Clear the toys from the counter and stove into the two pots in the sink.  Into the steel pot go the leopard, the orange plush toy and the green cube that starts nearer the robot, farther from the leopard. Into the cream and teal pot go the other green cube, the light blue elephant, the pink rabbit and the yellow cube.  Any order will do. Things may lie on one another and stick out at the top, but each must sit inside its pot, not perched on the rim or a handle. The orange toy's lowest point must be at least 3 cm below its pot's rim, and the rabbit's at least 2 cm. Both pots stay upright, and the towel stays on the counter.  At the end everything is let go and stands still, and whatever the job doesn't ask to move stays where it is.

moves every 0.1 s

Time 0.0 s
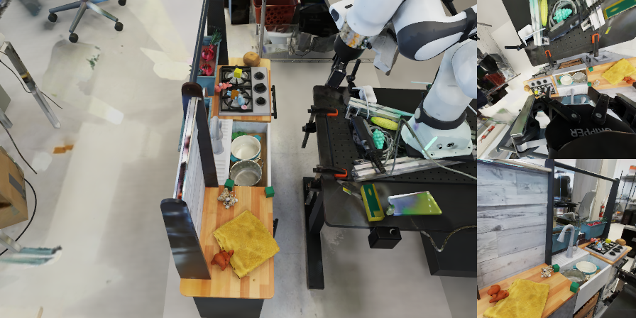C555 R571681441490596525467521408090e693585423

R495510496498505500500
R490521491497511500500
R484533486496514501466
R480542483495516500466
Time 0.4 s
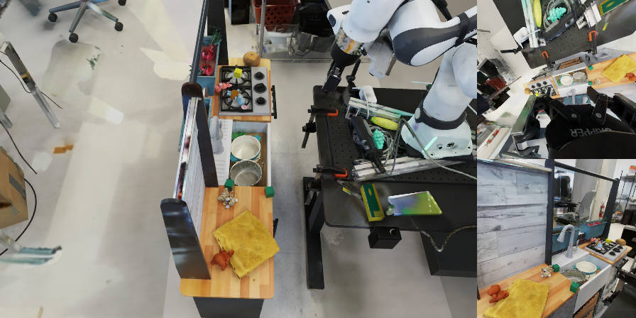C555 R569686439491596525459519411081e688583423

R478546482495516500469
R482535487495512500480
R481534487495512500490
R479534486495512500500
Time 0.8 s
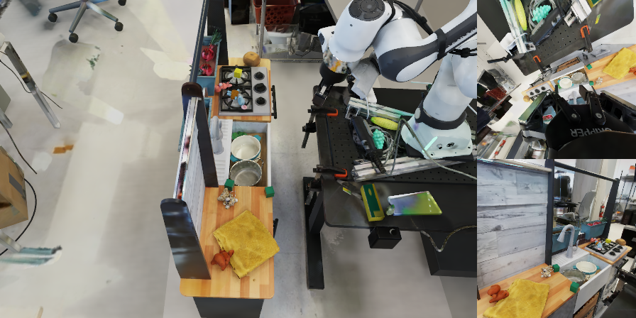C555 R565697435493597522449516415056e675579424

R478538484495514500500
R481533487496511500500
R480535487496512500500
R478537488497512500500
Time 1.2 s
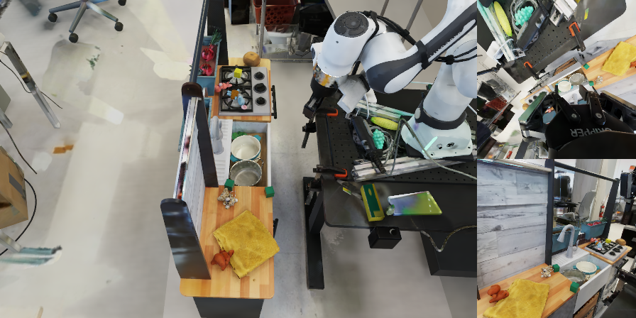C555 R561708431495598519440512421056e662578425

R476541487497513500500
R479535489497511500500
R479537487497511500500
R478539487497512500500
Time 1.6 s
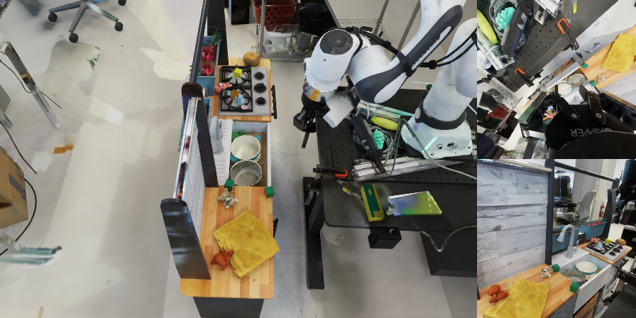C555 R556718427497599517431510428056e647578429

R476542485496513501500
R479536487496511501500
R479538487496511500500
R478539487496512500500
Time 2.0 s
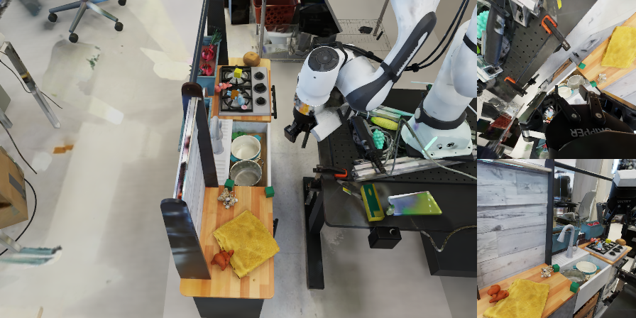C555 R552727424498599515425508435056e635581434

R477543486496513501500
R480537488496511501500
R481540487496511500500
R480541486497512500500
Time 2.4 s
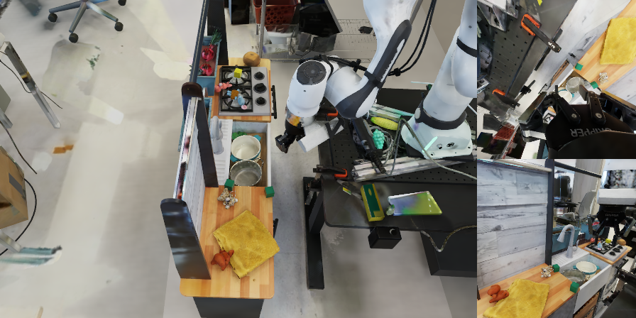C555 R547739420500599511417506444056e620588440

R478544485497513501500
R481537487498510501500
R481539487497511501500
R480541487497512501500
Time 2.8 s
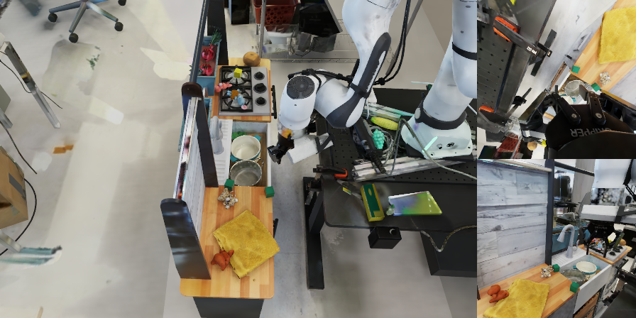C555 R543750416500600507411504454056e609595441

R478545487497513501500
R482538489498510501500
R482539489498510501500
R483537490498510501500
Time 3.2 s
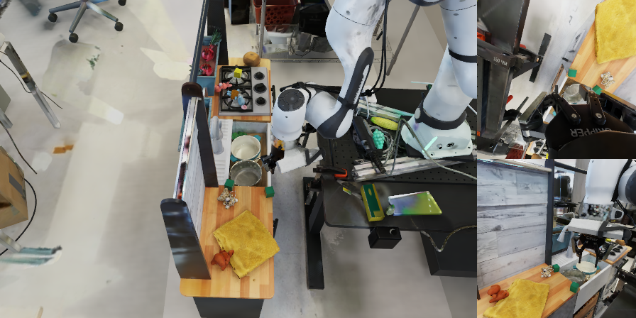C555 R539761413501600504407502463056e600604440

R484535491498510501500
R485532492499509501500
R487527494499508501500
R489523495499507501500
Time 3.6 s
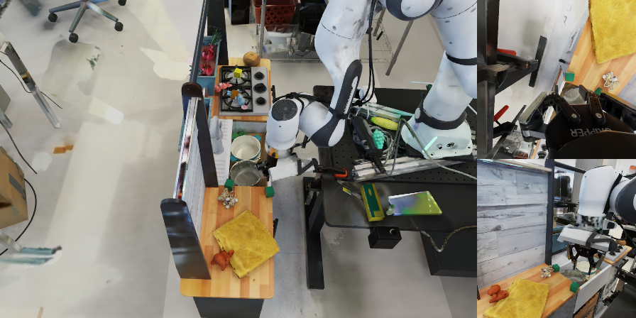C555 R536769410501600502404502471056e594611439

R491519497499506501500
R493515498499506501500
R494513498500505501500
R495512498500505501500
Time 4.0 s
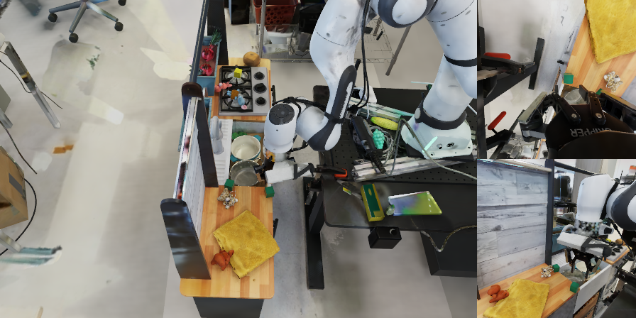C555 R535773410501600501403501475056e592614439

R495512498500505501500
R496512498499505501500
R497509499500504501500
R497506499500503501500
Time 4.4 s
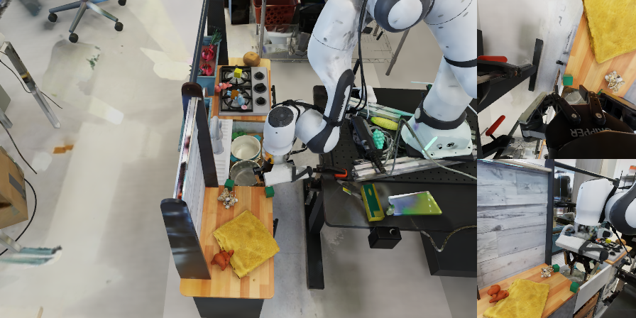C555 R534776409501600500403500478056e590617438

R498504500
R498502499
R498501500
R498501500
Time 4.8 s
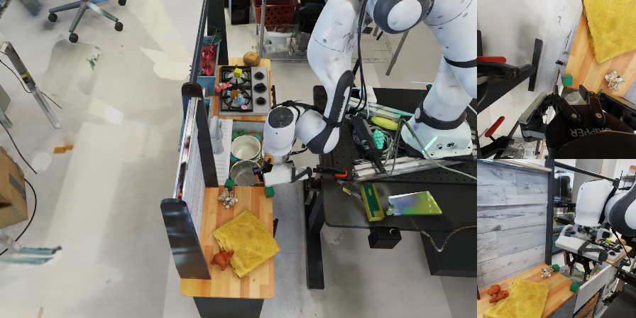C555 R534776409500600500402500479056e590617437

hold
hold
hold
hold
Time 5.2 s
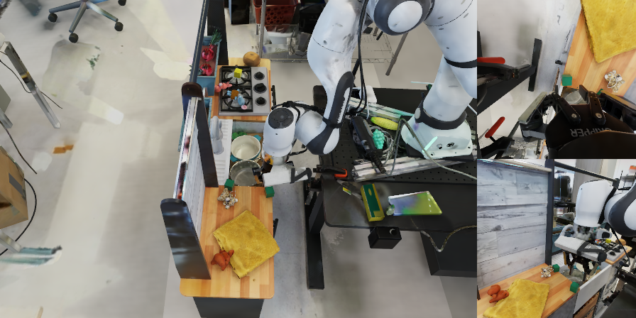C555 R533777409500600500402500480056e590617437

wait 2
R497509499
R494517497
R494524496
R496526496
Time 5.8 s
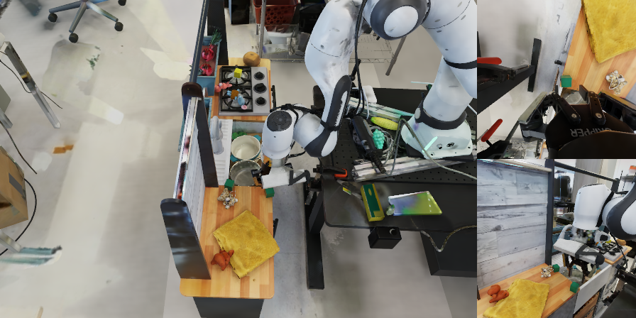C555 R532780409500600500402500480056e588620436

R497525497
R497521498
R497514499
R498511500
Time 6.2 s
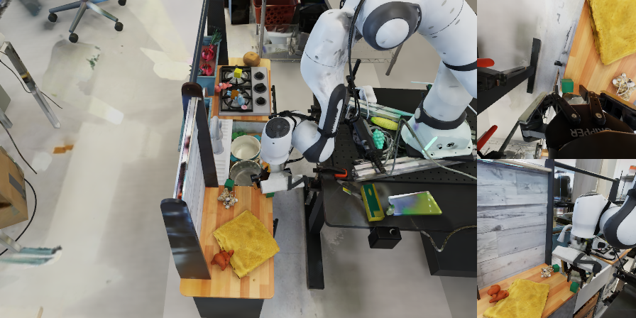C555 R532786408500600500402500480056e585625434

R499509500
R500509500
R501509500
R501509499
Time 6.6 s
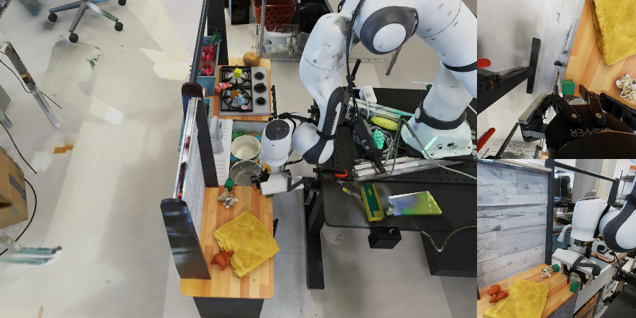C555 R532789408500600500402500480056e585627434

R501506499
R500504499
hold
hold
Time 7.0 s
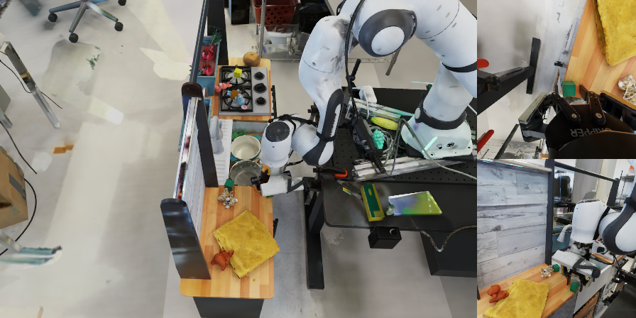C555 R532790408500600500402500480056e584629433

hold
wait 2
R500500500500499500460
R500500500500499500460
R500500501500499500460
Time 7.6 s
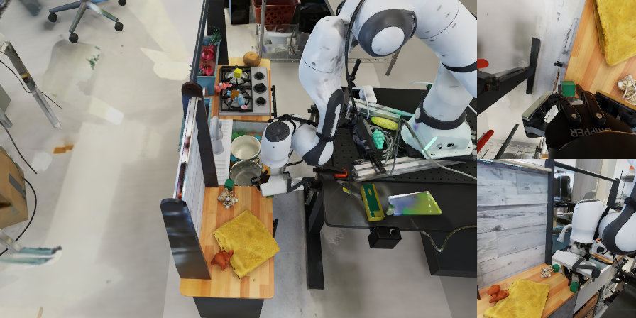C555 R532790408500600500402500480036e584629433

R500500501500499500460
R500500501500499500469
R500500501500499500471
R500500501500499500471
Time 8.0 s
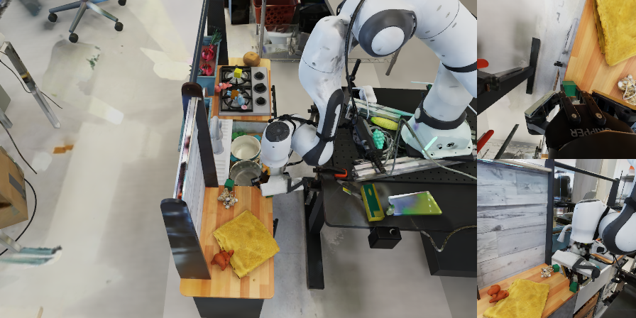C555 R532790408500600500402500480029e584629433

R500500501500499500471
hold
hold
hold
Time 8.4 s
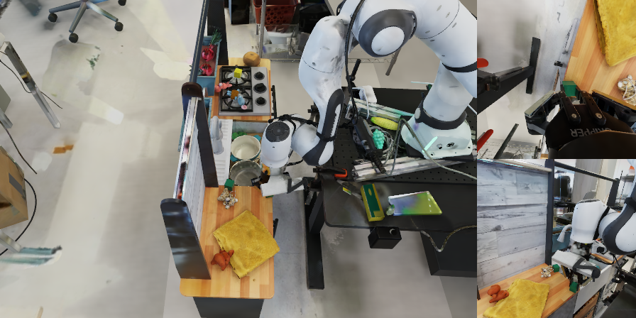C555 R532790408500600500402500479029e584628434

hold
R500488500
R500476500
R499466503499493499490
R500458505499486498490
R500463516499480497490
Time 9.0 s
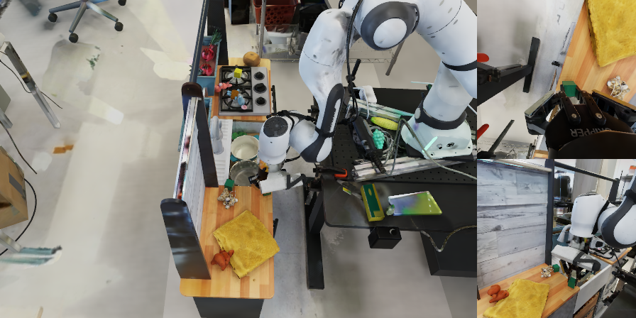C555 R529785408499600499404498472029e585626437

R498472526500476496490
R497485532499474496490
R495495533499474496490
R492503531499473496490
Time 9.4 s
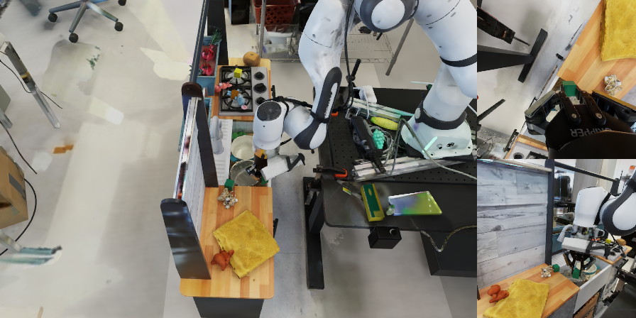C555 R527780416500600498413499452029e587623446

R488508527499473496490
R486513524498473496490
R485517522498473496490
R486519520498473496490
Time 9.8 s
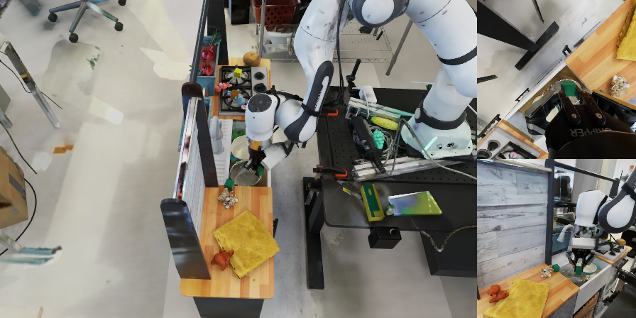C555 R523783427504600497431501427029e587628455

R487519517498475496490
R490516511498480497490
R492514508498482497490
R494512505498483497490
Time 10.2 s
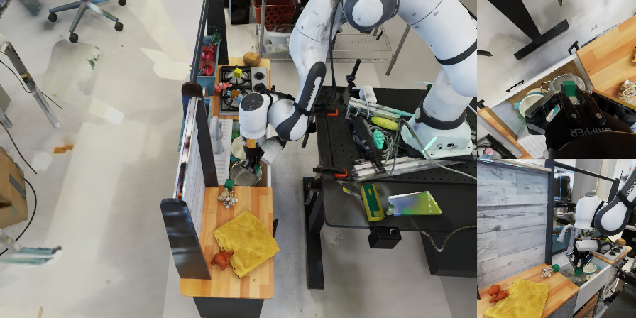C555 R520789432506600497448500415029e586635460

R495510504499484497490
R496507502499487497490
R497507501499490497490
R498507500499491497490
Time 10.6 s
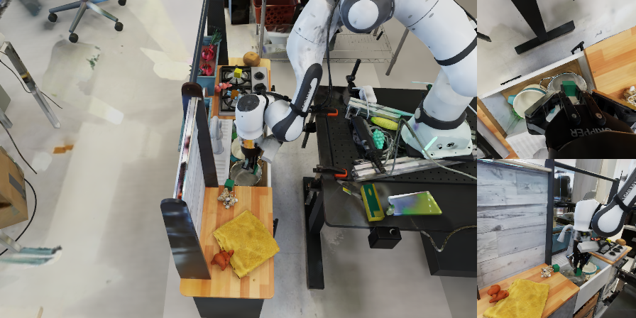C555 R519791434507600496459500409029e586639462

R499507500500492497490
R499508500500492498490
R500506499500494498490
R500503499500496498490
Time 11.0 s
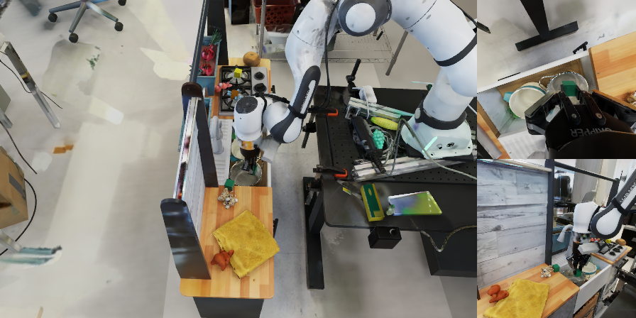C555 R518794435508600497465500406029e585641462

R501500499500497498490
R501498499
R501497498
R502497498
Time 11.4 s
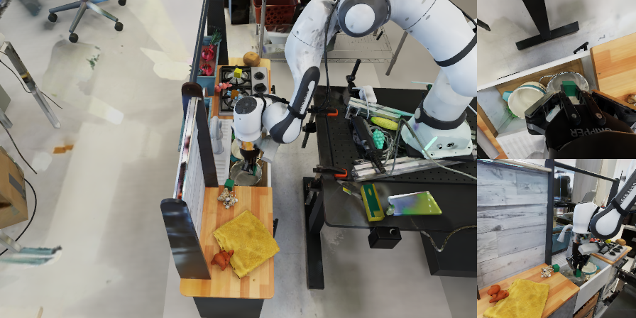C555 R518794435508600497467500406029e585642462

R502498498
R501499499
hold
hold
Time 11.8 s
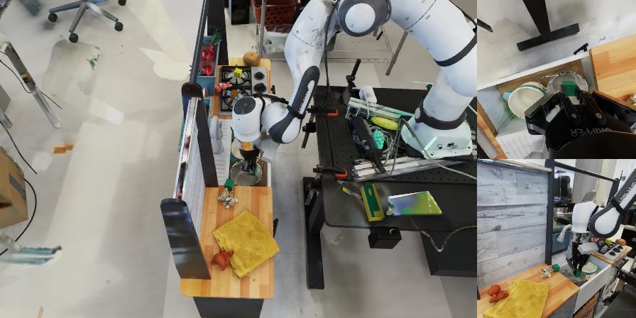C555 R518794434510600497468500405029e585642462

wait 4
R499509499
R497517499
R497527499
R497532499
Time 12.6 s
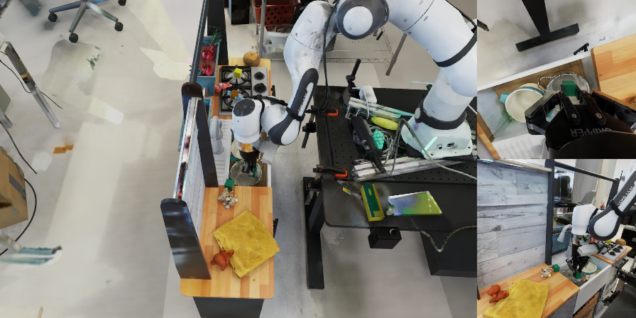C555 R518796434510599496467500405029e585644462

R497528500
R495525500
R494521500
R493519501
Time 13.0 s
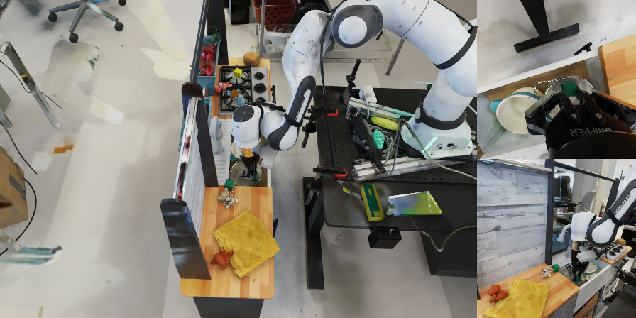C555 R519804434512599495467500406029e584651462

R493517501
R494513501
R495512501
R496511501
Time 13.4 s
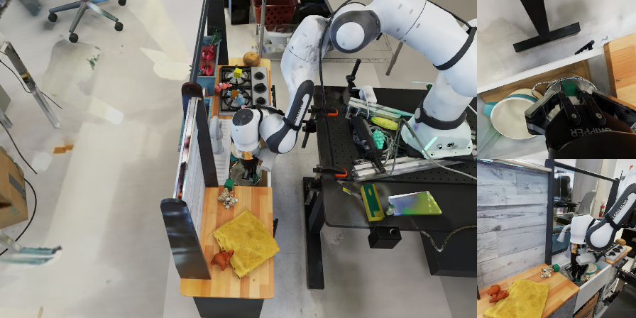C555 R519808434512599496467500406029e583654461

R496512501
R497512501
R496510500
R495507500
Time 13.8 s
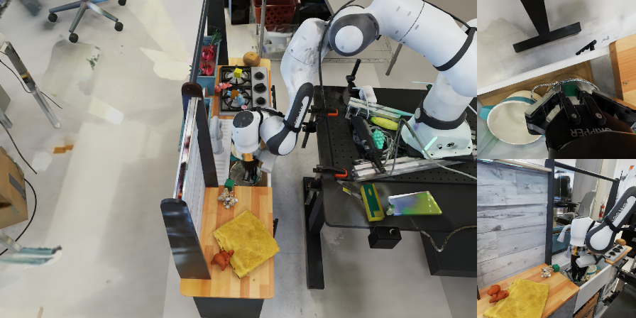C555 R520810434512599496467500406029e583656461

R495504500
R494503501
R495502501
R496502500
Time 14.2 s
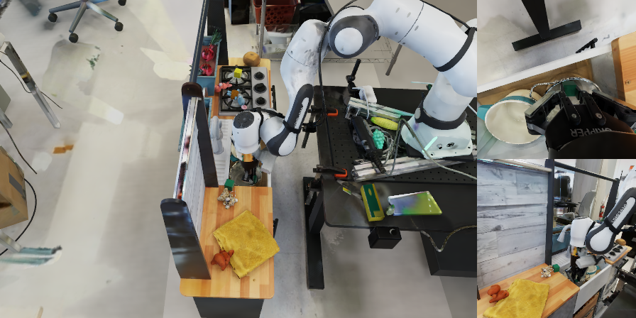C555 R519811434510599496467500405029e583657460

R498501500
hold
hold
hold
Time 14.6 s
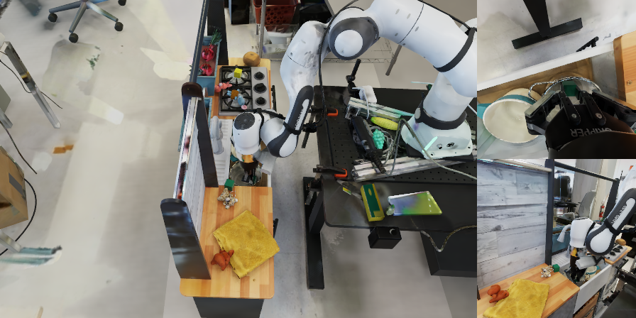C555 R518811434509600497468500405029e582657459

R501499500500502499514
R501499500499502499509
R501499500499502499509
hold
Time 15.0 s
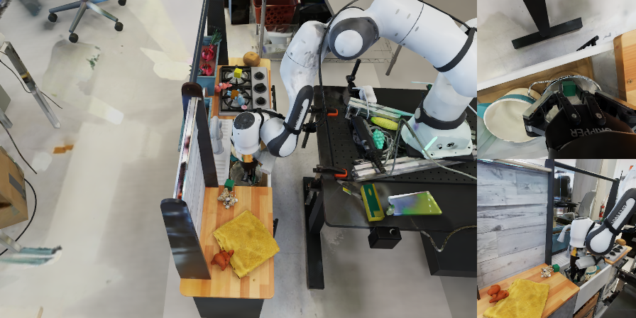C555 R518811434509600497468500405038e582657459

R502499499
R502499499
R502499499
R502499499
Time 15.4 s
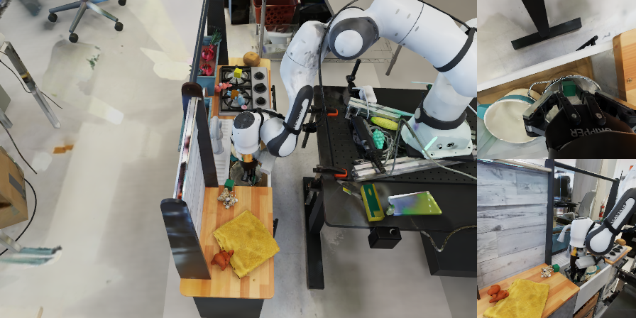C555 R518811434509600497467500406038e582657459

R502499499
R502500499
R503500499
R503500499
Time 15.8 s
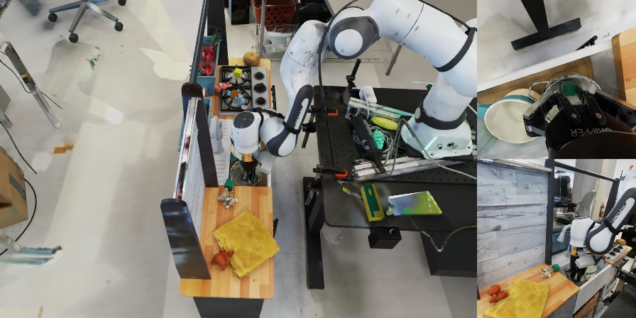C555 R518811434510599496466500406038e582657460

R502500499
hold
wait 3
R501488501
R500475501
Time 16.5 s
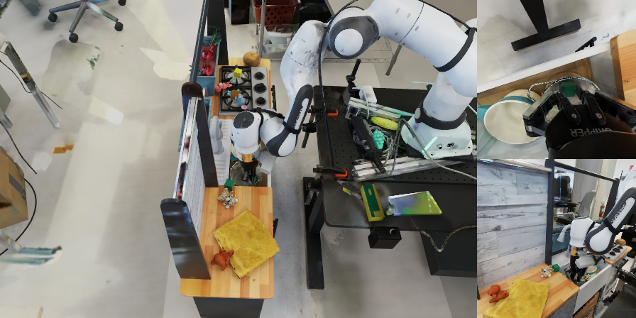C555 R518811433510599496466499406038e583656460

R500453501501498501500
R501433503501496501500
R504421492501490503532
R508417482501484504532
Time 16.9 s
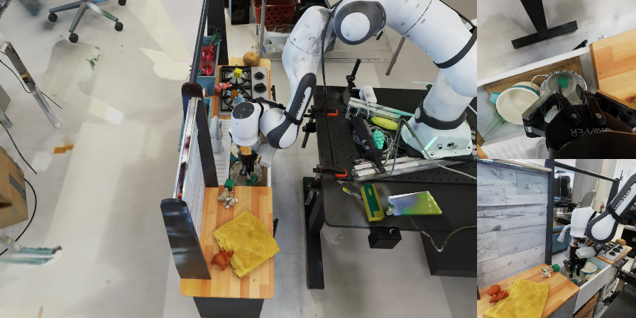C555 R516796431507600494470497405046e584646461

R510431471501482504529
R509448465502482504519
R506462463502483505508
R503477473503487504500
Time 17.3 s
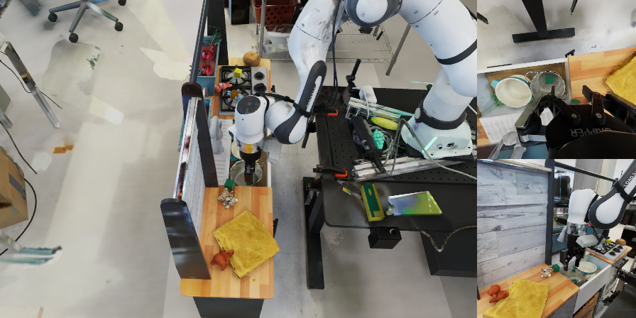C555 R517782421505600494484495401070e586633459

R497482472503487505500
R492484469502487506500
R489483463502486507500
R489485470502488506500
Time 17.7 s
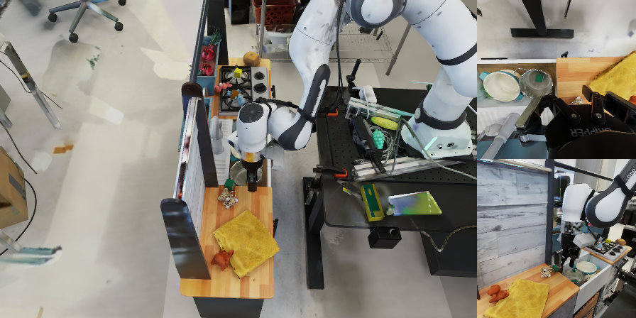C555 R517778411504600494495494400069e586631454

R486485468502488507500
R484486466501487508500
R481486461501486508500
R481489468501488508500
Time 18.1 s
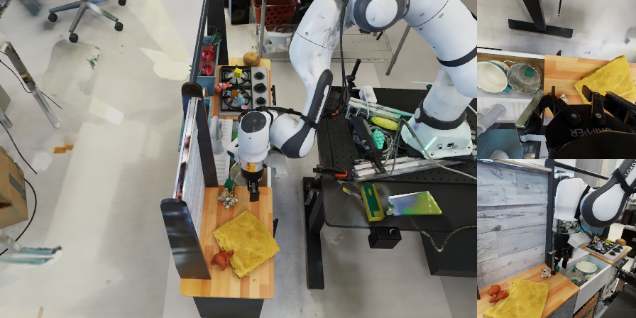C555 R516776400501600494506494400069e585630449

R479490465501488508500
R478491463501487508500
R476492458501485508500
R478495465500488507500
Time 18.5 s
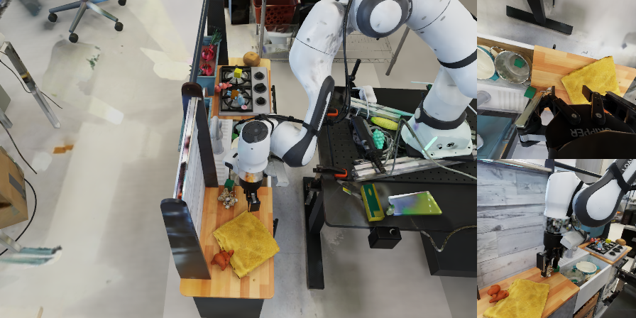C555 R513773389498600494518494402069e584630444

R477498463500488507500
R476500461500487507500
R475501457500486508500
R477502464501489507500
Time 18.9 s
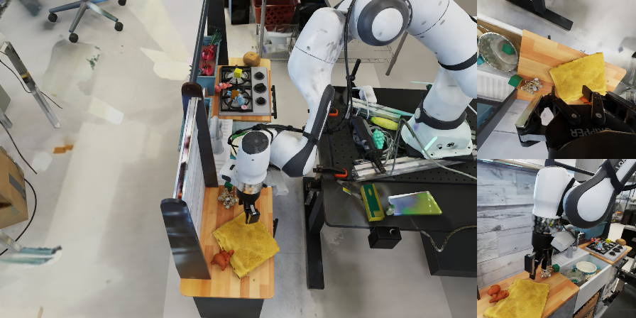C555 R509771376494599492531494405069e583632438

R476503462501488507500
R475503460501487507500
R473504456501486507500
R476504464501489506500
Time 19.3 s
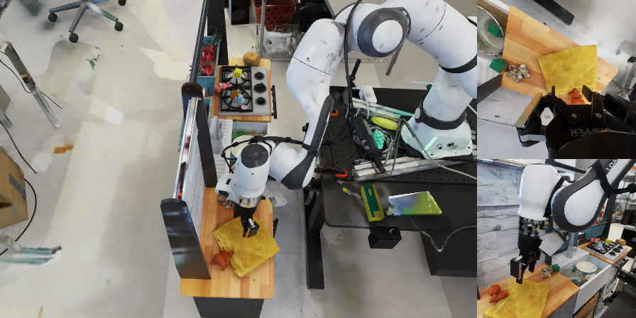C555 R506771366491599490541495409069e582636433

R474506464501489506500
R474507467501489506500
R473508469501489506500
R475508472501490506500
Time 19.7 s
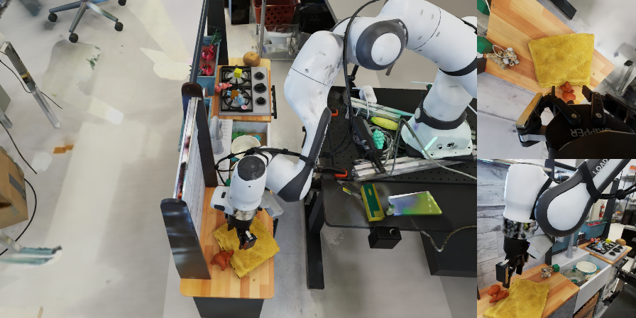C555 R502772355489599488551496414069e580642427

R477508476501492506500
R481506484501494505500
R481507488501495505500
R482507491502495504500
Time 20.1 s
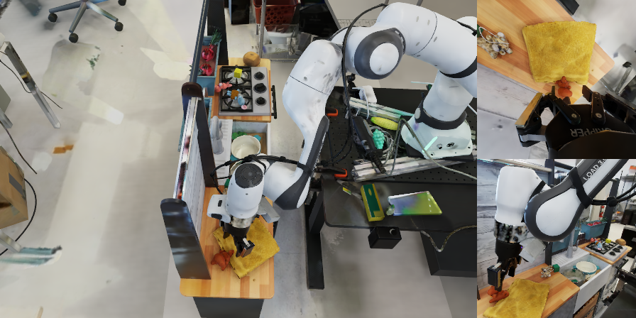C555 R499773350487598487555496416069e580646425

R482507491502495504500
R482507491502495504500
R483507490501495505500
R483507490501495505500
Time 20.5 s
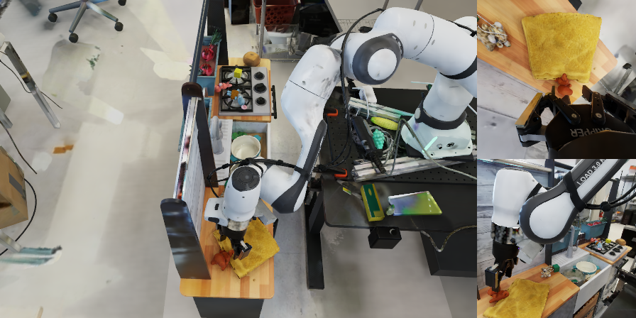C555 R497775349487598486558497419069e580649423

R484506491501495504500
R486505493501496504500
R488503495502498504500
R489503497502498503500
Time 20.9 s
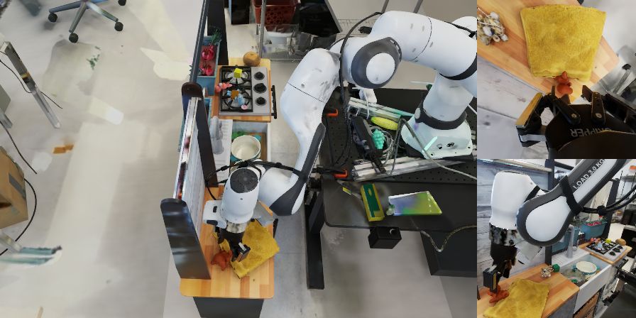C555 R495776347486598486560497420069e580651422

R490502497502498503500
R491501497502499503500
R492501498502499503500
R495502499
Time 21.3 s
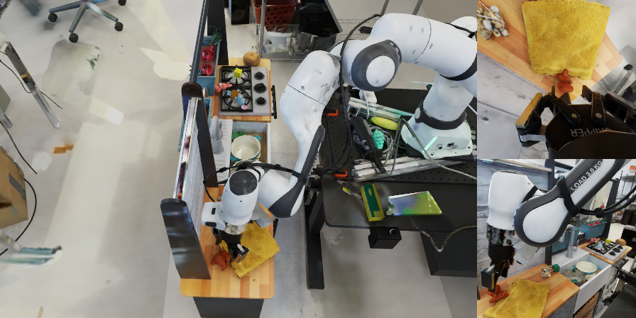C555 R494776346485598486562499421069e580653421

R497502500
R498501502
R499500502
R500499502
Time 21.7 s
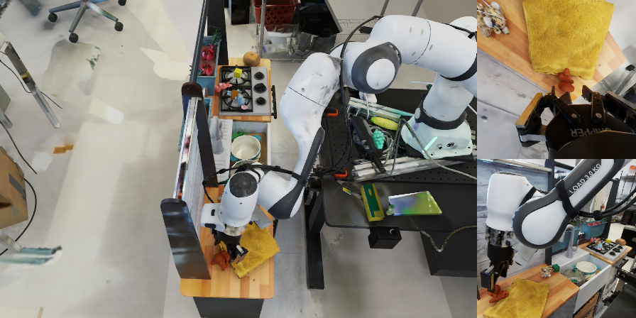C555 R493776346484598487562500422069e580653420

hold
hold
hold
hold
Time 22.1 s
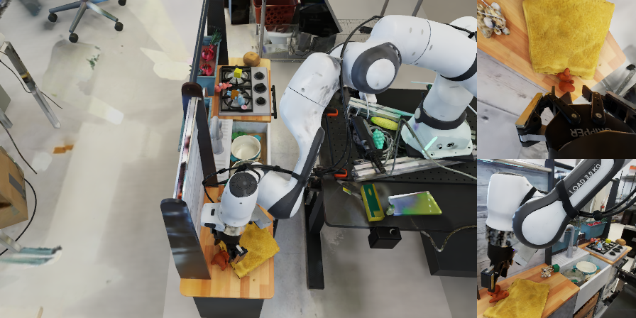C555 R493776347484598487561500421069e580653420

hold
hold
hold
hold
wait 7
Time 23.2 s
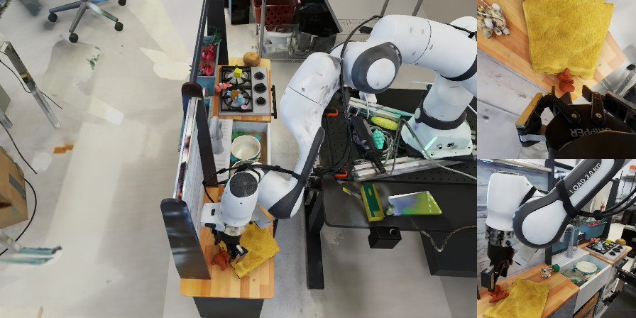C555 R493776347484598488561500421069e580653420

hold
hold
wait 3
R498510498499501500500
R496519497499502500500
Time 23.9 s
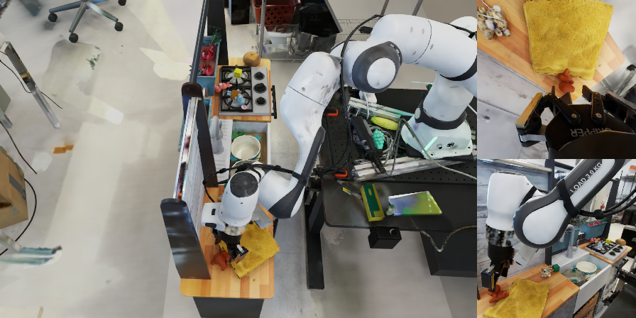C555 R493776347484598488561501421069e580653420

R495526496
R493530493499503500500
R491530490498503501500
R490527489497503501500
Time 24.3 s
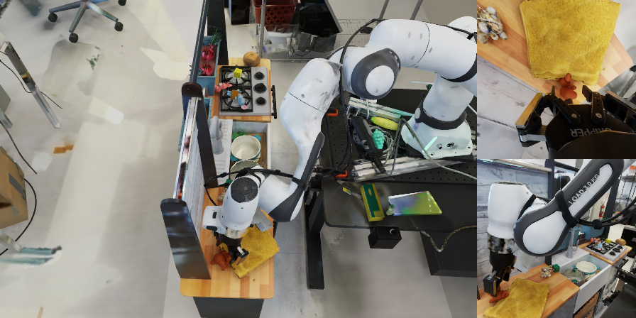C555 R494782348484598490560501420069e580657419

R490522490497502501500
R490519492497502501500
R490517493
R491517493
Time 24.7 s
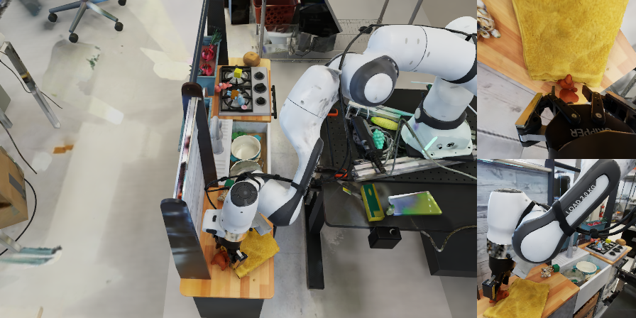C555 R493785347484598490559501419069e580660417

R492518493
R493518493
R493516493
R494513494
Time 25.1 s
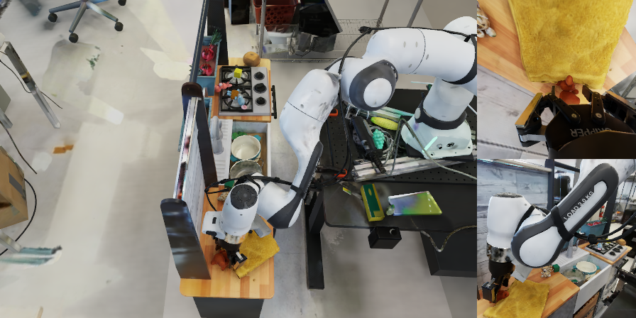C555 R493788346483598490559501419069e580663416

R494510494
R494509495
R494508495
R494508495
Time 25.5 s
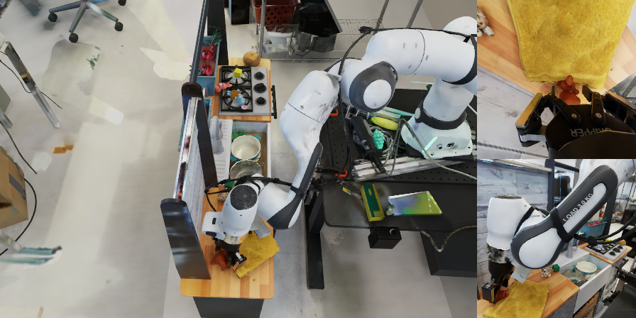C555 R492789346483598489558501419069e581664416

R495508495
R495506497
R496503498
R497500499
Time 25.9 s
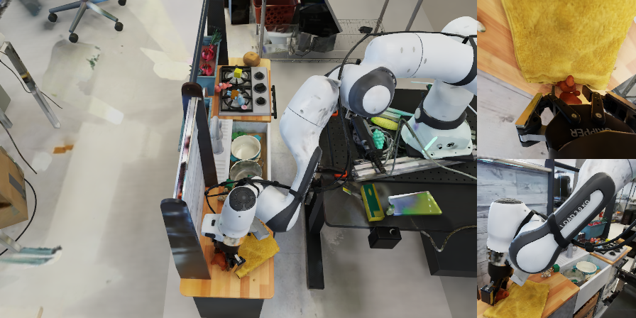C555 R491791345483598488558500419069e581667415

R499498500
R500497500
R502497500
R502498500
R503498500
R502498500
R502499501
R502499501
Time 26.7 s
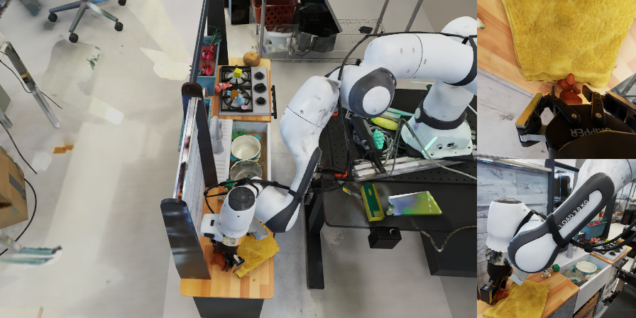C555 R491791345482598487558500419069e581668415

R502499502
R502499502
R502499502
R502499502
R502499502
R502499502
R502499502
R501499502
R501499501
hold
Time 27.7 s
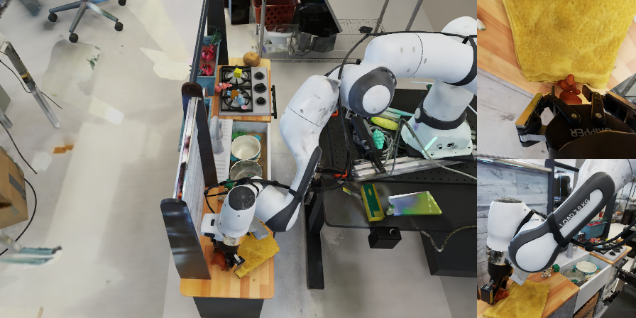C555 R491790345483598487558500419069e581667415

hold
hold
hold
hold
R500500501501500500460
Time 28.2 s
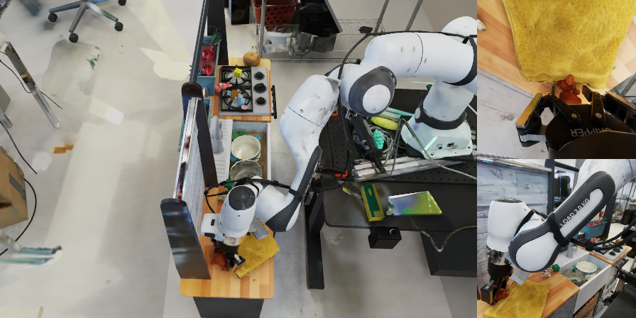C555 R491790345483598487559500419069e581667415

R500500501501500500460
R500500501501500500460
R499500500500500500460
R499500500500500500460
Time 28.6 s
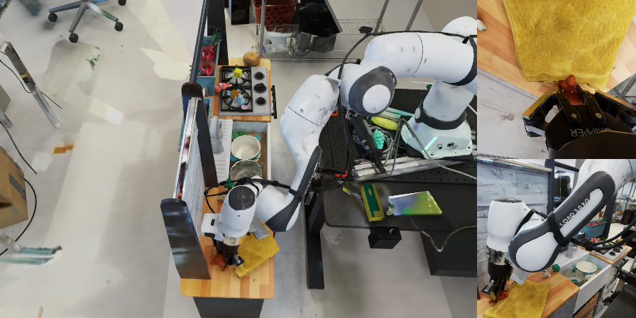C555 R491790345483598487558500419038e581667415

R499500500500500500461
R499500500500500500461
R499500500500500500461
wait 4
R500489500
R501478501
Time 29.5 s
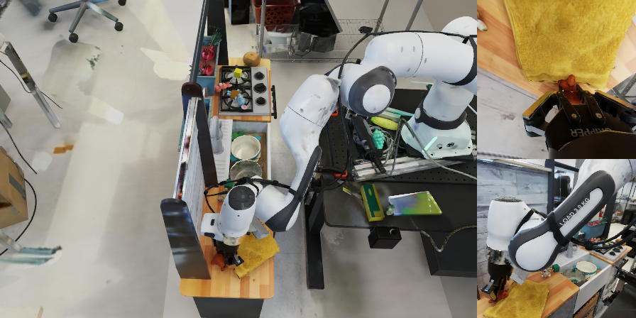C555 R491789345483598488559500419038e581665416

R505460509500502500490
R510447518500504499490
R514452532500505499490
R518461543500506499490
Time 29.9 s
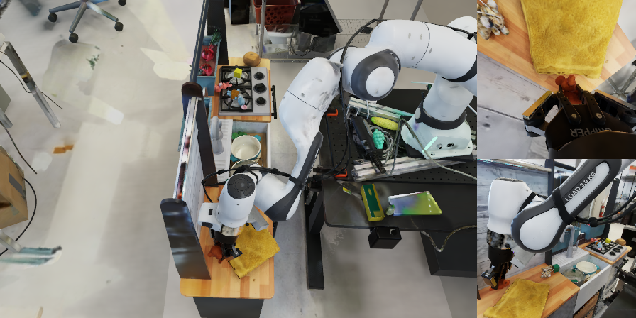C555 R490777349482598488556501417038e580655420

R521473550500506499490
R520485537499505499490
R519492536499504500490
R517494536498504501490
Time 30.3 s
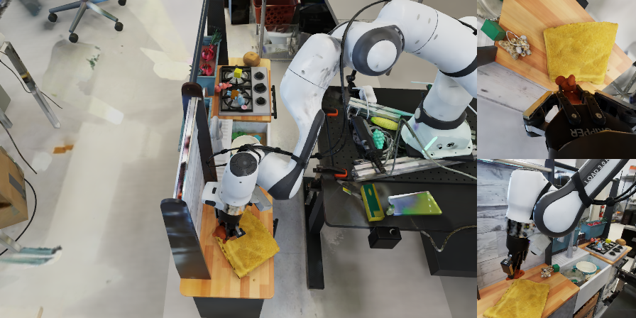C555 R494773363484598490553500415038e580644428

R516495539498505502490
R512494530498504502490
R511494532498504502490
R511495533498504503490
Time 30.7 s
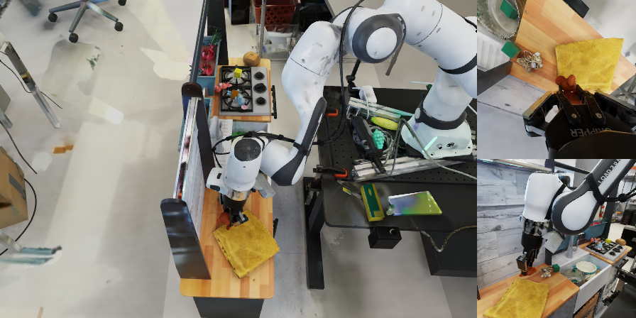C555 R497773374485598491549500413038e581639434

R511496537498505503490
R509496527499504503490
R509497529499503503490
R509498530498503503490
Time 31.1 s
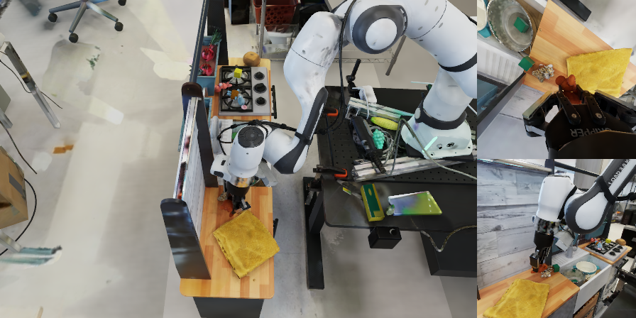C555 R499774386485598492545500411038e582635439

R509499535498504504490
R507499526498503504490
R507500528498503503490
R508501528498503503490
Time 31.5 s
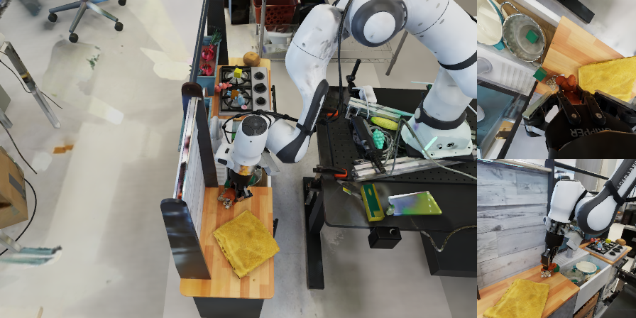C555 R502776398484598493541500409038e583633443

R508502533498504503490
R506500524498502504490
R506502525498502504490
R507504526498503503490
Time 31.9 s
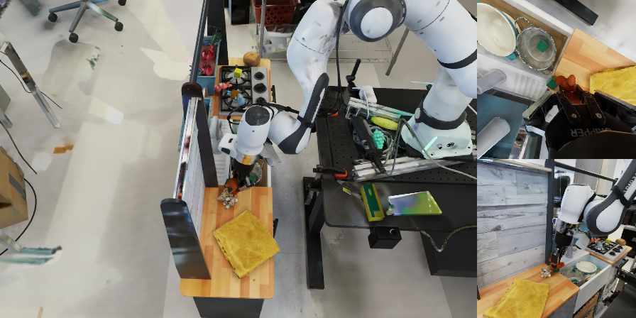C555 R503777408484598494538501408038e584632447

R507506531498504503490
R505503522498502503490
R505505523497502504490
R505507524497502504490
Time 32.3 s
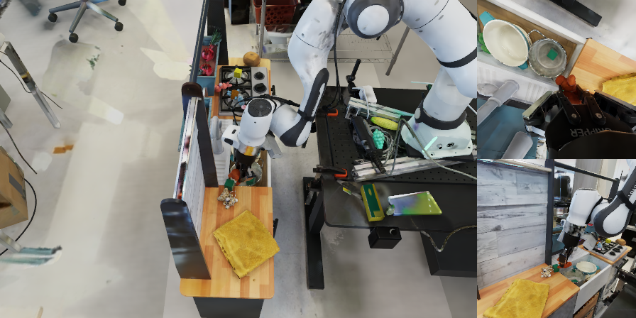C555 R506781420483598495533501406037e585632451

R506511529497503503490
R504509519497502503490
R503512516497501503490
R501515512497501504490
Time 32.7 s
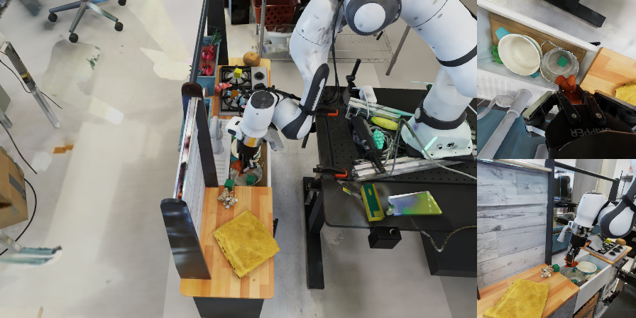C555 R508783431483599496529501404037e585633455

R501518510497500504490
R500518508497500504490
R499516505497500503490
R496515500497500504490
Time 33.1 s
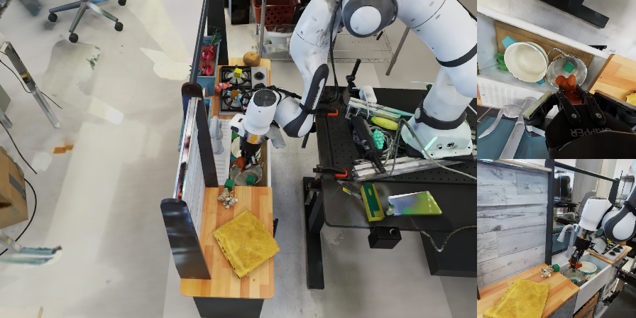C555 R511787437484599497526502404037e585635457

R494514496497500504490
R492514494497499504490
R492514492497499504490
R491514492497500504490
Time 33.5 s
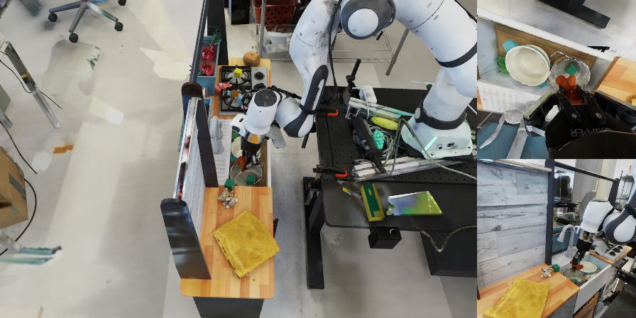C555 R511790439484599497525501403037e585636457

R491514493497500504490
R491513492497500504490
R490510490497499504490
R490508489497499504490
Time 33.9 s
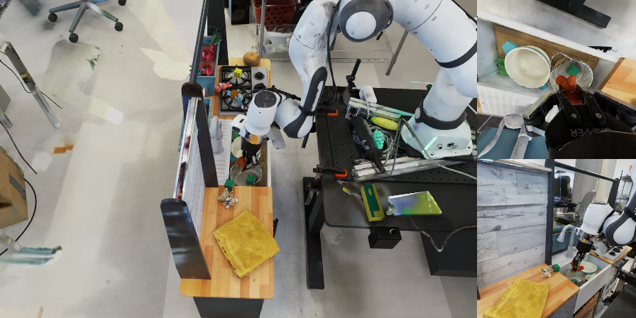C555 R511792440484599497525501403037e584638458

R490506489497499504490
R491505488497499504490
R491505488497499504490
R493505490498499504490
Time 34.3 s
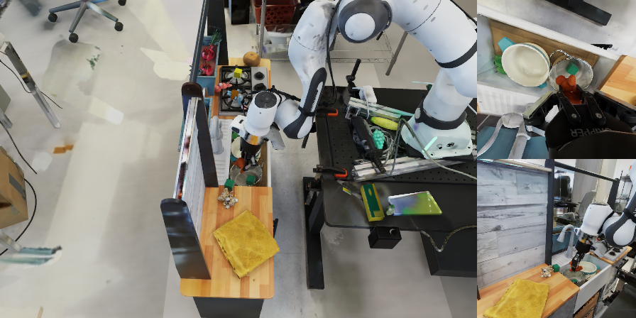C555 R510792438482598496525500403037e584639458

R495505492
R497503496
R498501499
R499499501
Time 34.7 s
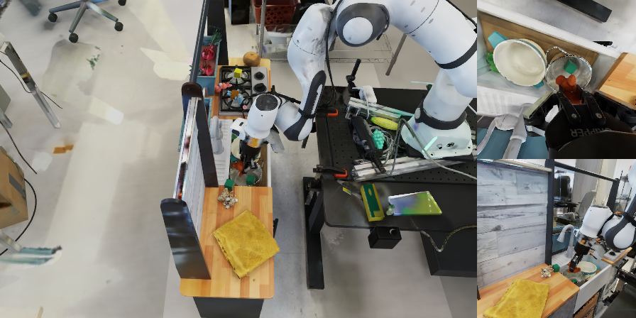C555 R509794436480598494525499403037e583642457

R500498502
R501498502
R502498501
R502498501
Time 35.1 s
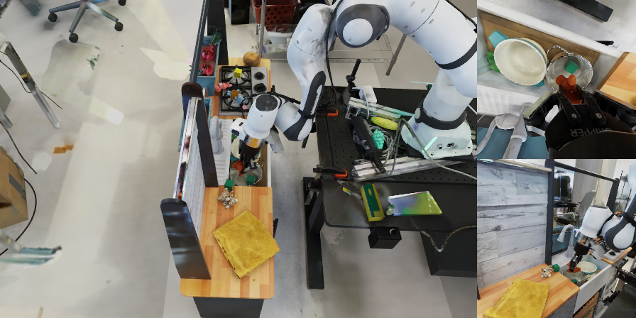C555 R509794437479598495526500403037e583642457

R502497501
R501497500
R501497500
R501497500
R502497500
R502498500
R503499500
R503499500
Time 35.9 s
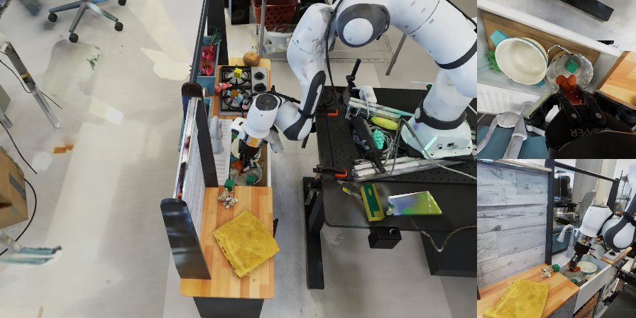C555 R508793437479598495526500403037e583641457

R503500500
R502500500
hold
hold
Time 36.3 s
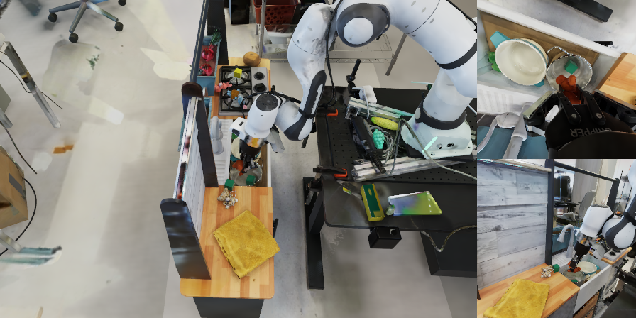C555 R509793437479598495526500403036e583641457

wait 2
R499503501
R498506502
R498508502
R498511502
R498513502
R497515501
R496517500
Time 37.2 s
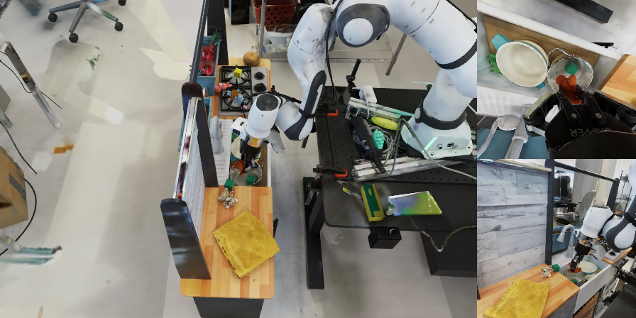C555 R510794437480598495525500403036e583641457

R495518500
R493518500
R492519499
R492519499
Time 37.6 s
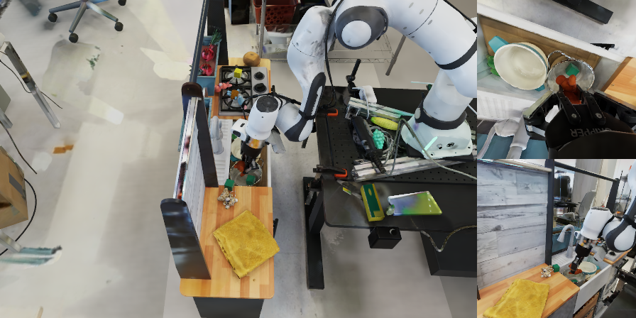C555 R511797438481598495525500403036e583643457

R492519499
R492519498
R491519498
R491519498
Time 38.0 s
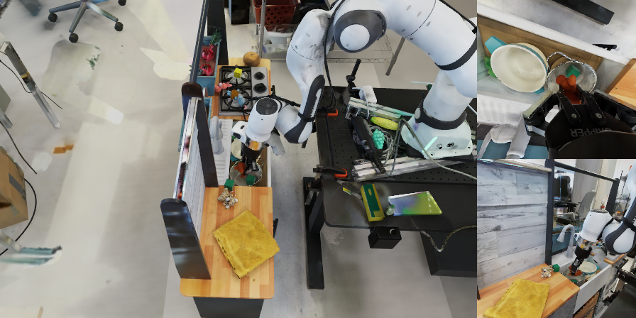C555 R511799438481598495525500403036e582645456

R491519498
R491520498
R491519498
R491519498
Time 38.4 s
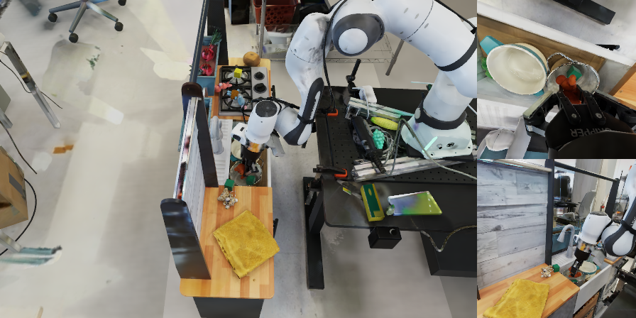C555 R511802438482598496525501403036e582648456

R491519498
R491518497
R492519497
R493519497
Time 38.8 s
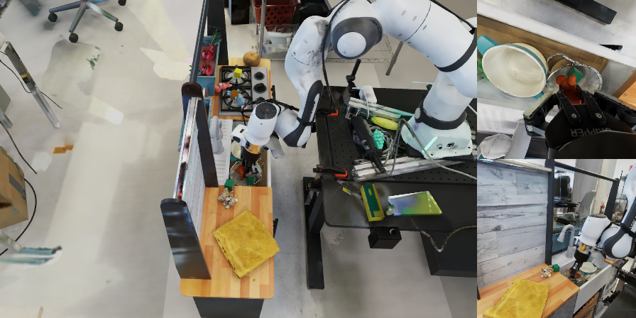C555 R511804438482598496525501403036e582650456

R494519497
R494516497
R493514497
R493512497
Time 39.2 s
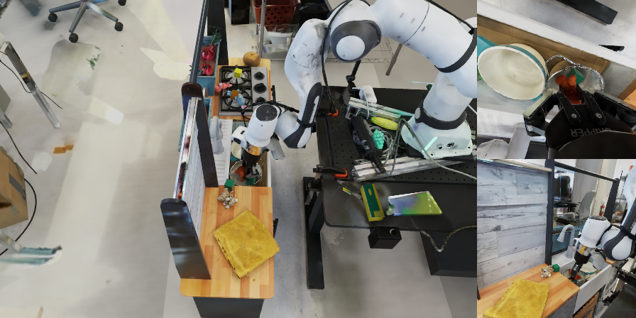C555 R511806438481598496526501403036e581652456

R493511498
R493510498
R493510498
R494510497
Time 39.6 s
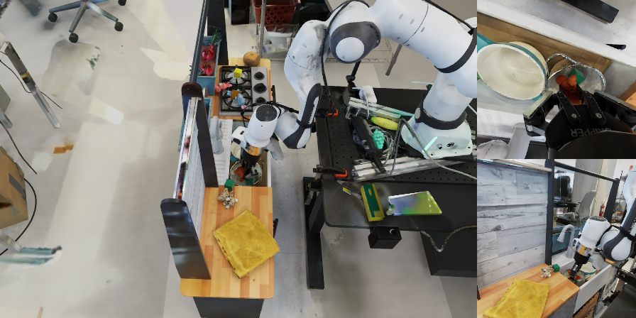C555 R510807438480598495526501403036e581652455

R496508498
R499507498
R499503499
R498499500
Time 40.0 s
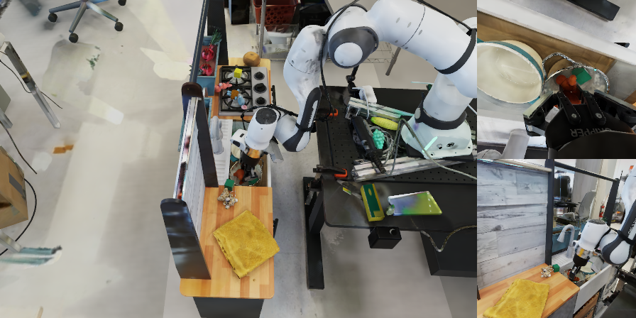C555 R510810437480598495525500403036e581656455

R498496501
R499495501
R501496501
R502496501
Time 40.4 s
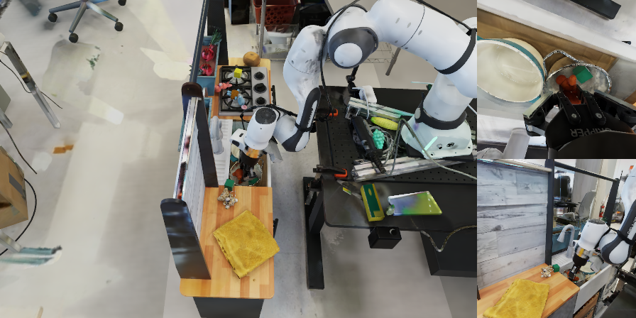C555 R509810437479598495525500403036e581656455

R502496500
R502496500
R502497500
R503497500
R504498500
R504499500
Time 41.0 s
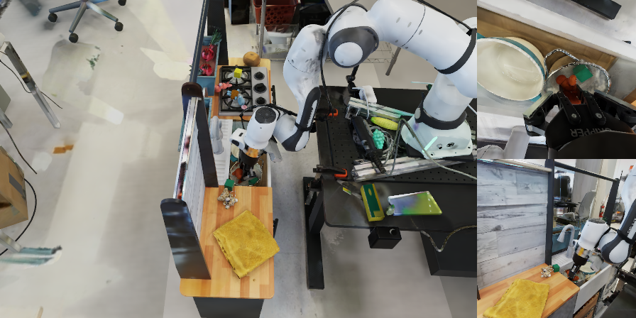C555 R508809437479598495526500403036e581656455

R503499500
R502500500
hold
hold
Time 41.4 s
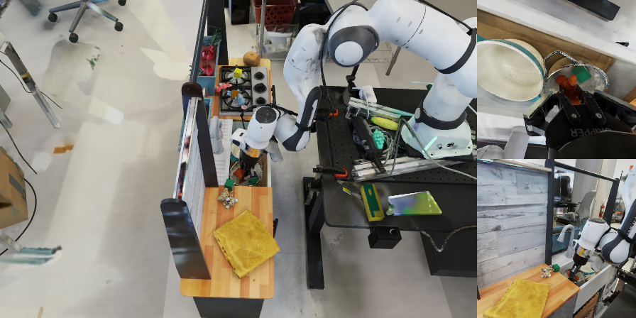C555 R509809437480598495526500403035e581655455

hold
hold
R500500501500500499515
R500500501500500499516
R500500501500500499516
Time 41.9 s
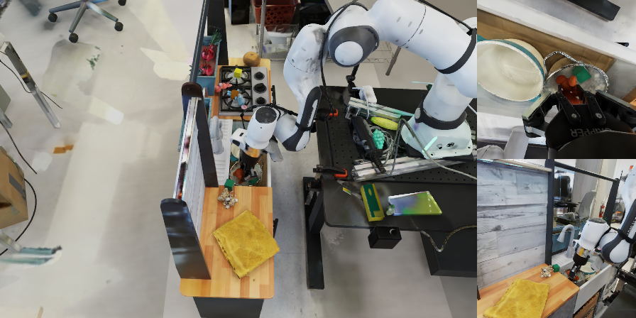C555 R509809437480598495526500403046e581655455

R500500501500500499510
hold
hold
hold
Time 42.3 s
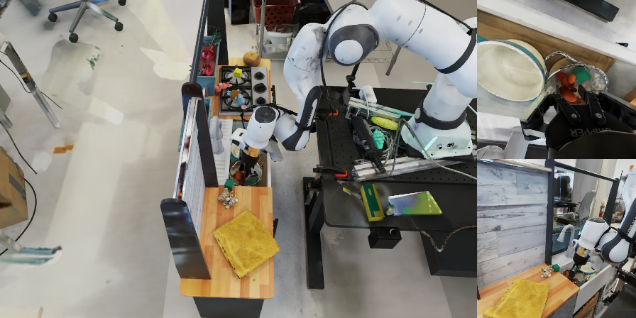C555 R509809437480598495526500403051e581655456

hold
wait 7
R499488500
R499476500
R500457500500503500500
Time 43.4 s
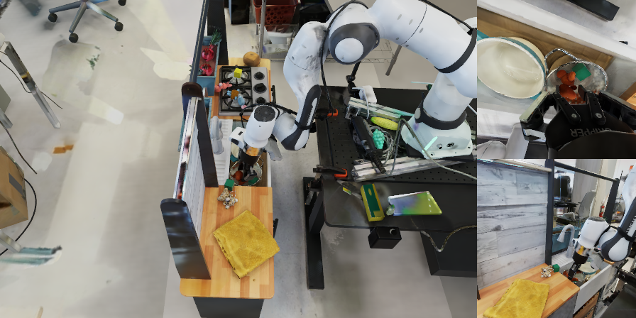C555 R508807437480598495526500403051e581654456

R503441500500506500500
R506435497500514499518
R508435494500521497518
R507442483500526497516
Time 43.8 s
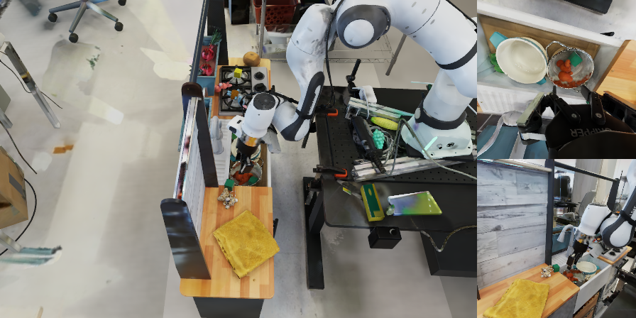C555 R506790437478598496514499401067e583639454

R505450472500528497506
R502461462500528497500
R499470458501528497500
R499481470501522498500
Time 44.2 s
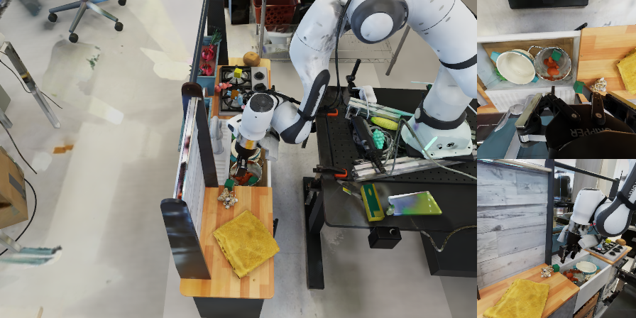C555 R505779427481598500491498400070e585629445

R495487471502522499500
R492491471501524500500
R492494479501520500500
R488495473501520500500
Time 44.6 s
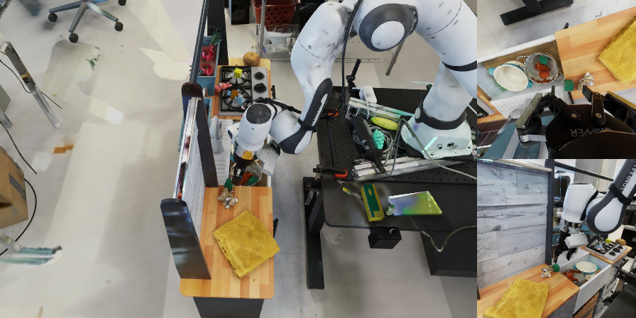C555 R504776416483599504470499405070e585626435

R485496471502521500500
R485498474502519501500
R484500475502519501500
R485504478501518501500
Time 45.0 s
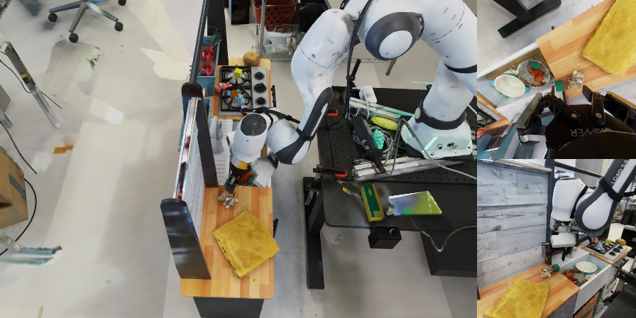C555 R502774408485599507456500410070e585626429

R485507482501517501500
R486509485501515501500
R487509490501511502500
R488510492501510502500
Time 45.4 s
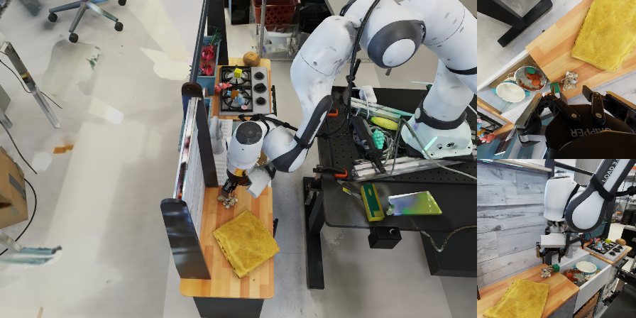C555 R500774403487599509444500417070e585628424

R488510493501509502500
R489510492501509501500
R489510491501509501500
R489510490501509501500
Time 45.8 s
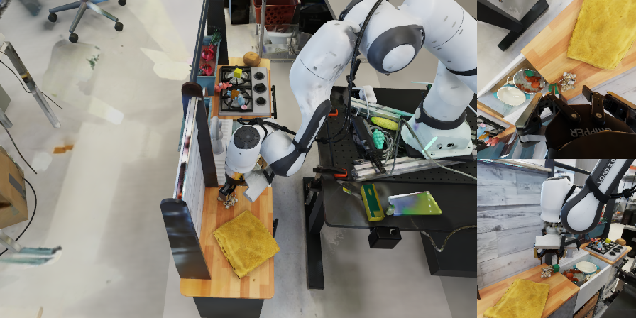C555 R499775401488599510439501421070e585630422

R489509493501507501500
R490508495501505502500
R491507498500504502500
R492507499500504502500
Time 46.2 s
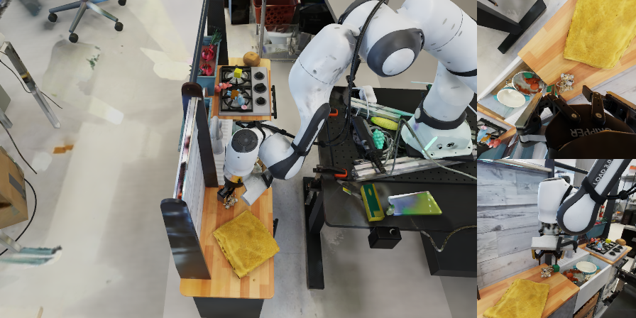C555 R498776399488599511436501423070e584631421

R492506500500503502500
R492506499501503502500
R493505498
R495504497
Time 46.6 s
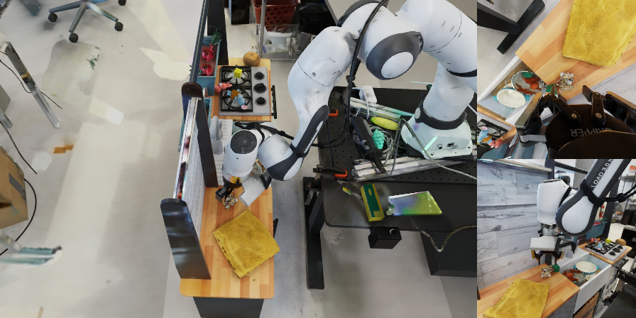C555 R497777400488599512435501424070e584632420

R497503498
hold
hold
hold
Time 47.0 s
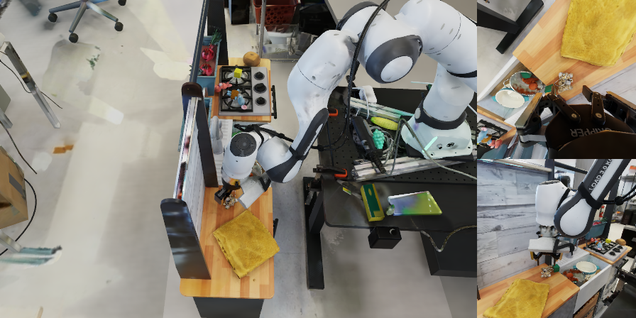C555 R496778399487598512434501425070e584634419

hold
hold
R501499499
R501499499
R501499499
R501499499
R501499499
R501499499
R501499499
R502499499
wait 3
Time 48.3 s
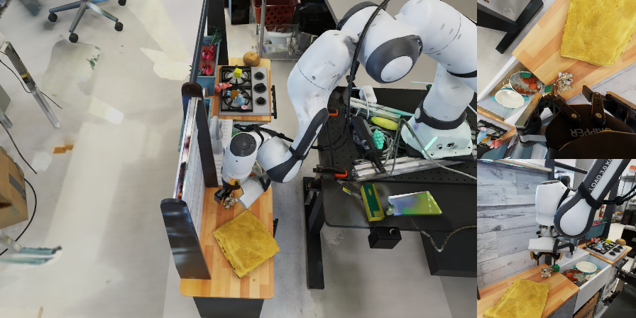C555 R496778399487598512434500425070e584634419

R502499501
R502499501
R498508504499501500500
R493516506499502500500
R492523507
R490528505499502500500
R489529503
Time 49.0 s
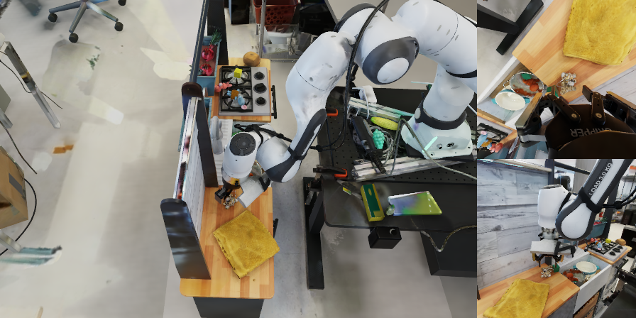C555 R497782401488599512433501426070e583636420

R488527501500502500500
R488522499
R489518499
R490516500
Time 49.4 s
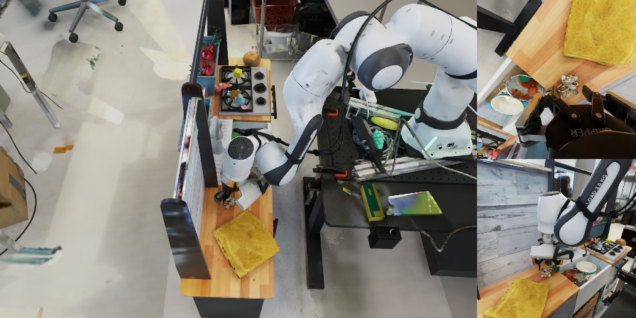C555 R496786401488599511432500427070e582641420

R491516501
R492517501
R492517502
R492514502
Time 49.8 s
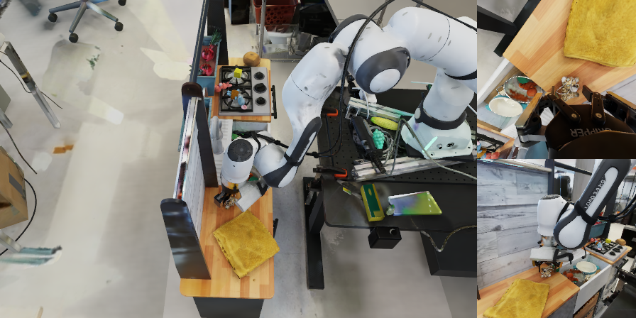C555 R496789401489599511432501427070e581643420

R492511502
R491509502
R491507501
R492507501
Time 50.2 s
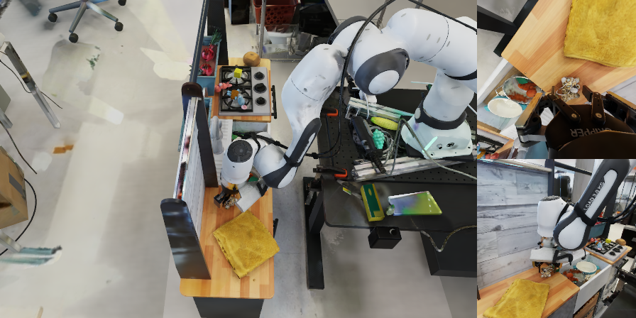C555 R496790402489599511432501427070e581644420

R492507501
R494507501
R496506501
R498503500
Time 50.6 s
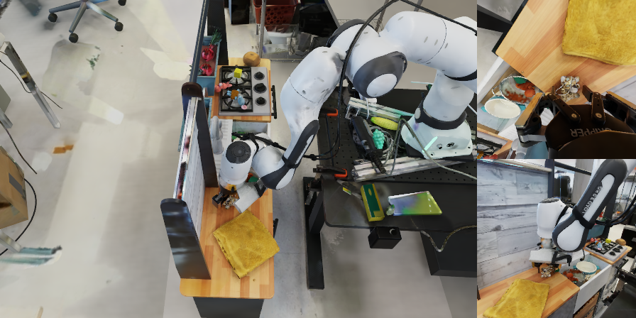C555 R494791402488599512431500428070e581646420

hold
hold
R501498500
R501498500
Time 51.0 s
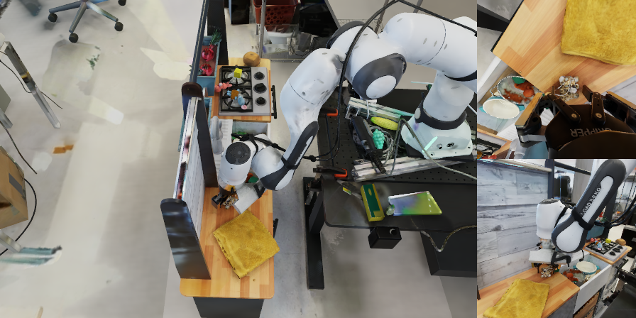C555 R493792402487599512431500427070e581647419

R502498501
R502498501
R502498501
R502498501
R502498501
R502498501
R502498501
R502498501
R502498501
R502498501
R502498501
R502499500
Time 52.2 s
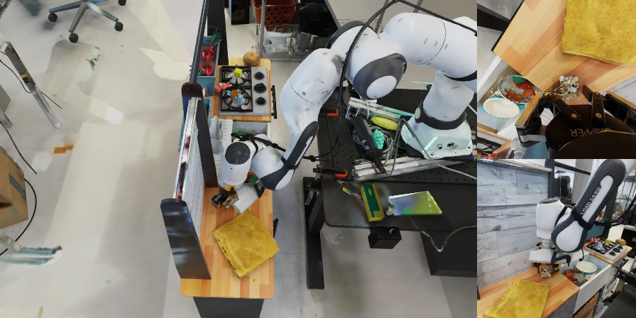C555 R493792402488598512431500427070e581647419

R502499500
R502500500
R502500500
hold
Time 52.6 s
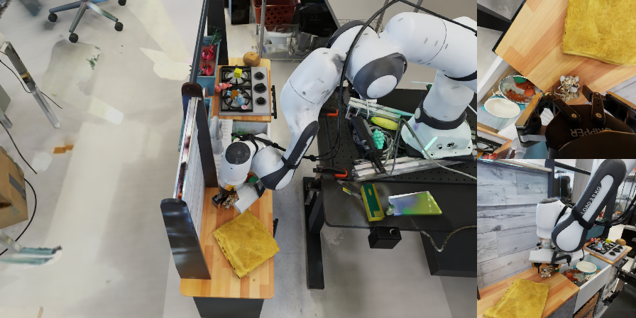C555 R494791402488599512431501427070e581647419

hold
hold
hold
R500500499500500501460
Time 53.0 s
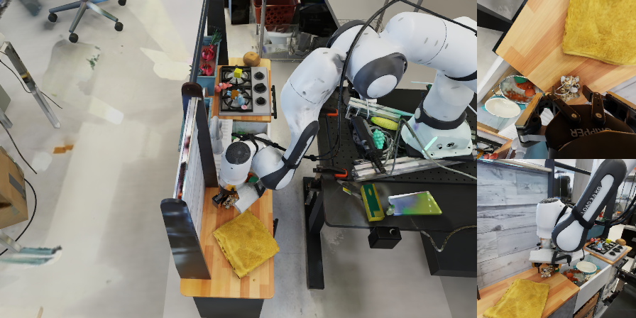C555 R494791402488599512431501427069e581646419

R500500499500500501460
R499500499500500501460
R499500499500500501460
R498500500500500501460
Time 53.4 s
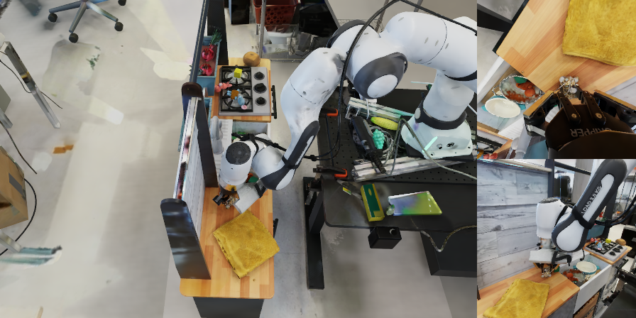C555 R494791402488599512432501427035e581646419

R499501500500500501465
R499501500500500501465
R499501500499500501465
hold
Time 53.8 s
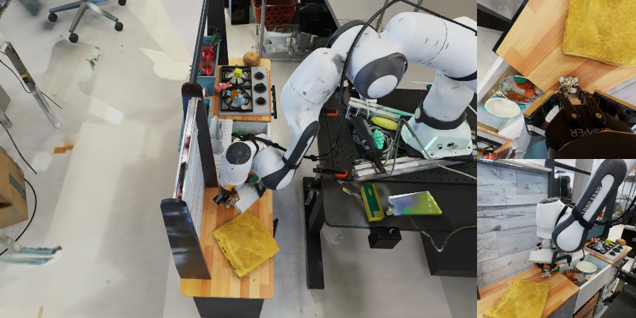C555 R494791402488598512432501427034e581646419

hold
hold
hold
R499490500
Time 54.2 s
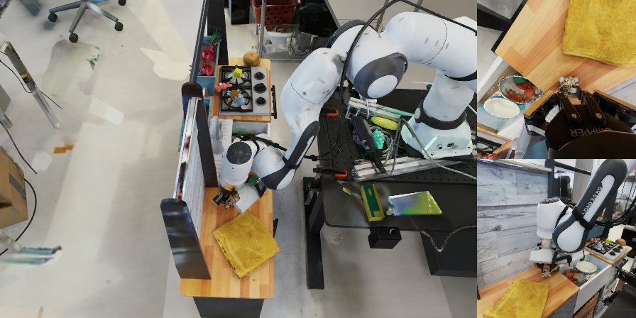C555 R494791402487598512432500427034e581645419

R499479500
R507463504498498497490
R515450508497496495490
R527456519496494492490
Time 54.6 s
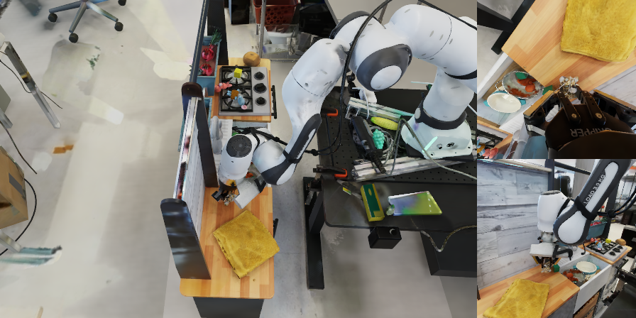C555 R494783403487599510433499426034e582640421

R536466529496493491490
R542478534496493490490
R543491536495492490490
R541499535495492491490
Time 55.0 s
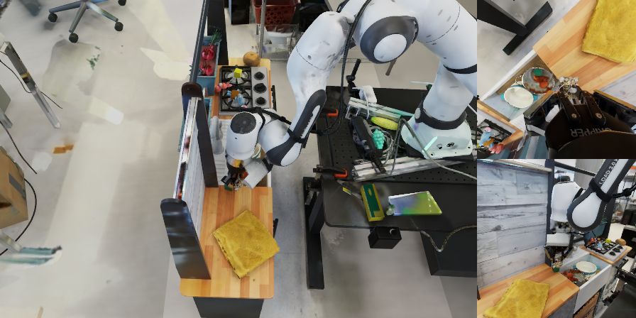C555 R504778413494600506437501422034e584629431

R537503533494492492490
R531508532494492493490
R527512531493492493490
R523514530493493494490
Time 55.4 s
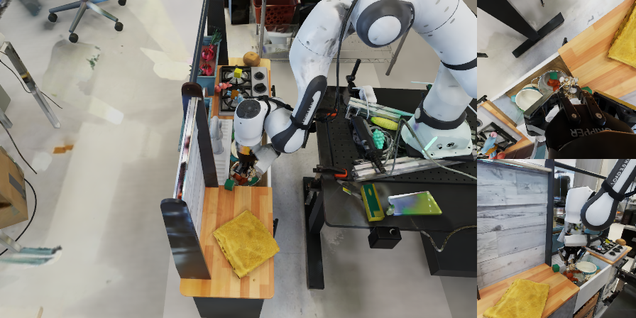C555 R513780423501600503442503418034e585627440

R515519526493493494490
R508522520494493495490
R503524513494494495490
R499524508495495496490
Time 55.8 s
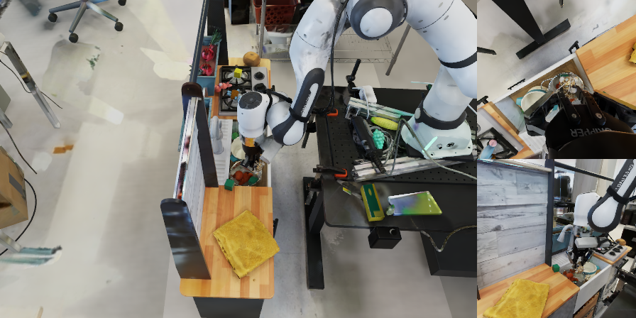C555 R520786433506600498448502415034e585630448

R495521505496496496490
R491519503497496496490
R489516501497497496490
R488515500497497497490
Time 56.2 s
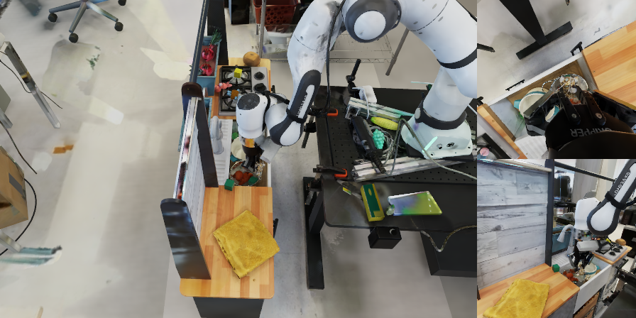C555 R520790434509600496450501413034e584634451

R488514500497498497490
R488514501497498497490
R489514501497498496490
R489512501497498497490
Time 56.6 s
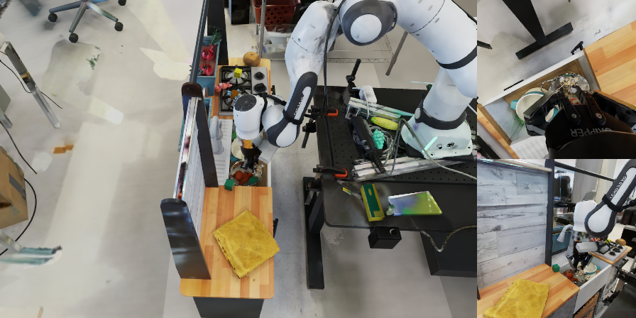C555 R519793435510599495452501412034e583637452

R490509500497498498490
R491507499498499498490
R492505499
R492504499
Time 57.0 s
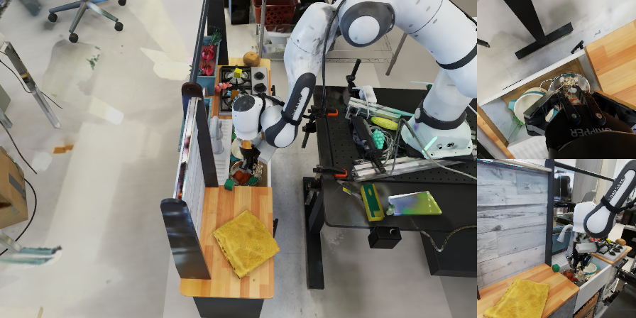C555 R519794435511599495452501412034e583638452

R492503499
R493503500
R494503500
R497503501
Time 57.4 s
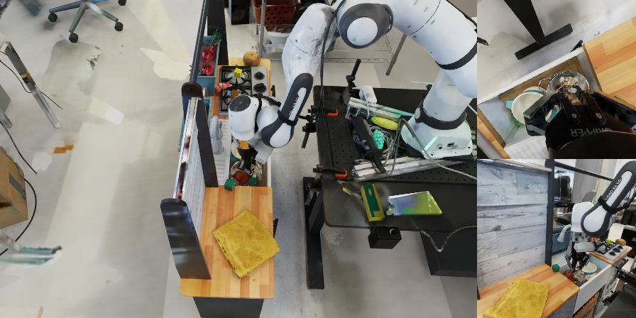C555 R517795435512599494453500412034e583640453

hold
hold
hold
R501498499
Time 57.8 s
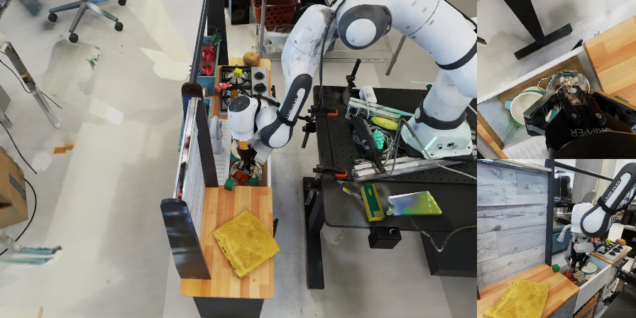C555 R517795435512599493453500412034e582641453

R501498500
R501498500
R501498501
R501498501
R501498501
R501498501
R501498501
R501498501
R501498501
R501498501
R501498501
R502498500
R502499500
R503499500
R502500500
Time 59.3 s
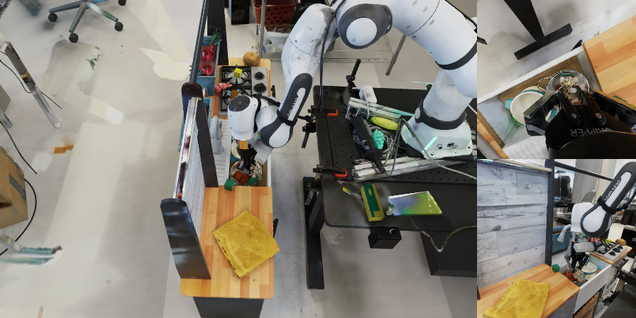C555 R517795435512599493453500412034e582641453

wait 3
R498503500
R497506500
R496507500
R496510499
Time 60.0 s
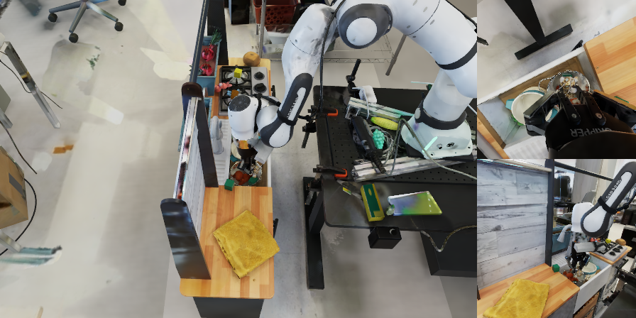C555 R517795435513599494453500412034e583641453

R496513499
R496514498
R495516498
R494518498
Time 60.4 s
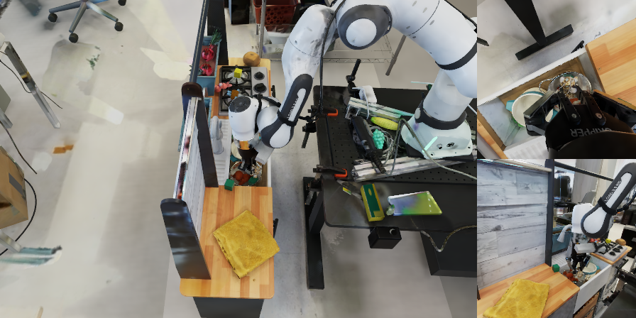C555 R518796435513599494453501412034e582641453

R493518498
R491519498
R491520498
R490519498
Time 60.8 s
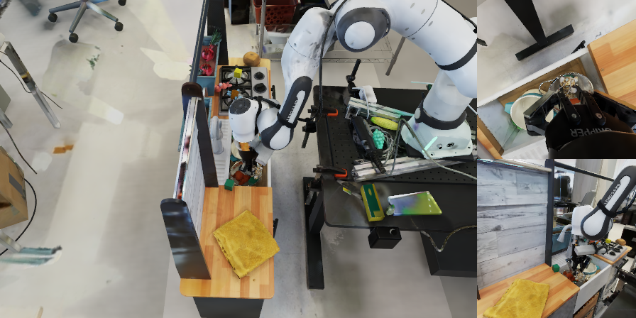C555 R519798435514599494453501412034e582643453

R491519498
R492519497
R493518497
R492516497
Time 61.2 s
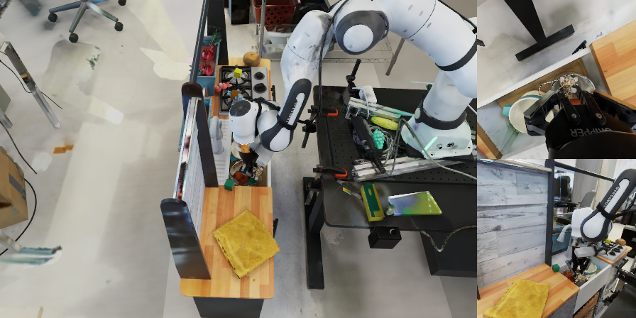C555 R520800435515599494453502412034e582645453

R491514498
R489513498
R489512498
R489512498
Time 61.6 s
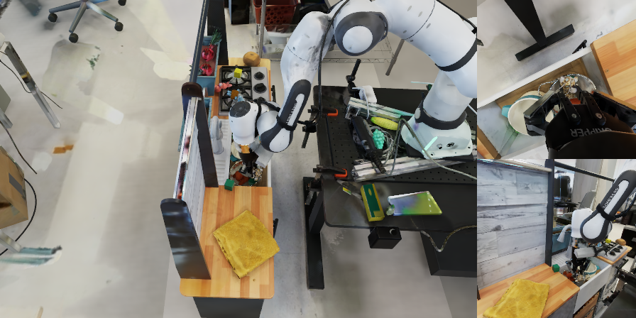C555 R519801435514599494453502412034e581646452

R491511498
R494509498
R496505499
R498501500
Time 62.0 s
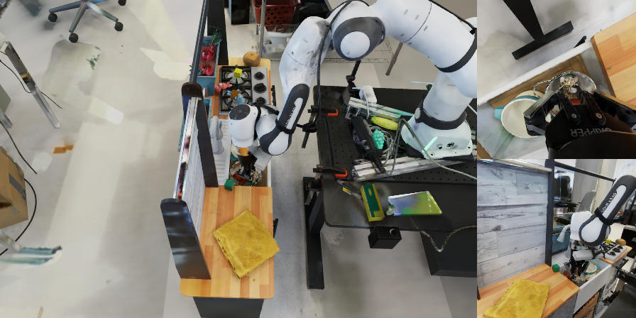C555 R517804434513599494452500412033e581649452

R499498501
R500497501
R502497501
R502497500
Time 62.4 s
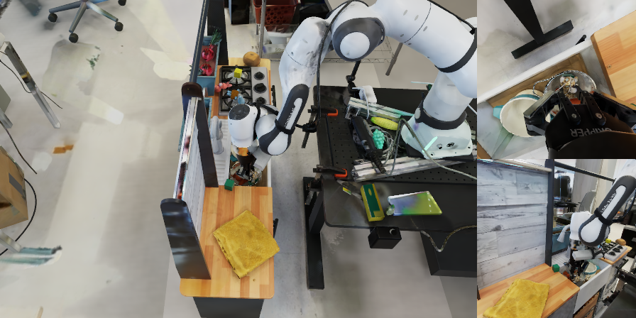C555 R516804435512599494453500412033e581649452

R503497500
R503497500
R503497500
R503497500
R503497500
R503497500
R503498500
R502498501
R501498501
R501499501
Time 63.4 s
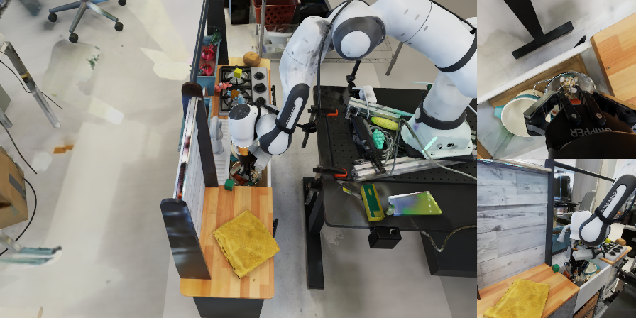C555 R517804434512599494453500412033e581649452

hold
hold
hold
hold
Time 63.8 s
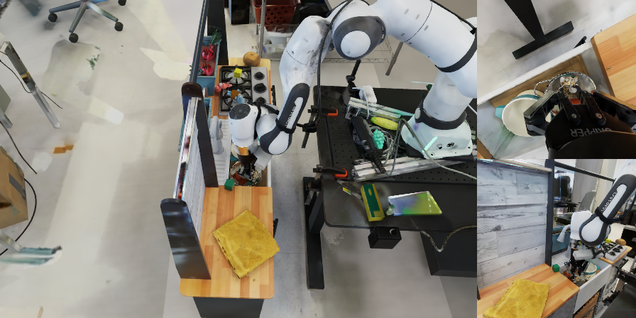C555 R517804435513599494453500412033e581648452

R499501500500500500517
R499501500500500500517
R499501500500500500517
R499501500500500500509
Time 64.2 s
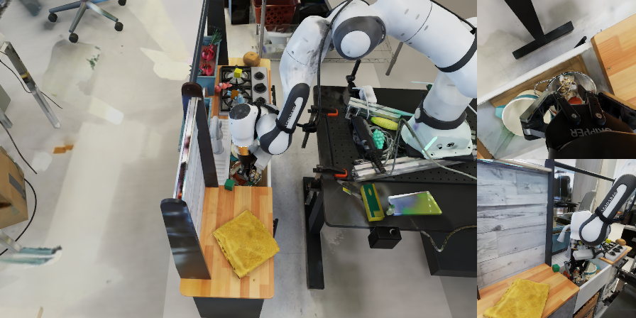C555 R517804435513599494453500412050e581648452

hold
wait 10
R499491500
R500481500
R500463499501500502500
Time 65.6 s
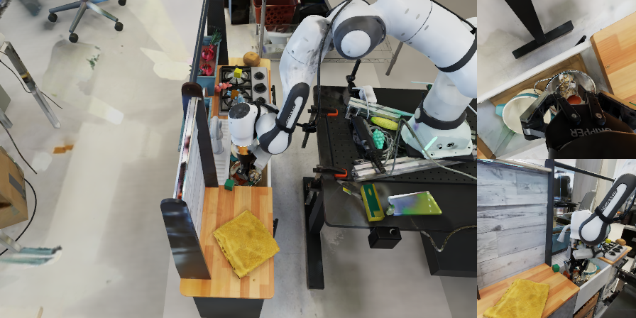C555 R516802435512599494453500412050e581647452

R501447499502500504500
R499435489504499509506
R496430480507499513506
R491436467509499516505
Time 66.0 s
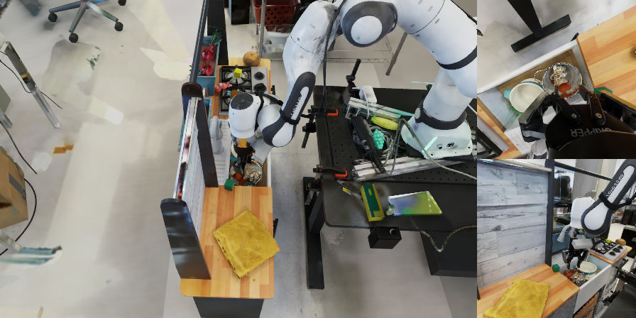C555 R511787432502600497455499411056e583635449

R488445458510499517500
R487461459509500515500
R489475467507500513500
R490486477506501510500
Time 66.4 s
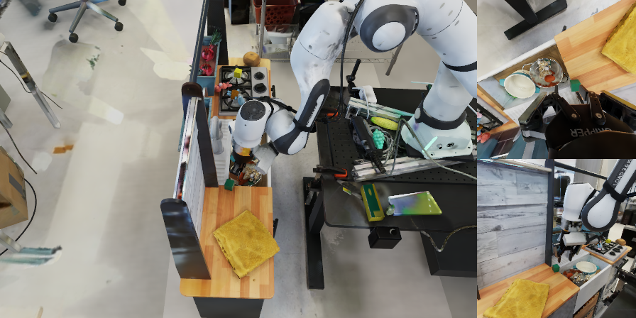C555 R505776420488599506456500410056e585626434

R492492486504501509500
R493495491503501507500
R495496495502501505500
R497499496502501505500
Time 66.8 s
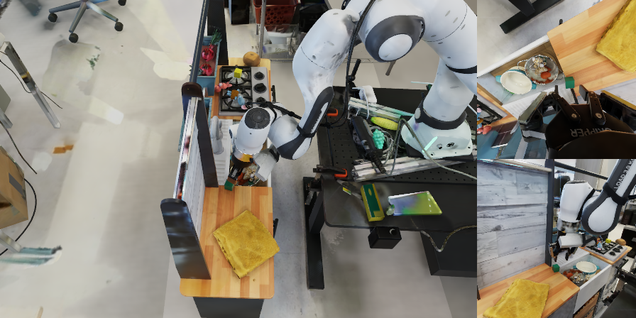C555 R502775417482598509456501410056e586626427

R496502496502500505500
R496505495502500505500
R496508494501500505500
R495510493501500505500
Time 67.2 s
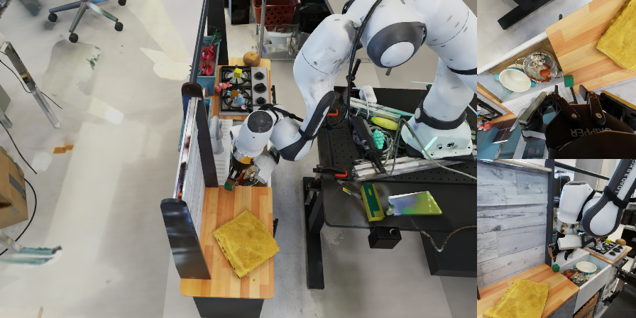C555 R501776416479597511456501410056e586626424

R495509494501500505500
R495507495501500504500
R495505496
R496503496
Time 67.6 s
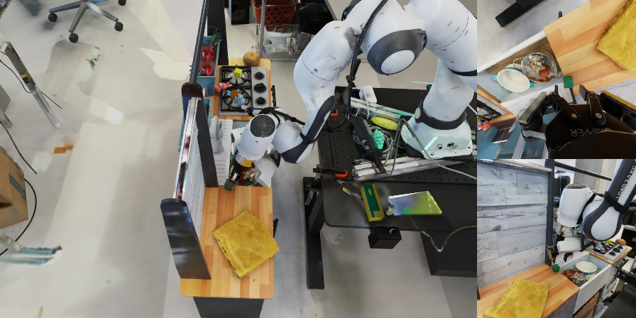C555 R501777416477596513456501410056e586628421

R496502497
R496502497
R497502497
R498502498
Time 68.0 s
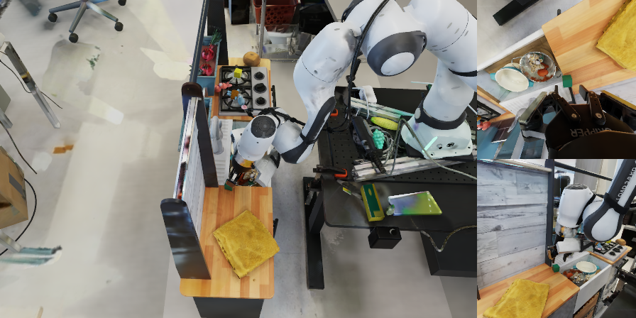C555 R500777415475596513456501410056e585628420

R499502499
hold
hold
hold
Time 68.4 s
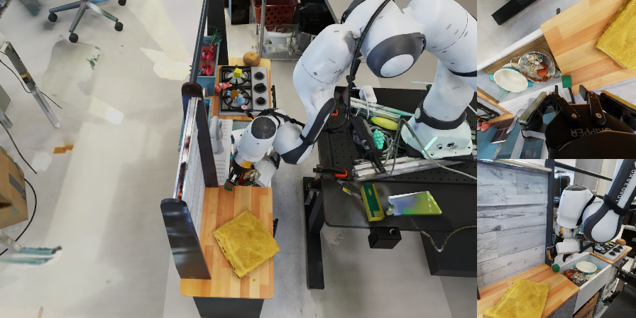C555 R500778415475596513456500410056e585629420

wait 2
R497507500499497499500
R493515500499494499500
R493514501499494499500
R492519501499494499500
R492519501499495500500
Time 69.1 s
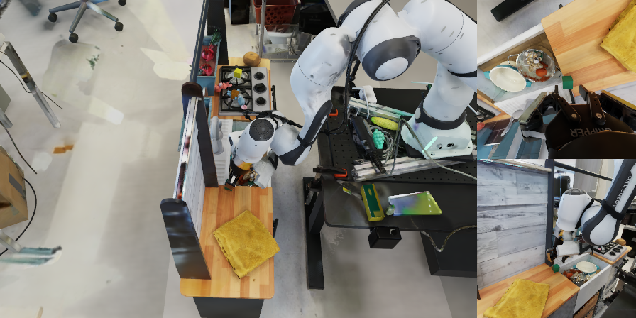C555 R498781416475596512460501409056e584633421

R493519500499495500500
R494517499499495500500
R494514500499496500500
R495511501499497499500
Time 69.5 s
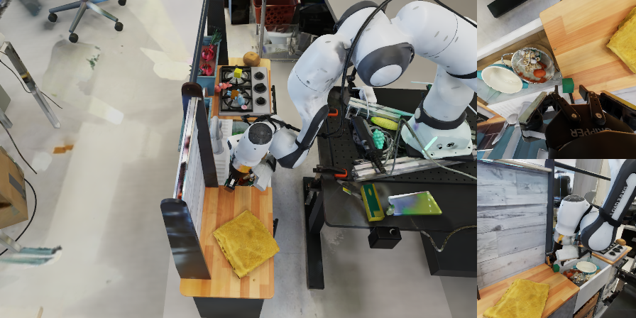C555 R497786416474596511462501408056e582637421

R496510501
R497510501
R498511501
R498509500
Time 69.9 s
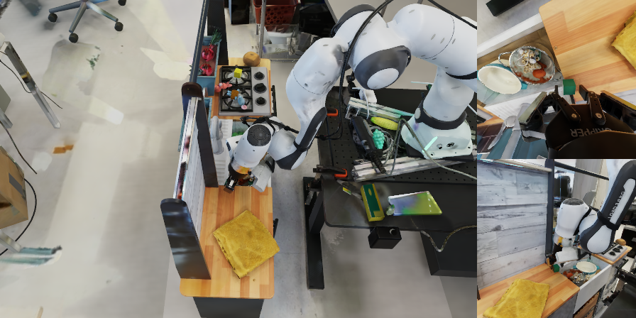C555 R497788416474596512462501407056e582639421

R498506500
R498504499
R499502499
hold
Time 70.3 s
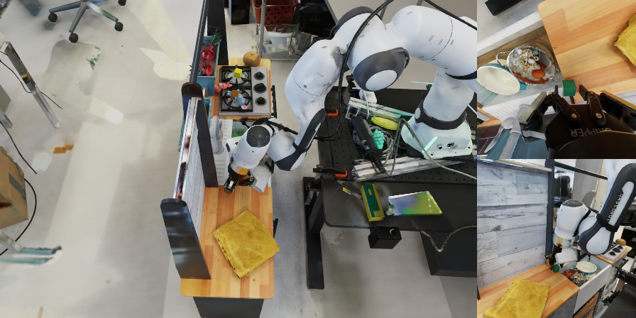C555 R496790416474596511463501407056e581641422

hold
hold
hold
hold
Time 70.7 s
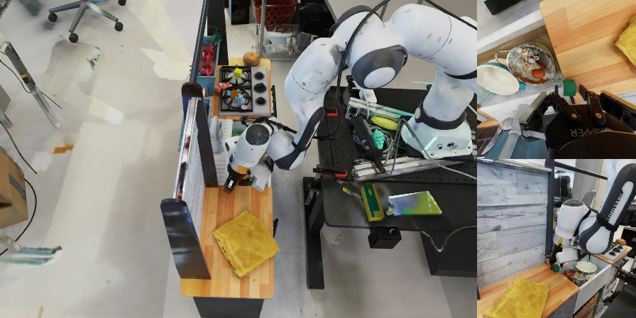C555 R496790416475596510464500407056e581641423

hold
hold
hold
R500500501500500500460
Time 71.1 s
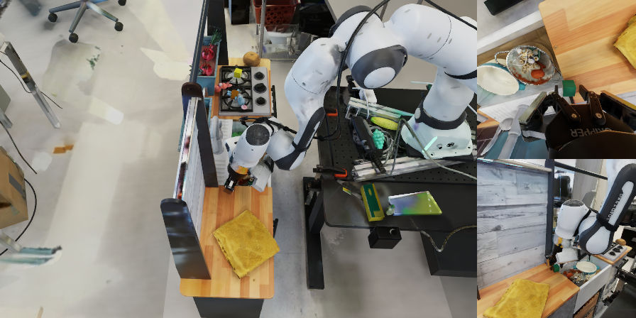C555 R496790416475596510464500407054e581641423

R500500501500500500460
R500500501500500500460
R500500501500500500460
R500500501500500500469
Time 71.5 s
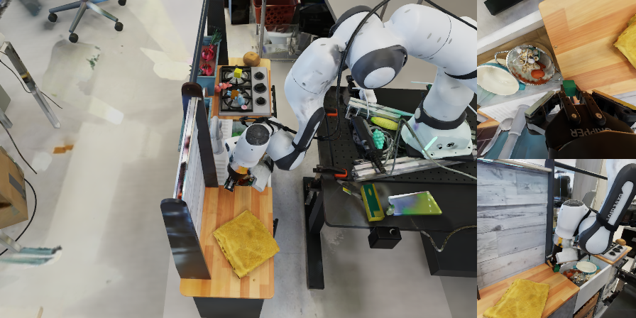C555 R496790416475596510464500407029e581641423

R501500501500500500471
R501500500500500500471
R501500500500500500471
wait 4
R501489500
R501478501
R503467509500506500490
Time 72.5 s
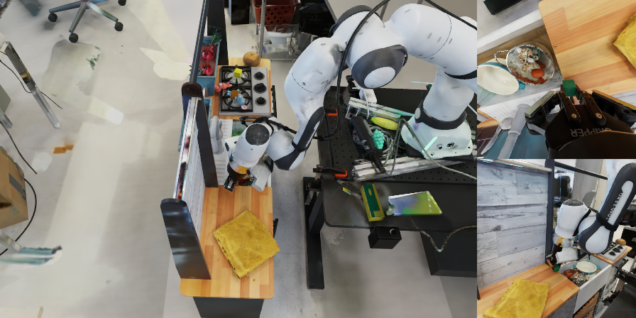C555 R495789416474596509464499407029e581640424

R506457517501512500490
R513462531501517500490
R519472542502520499490
R522482540502518499490
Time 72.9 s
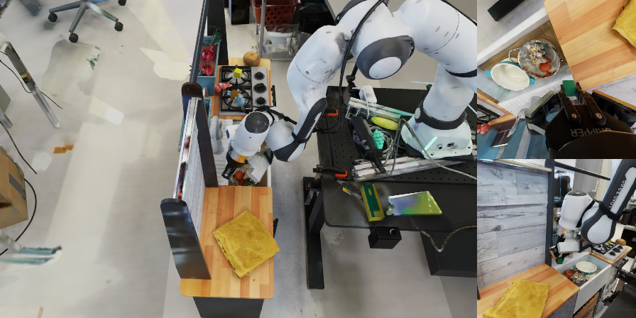C555 R496781425474596513452499412029e583634424

R523491541501519498490
R522495540501520499490
R519496534501518500490
R518497536501519500490
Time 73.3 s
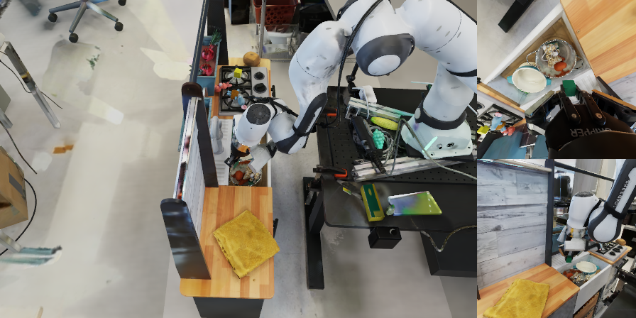C555 R500782436478596518439501421029e583632426

R517498538500520501490
R514498533500518501490
R514500535500518501490
R514503537500519501490
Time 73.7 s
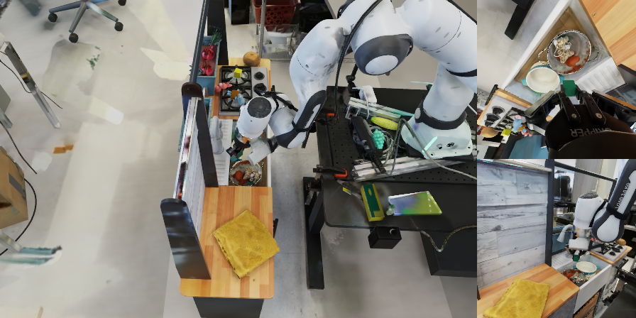C555 R504783447481596522426501432029e583632427

R513504534500517501490
R513508537500518501490
R513511537500519501490
R511511534500518501490
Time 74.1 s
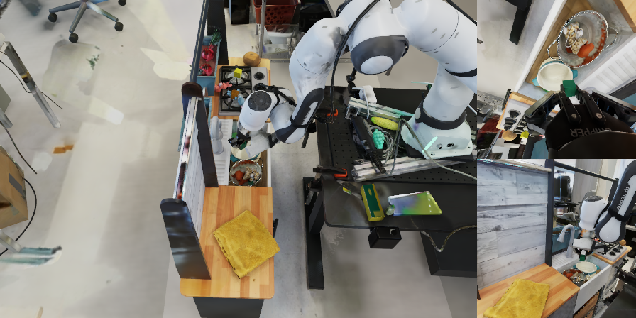C555 R508785460486595526415501448029e582634429

R509512530500517501490
R506511525500516501490
R503510521500514501490
R501509518500513501490
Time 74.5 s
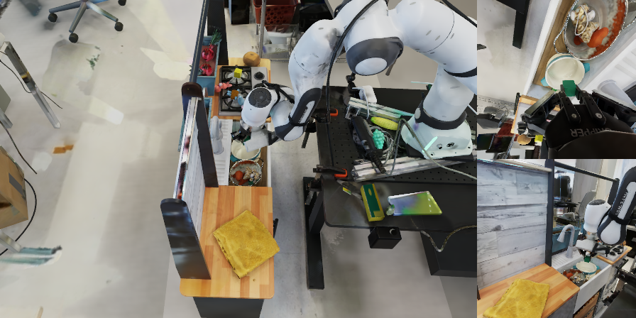C555 R512789468489595528408501460029e582636431

R500507514501510501490
R499507511501509501490
R498507508501508500490
R498508507501508500490
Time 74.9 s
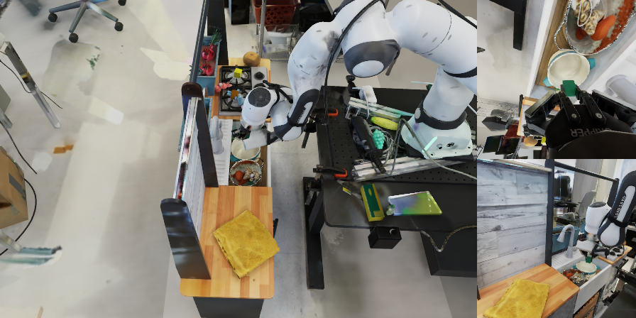C555 R513791471490595529406500466029e581638432

R498508506500508500490
R498508507500508500490
R498507506501507500490
R497504505501505500490
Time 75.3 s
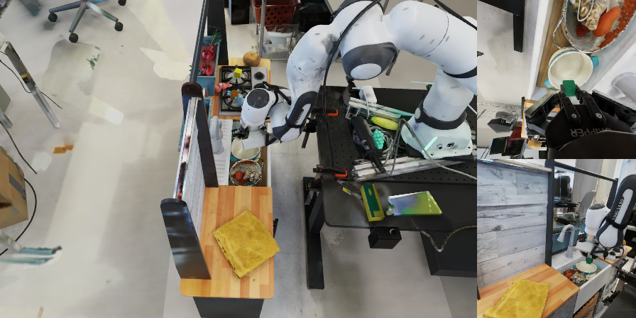C555 R513793473492595529404500471029e580640432

R497502503501504500490
R497500502500503500490
R497499501
R497499501
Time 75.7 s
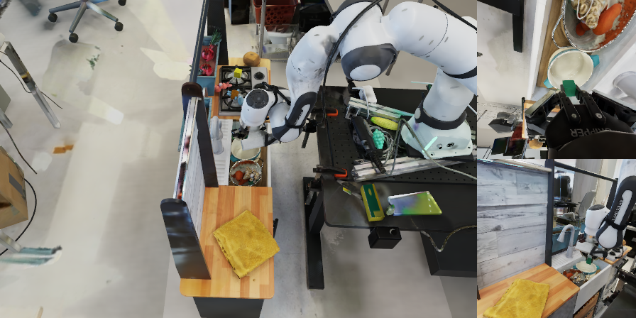C555 R513794473492595530404500473029e580641432

R497499501
hold
hold
hold
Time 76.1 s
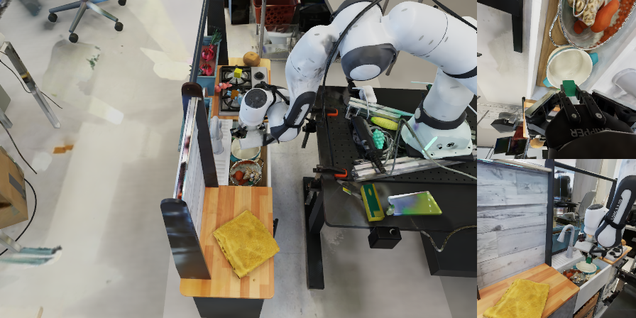C555 R512793474492595530403500474029e580641433

R501501498
R501501498
hold
hold
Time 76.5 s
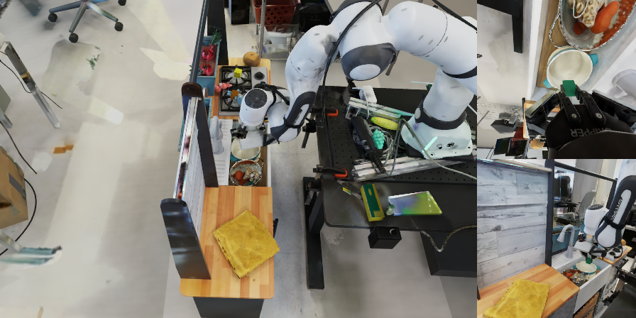C555 R512794473493595529403500474029e580641433

hold
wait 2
R499508501
R497516501
R497525501
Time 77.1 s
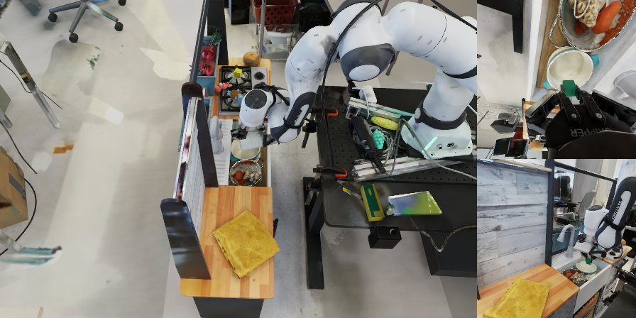C555 R512795473493595529403501474029e580643433

R497529501
R497525501
R496523501
R495519501
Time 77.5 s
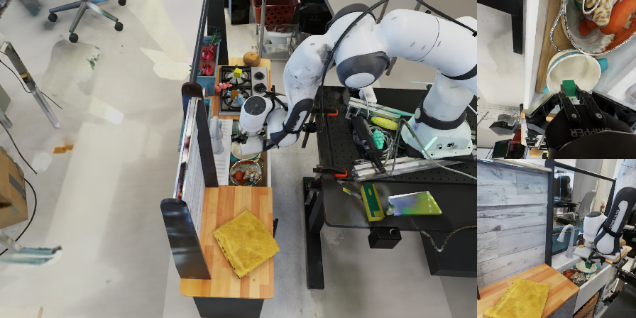C555 R513802474494595530403502474029e579648434

R494516500
R495514500
R495511500
R497510500
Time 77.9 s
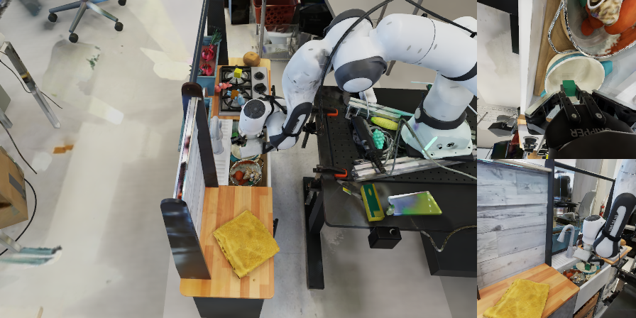C555 R513806474494595530403502474029e579653434

R498510499
R499511499
R499510499
R498507499
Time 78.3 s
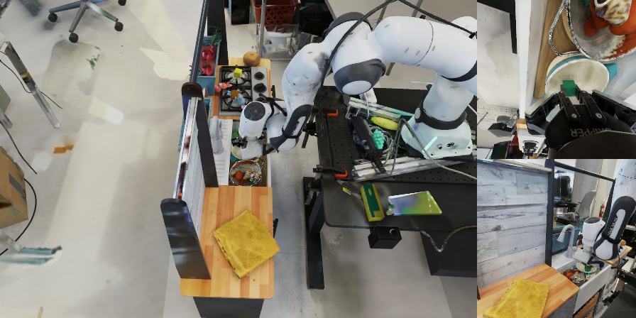C555 R513809474494595530403502474029e578655434

R497504499
R496502499
R496501499
R497501499
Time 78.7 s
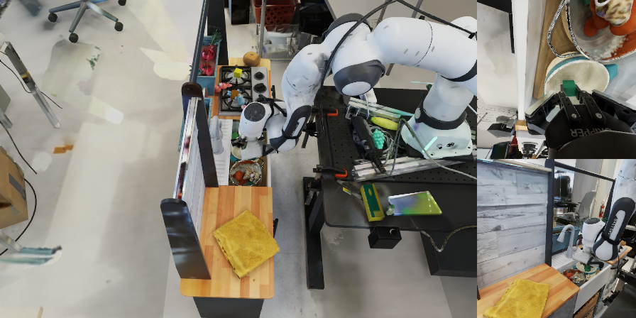C555 R513809474493595530403502474029e578655434

R498501500
hold
hold
hold
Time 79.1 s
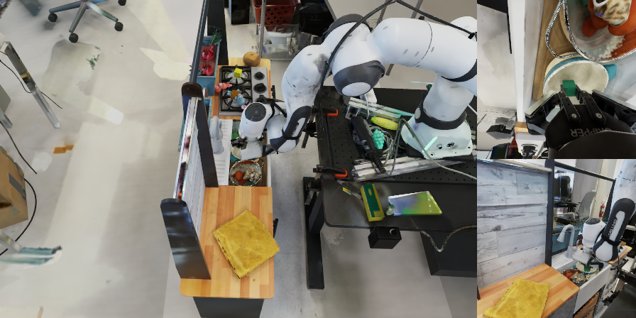C555 R512810473492595529403500475029e578656434

R500500501501500500514
R500500501501499500509
R500500501501499500509
hold
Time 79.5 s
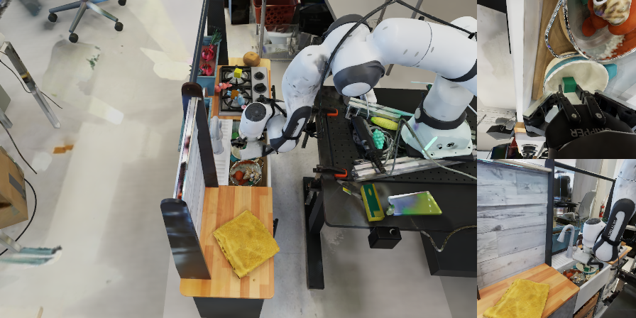C555 R512810473492595529403500475038e578656434

hold
hold
hold
hold
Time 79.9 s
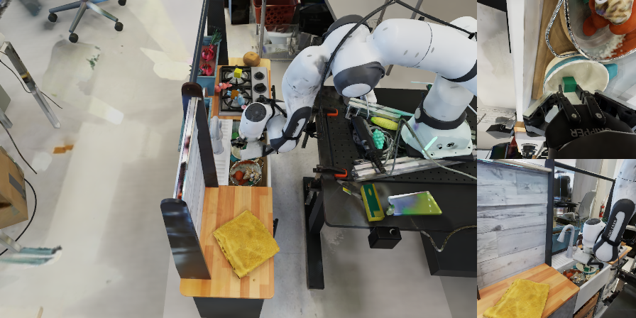C555 R512810474492595530403500474038e578656433

hold
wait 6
R500487499
R500475499
R501453499500499500500
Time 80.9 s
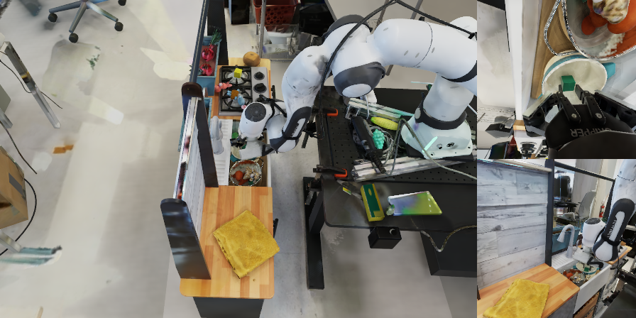C555 R512809474491595530404500474038e578656433

R503433498500497499500
R507420505499491498518
R511413512499485497518
R515420530498480497515
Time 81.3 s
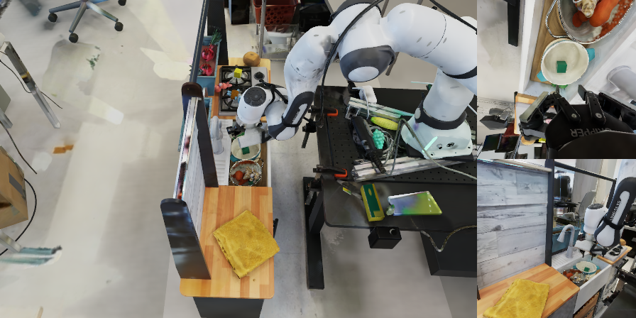C555 R508789477488594531407499464053e581641435

R516430544498478497505
R516447550497480497500
R514462547497482498500
R510471541497483498500
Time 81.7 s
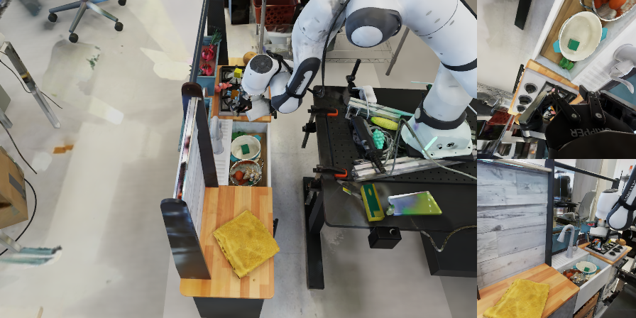C555 R510775494484595528415501447056e586628448

R507480524497487499500
R504483522497487499500
R502484526498486499500
R500483534498485499500
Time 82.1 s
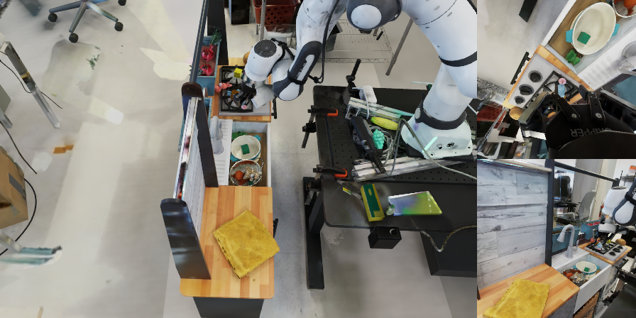C555 R511772502482595524421501438056e589625457

R499484530499488500500
R499485535499488500500
R498486537500487499500
R497486541500485499500
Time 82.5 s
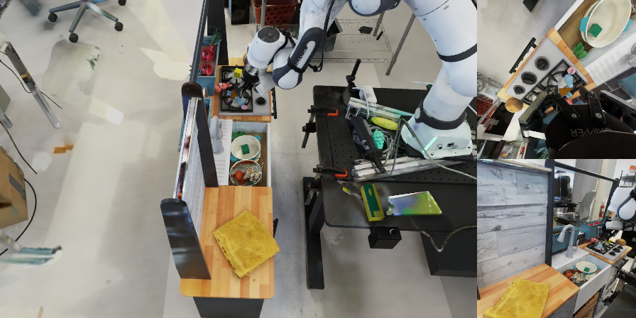C555 R511769514478595520431500428056e594625470

R498489534500488498500
R498492537500488498500
R497495539500487498500
R496497544500486498500
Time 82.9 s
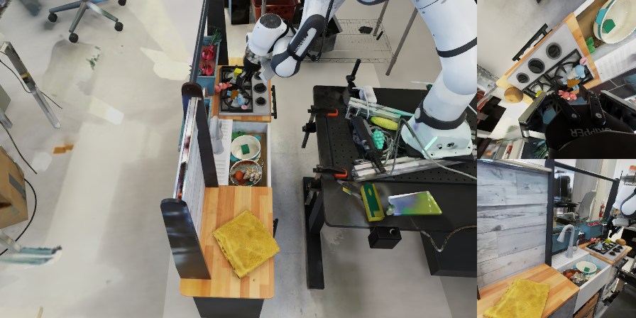C555 R511766525476596517440500420056e600627479

R496498537500489498500
R496500540500489498500
R495501542500487498500
R493501546500486498500
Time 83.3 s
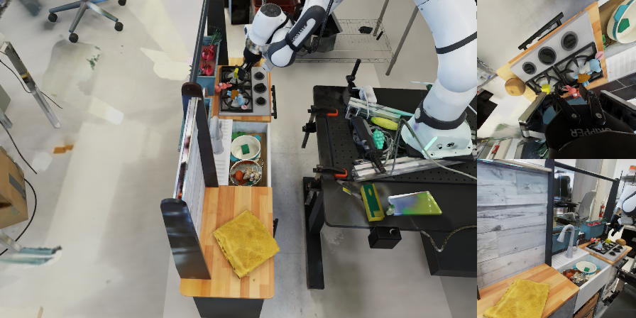C555 R511766536475596514450500413056e605631488

R494501539500489499500
R494503540500489499500
R494504537500489499500
R494505535500489499500
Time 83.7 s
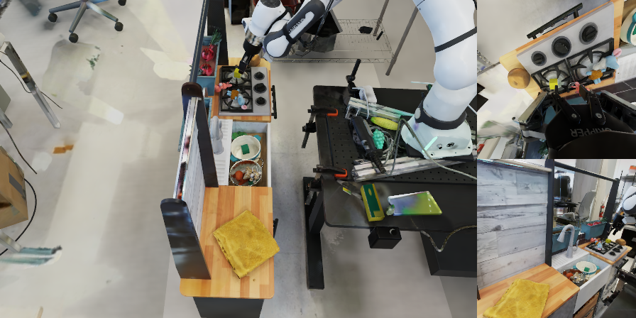C555 R511767547474596511461500408056e609638495

R494504533500491499500
R495503529500493499500
R496502521500495499500
R496502517500496499500
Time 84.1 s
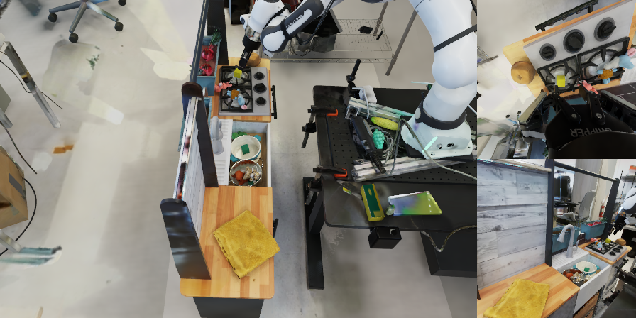C555 R510768554473596509467500405056e611644498

R496503514500496499500
R497503514500496499500
R498503514500496499500
R499503515500496498500
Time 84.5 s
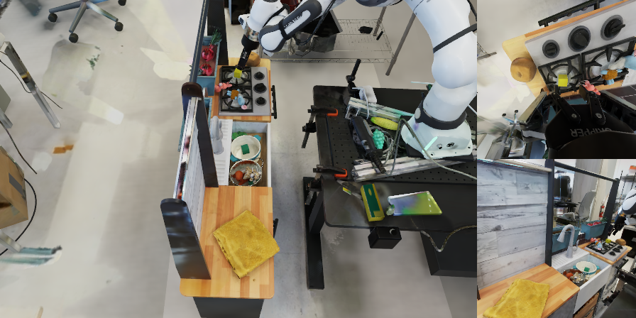C555 R509770556472596508471500404056e611647499

R499502515500496498500
R499501513500497499500
R500500511
R501499508
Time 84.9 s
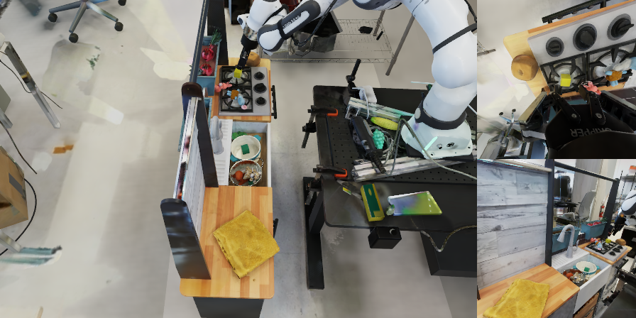C555 R508771558472596508475500403056e611651499

R502498507
R502496506
R502495506
R502495505
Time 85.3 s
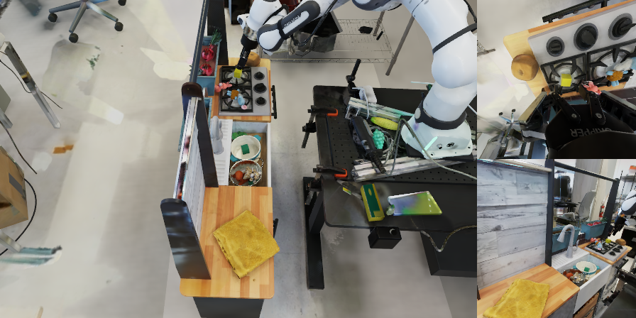C555 R508771559472596507475500403056e611651499

R502496505
R502498504
R502500502
hold
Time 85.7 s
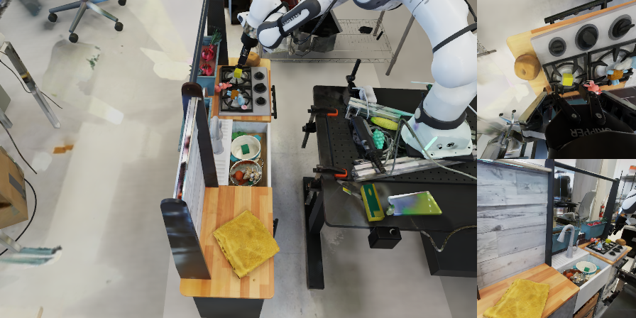C555 R508770560473596507475500403056e612651500

hold
hold
hold
hold
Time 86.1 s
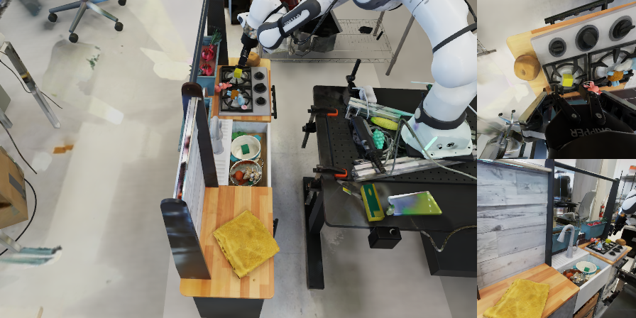C555 R509771560473596507475500403056e612652500

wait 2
R497507500495501501500
R494515500490501502500
R492521500489501502500
R491523501491501503500
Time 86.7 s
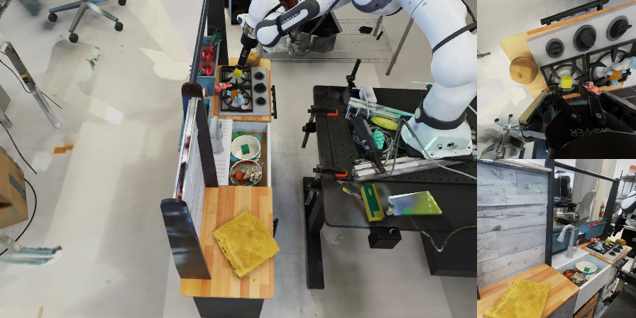C555 R508774559473596501474494404056e612657500

R490523500493500503500
R490520498494500503500
R490514498495499503500
R491510498497499502500
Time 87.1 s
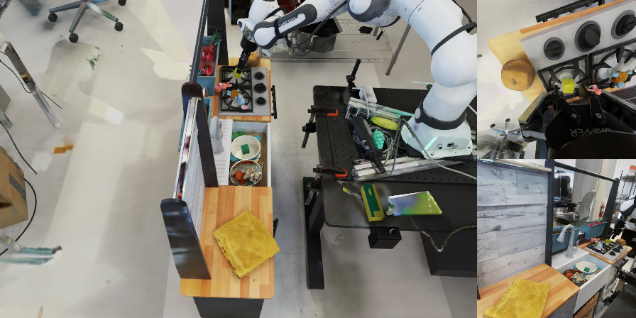C555 R508779560472596497473489404056e612664500

R491508497
R491508496
R492509495
R493507495
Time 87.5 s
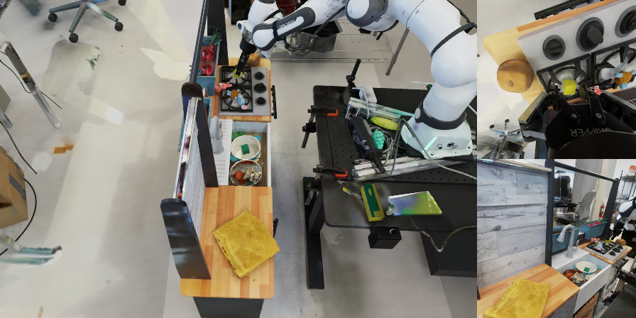C555 R507782560472596496473488404056e611668499

R494505496
R495502497
R495500497
R495499497
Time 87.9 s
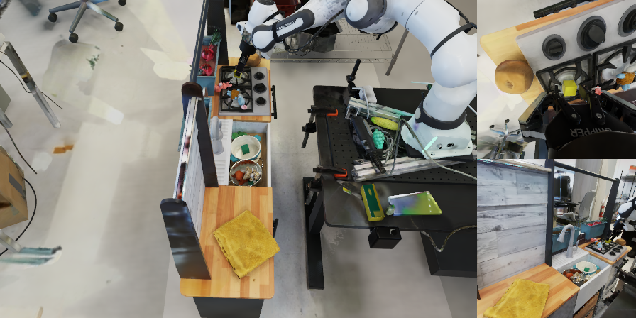C555 R506783560471596496473488404056e610670498

R495499496
R496500497
R498501498
hold
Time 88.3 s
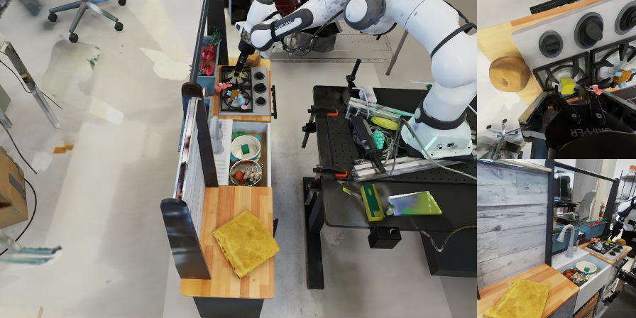C555 R505782558470595494475486404056e610670498

R502502501
R502501502
R501500501
hold
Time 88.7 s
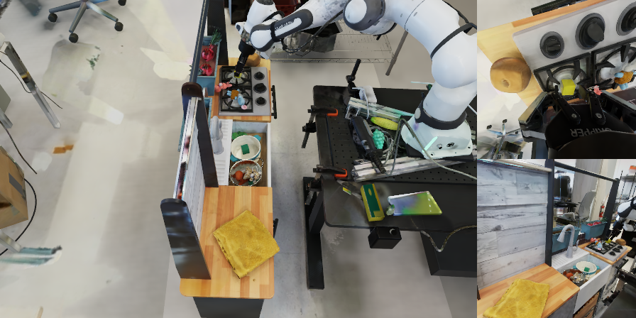C555 R505783559471596495475487404056e609670498

hold
hold
R500499500500500501460
R500499500500500501460
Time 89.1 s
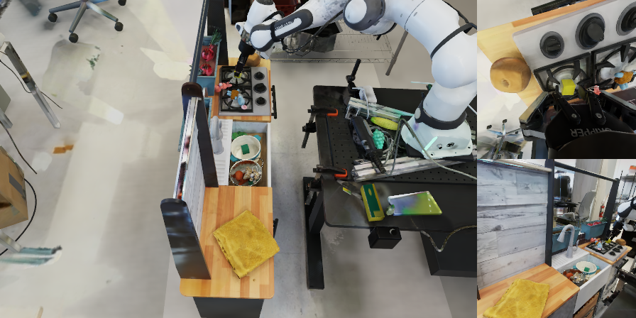C555 R505783559471596495475487404047e609670498

R500499500500500501460
R500500500500500501460
R500500500500500501469
R500500500500500501470
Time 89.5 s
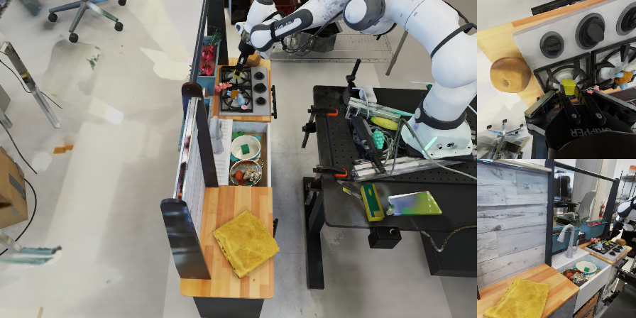C555 R505783559471596495475487404030e609670498

R500500500500500500470
R500500500500500500470
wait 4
R500488500
R500476500
R509459491500501499490
R518445482500502497490
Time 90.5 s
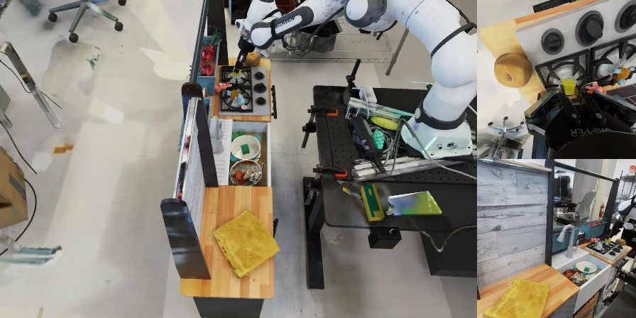C555 R504778559469595496475488404030e610666498

R526452467499503495490
R533463455499503493490
R537477448500503491490
R534487457500503492490
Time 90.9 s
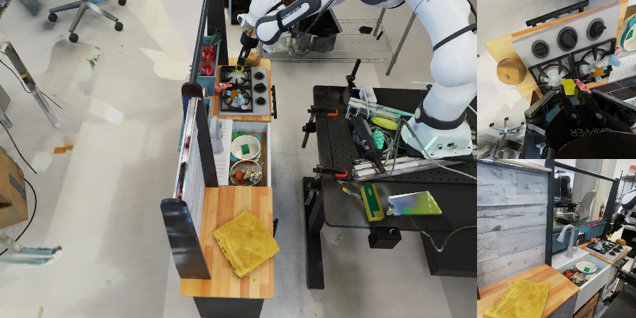C555 R508769549472596495473487405030e613648501

R531493457501503493490
R528495457502503494490
R526496453503503494490
R521495461503502494490
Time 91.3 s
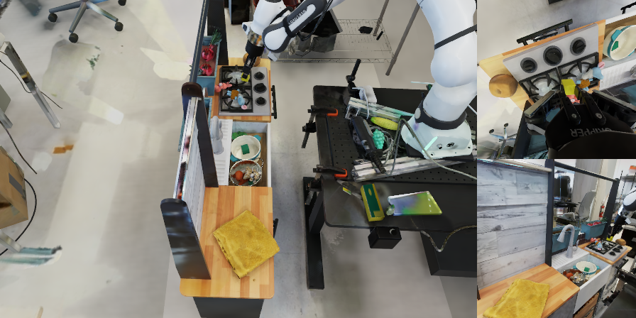C555 R514770537475597494470487406030e614639499

R518495460503502494490
R516495459503502494490
R516496456504502494490
R513496464504501495490
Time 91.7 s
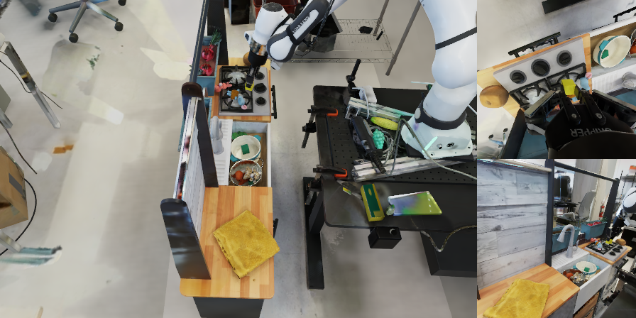C555 R517771525480598494468488406030e612633495

R513497463504502495490
R512498461504502495490
R513500457504502495490
R510498464503501496490
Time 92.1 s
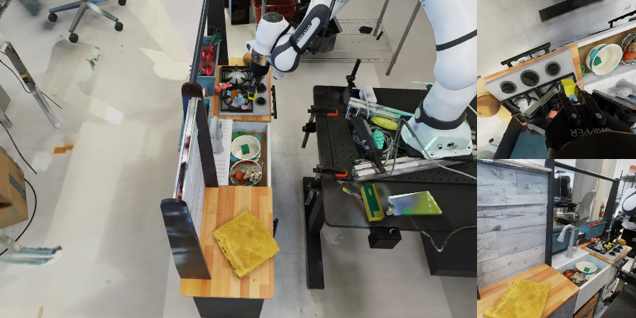C555 R520774514483599495466490407030e608630491

R509499462503501496490
R508500462503502496490
R509503457504502496490
R506501465504501497490
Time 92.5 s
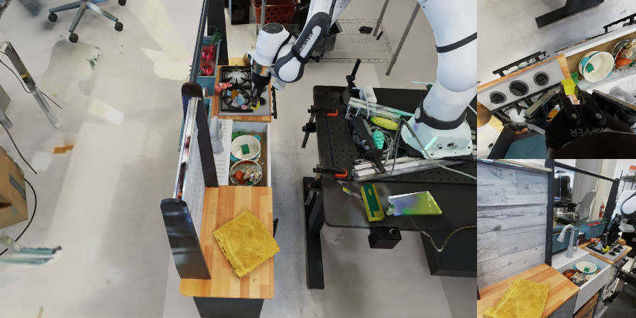C555 R523777503487599496464491407030e604628485

R505502462504501496490
R504503461503501496490
R505505457503502496490
R503502465503501497490
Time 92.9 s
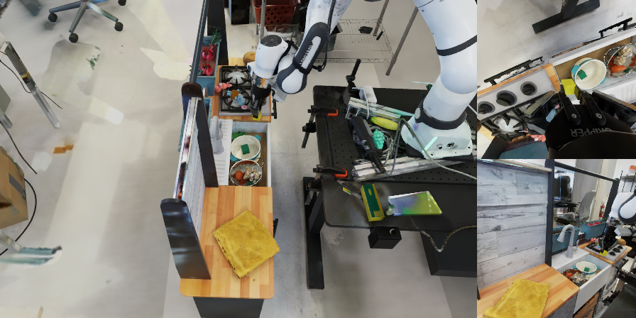C555 R524780491491599497462493408030e599627479

R502504464503501497490
R500506462503501497490
R500509458503502497490
R499508465503501497490
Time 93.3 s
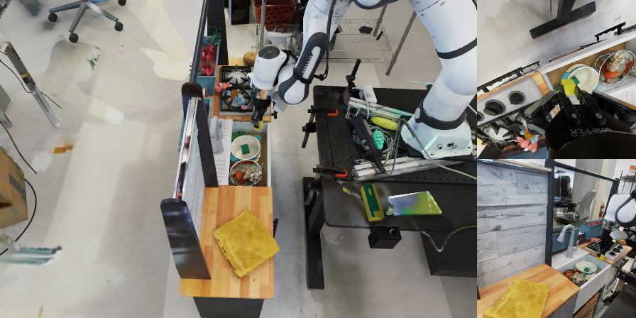C555 R525783481494600498460495408030e595627473

R495511465503501497490
R492513469502501498490
R491515471502501498490
R490515474502501498490
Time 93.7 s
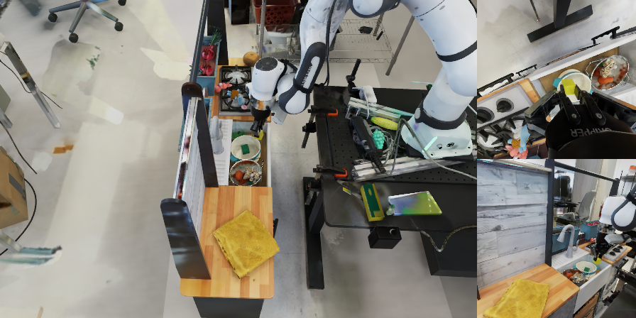C555 R525786472497600498460497409030e592629467

R488514478
R486513483502502498490
R484511488
R484510491
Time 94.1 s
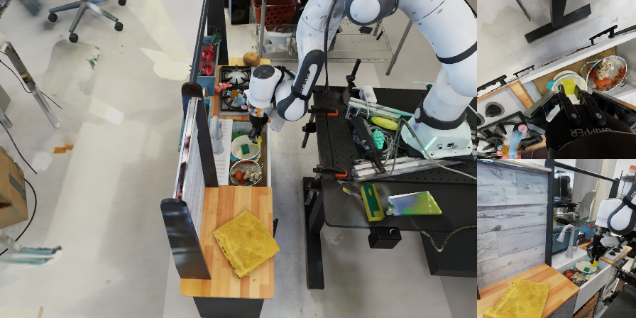C555 R523789468497600499459498409030e589631465

R486510493501501497490
R487509493501501497490
R487509492501501497490
R488508491501501497490
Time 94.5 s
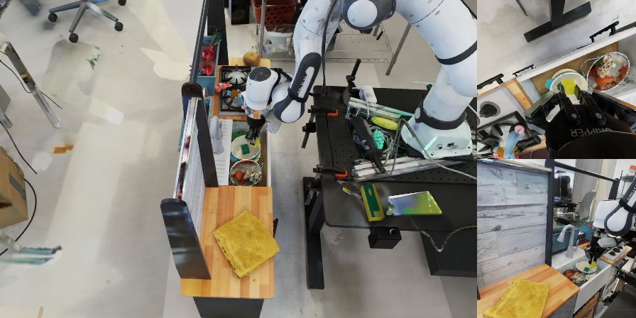C555 R521791467497600499458498409030e588634464

R490506491501501497490
R492504491501501497490
R494503492
R495502493
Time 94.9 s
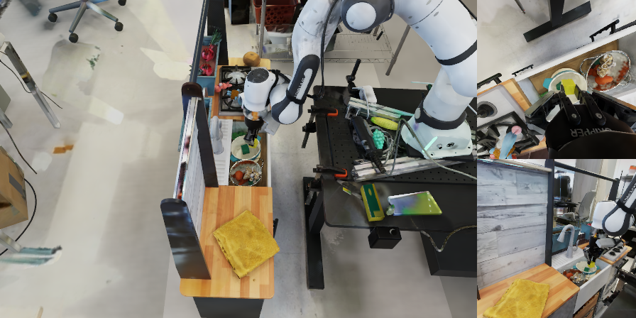C555 R519792467498600499458499409030e587635463

R495502493
R495502493
R496501495
R498501498
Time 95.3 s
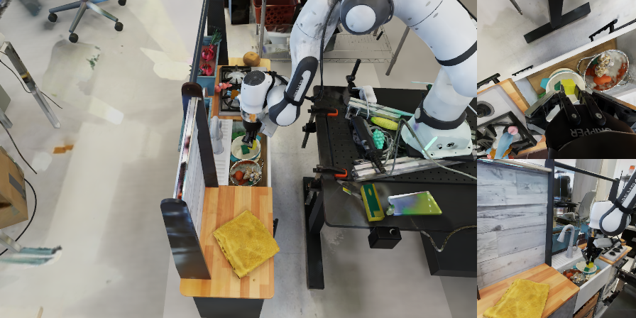C555 R518792465500600500458500409030e587636462

hold
R501500502
R501500502
R501499502
R501499502
hold
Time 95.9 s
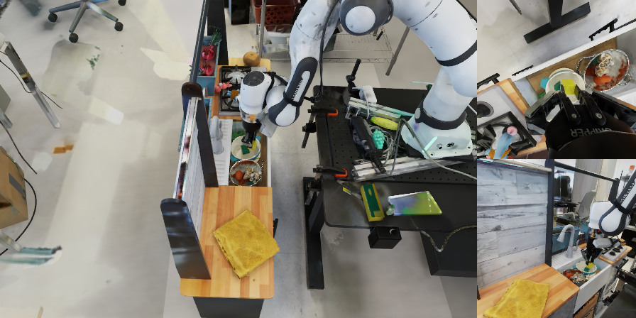C555 R518793465500600500457500410030e586636462

hold
hold
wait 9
R500507500
R500515501
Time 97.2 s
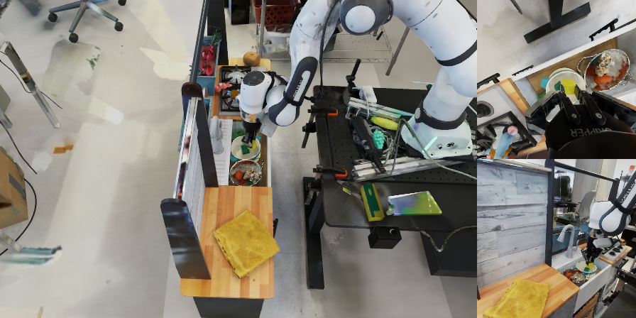C555 R518793465501600500457500410030e586637462

R500524501
R498530501
R496528502
R493527503
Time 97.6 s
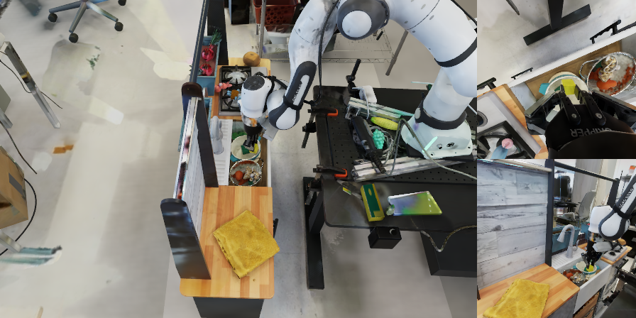C555 R520798464502600499457500410029e586641463

R492524504
R491521504501499503490
R491519504501499503490
R492516504501499503490
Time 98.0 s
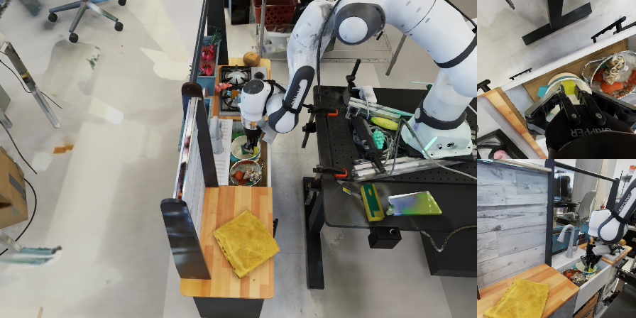C555 R520802464502600499457500410029e585644463

R493515503501499503490
R494515503501499503490
R495515503
R496514503
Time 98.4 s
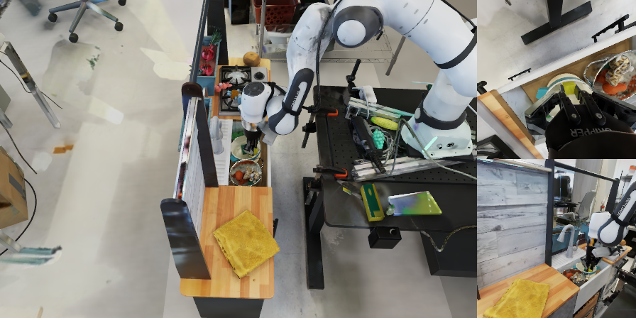C555 R520805464502600499457499410029e584647463

R495512503
R494509503
R494507503
R493506503
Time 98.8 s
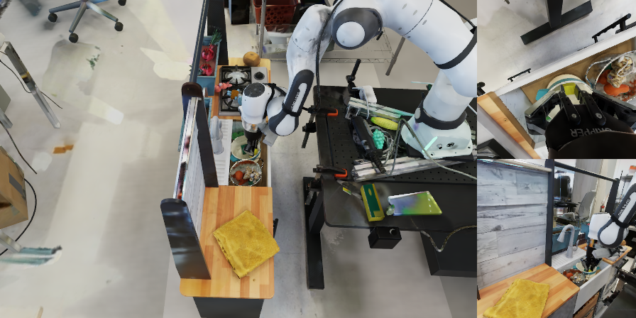C555 R520806464501600498457499410029e584648463

R494506503
R495506502
R497505501
R498503500
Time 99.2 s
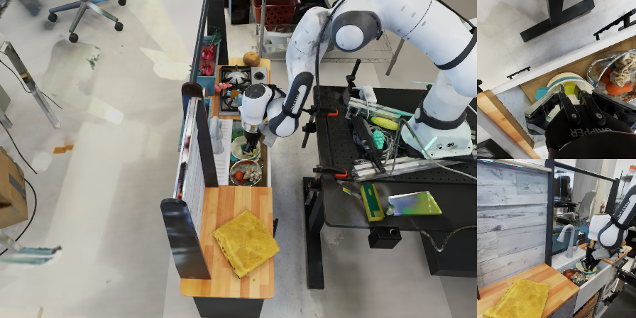C555 R519808465500600500458499409029e584649463

hold
hold
hold
hold
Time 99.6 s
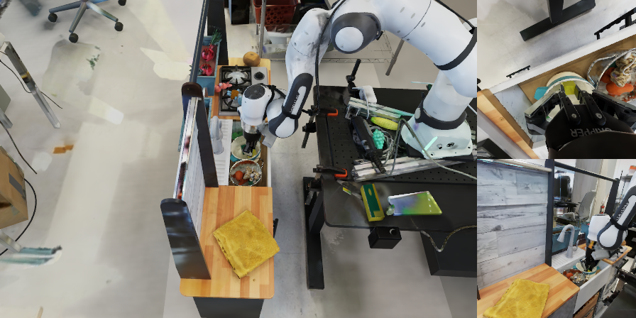C555 R518808465499600500458500409029e584650462

hold
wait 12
R501499499500500499514
R501499499500500499509
R501499499500500499509
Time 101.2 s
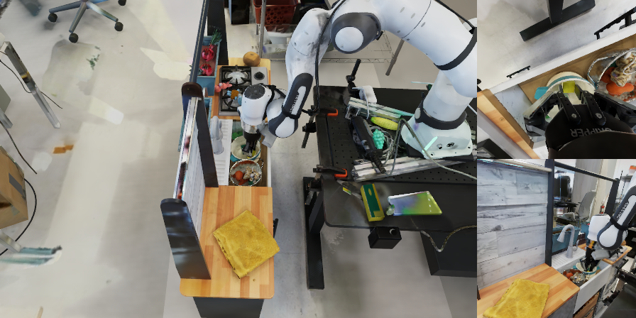C555 R518808465499600500458500409037e584650462

hold
hold
hold
hold
hold
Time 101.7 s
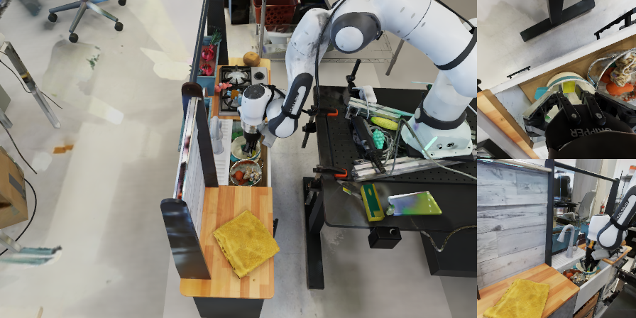C555 R519808465500600500458500409038e584650462

hold
hold
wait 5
R500488500
R500476500
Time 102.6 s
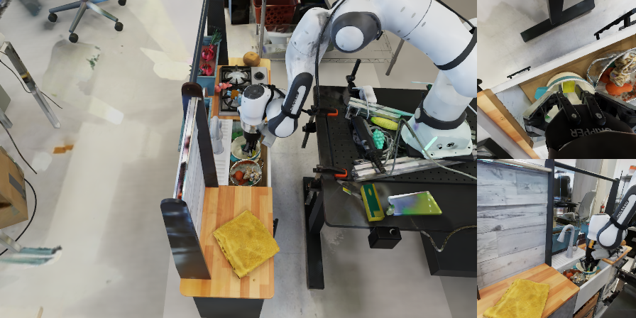C555 R519807465500600500458500409038e584648462

R500454501500499502500
R501437501501498503500
R500430517501495506520
R500429532502493509520
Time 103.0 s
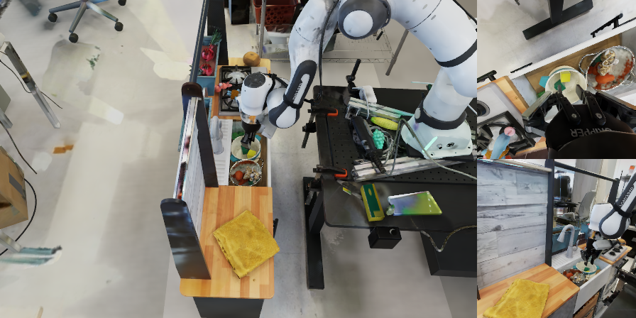C555 R516792467497600501459500409046e587637462

R498437550502491511517
R496447561502489513506
R495461558502489513500
R492471552501490512500
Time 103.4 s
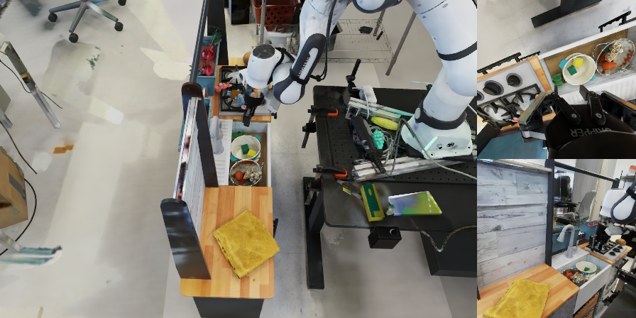C555 R516776485487599503466499406058e594625469

R490478544501491511500
R489485528501492509500
R486486528502492509500
R484486532502492510500
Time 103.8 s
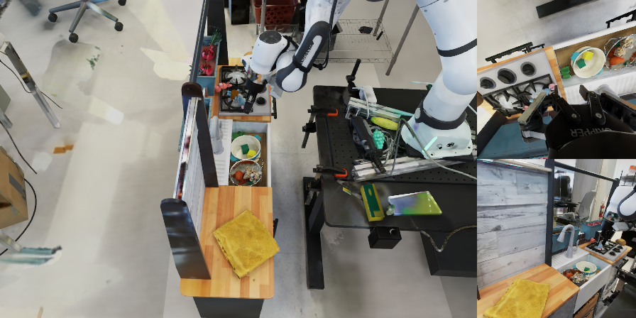C555 R515772494482598503471498404057e599623476

R481484539502491511500
R483487536502493509500
R481488540503493510500
R479490542503493510500
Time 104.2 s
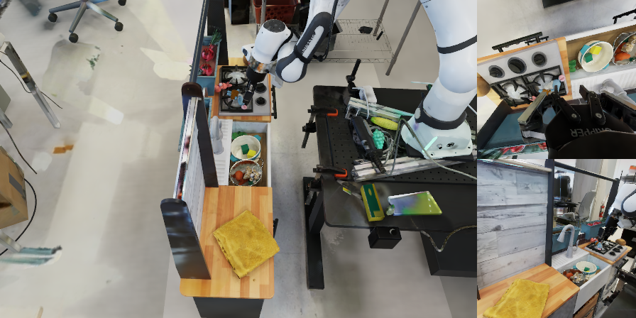C555 R513767505475597503476497403057e604623482

R475491545503492511500
R477495538502493510500
R476500541502493510500
R474503543502493511500
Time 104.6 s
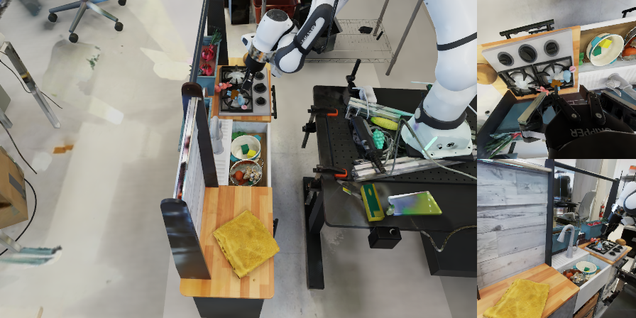C555 R511763514469595503481497402057e608625488

R471504548503492511500
R474505541503494510500
R473511541503494510500
R472515537502494509500
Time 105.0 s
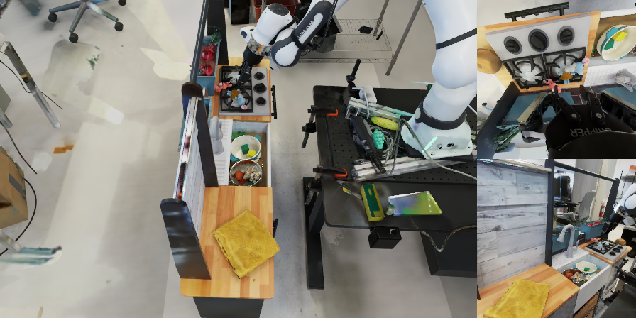C555 R506763526462592502488497401057e612632495

R471517535502494509500
R474517533502495508500
R478516531503496507500
R481517525503497506500
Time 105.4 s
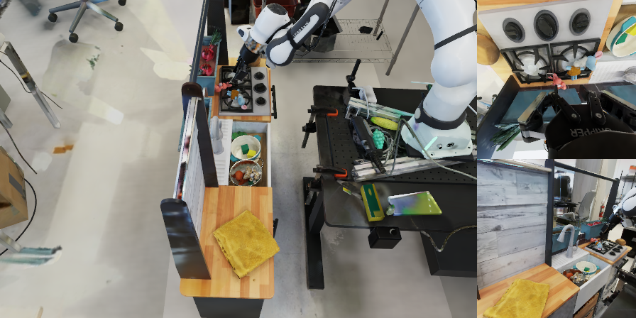C555 R501766532456590501492497400057e613641499

R483516521503497505500
R485516517503498505500
R486515516503498505500
R488514516503498505500
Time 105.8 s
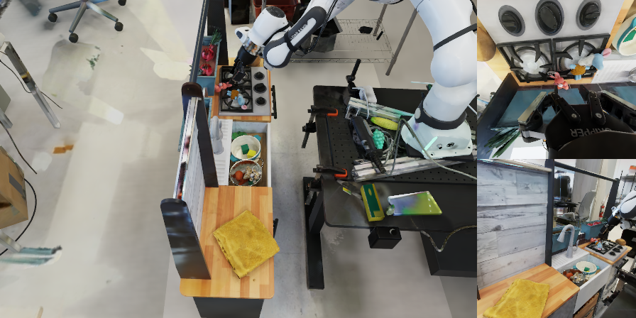C555 R498769533454589500494498400057e613646500

R488514516503498505500
R489513516503498505500
R491510515503499504500
R493508515502499504500
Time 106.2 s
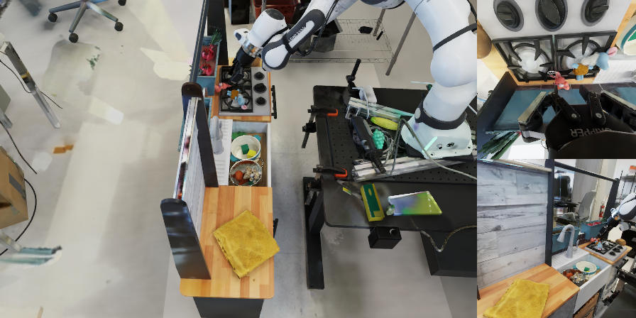C555 R496771534452588500496498400057e613649500

R495506514502500503500
R496505514502500503500
R497506513503500502500
R497506513503500502500
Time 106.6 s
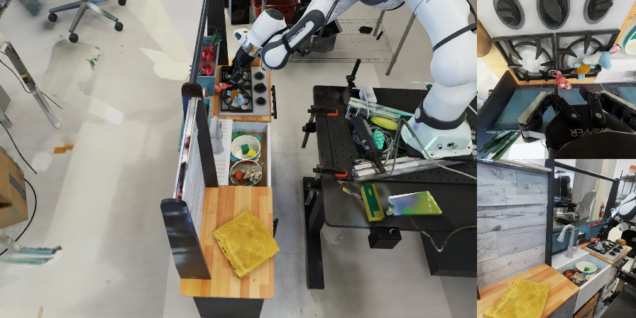C555 R495771535452587500496498400057e613651501

R498506511502500502500
R498505508
R498502504
R498500501
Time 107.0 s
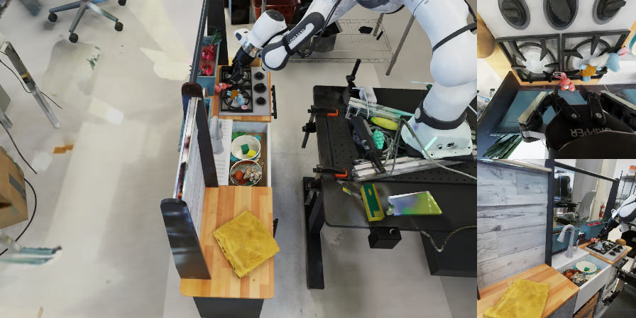C555 R495773537451587501496499400057e613654501

R498498499
R498497498
R500498499
R501499499
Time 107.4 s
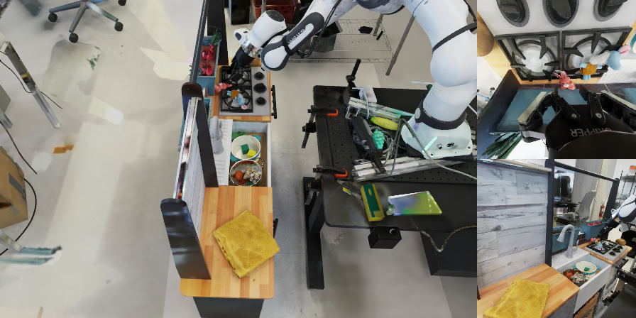C555 R495772537450587501496500400057e613654501

hold
hold
R502500499
R502500499
R502500499
R502500499
R502500499
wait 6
R494506502500498500500
R488513504500496500500
R488514505500497500500
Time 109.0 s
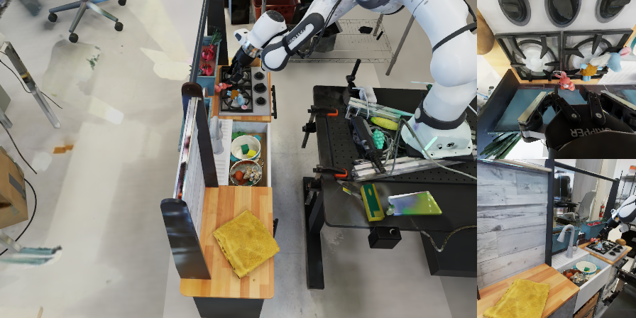C555 R494773537450586501499501400057e613655501

R484520504
R483524504499498500500
R482525503
R482524503
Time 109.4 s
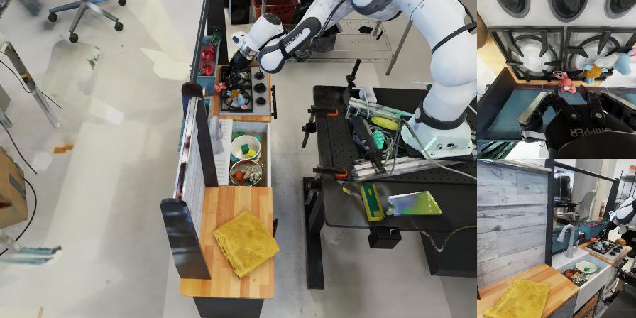C555 R492777537450587501502502400057e612660500

R485521504
R487519504
R489518504
R491517504
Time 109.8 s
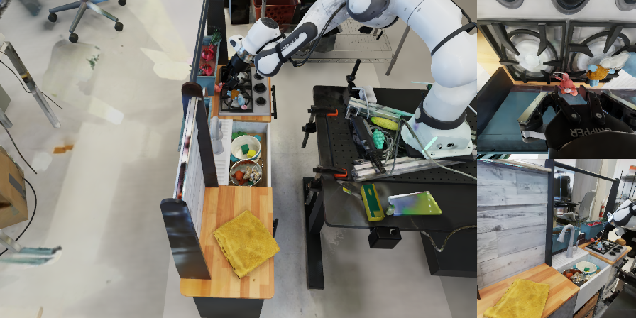C555 R490780537450586501502502400057e610664499

R491517503
R492517503497501499500
R493514502497501499500
R494512503497501499500
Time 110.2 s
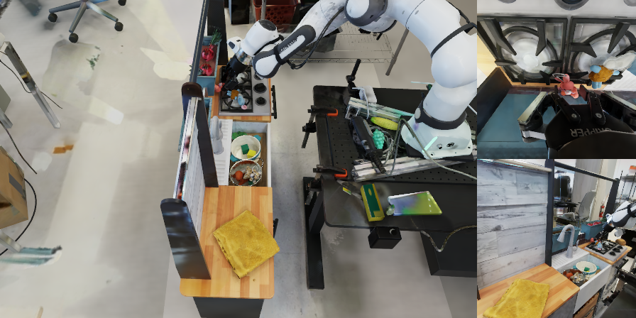C555 R488782537450586501503502400057e609667498

R496510503
R497509503497501500500
R497509503497501500500
R497509502497501500500e496510495
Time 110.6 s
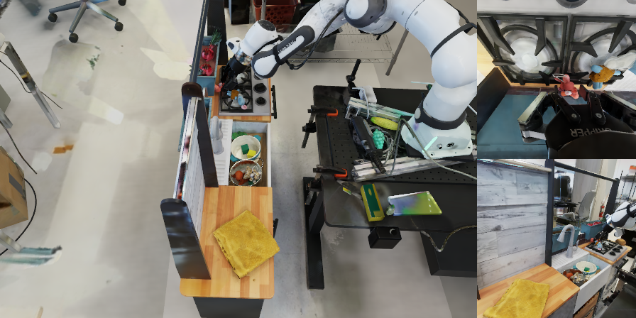C555 R488783537450587499503501400057e609669497

R498507504e496509495
R498504505
R498500505
R499499504
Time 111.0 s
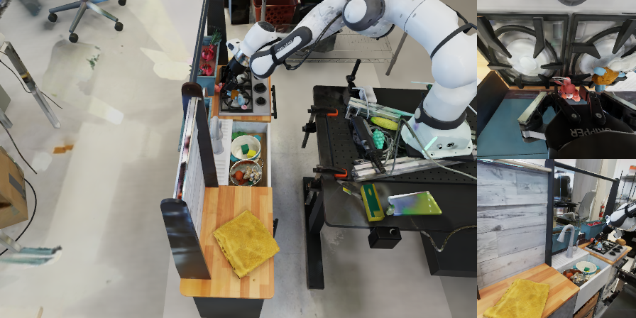C555 R487785538450586498502499400057e608671496

R500498503
hold
hold
hold
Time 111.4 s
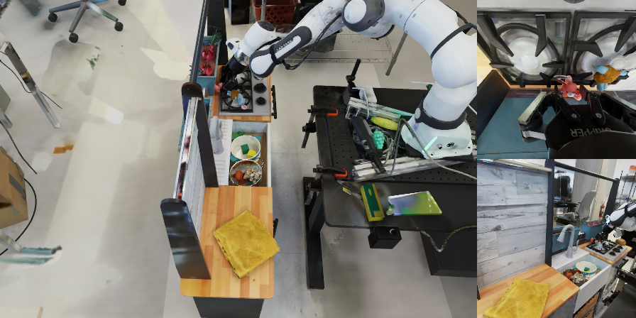C555 R487785538449586499502500400057e608671496

hold
hold
hold
hold
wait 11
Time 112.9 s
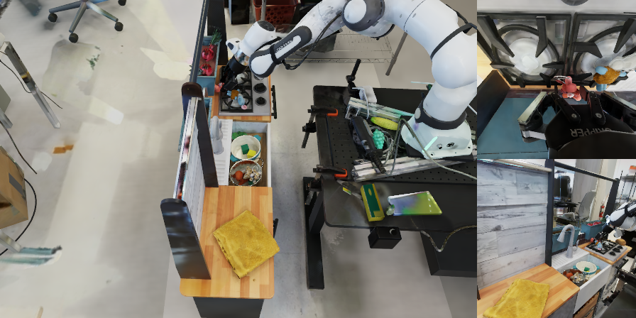C555 R487785538450587499502500400057e608671496

hold
hold
hold
R500500500500501500460
R500500500500501500460
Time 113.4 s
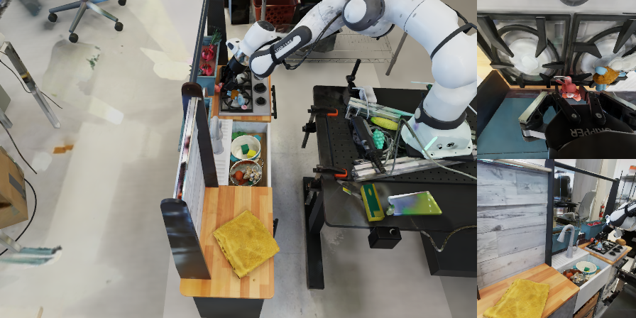C555 R487785538450587499502500400049e608671496

R500500500500501500460
R499500500500501500460
R499500500500501500467
R499500500500500500474
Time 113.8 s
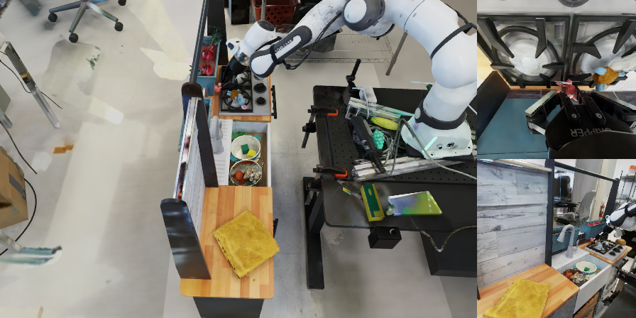C555 R488785538450587499502500400026e608670496

R499500500500500500474
R499500500500500500474
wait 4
R505489501
R512478501
R524459501500501498490
R535443500499502496490
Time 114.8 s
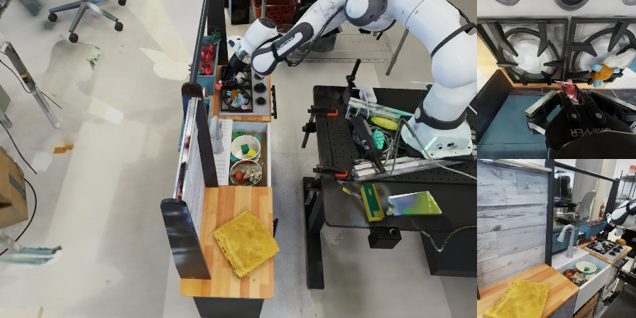C555 R489780539451587499500500400025e609664498

R543432490499504493490
R548425479499505490490
R541444476499504491490
R538459465499503491490
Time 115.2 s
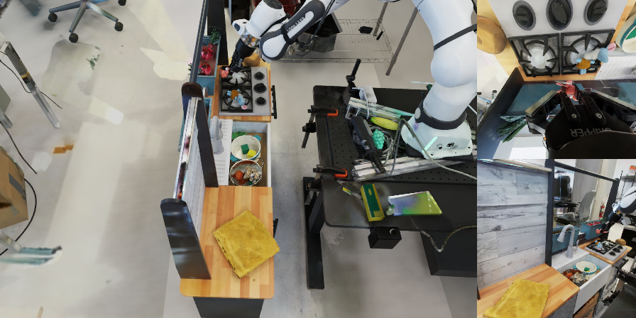C555 R498761537456590502494499400025e613642499

R534473458498503491490
R531479453498503491490
R522483460499502493490
R517484457499502494490
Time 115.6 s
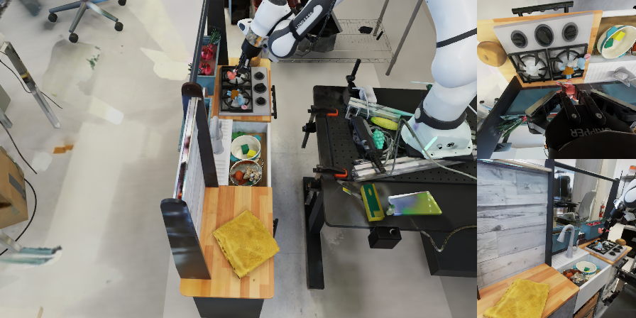C555 R505756527463593501490497401025e614628494

R514487454499502494490
R513489448499503493490
R509491455500502495490
R507494454500502495490
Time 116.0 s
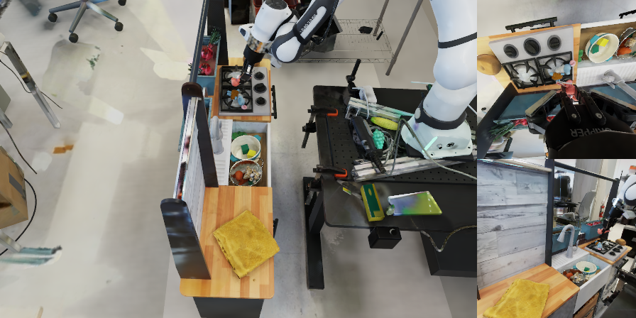C555 R509755516469595502486497401025e612621488

R506497452500502494490
R505501448499502494490
R503501455499501495490
R502505454499501495490
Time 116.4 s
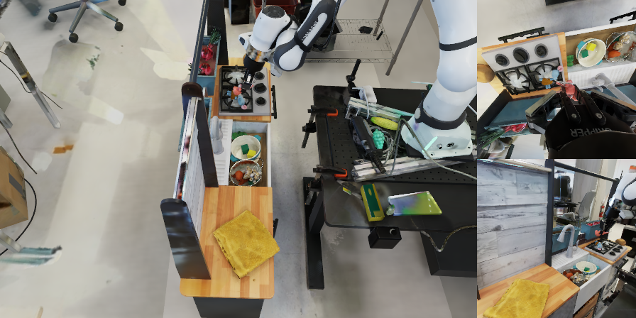C555 R511755503475597502481497402025e608616480

R503508454499501494490
R503512450499502493490
R502511456499501493490
R501514455499501493490
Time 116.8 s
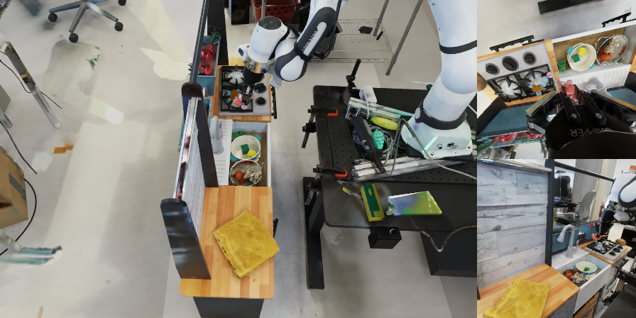C555 R511758493479598502477497403025e604615475

R501518456499501492490
R502522453499501492490
R500521459498501493490
R499527460498501493490
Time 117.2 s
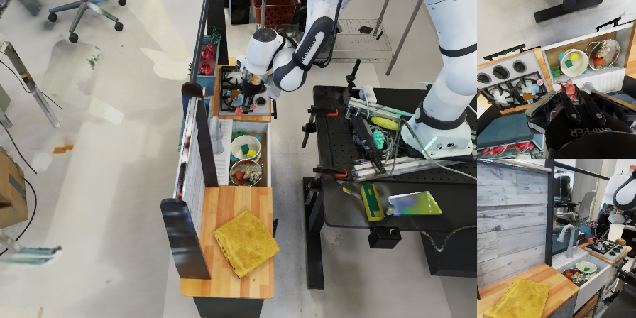C555 R512762483485599503473498404025e600616469

R498534461498501492490e477522483
R497540460498501491490
R493536465498500493490
R491540468498500493490
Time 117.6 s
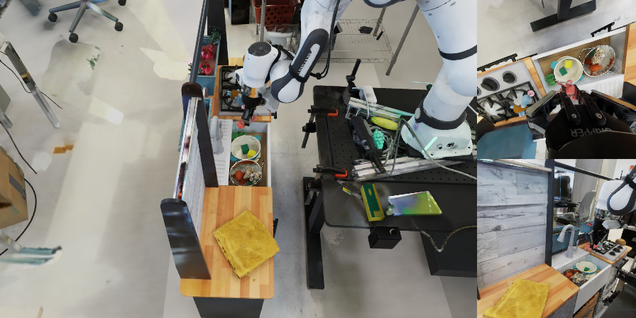C555 R514770473492600501468499405025e595620464

R491541474498501493490
R491541478498501493490
R491539479498500494490
R491534480498500495490
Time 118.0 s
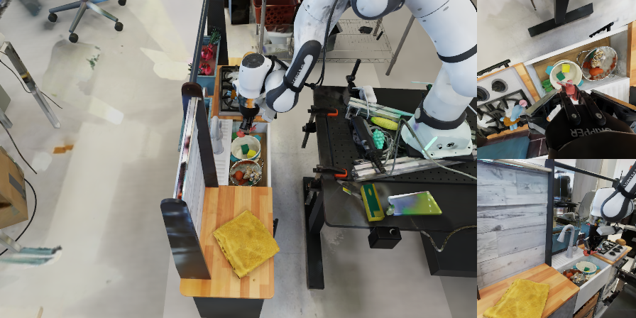C555 R514779469497600501465500406025e590626463

R491530483498499495490
R492526485499499496490
R492523487499499496490
R493522487499498496490
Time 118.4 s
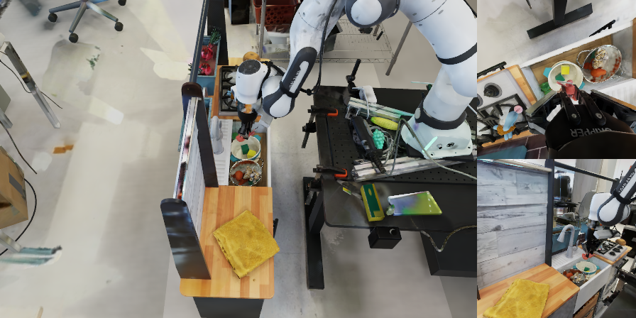C555 R514784468500600501463500407024e588631462

R494521486498498496490
R494521486498498497490
R495521486498498497490
R495518486498498497490
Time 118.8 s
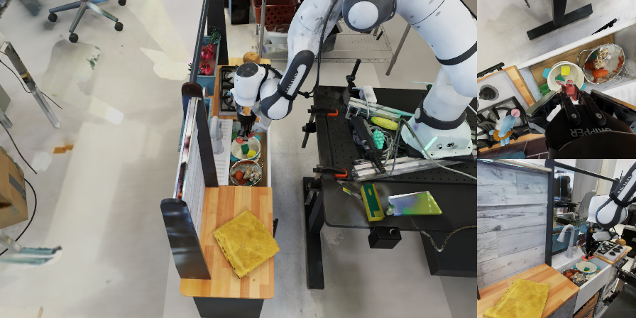C555 R513787468501600500462501407024e587634462

R495515486498498497490
R495512486498498497490
R495510486499497498490
R495510486499497498490
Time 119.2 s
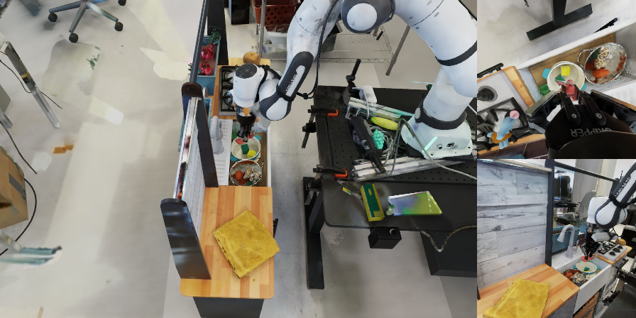C555 R513788468502600500462501408024e587635462

R496510486498497498490
R496509488498497498490
R497507492
R498504496
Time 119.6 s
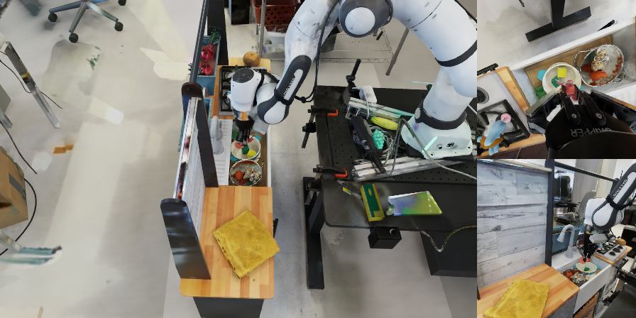C555 R512790465504600499463501407024e586637461

hold
hold
R501498501
R501498501
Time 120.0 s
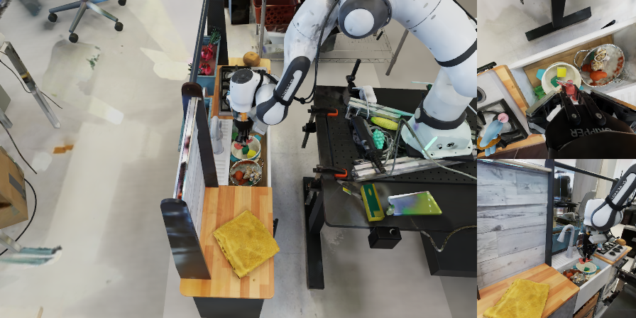C555 R512791465504600499464500407024e586638461

R502498501
R502498501
R502498500
R502498500
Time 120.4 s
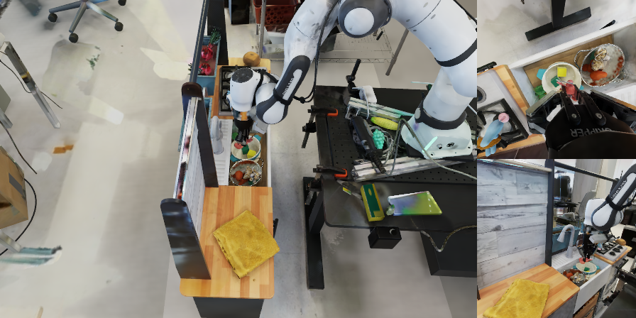C555 R512791465504600498464500407024e586638462

R502499499
R502499499
R502499499
R502499500
R502499500
R502499500
R501498500
R501498500
R500498501
R500498501
hold
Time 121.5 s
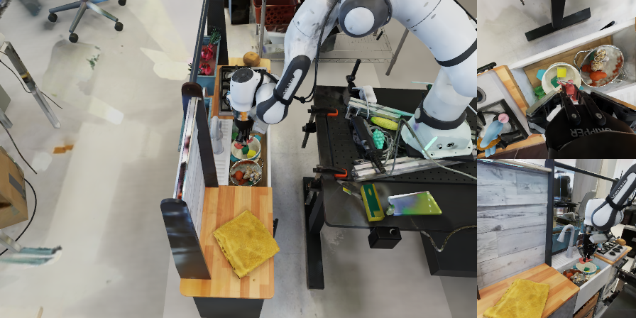C555 R512790465504600498464500407024e586638462

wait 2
R499503501
R498506502
R497508502
R497511503
R497514503
R497515503
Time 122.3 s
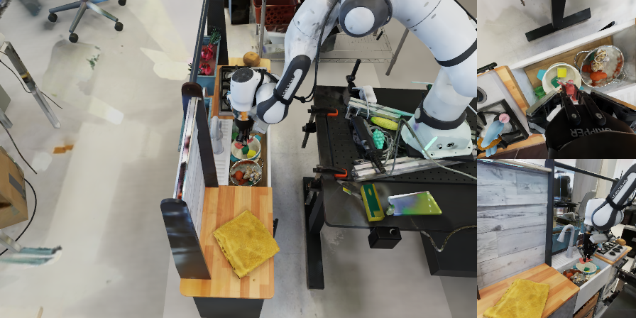C555 R512791465504600498464500407024e586638462

R496517502
R494518502
R492517502
R491518503
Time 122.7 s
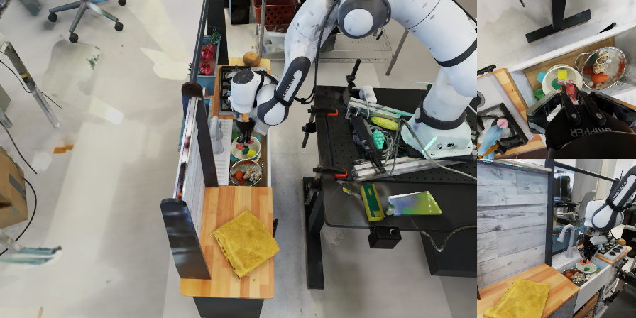C555 R514792465505600498464500407023e586639462

R490519503
R490519503
R490520503
R490520503
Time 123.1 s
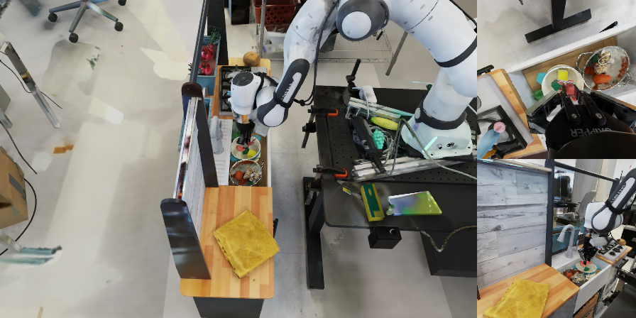C555 R514795465505600498464500407023e585641462

R490519503
R490519503
R490520503
R490519503502500503490
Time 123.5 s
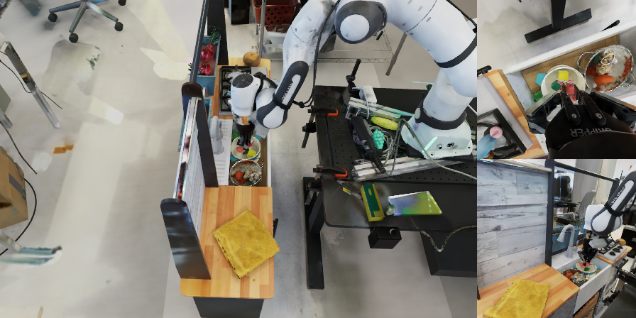C555 R514797465506600498463500407023e585643462

R490520503502500503490
R489520502502499503490
R488519501502499503490
R488520501501499503490
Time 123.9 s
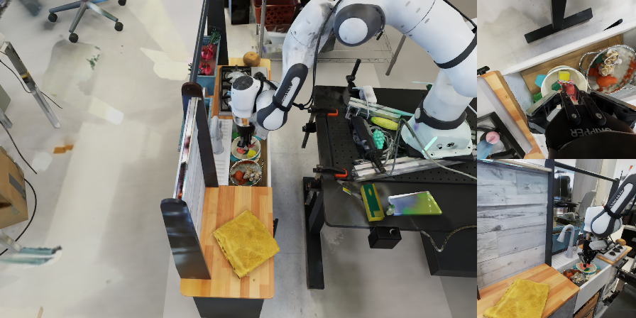C555 R514800465506600498464500407023e584645462

R488521502501500503490
R488520502501500503490
R490520502501500503490
R491520502502499503490
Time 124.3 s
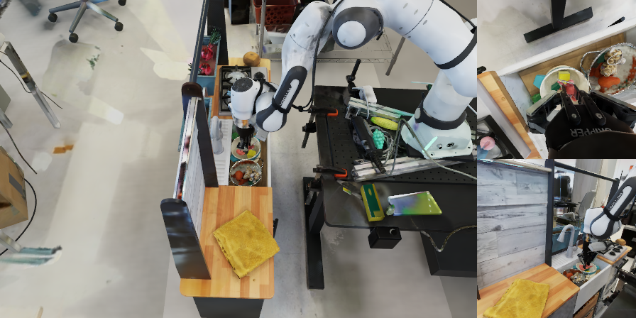C555 R514802465506600498463500407023e584647462

R492520501502499503490
R500500500500500500490
R500500500
hold
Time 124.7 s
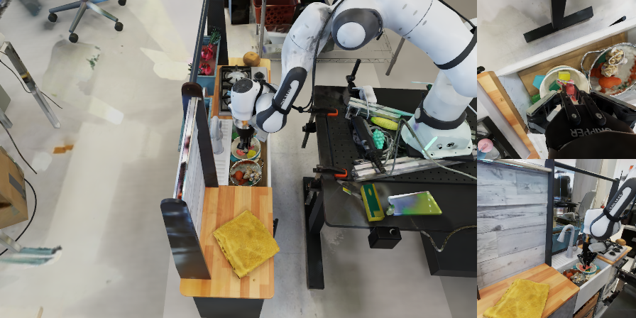C555 R514802465506600498463500407023e584648462

hold
hold
R501501500500500500517
R501501500500500500517
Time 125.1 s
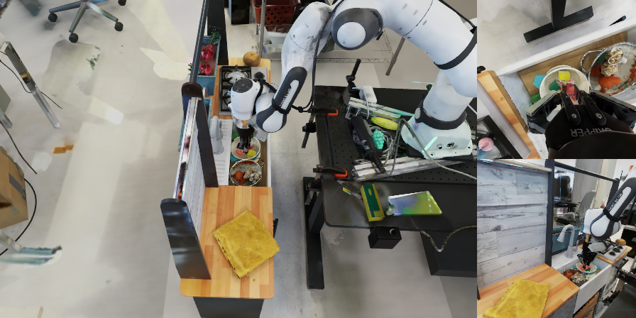C555 R514802465506600498463500407027e584648462

R501501500500500500517
R500501500500500500509
hold
hold
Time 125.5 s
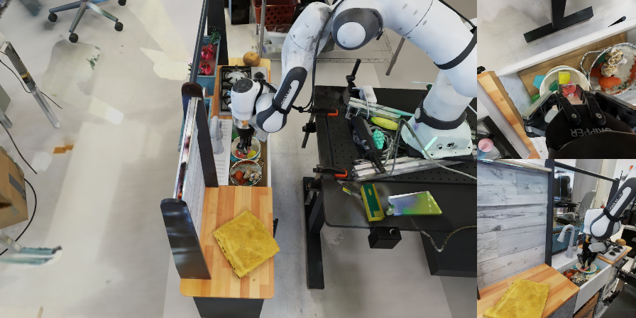C555 R514802465506600498463500407040e584648462

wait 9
R500490500501501501500
R500480500501502501500
R499471507504508505500
R499463513508514508500
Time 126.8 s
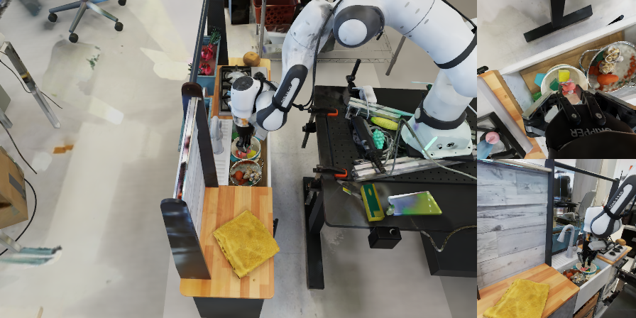C555 R513800465505600498462500407040e584646462

R500461522511518511522
R502461527512520512522
R502462530512520512519
R501464532512520512509
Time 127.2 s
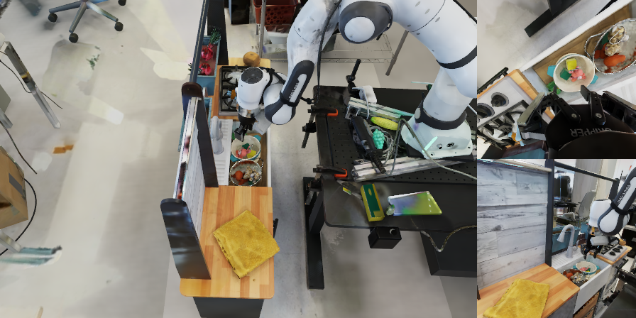C555 R512789476494599511444506417062e585635455

R500466534511521513500
R499468534511521513500
R499470533511521514500
R498471533511520514500
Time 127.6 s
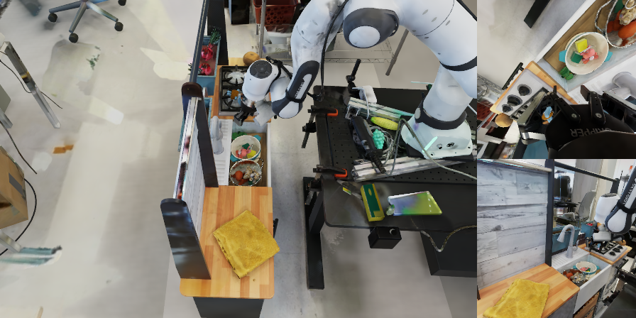C555 R512781487488596524429508430062e584631448

R496473531511519513500
R496476528509518512500
R495482521507514511500
R494487517507512510500
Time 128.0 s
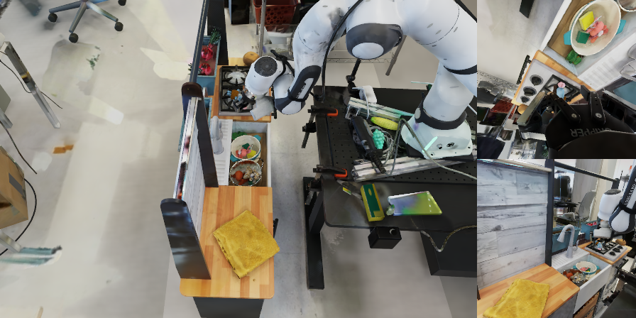C555 R512773499483591538416507446062e584629438

R494492515506511510500
R493495513506510509500
R492498509506508508500
R492500505504505506500
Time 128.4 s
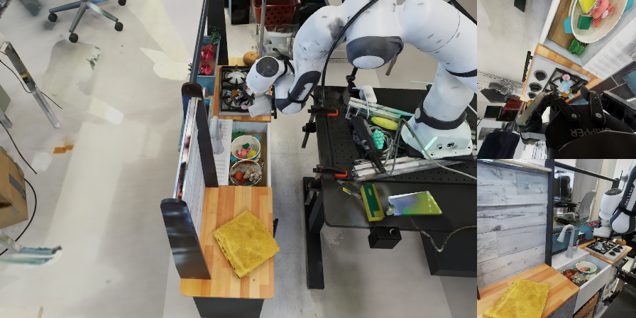C555 R513770504483588544410505456062e583631432

R492501504504504506500
R491501504503503506500
R490500506504504506500
R490500506504504506500
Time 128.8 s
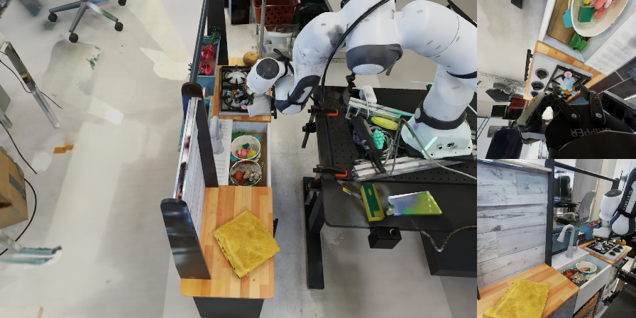C555 R513770506483586547408503460062e583633430

R489501504504503506500
R489502501503501505500
R488503498502499504500
R488502497501499503500
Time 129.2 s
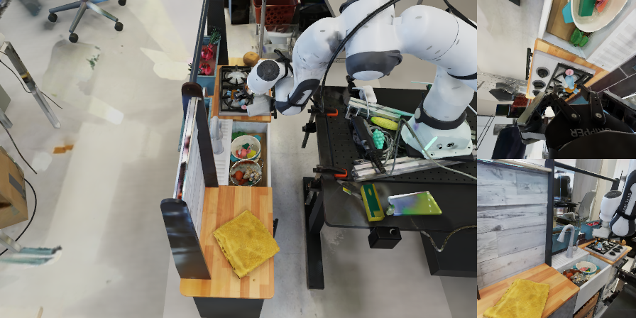C555 R513770508483585550407502464062e582635427

R488502497501499503500
R488501497501499503500
R489502497501499503500
R493503498
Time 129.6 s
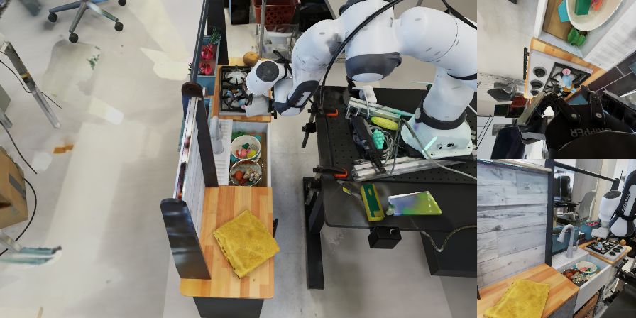C555 R511770507481584551407500463062e582636426

R496502499
hold
hold
hold
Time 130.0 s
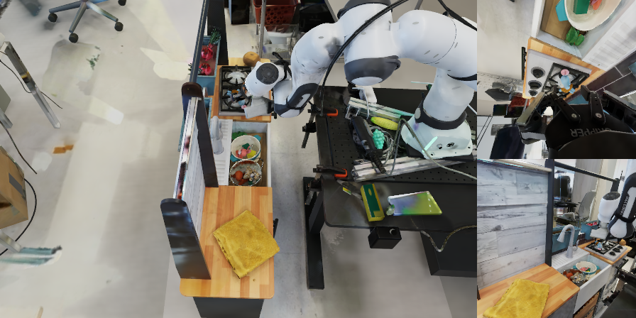C555 R510771507480584551407500463062e582637426

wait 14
R502500499
R502501499
R502501499
R502501500
hold
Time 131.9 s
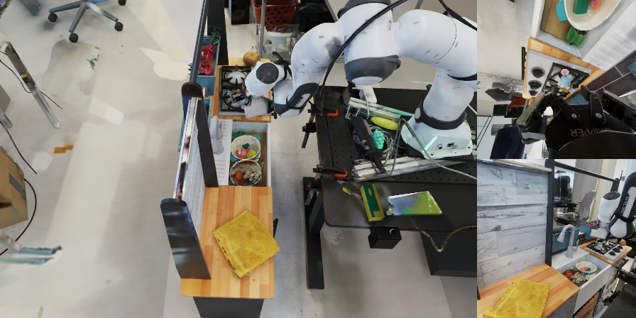C555 R510770507480584551407500463062e582637426

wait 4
R497508506500499500500
R494515511500498499500
R493515511
R490519514
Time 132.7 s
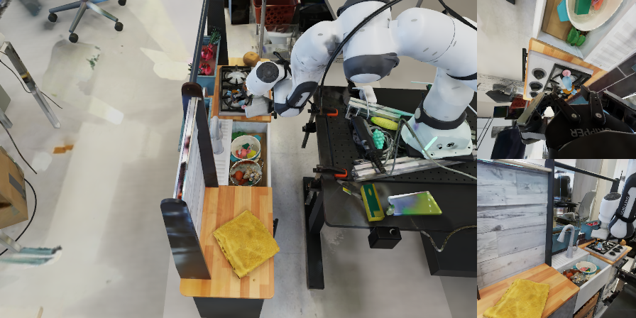C555 R511772508480585550407500464062e581638428

R488521515501497500500
R488523514502497500500
R488523513502496500500
R488521511502496500500
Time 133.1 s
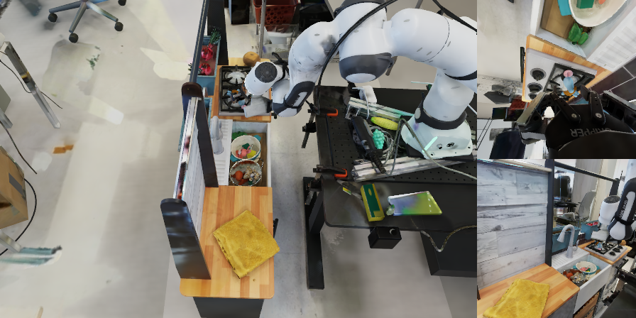C555 R510775511480585549407499464062e580640431

R489519510502496500500
R490518509502496500500
R490517509502497500500
R491518508502497500500
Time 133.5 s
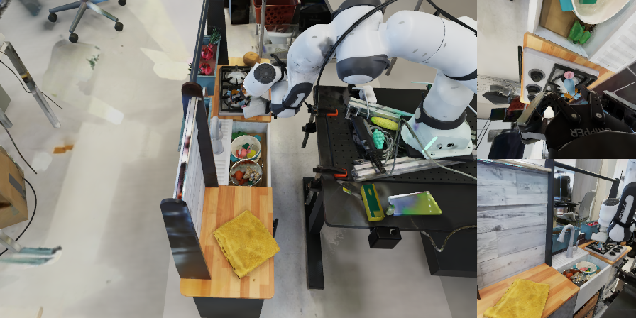C555 R509779513480585549407500464062e580644433

R491517508502497500500
R492515506502497500500
R493512505502497500500
R493510504502497500500
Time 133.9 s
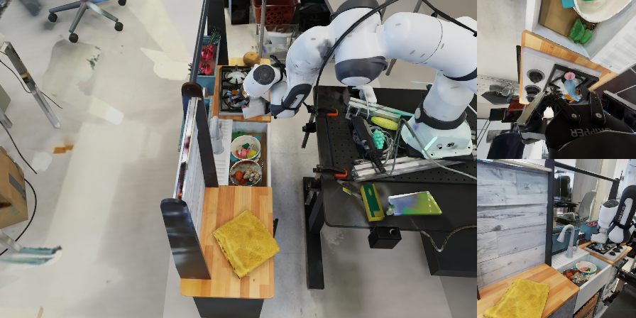C555 R509780514480585549407500463062e579646434

R493509504502497500500
R494509504502497500500
R495508504502497500500
R496506503
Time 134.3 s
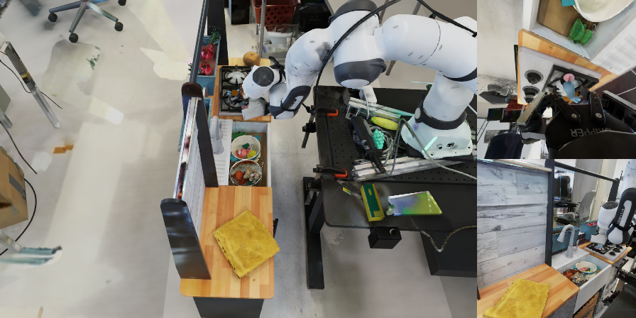C555 R508782514480584550407500462062e579647434

R498503503
R498500502
R499498502
R500497500
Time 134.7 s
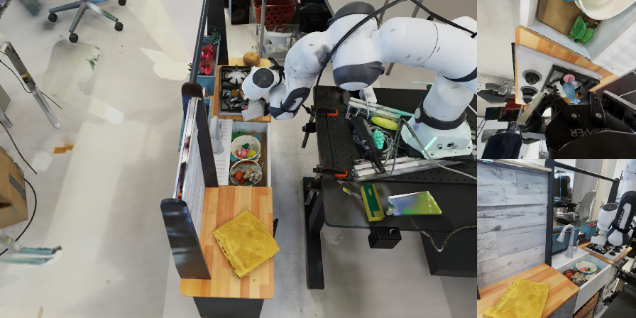C555 R507783515479584550408500461062e579650434

R501497499
R502498499
R502498498
R502498498
R502498498
R502498498
R502498498
R502498498
R502498498
R502498499
R502499499
R502499499
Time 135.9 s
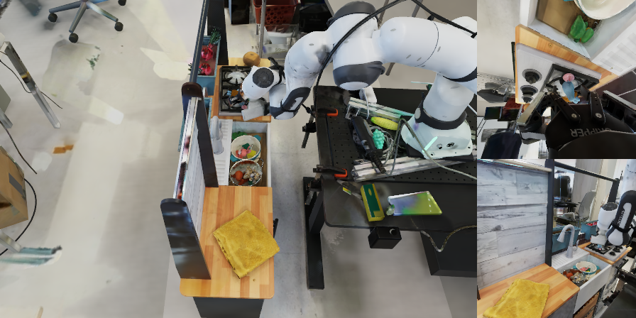C555 R507783515479584550408500460062e579649434

hold
hold
hold
hold
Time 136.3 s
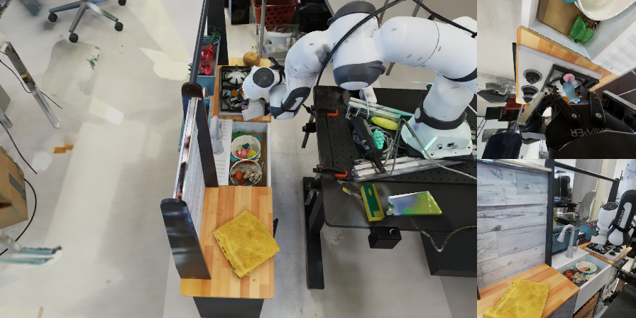C555 R507782514479584550408500461062e579649434

hold
R500500501500500500460
R500500501500500500460
R500500501500500500460
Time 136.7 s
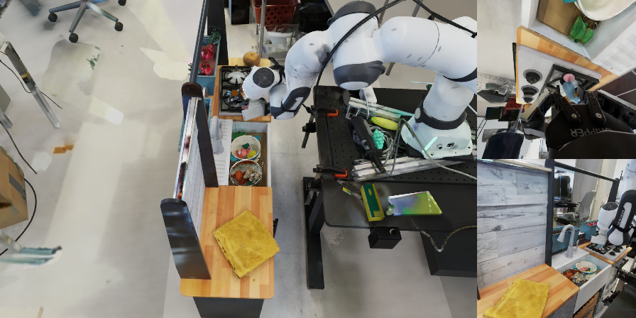C555 R507782514479584550408500461043e579649434

R500500501500500500460
R500500501500500500462
R500501500500500500473
R500501500500500500482
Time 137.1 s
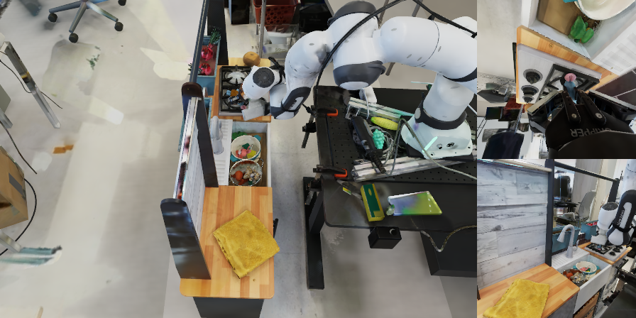C555 R507782514479584550408500461017e579649434

R500501500500500500483
R500501500500500500483
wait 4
R502490494
R505480488
R508472477495496496490
R511466467491491493490
R513472457486487489490
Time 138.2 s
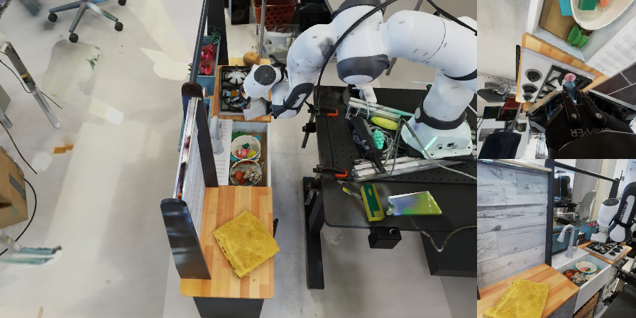C555 R508778510478585548409501458017e580643433

R516479452483485486490
R513485465486489488490
R511490465487488488490
R512497463486486488490
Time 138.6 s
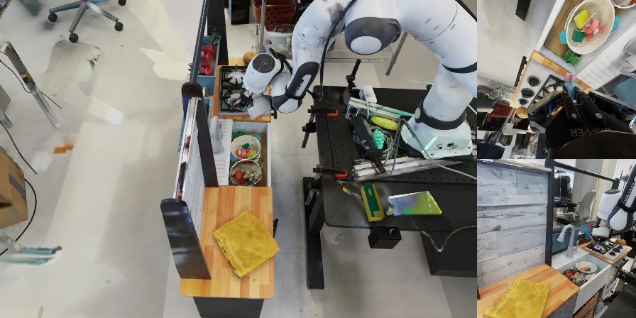C555 R511774497484593532416504446017e584629443

R510502469489489490490
R510505467488488489490
R510507465487486488490
R508505472490489490490
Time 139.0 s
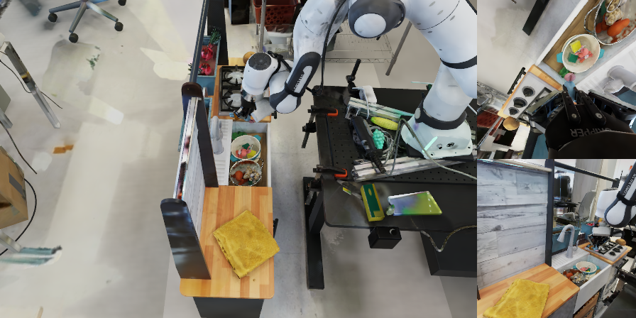C555 R513776486490597520423505436017e587626450

R506507472489488490490
R505508475489488489490
R503509477490489490490
R501511481489490491490
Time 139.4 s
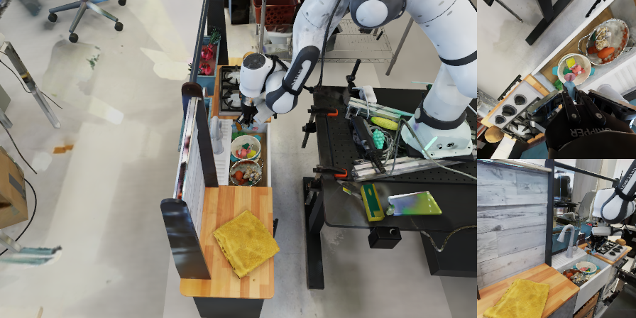C555 R516778476498600508432505426017e589625456

R500514484490490491490
R499516487490491492490
R498517489491493493490
R497516493493496495490
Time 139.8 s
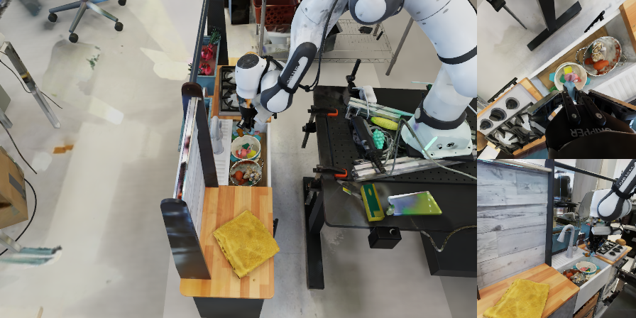C555 R517780471505600501440504420017e589627460

R496516495493497496490
R496515496494497496490
R496515496493497496490
R496516496493497495490
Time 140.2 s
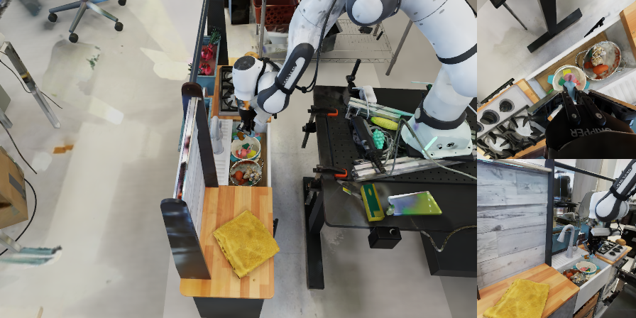C555 R517782470508600498443503418017e589630462

R496516495493498495490
R496514497494499497490
R496511497495500498490
R496509498496501498490
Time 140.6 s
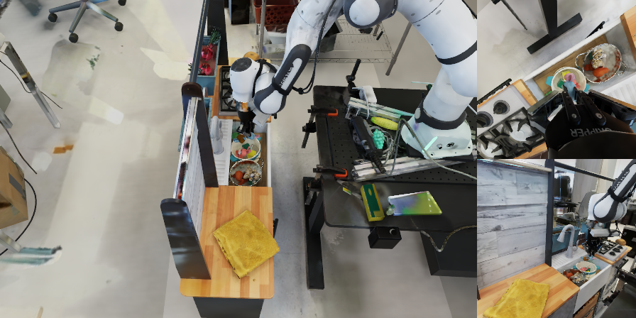C555 R517785469511599496446502416017e588633463

R497507499496501498490
R496506499496501499490
R497506499496501499490
R497506500497501499490
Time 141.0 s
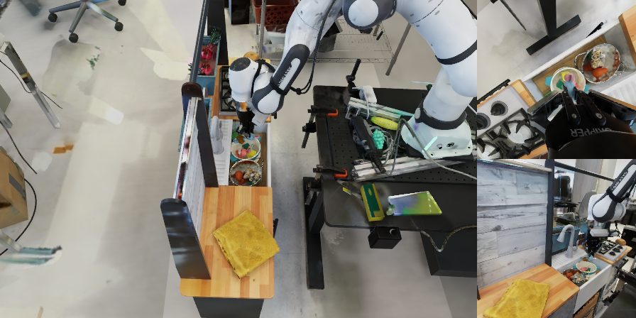C555 R517785468511599494446501416017e588634464

R498505500
R499503500
hold
hold
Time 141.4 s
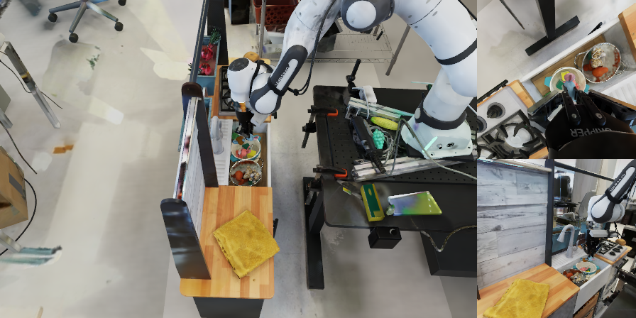C555 R516787469512599492445500416017e588636464

hold
R501498500
R501498500
R501498500
R501498500
R501498500
R501498500
R501498500
R501498500
R501498500
R501498500
R501498500
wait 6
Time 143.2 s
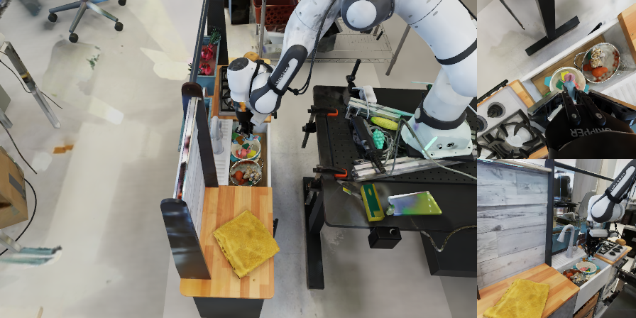C555 R516786468512599492445500416017e588635464

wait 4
R498503501
R497506501
R497508502
R497511502
R497514502
R497514502
R496517502
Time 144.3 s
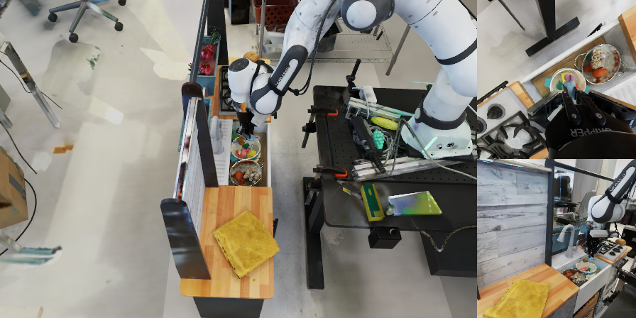C555 R517787468513599492445500416017e588636464

R494518503
R493517503
R492518504
R491519504
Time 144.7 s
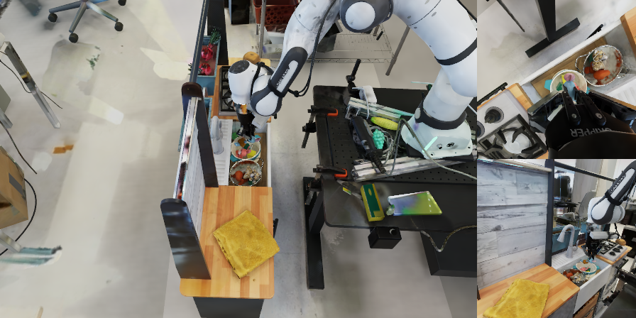C555 R518789468513599491445500416017e587637464

R490518504
R490519504
R489520504
R490519504
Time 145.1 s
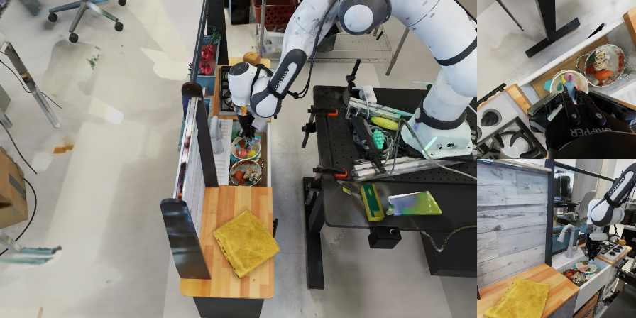C555 R518791468514599491445500416017e587638464

R489520504
R490521504
R489519505
R490520504
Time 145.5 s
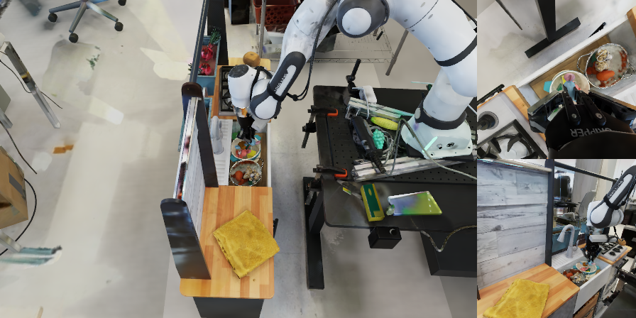C555 R518793468514599491445500416017e586641464

R491520504501500503490
R492519504501500503490
R492517504501500503490
R491515504501500503490
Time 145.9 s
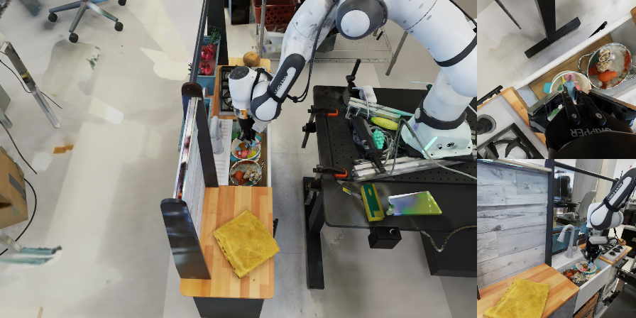C555 R519795467514599491445500417017e586642465

R490513504501500503490
R489512505501500503490
R489512505501500503490
R490512504501500503490
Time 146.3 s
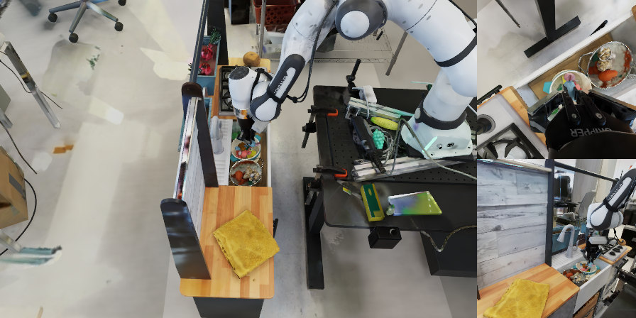C555 R518796468513599491445500417017e586643465

R492511503
R495509502
R497505501
R498501501
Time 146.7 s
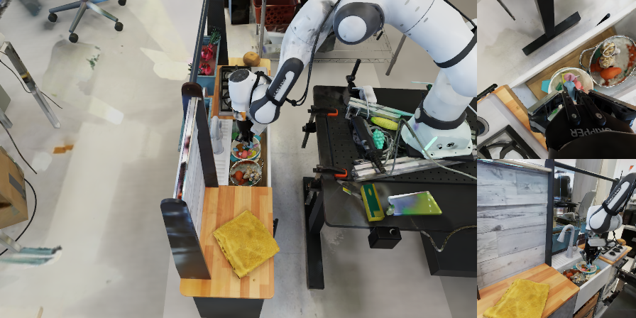C555 R516799468511599492444499417017e585646465

hold
R500497501
R502497501
R502498500
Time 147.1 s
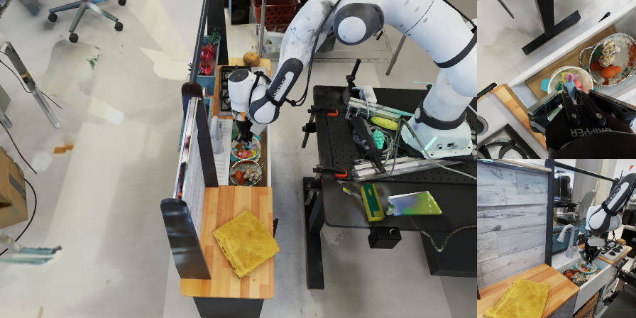C555 R515799469511599492445499417017e585646464

R503498500
R503498500
R503498500
R503498500
R503498500
R503498500
R503498500
R503498500
R502498500
R502498500
R501498500
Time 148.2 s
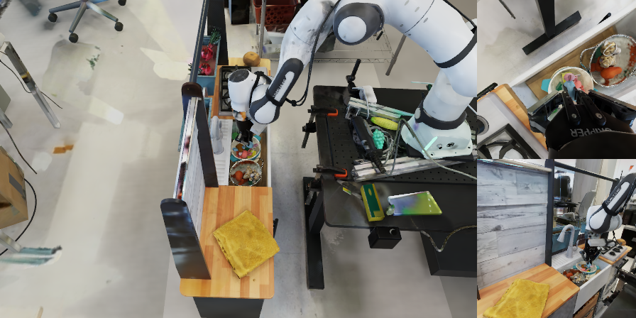C555 R516799469511599492445500417017e585646464

R501498500
R501499500500500500529
R500499500500500500529
R500500500500500500529
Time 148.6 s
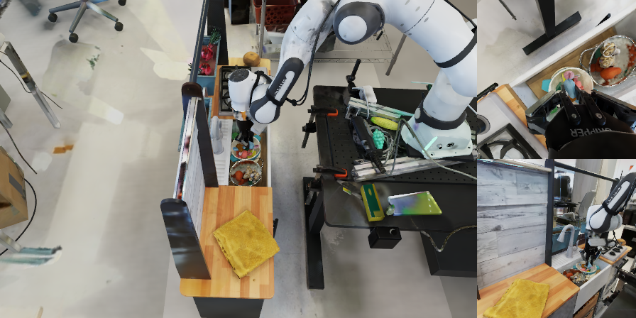C555 R516798469511599492445500416032e585645464

R500500500500500500519
R500501500500500500509
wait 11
R499491500
R499481500
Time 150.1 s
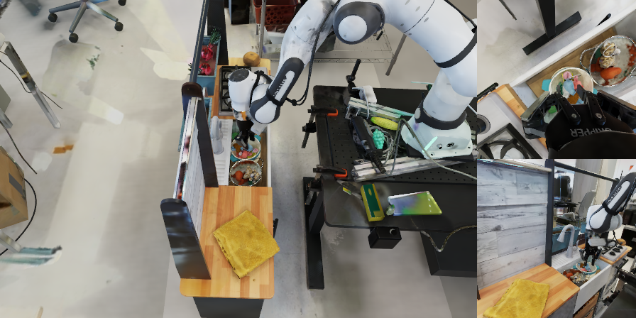C555 R516798469511599492445500416046e585644464

R500463499500498500500
R501448498500497501500
R503435490501492502540
R505428482502487504540
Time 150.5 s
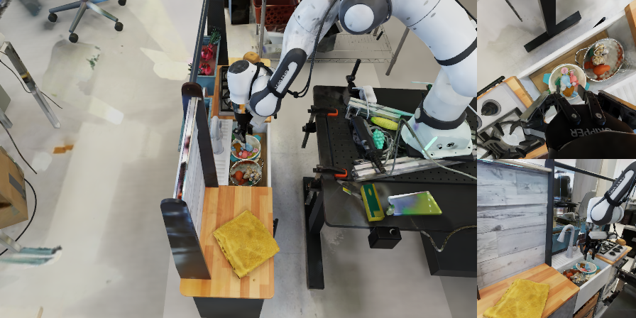C555 R514786469509599494449499414054e587636464

R508431473502483505540
R509436467503482506531
R509449469503481507521
R507461473503481508511
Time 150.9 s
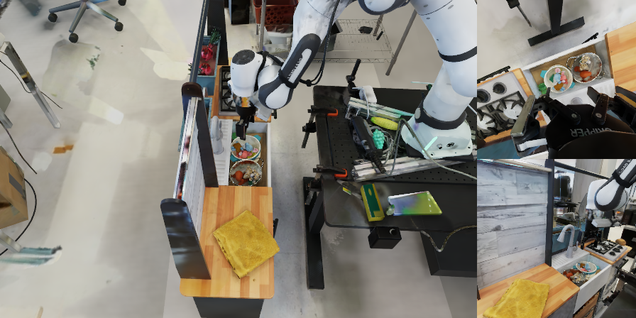C555 R514769461505600498465500406089e592621460

R506476482502486506500
R504487490501492504500
R501494495500496503500
R498497497500498503500
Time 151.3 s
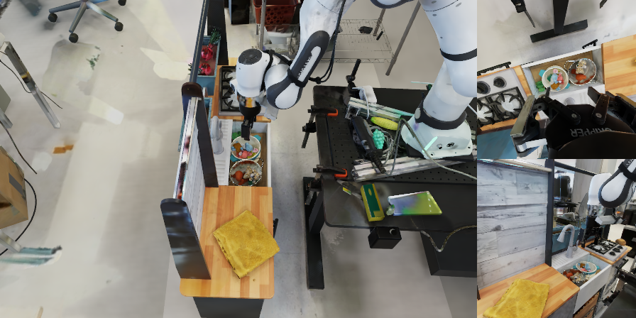C555 R516765458503600500473500404090e595616458

R496498498500499503500
R495497499
R496497500
R498497500
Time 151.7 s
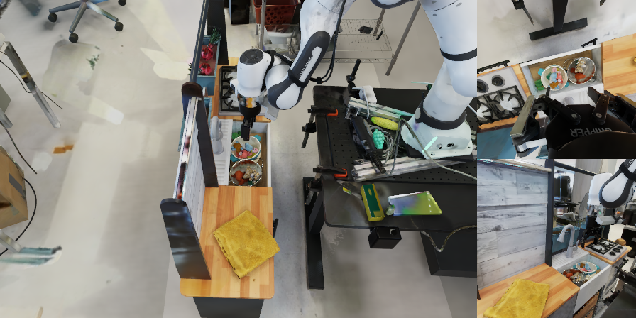C555 R515765457500600499473500404090e595615458

R499498500
hold
hold
hold
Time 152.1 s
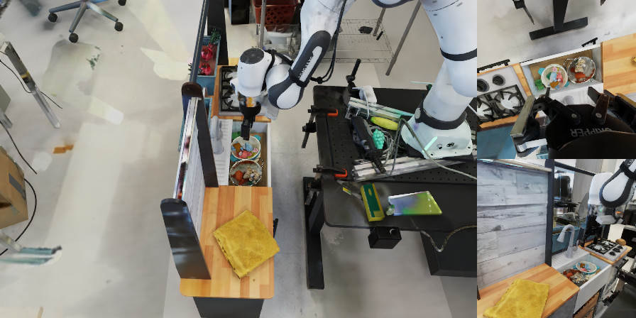C555 R515764458500600500474500404090e595615458

hold
hold
hold
hold
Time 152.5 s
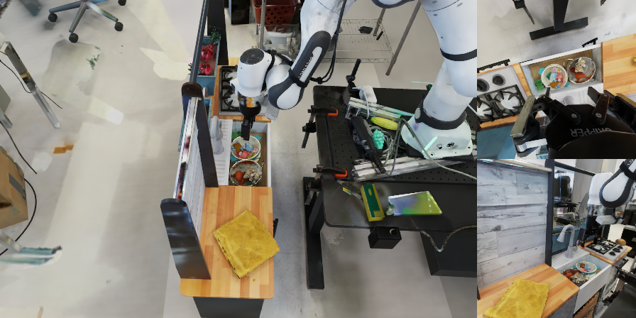C555 R515764457500600500474500403090e595615457

hold
hold
hold
hold
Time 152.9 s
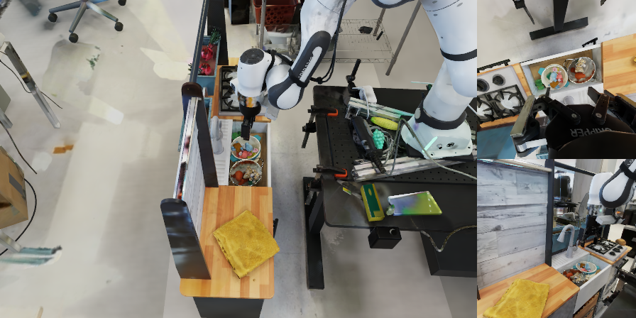C555 R515764458500600500474500403090e595615457

hold
hold
hold
hold
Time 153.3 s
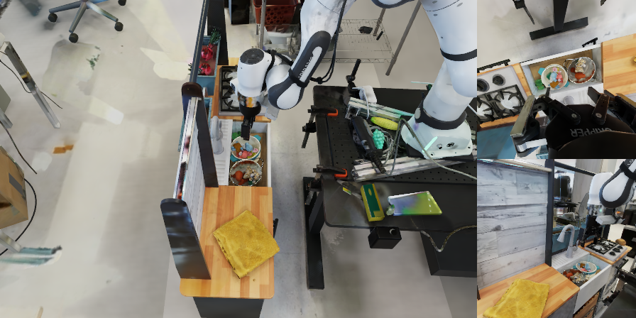C555 R515764458500600500474500403090e595615457

done
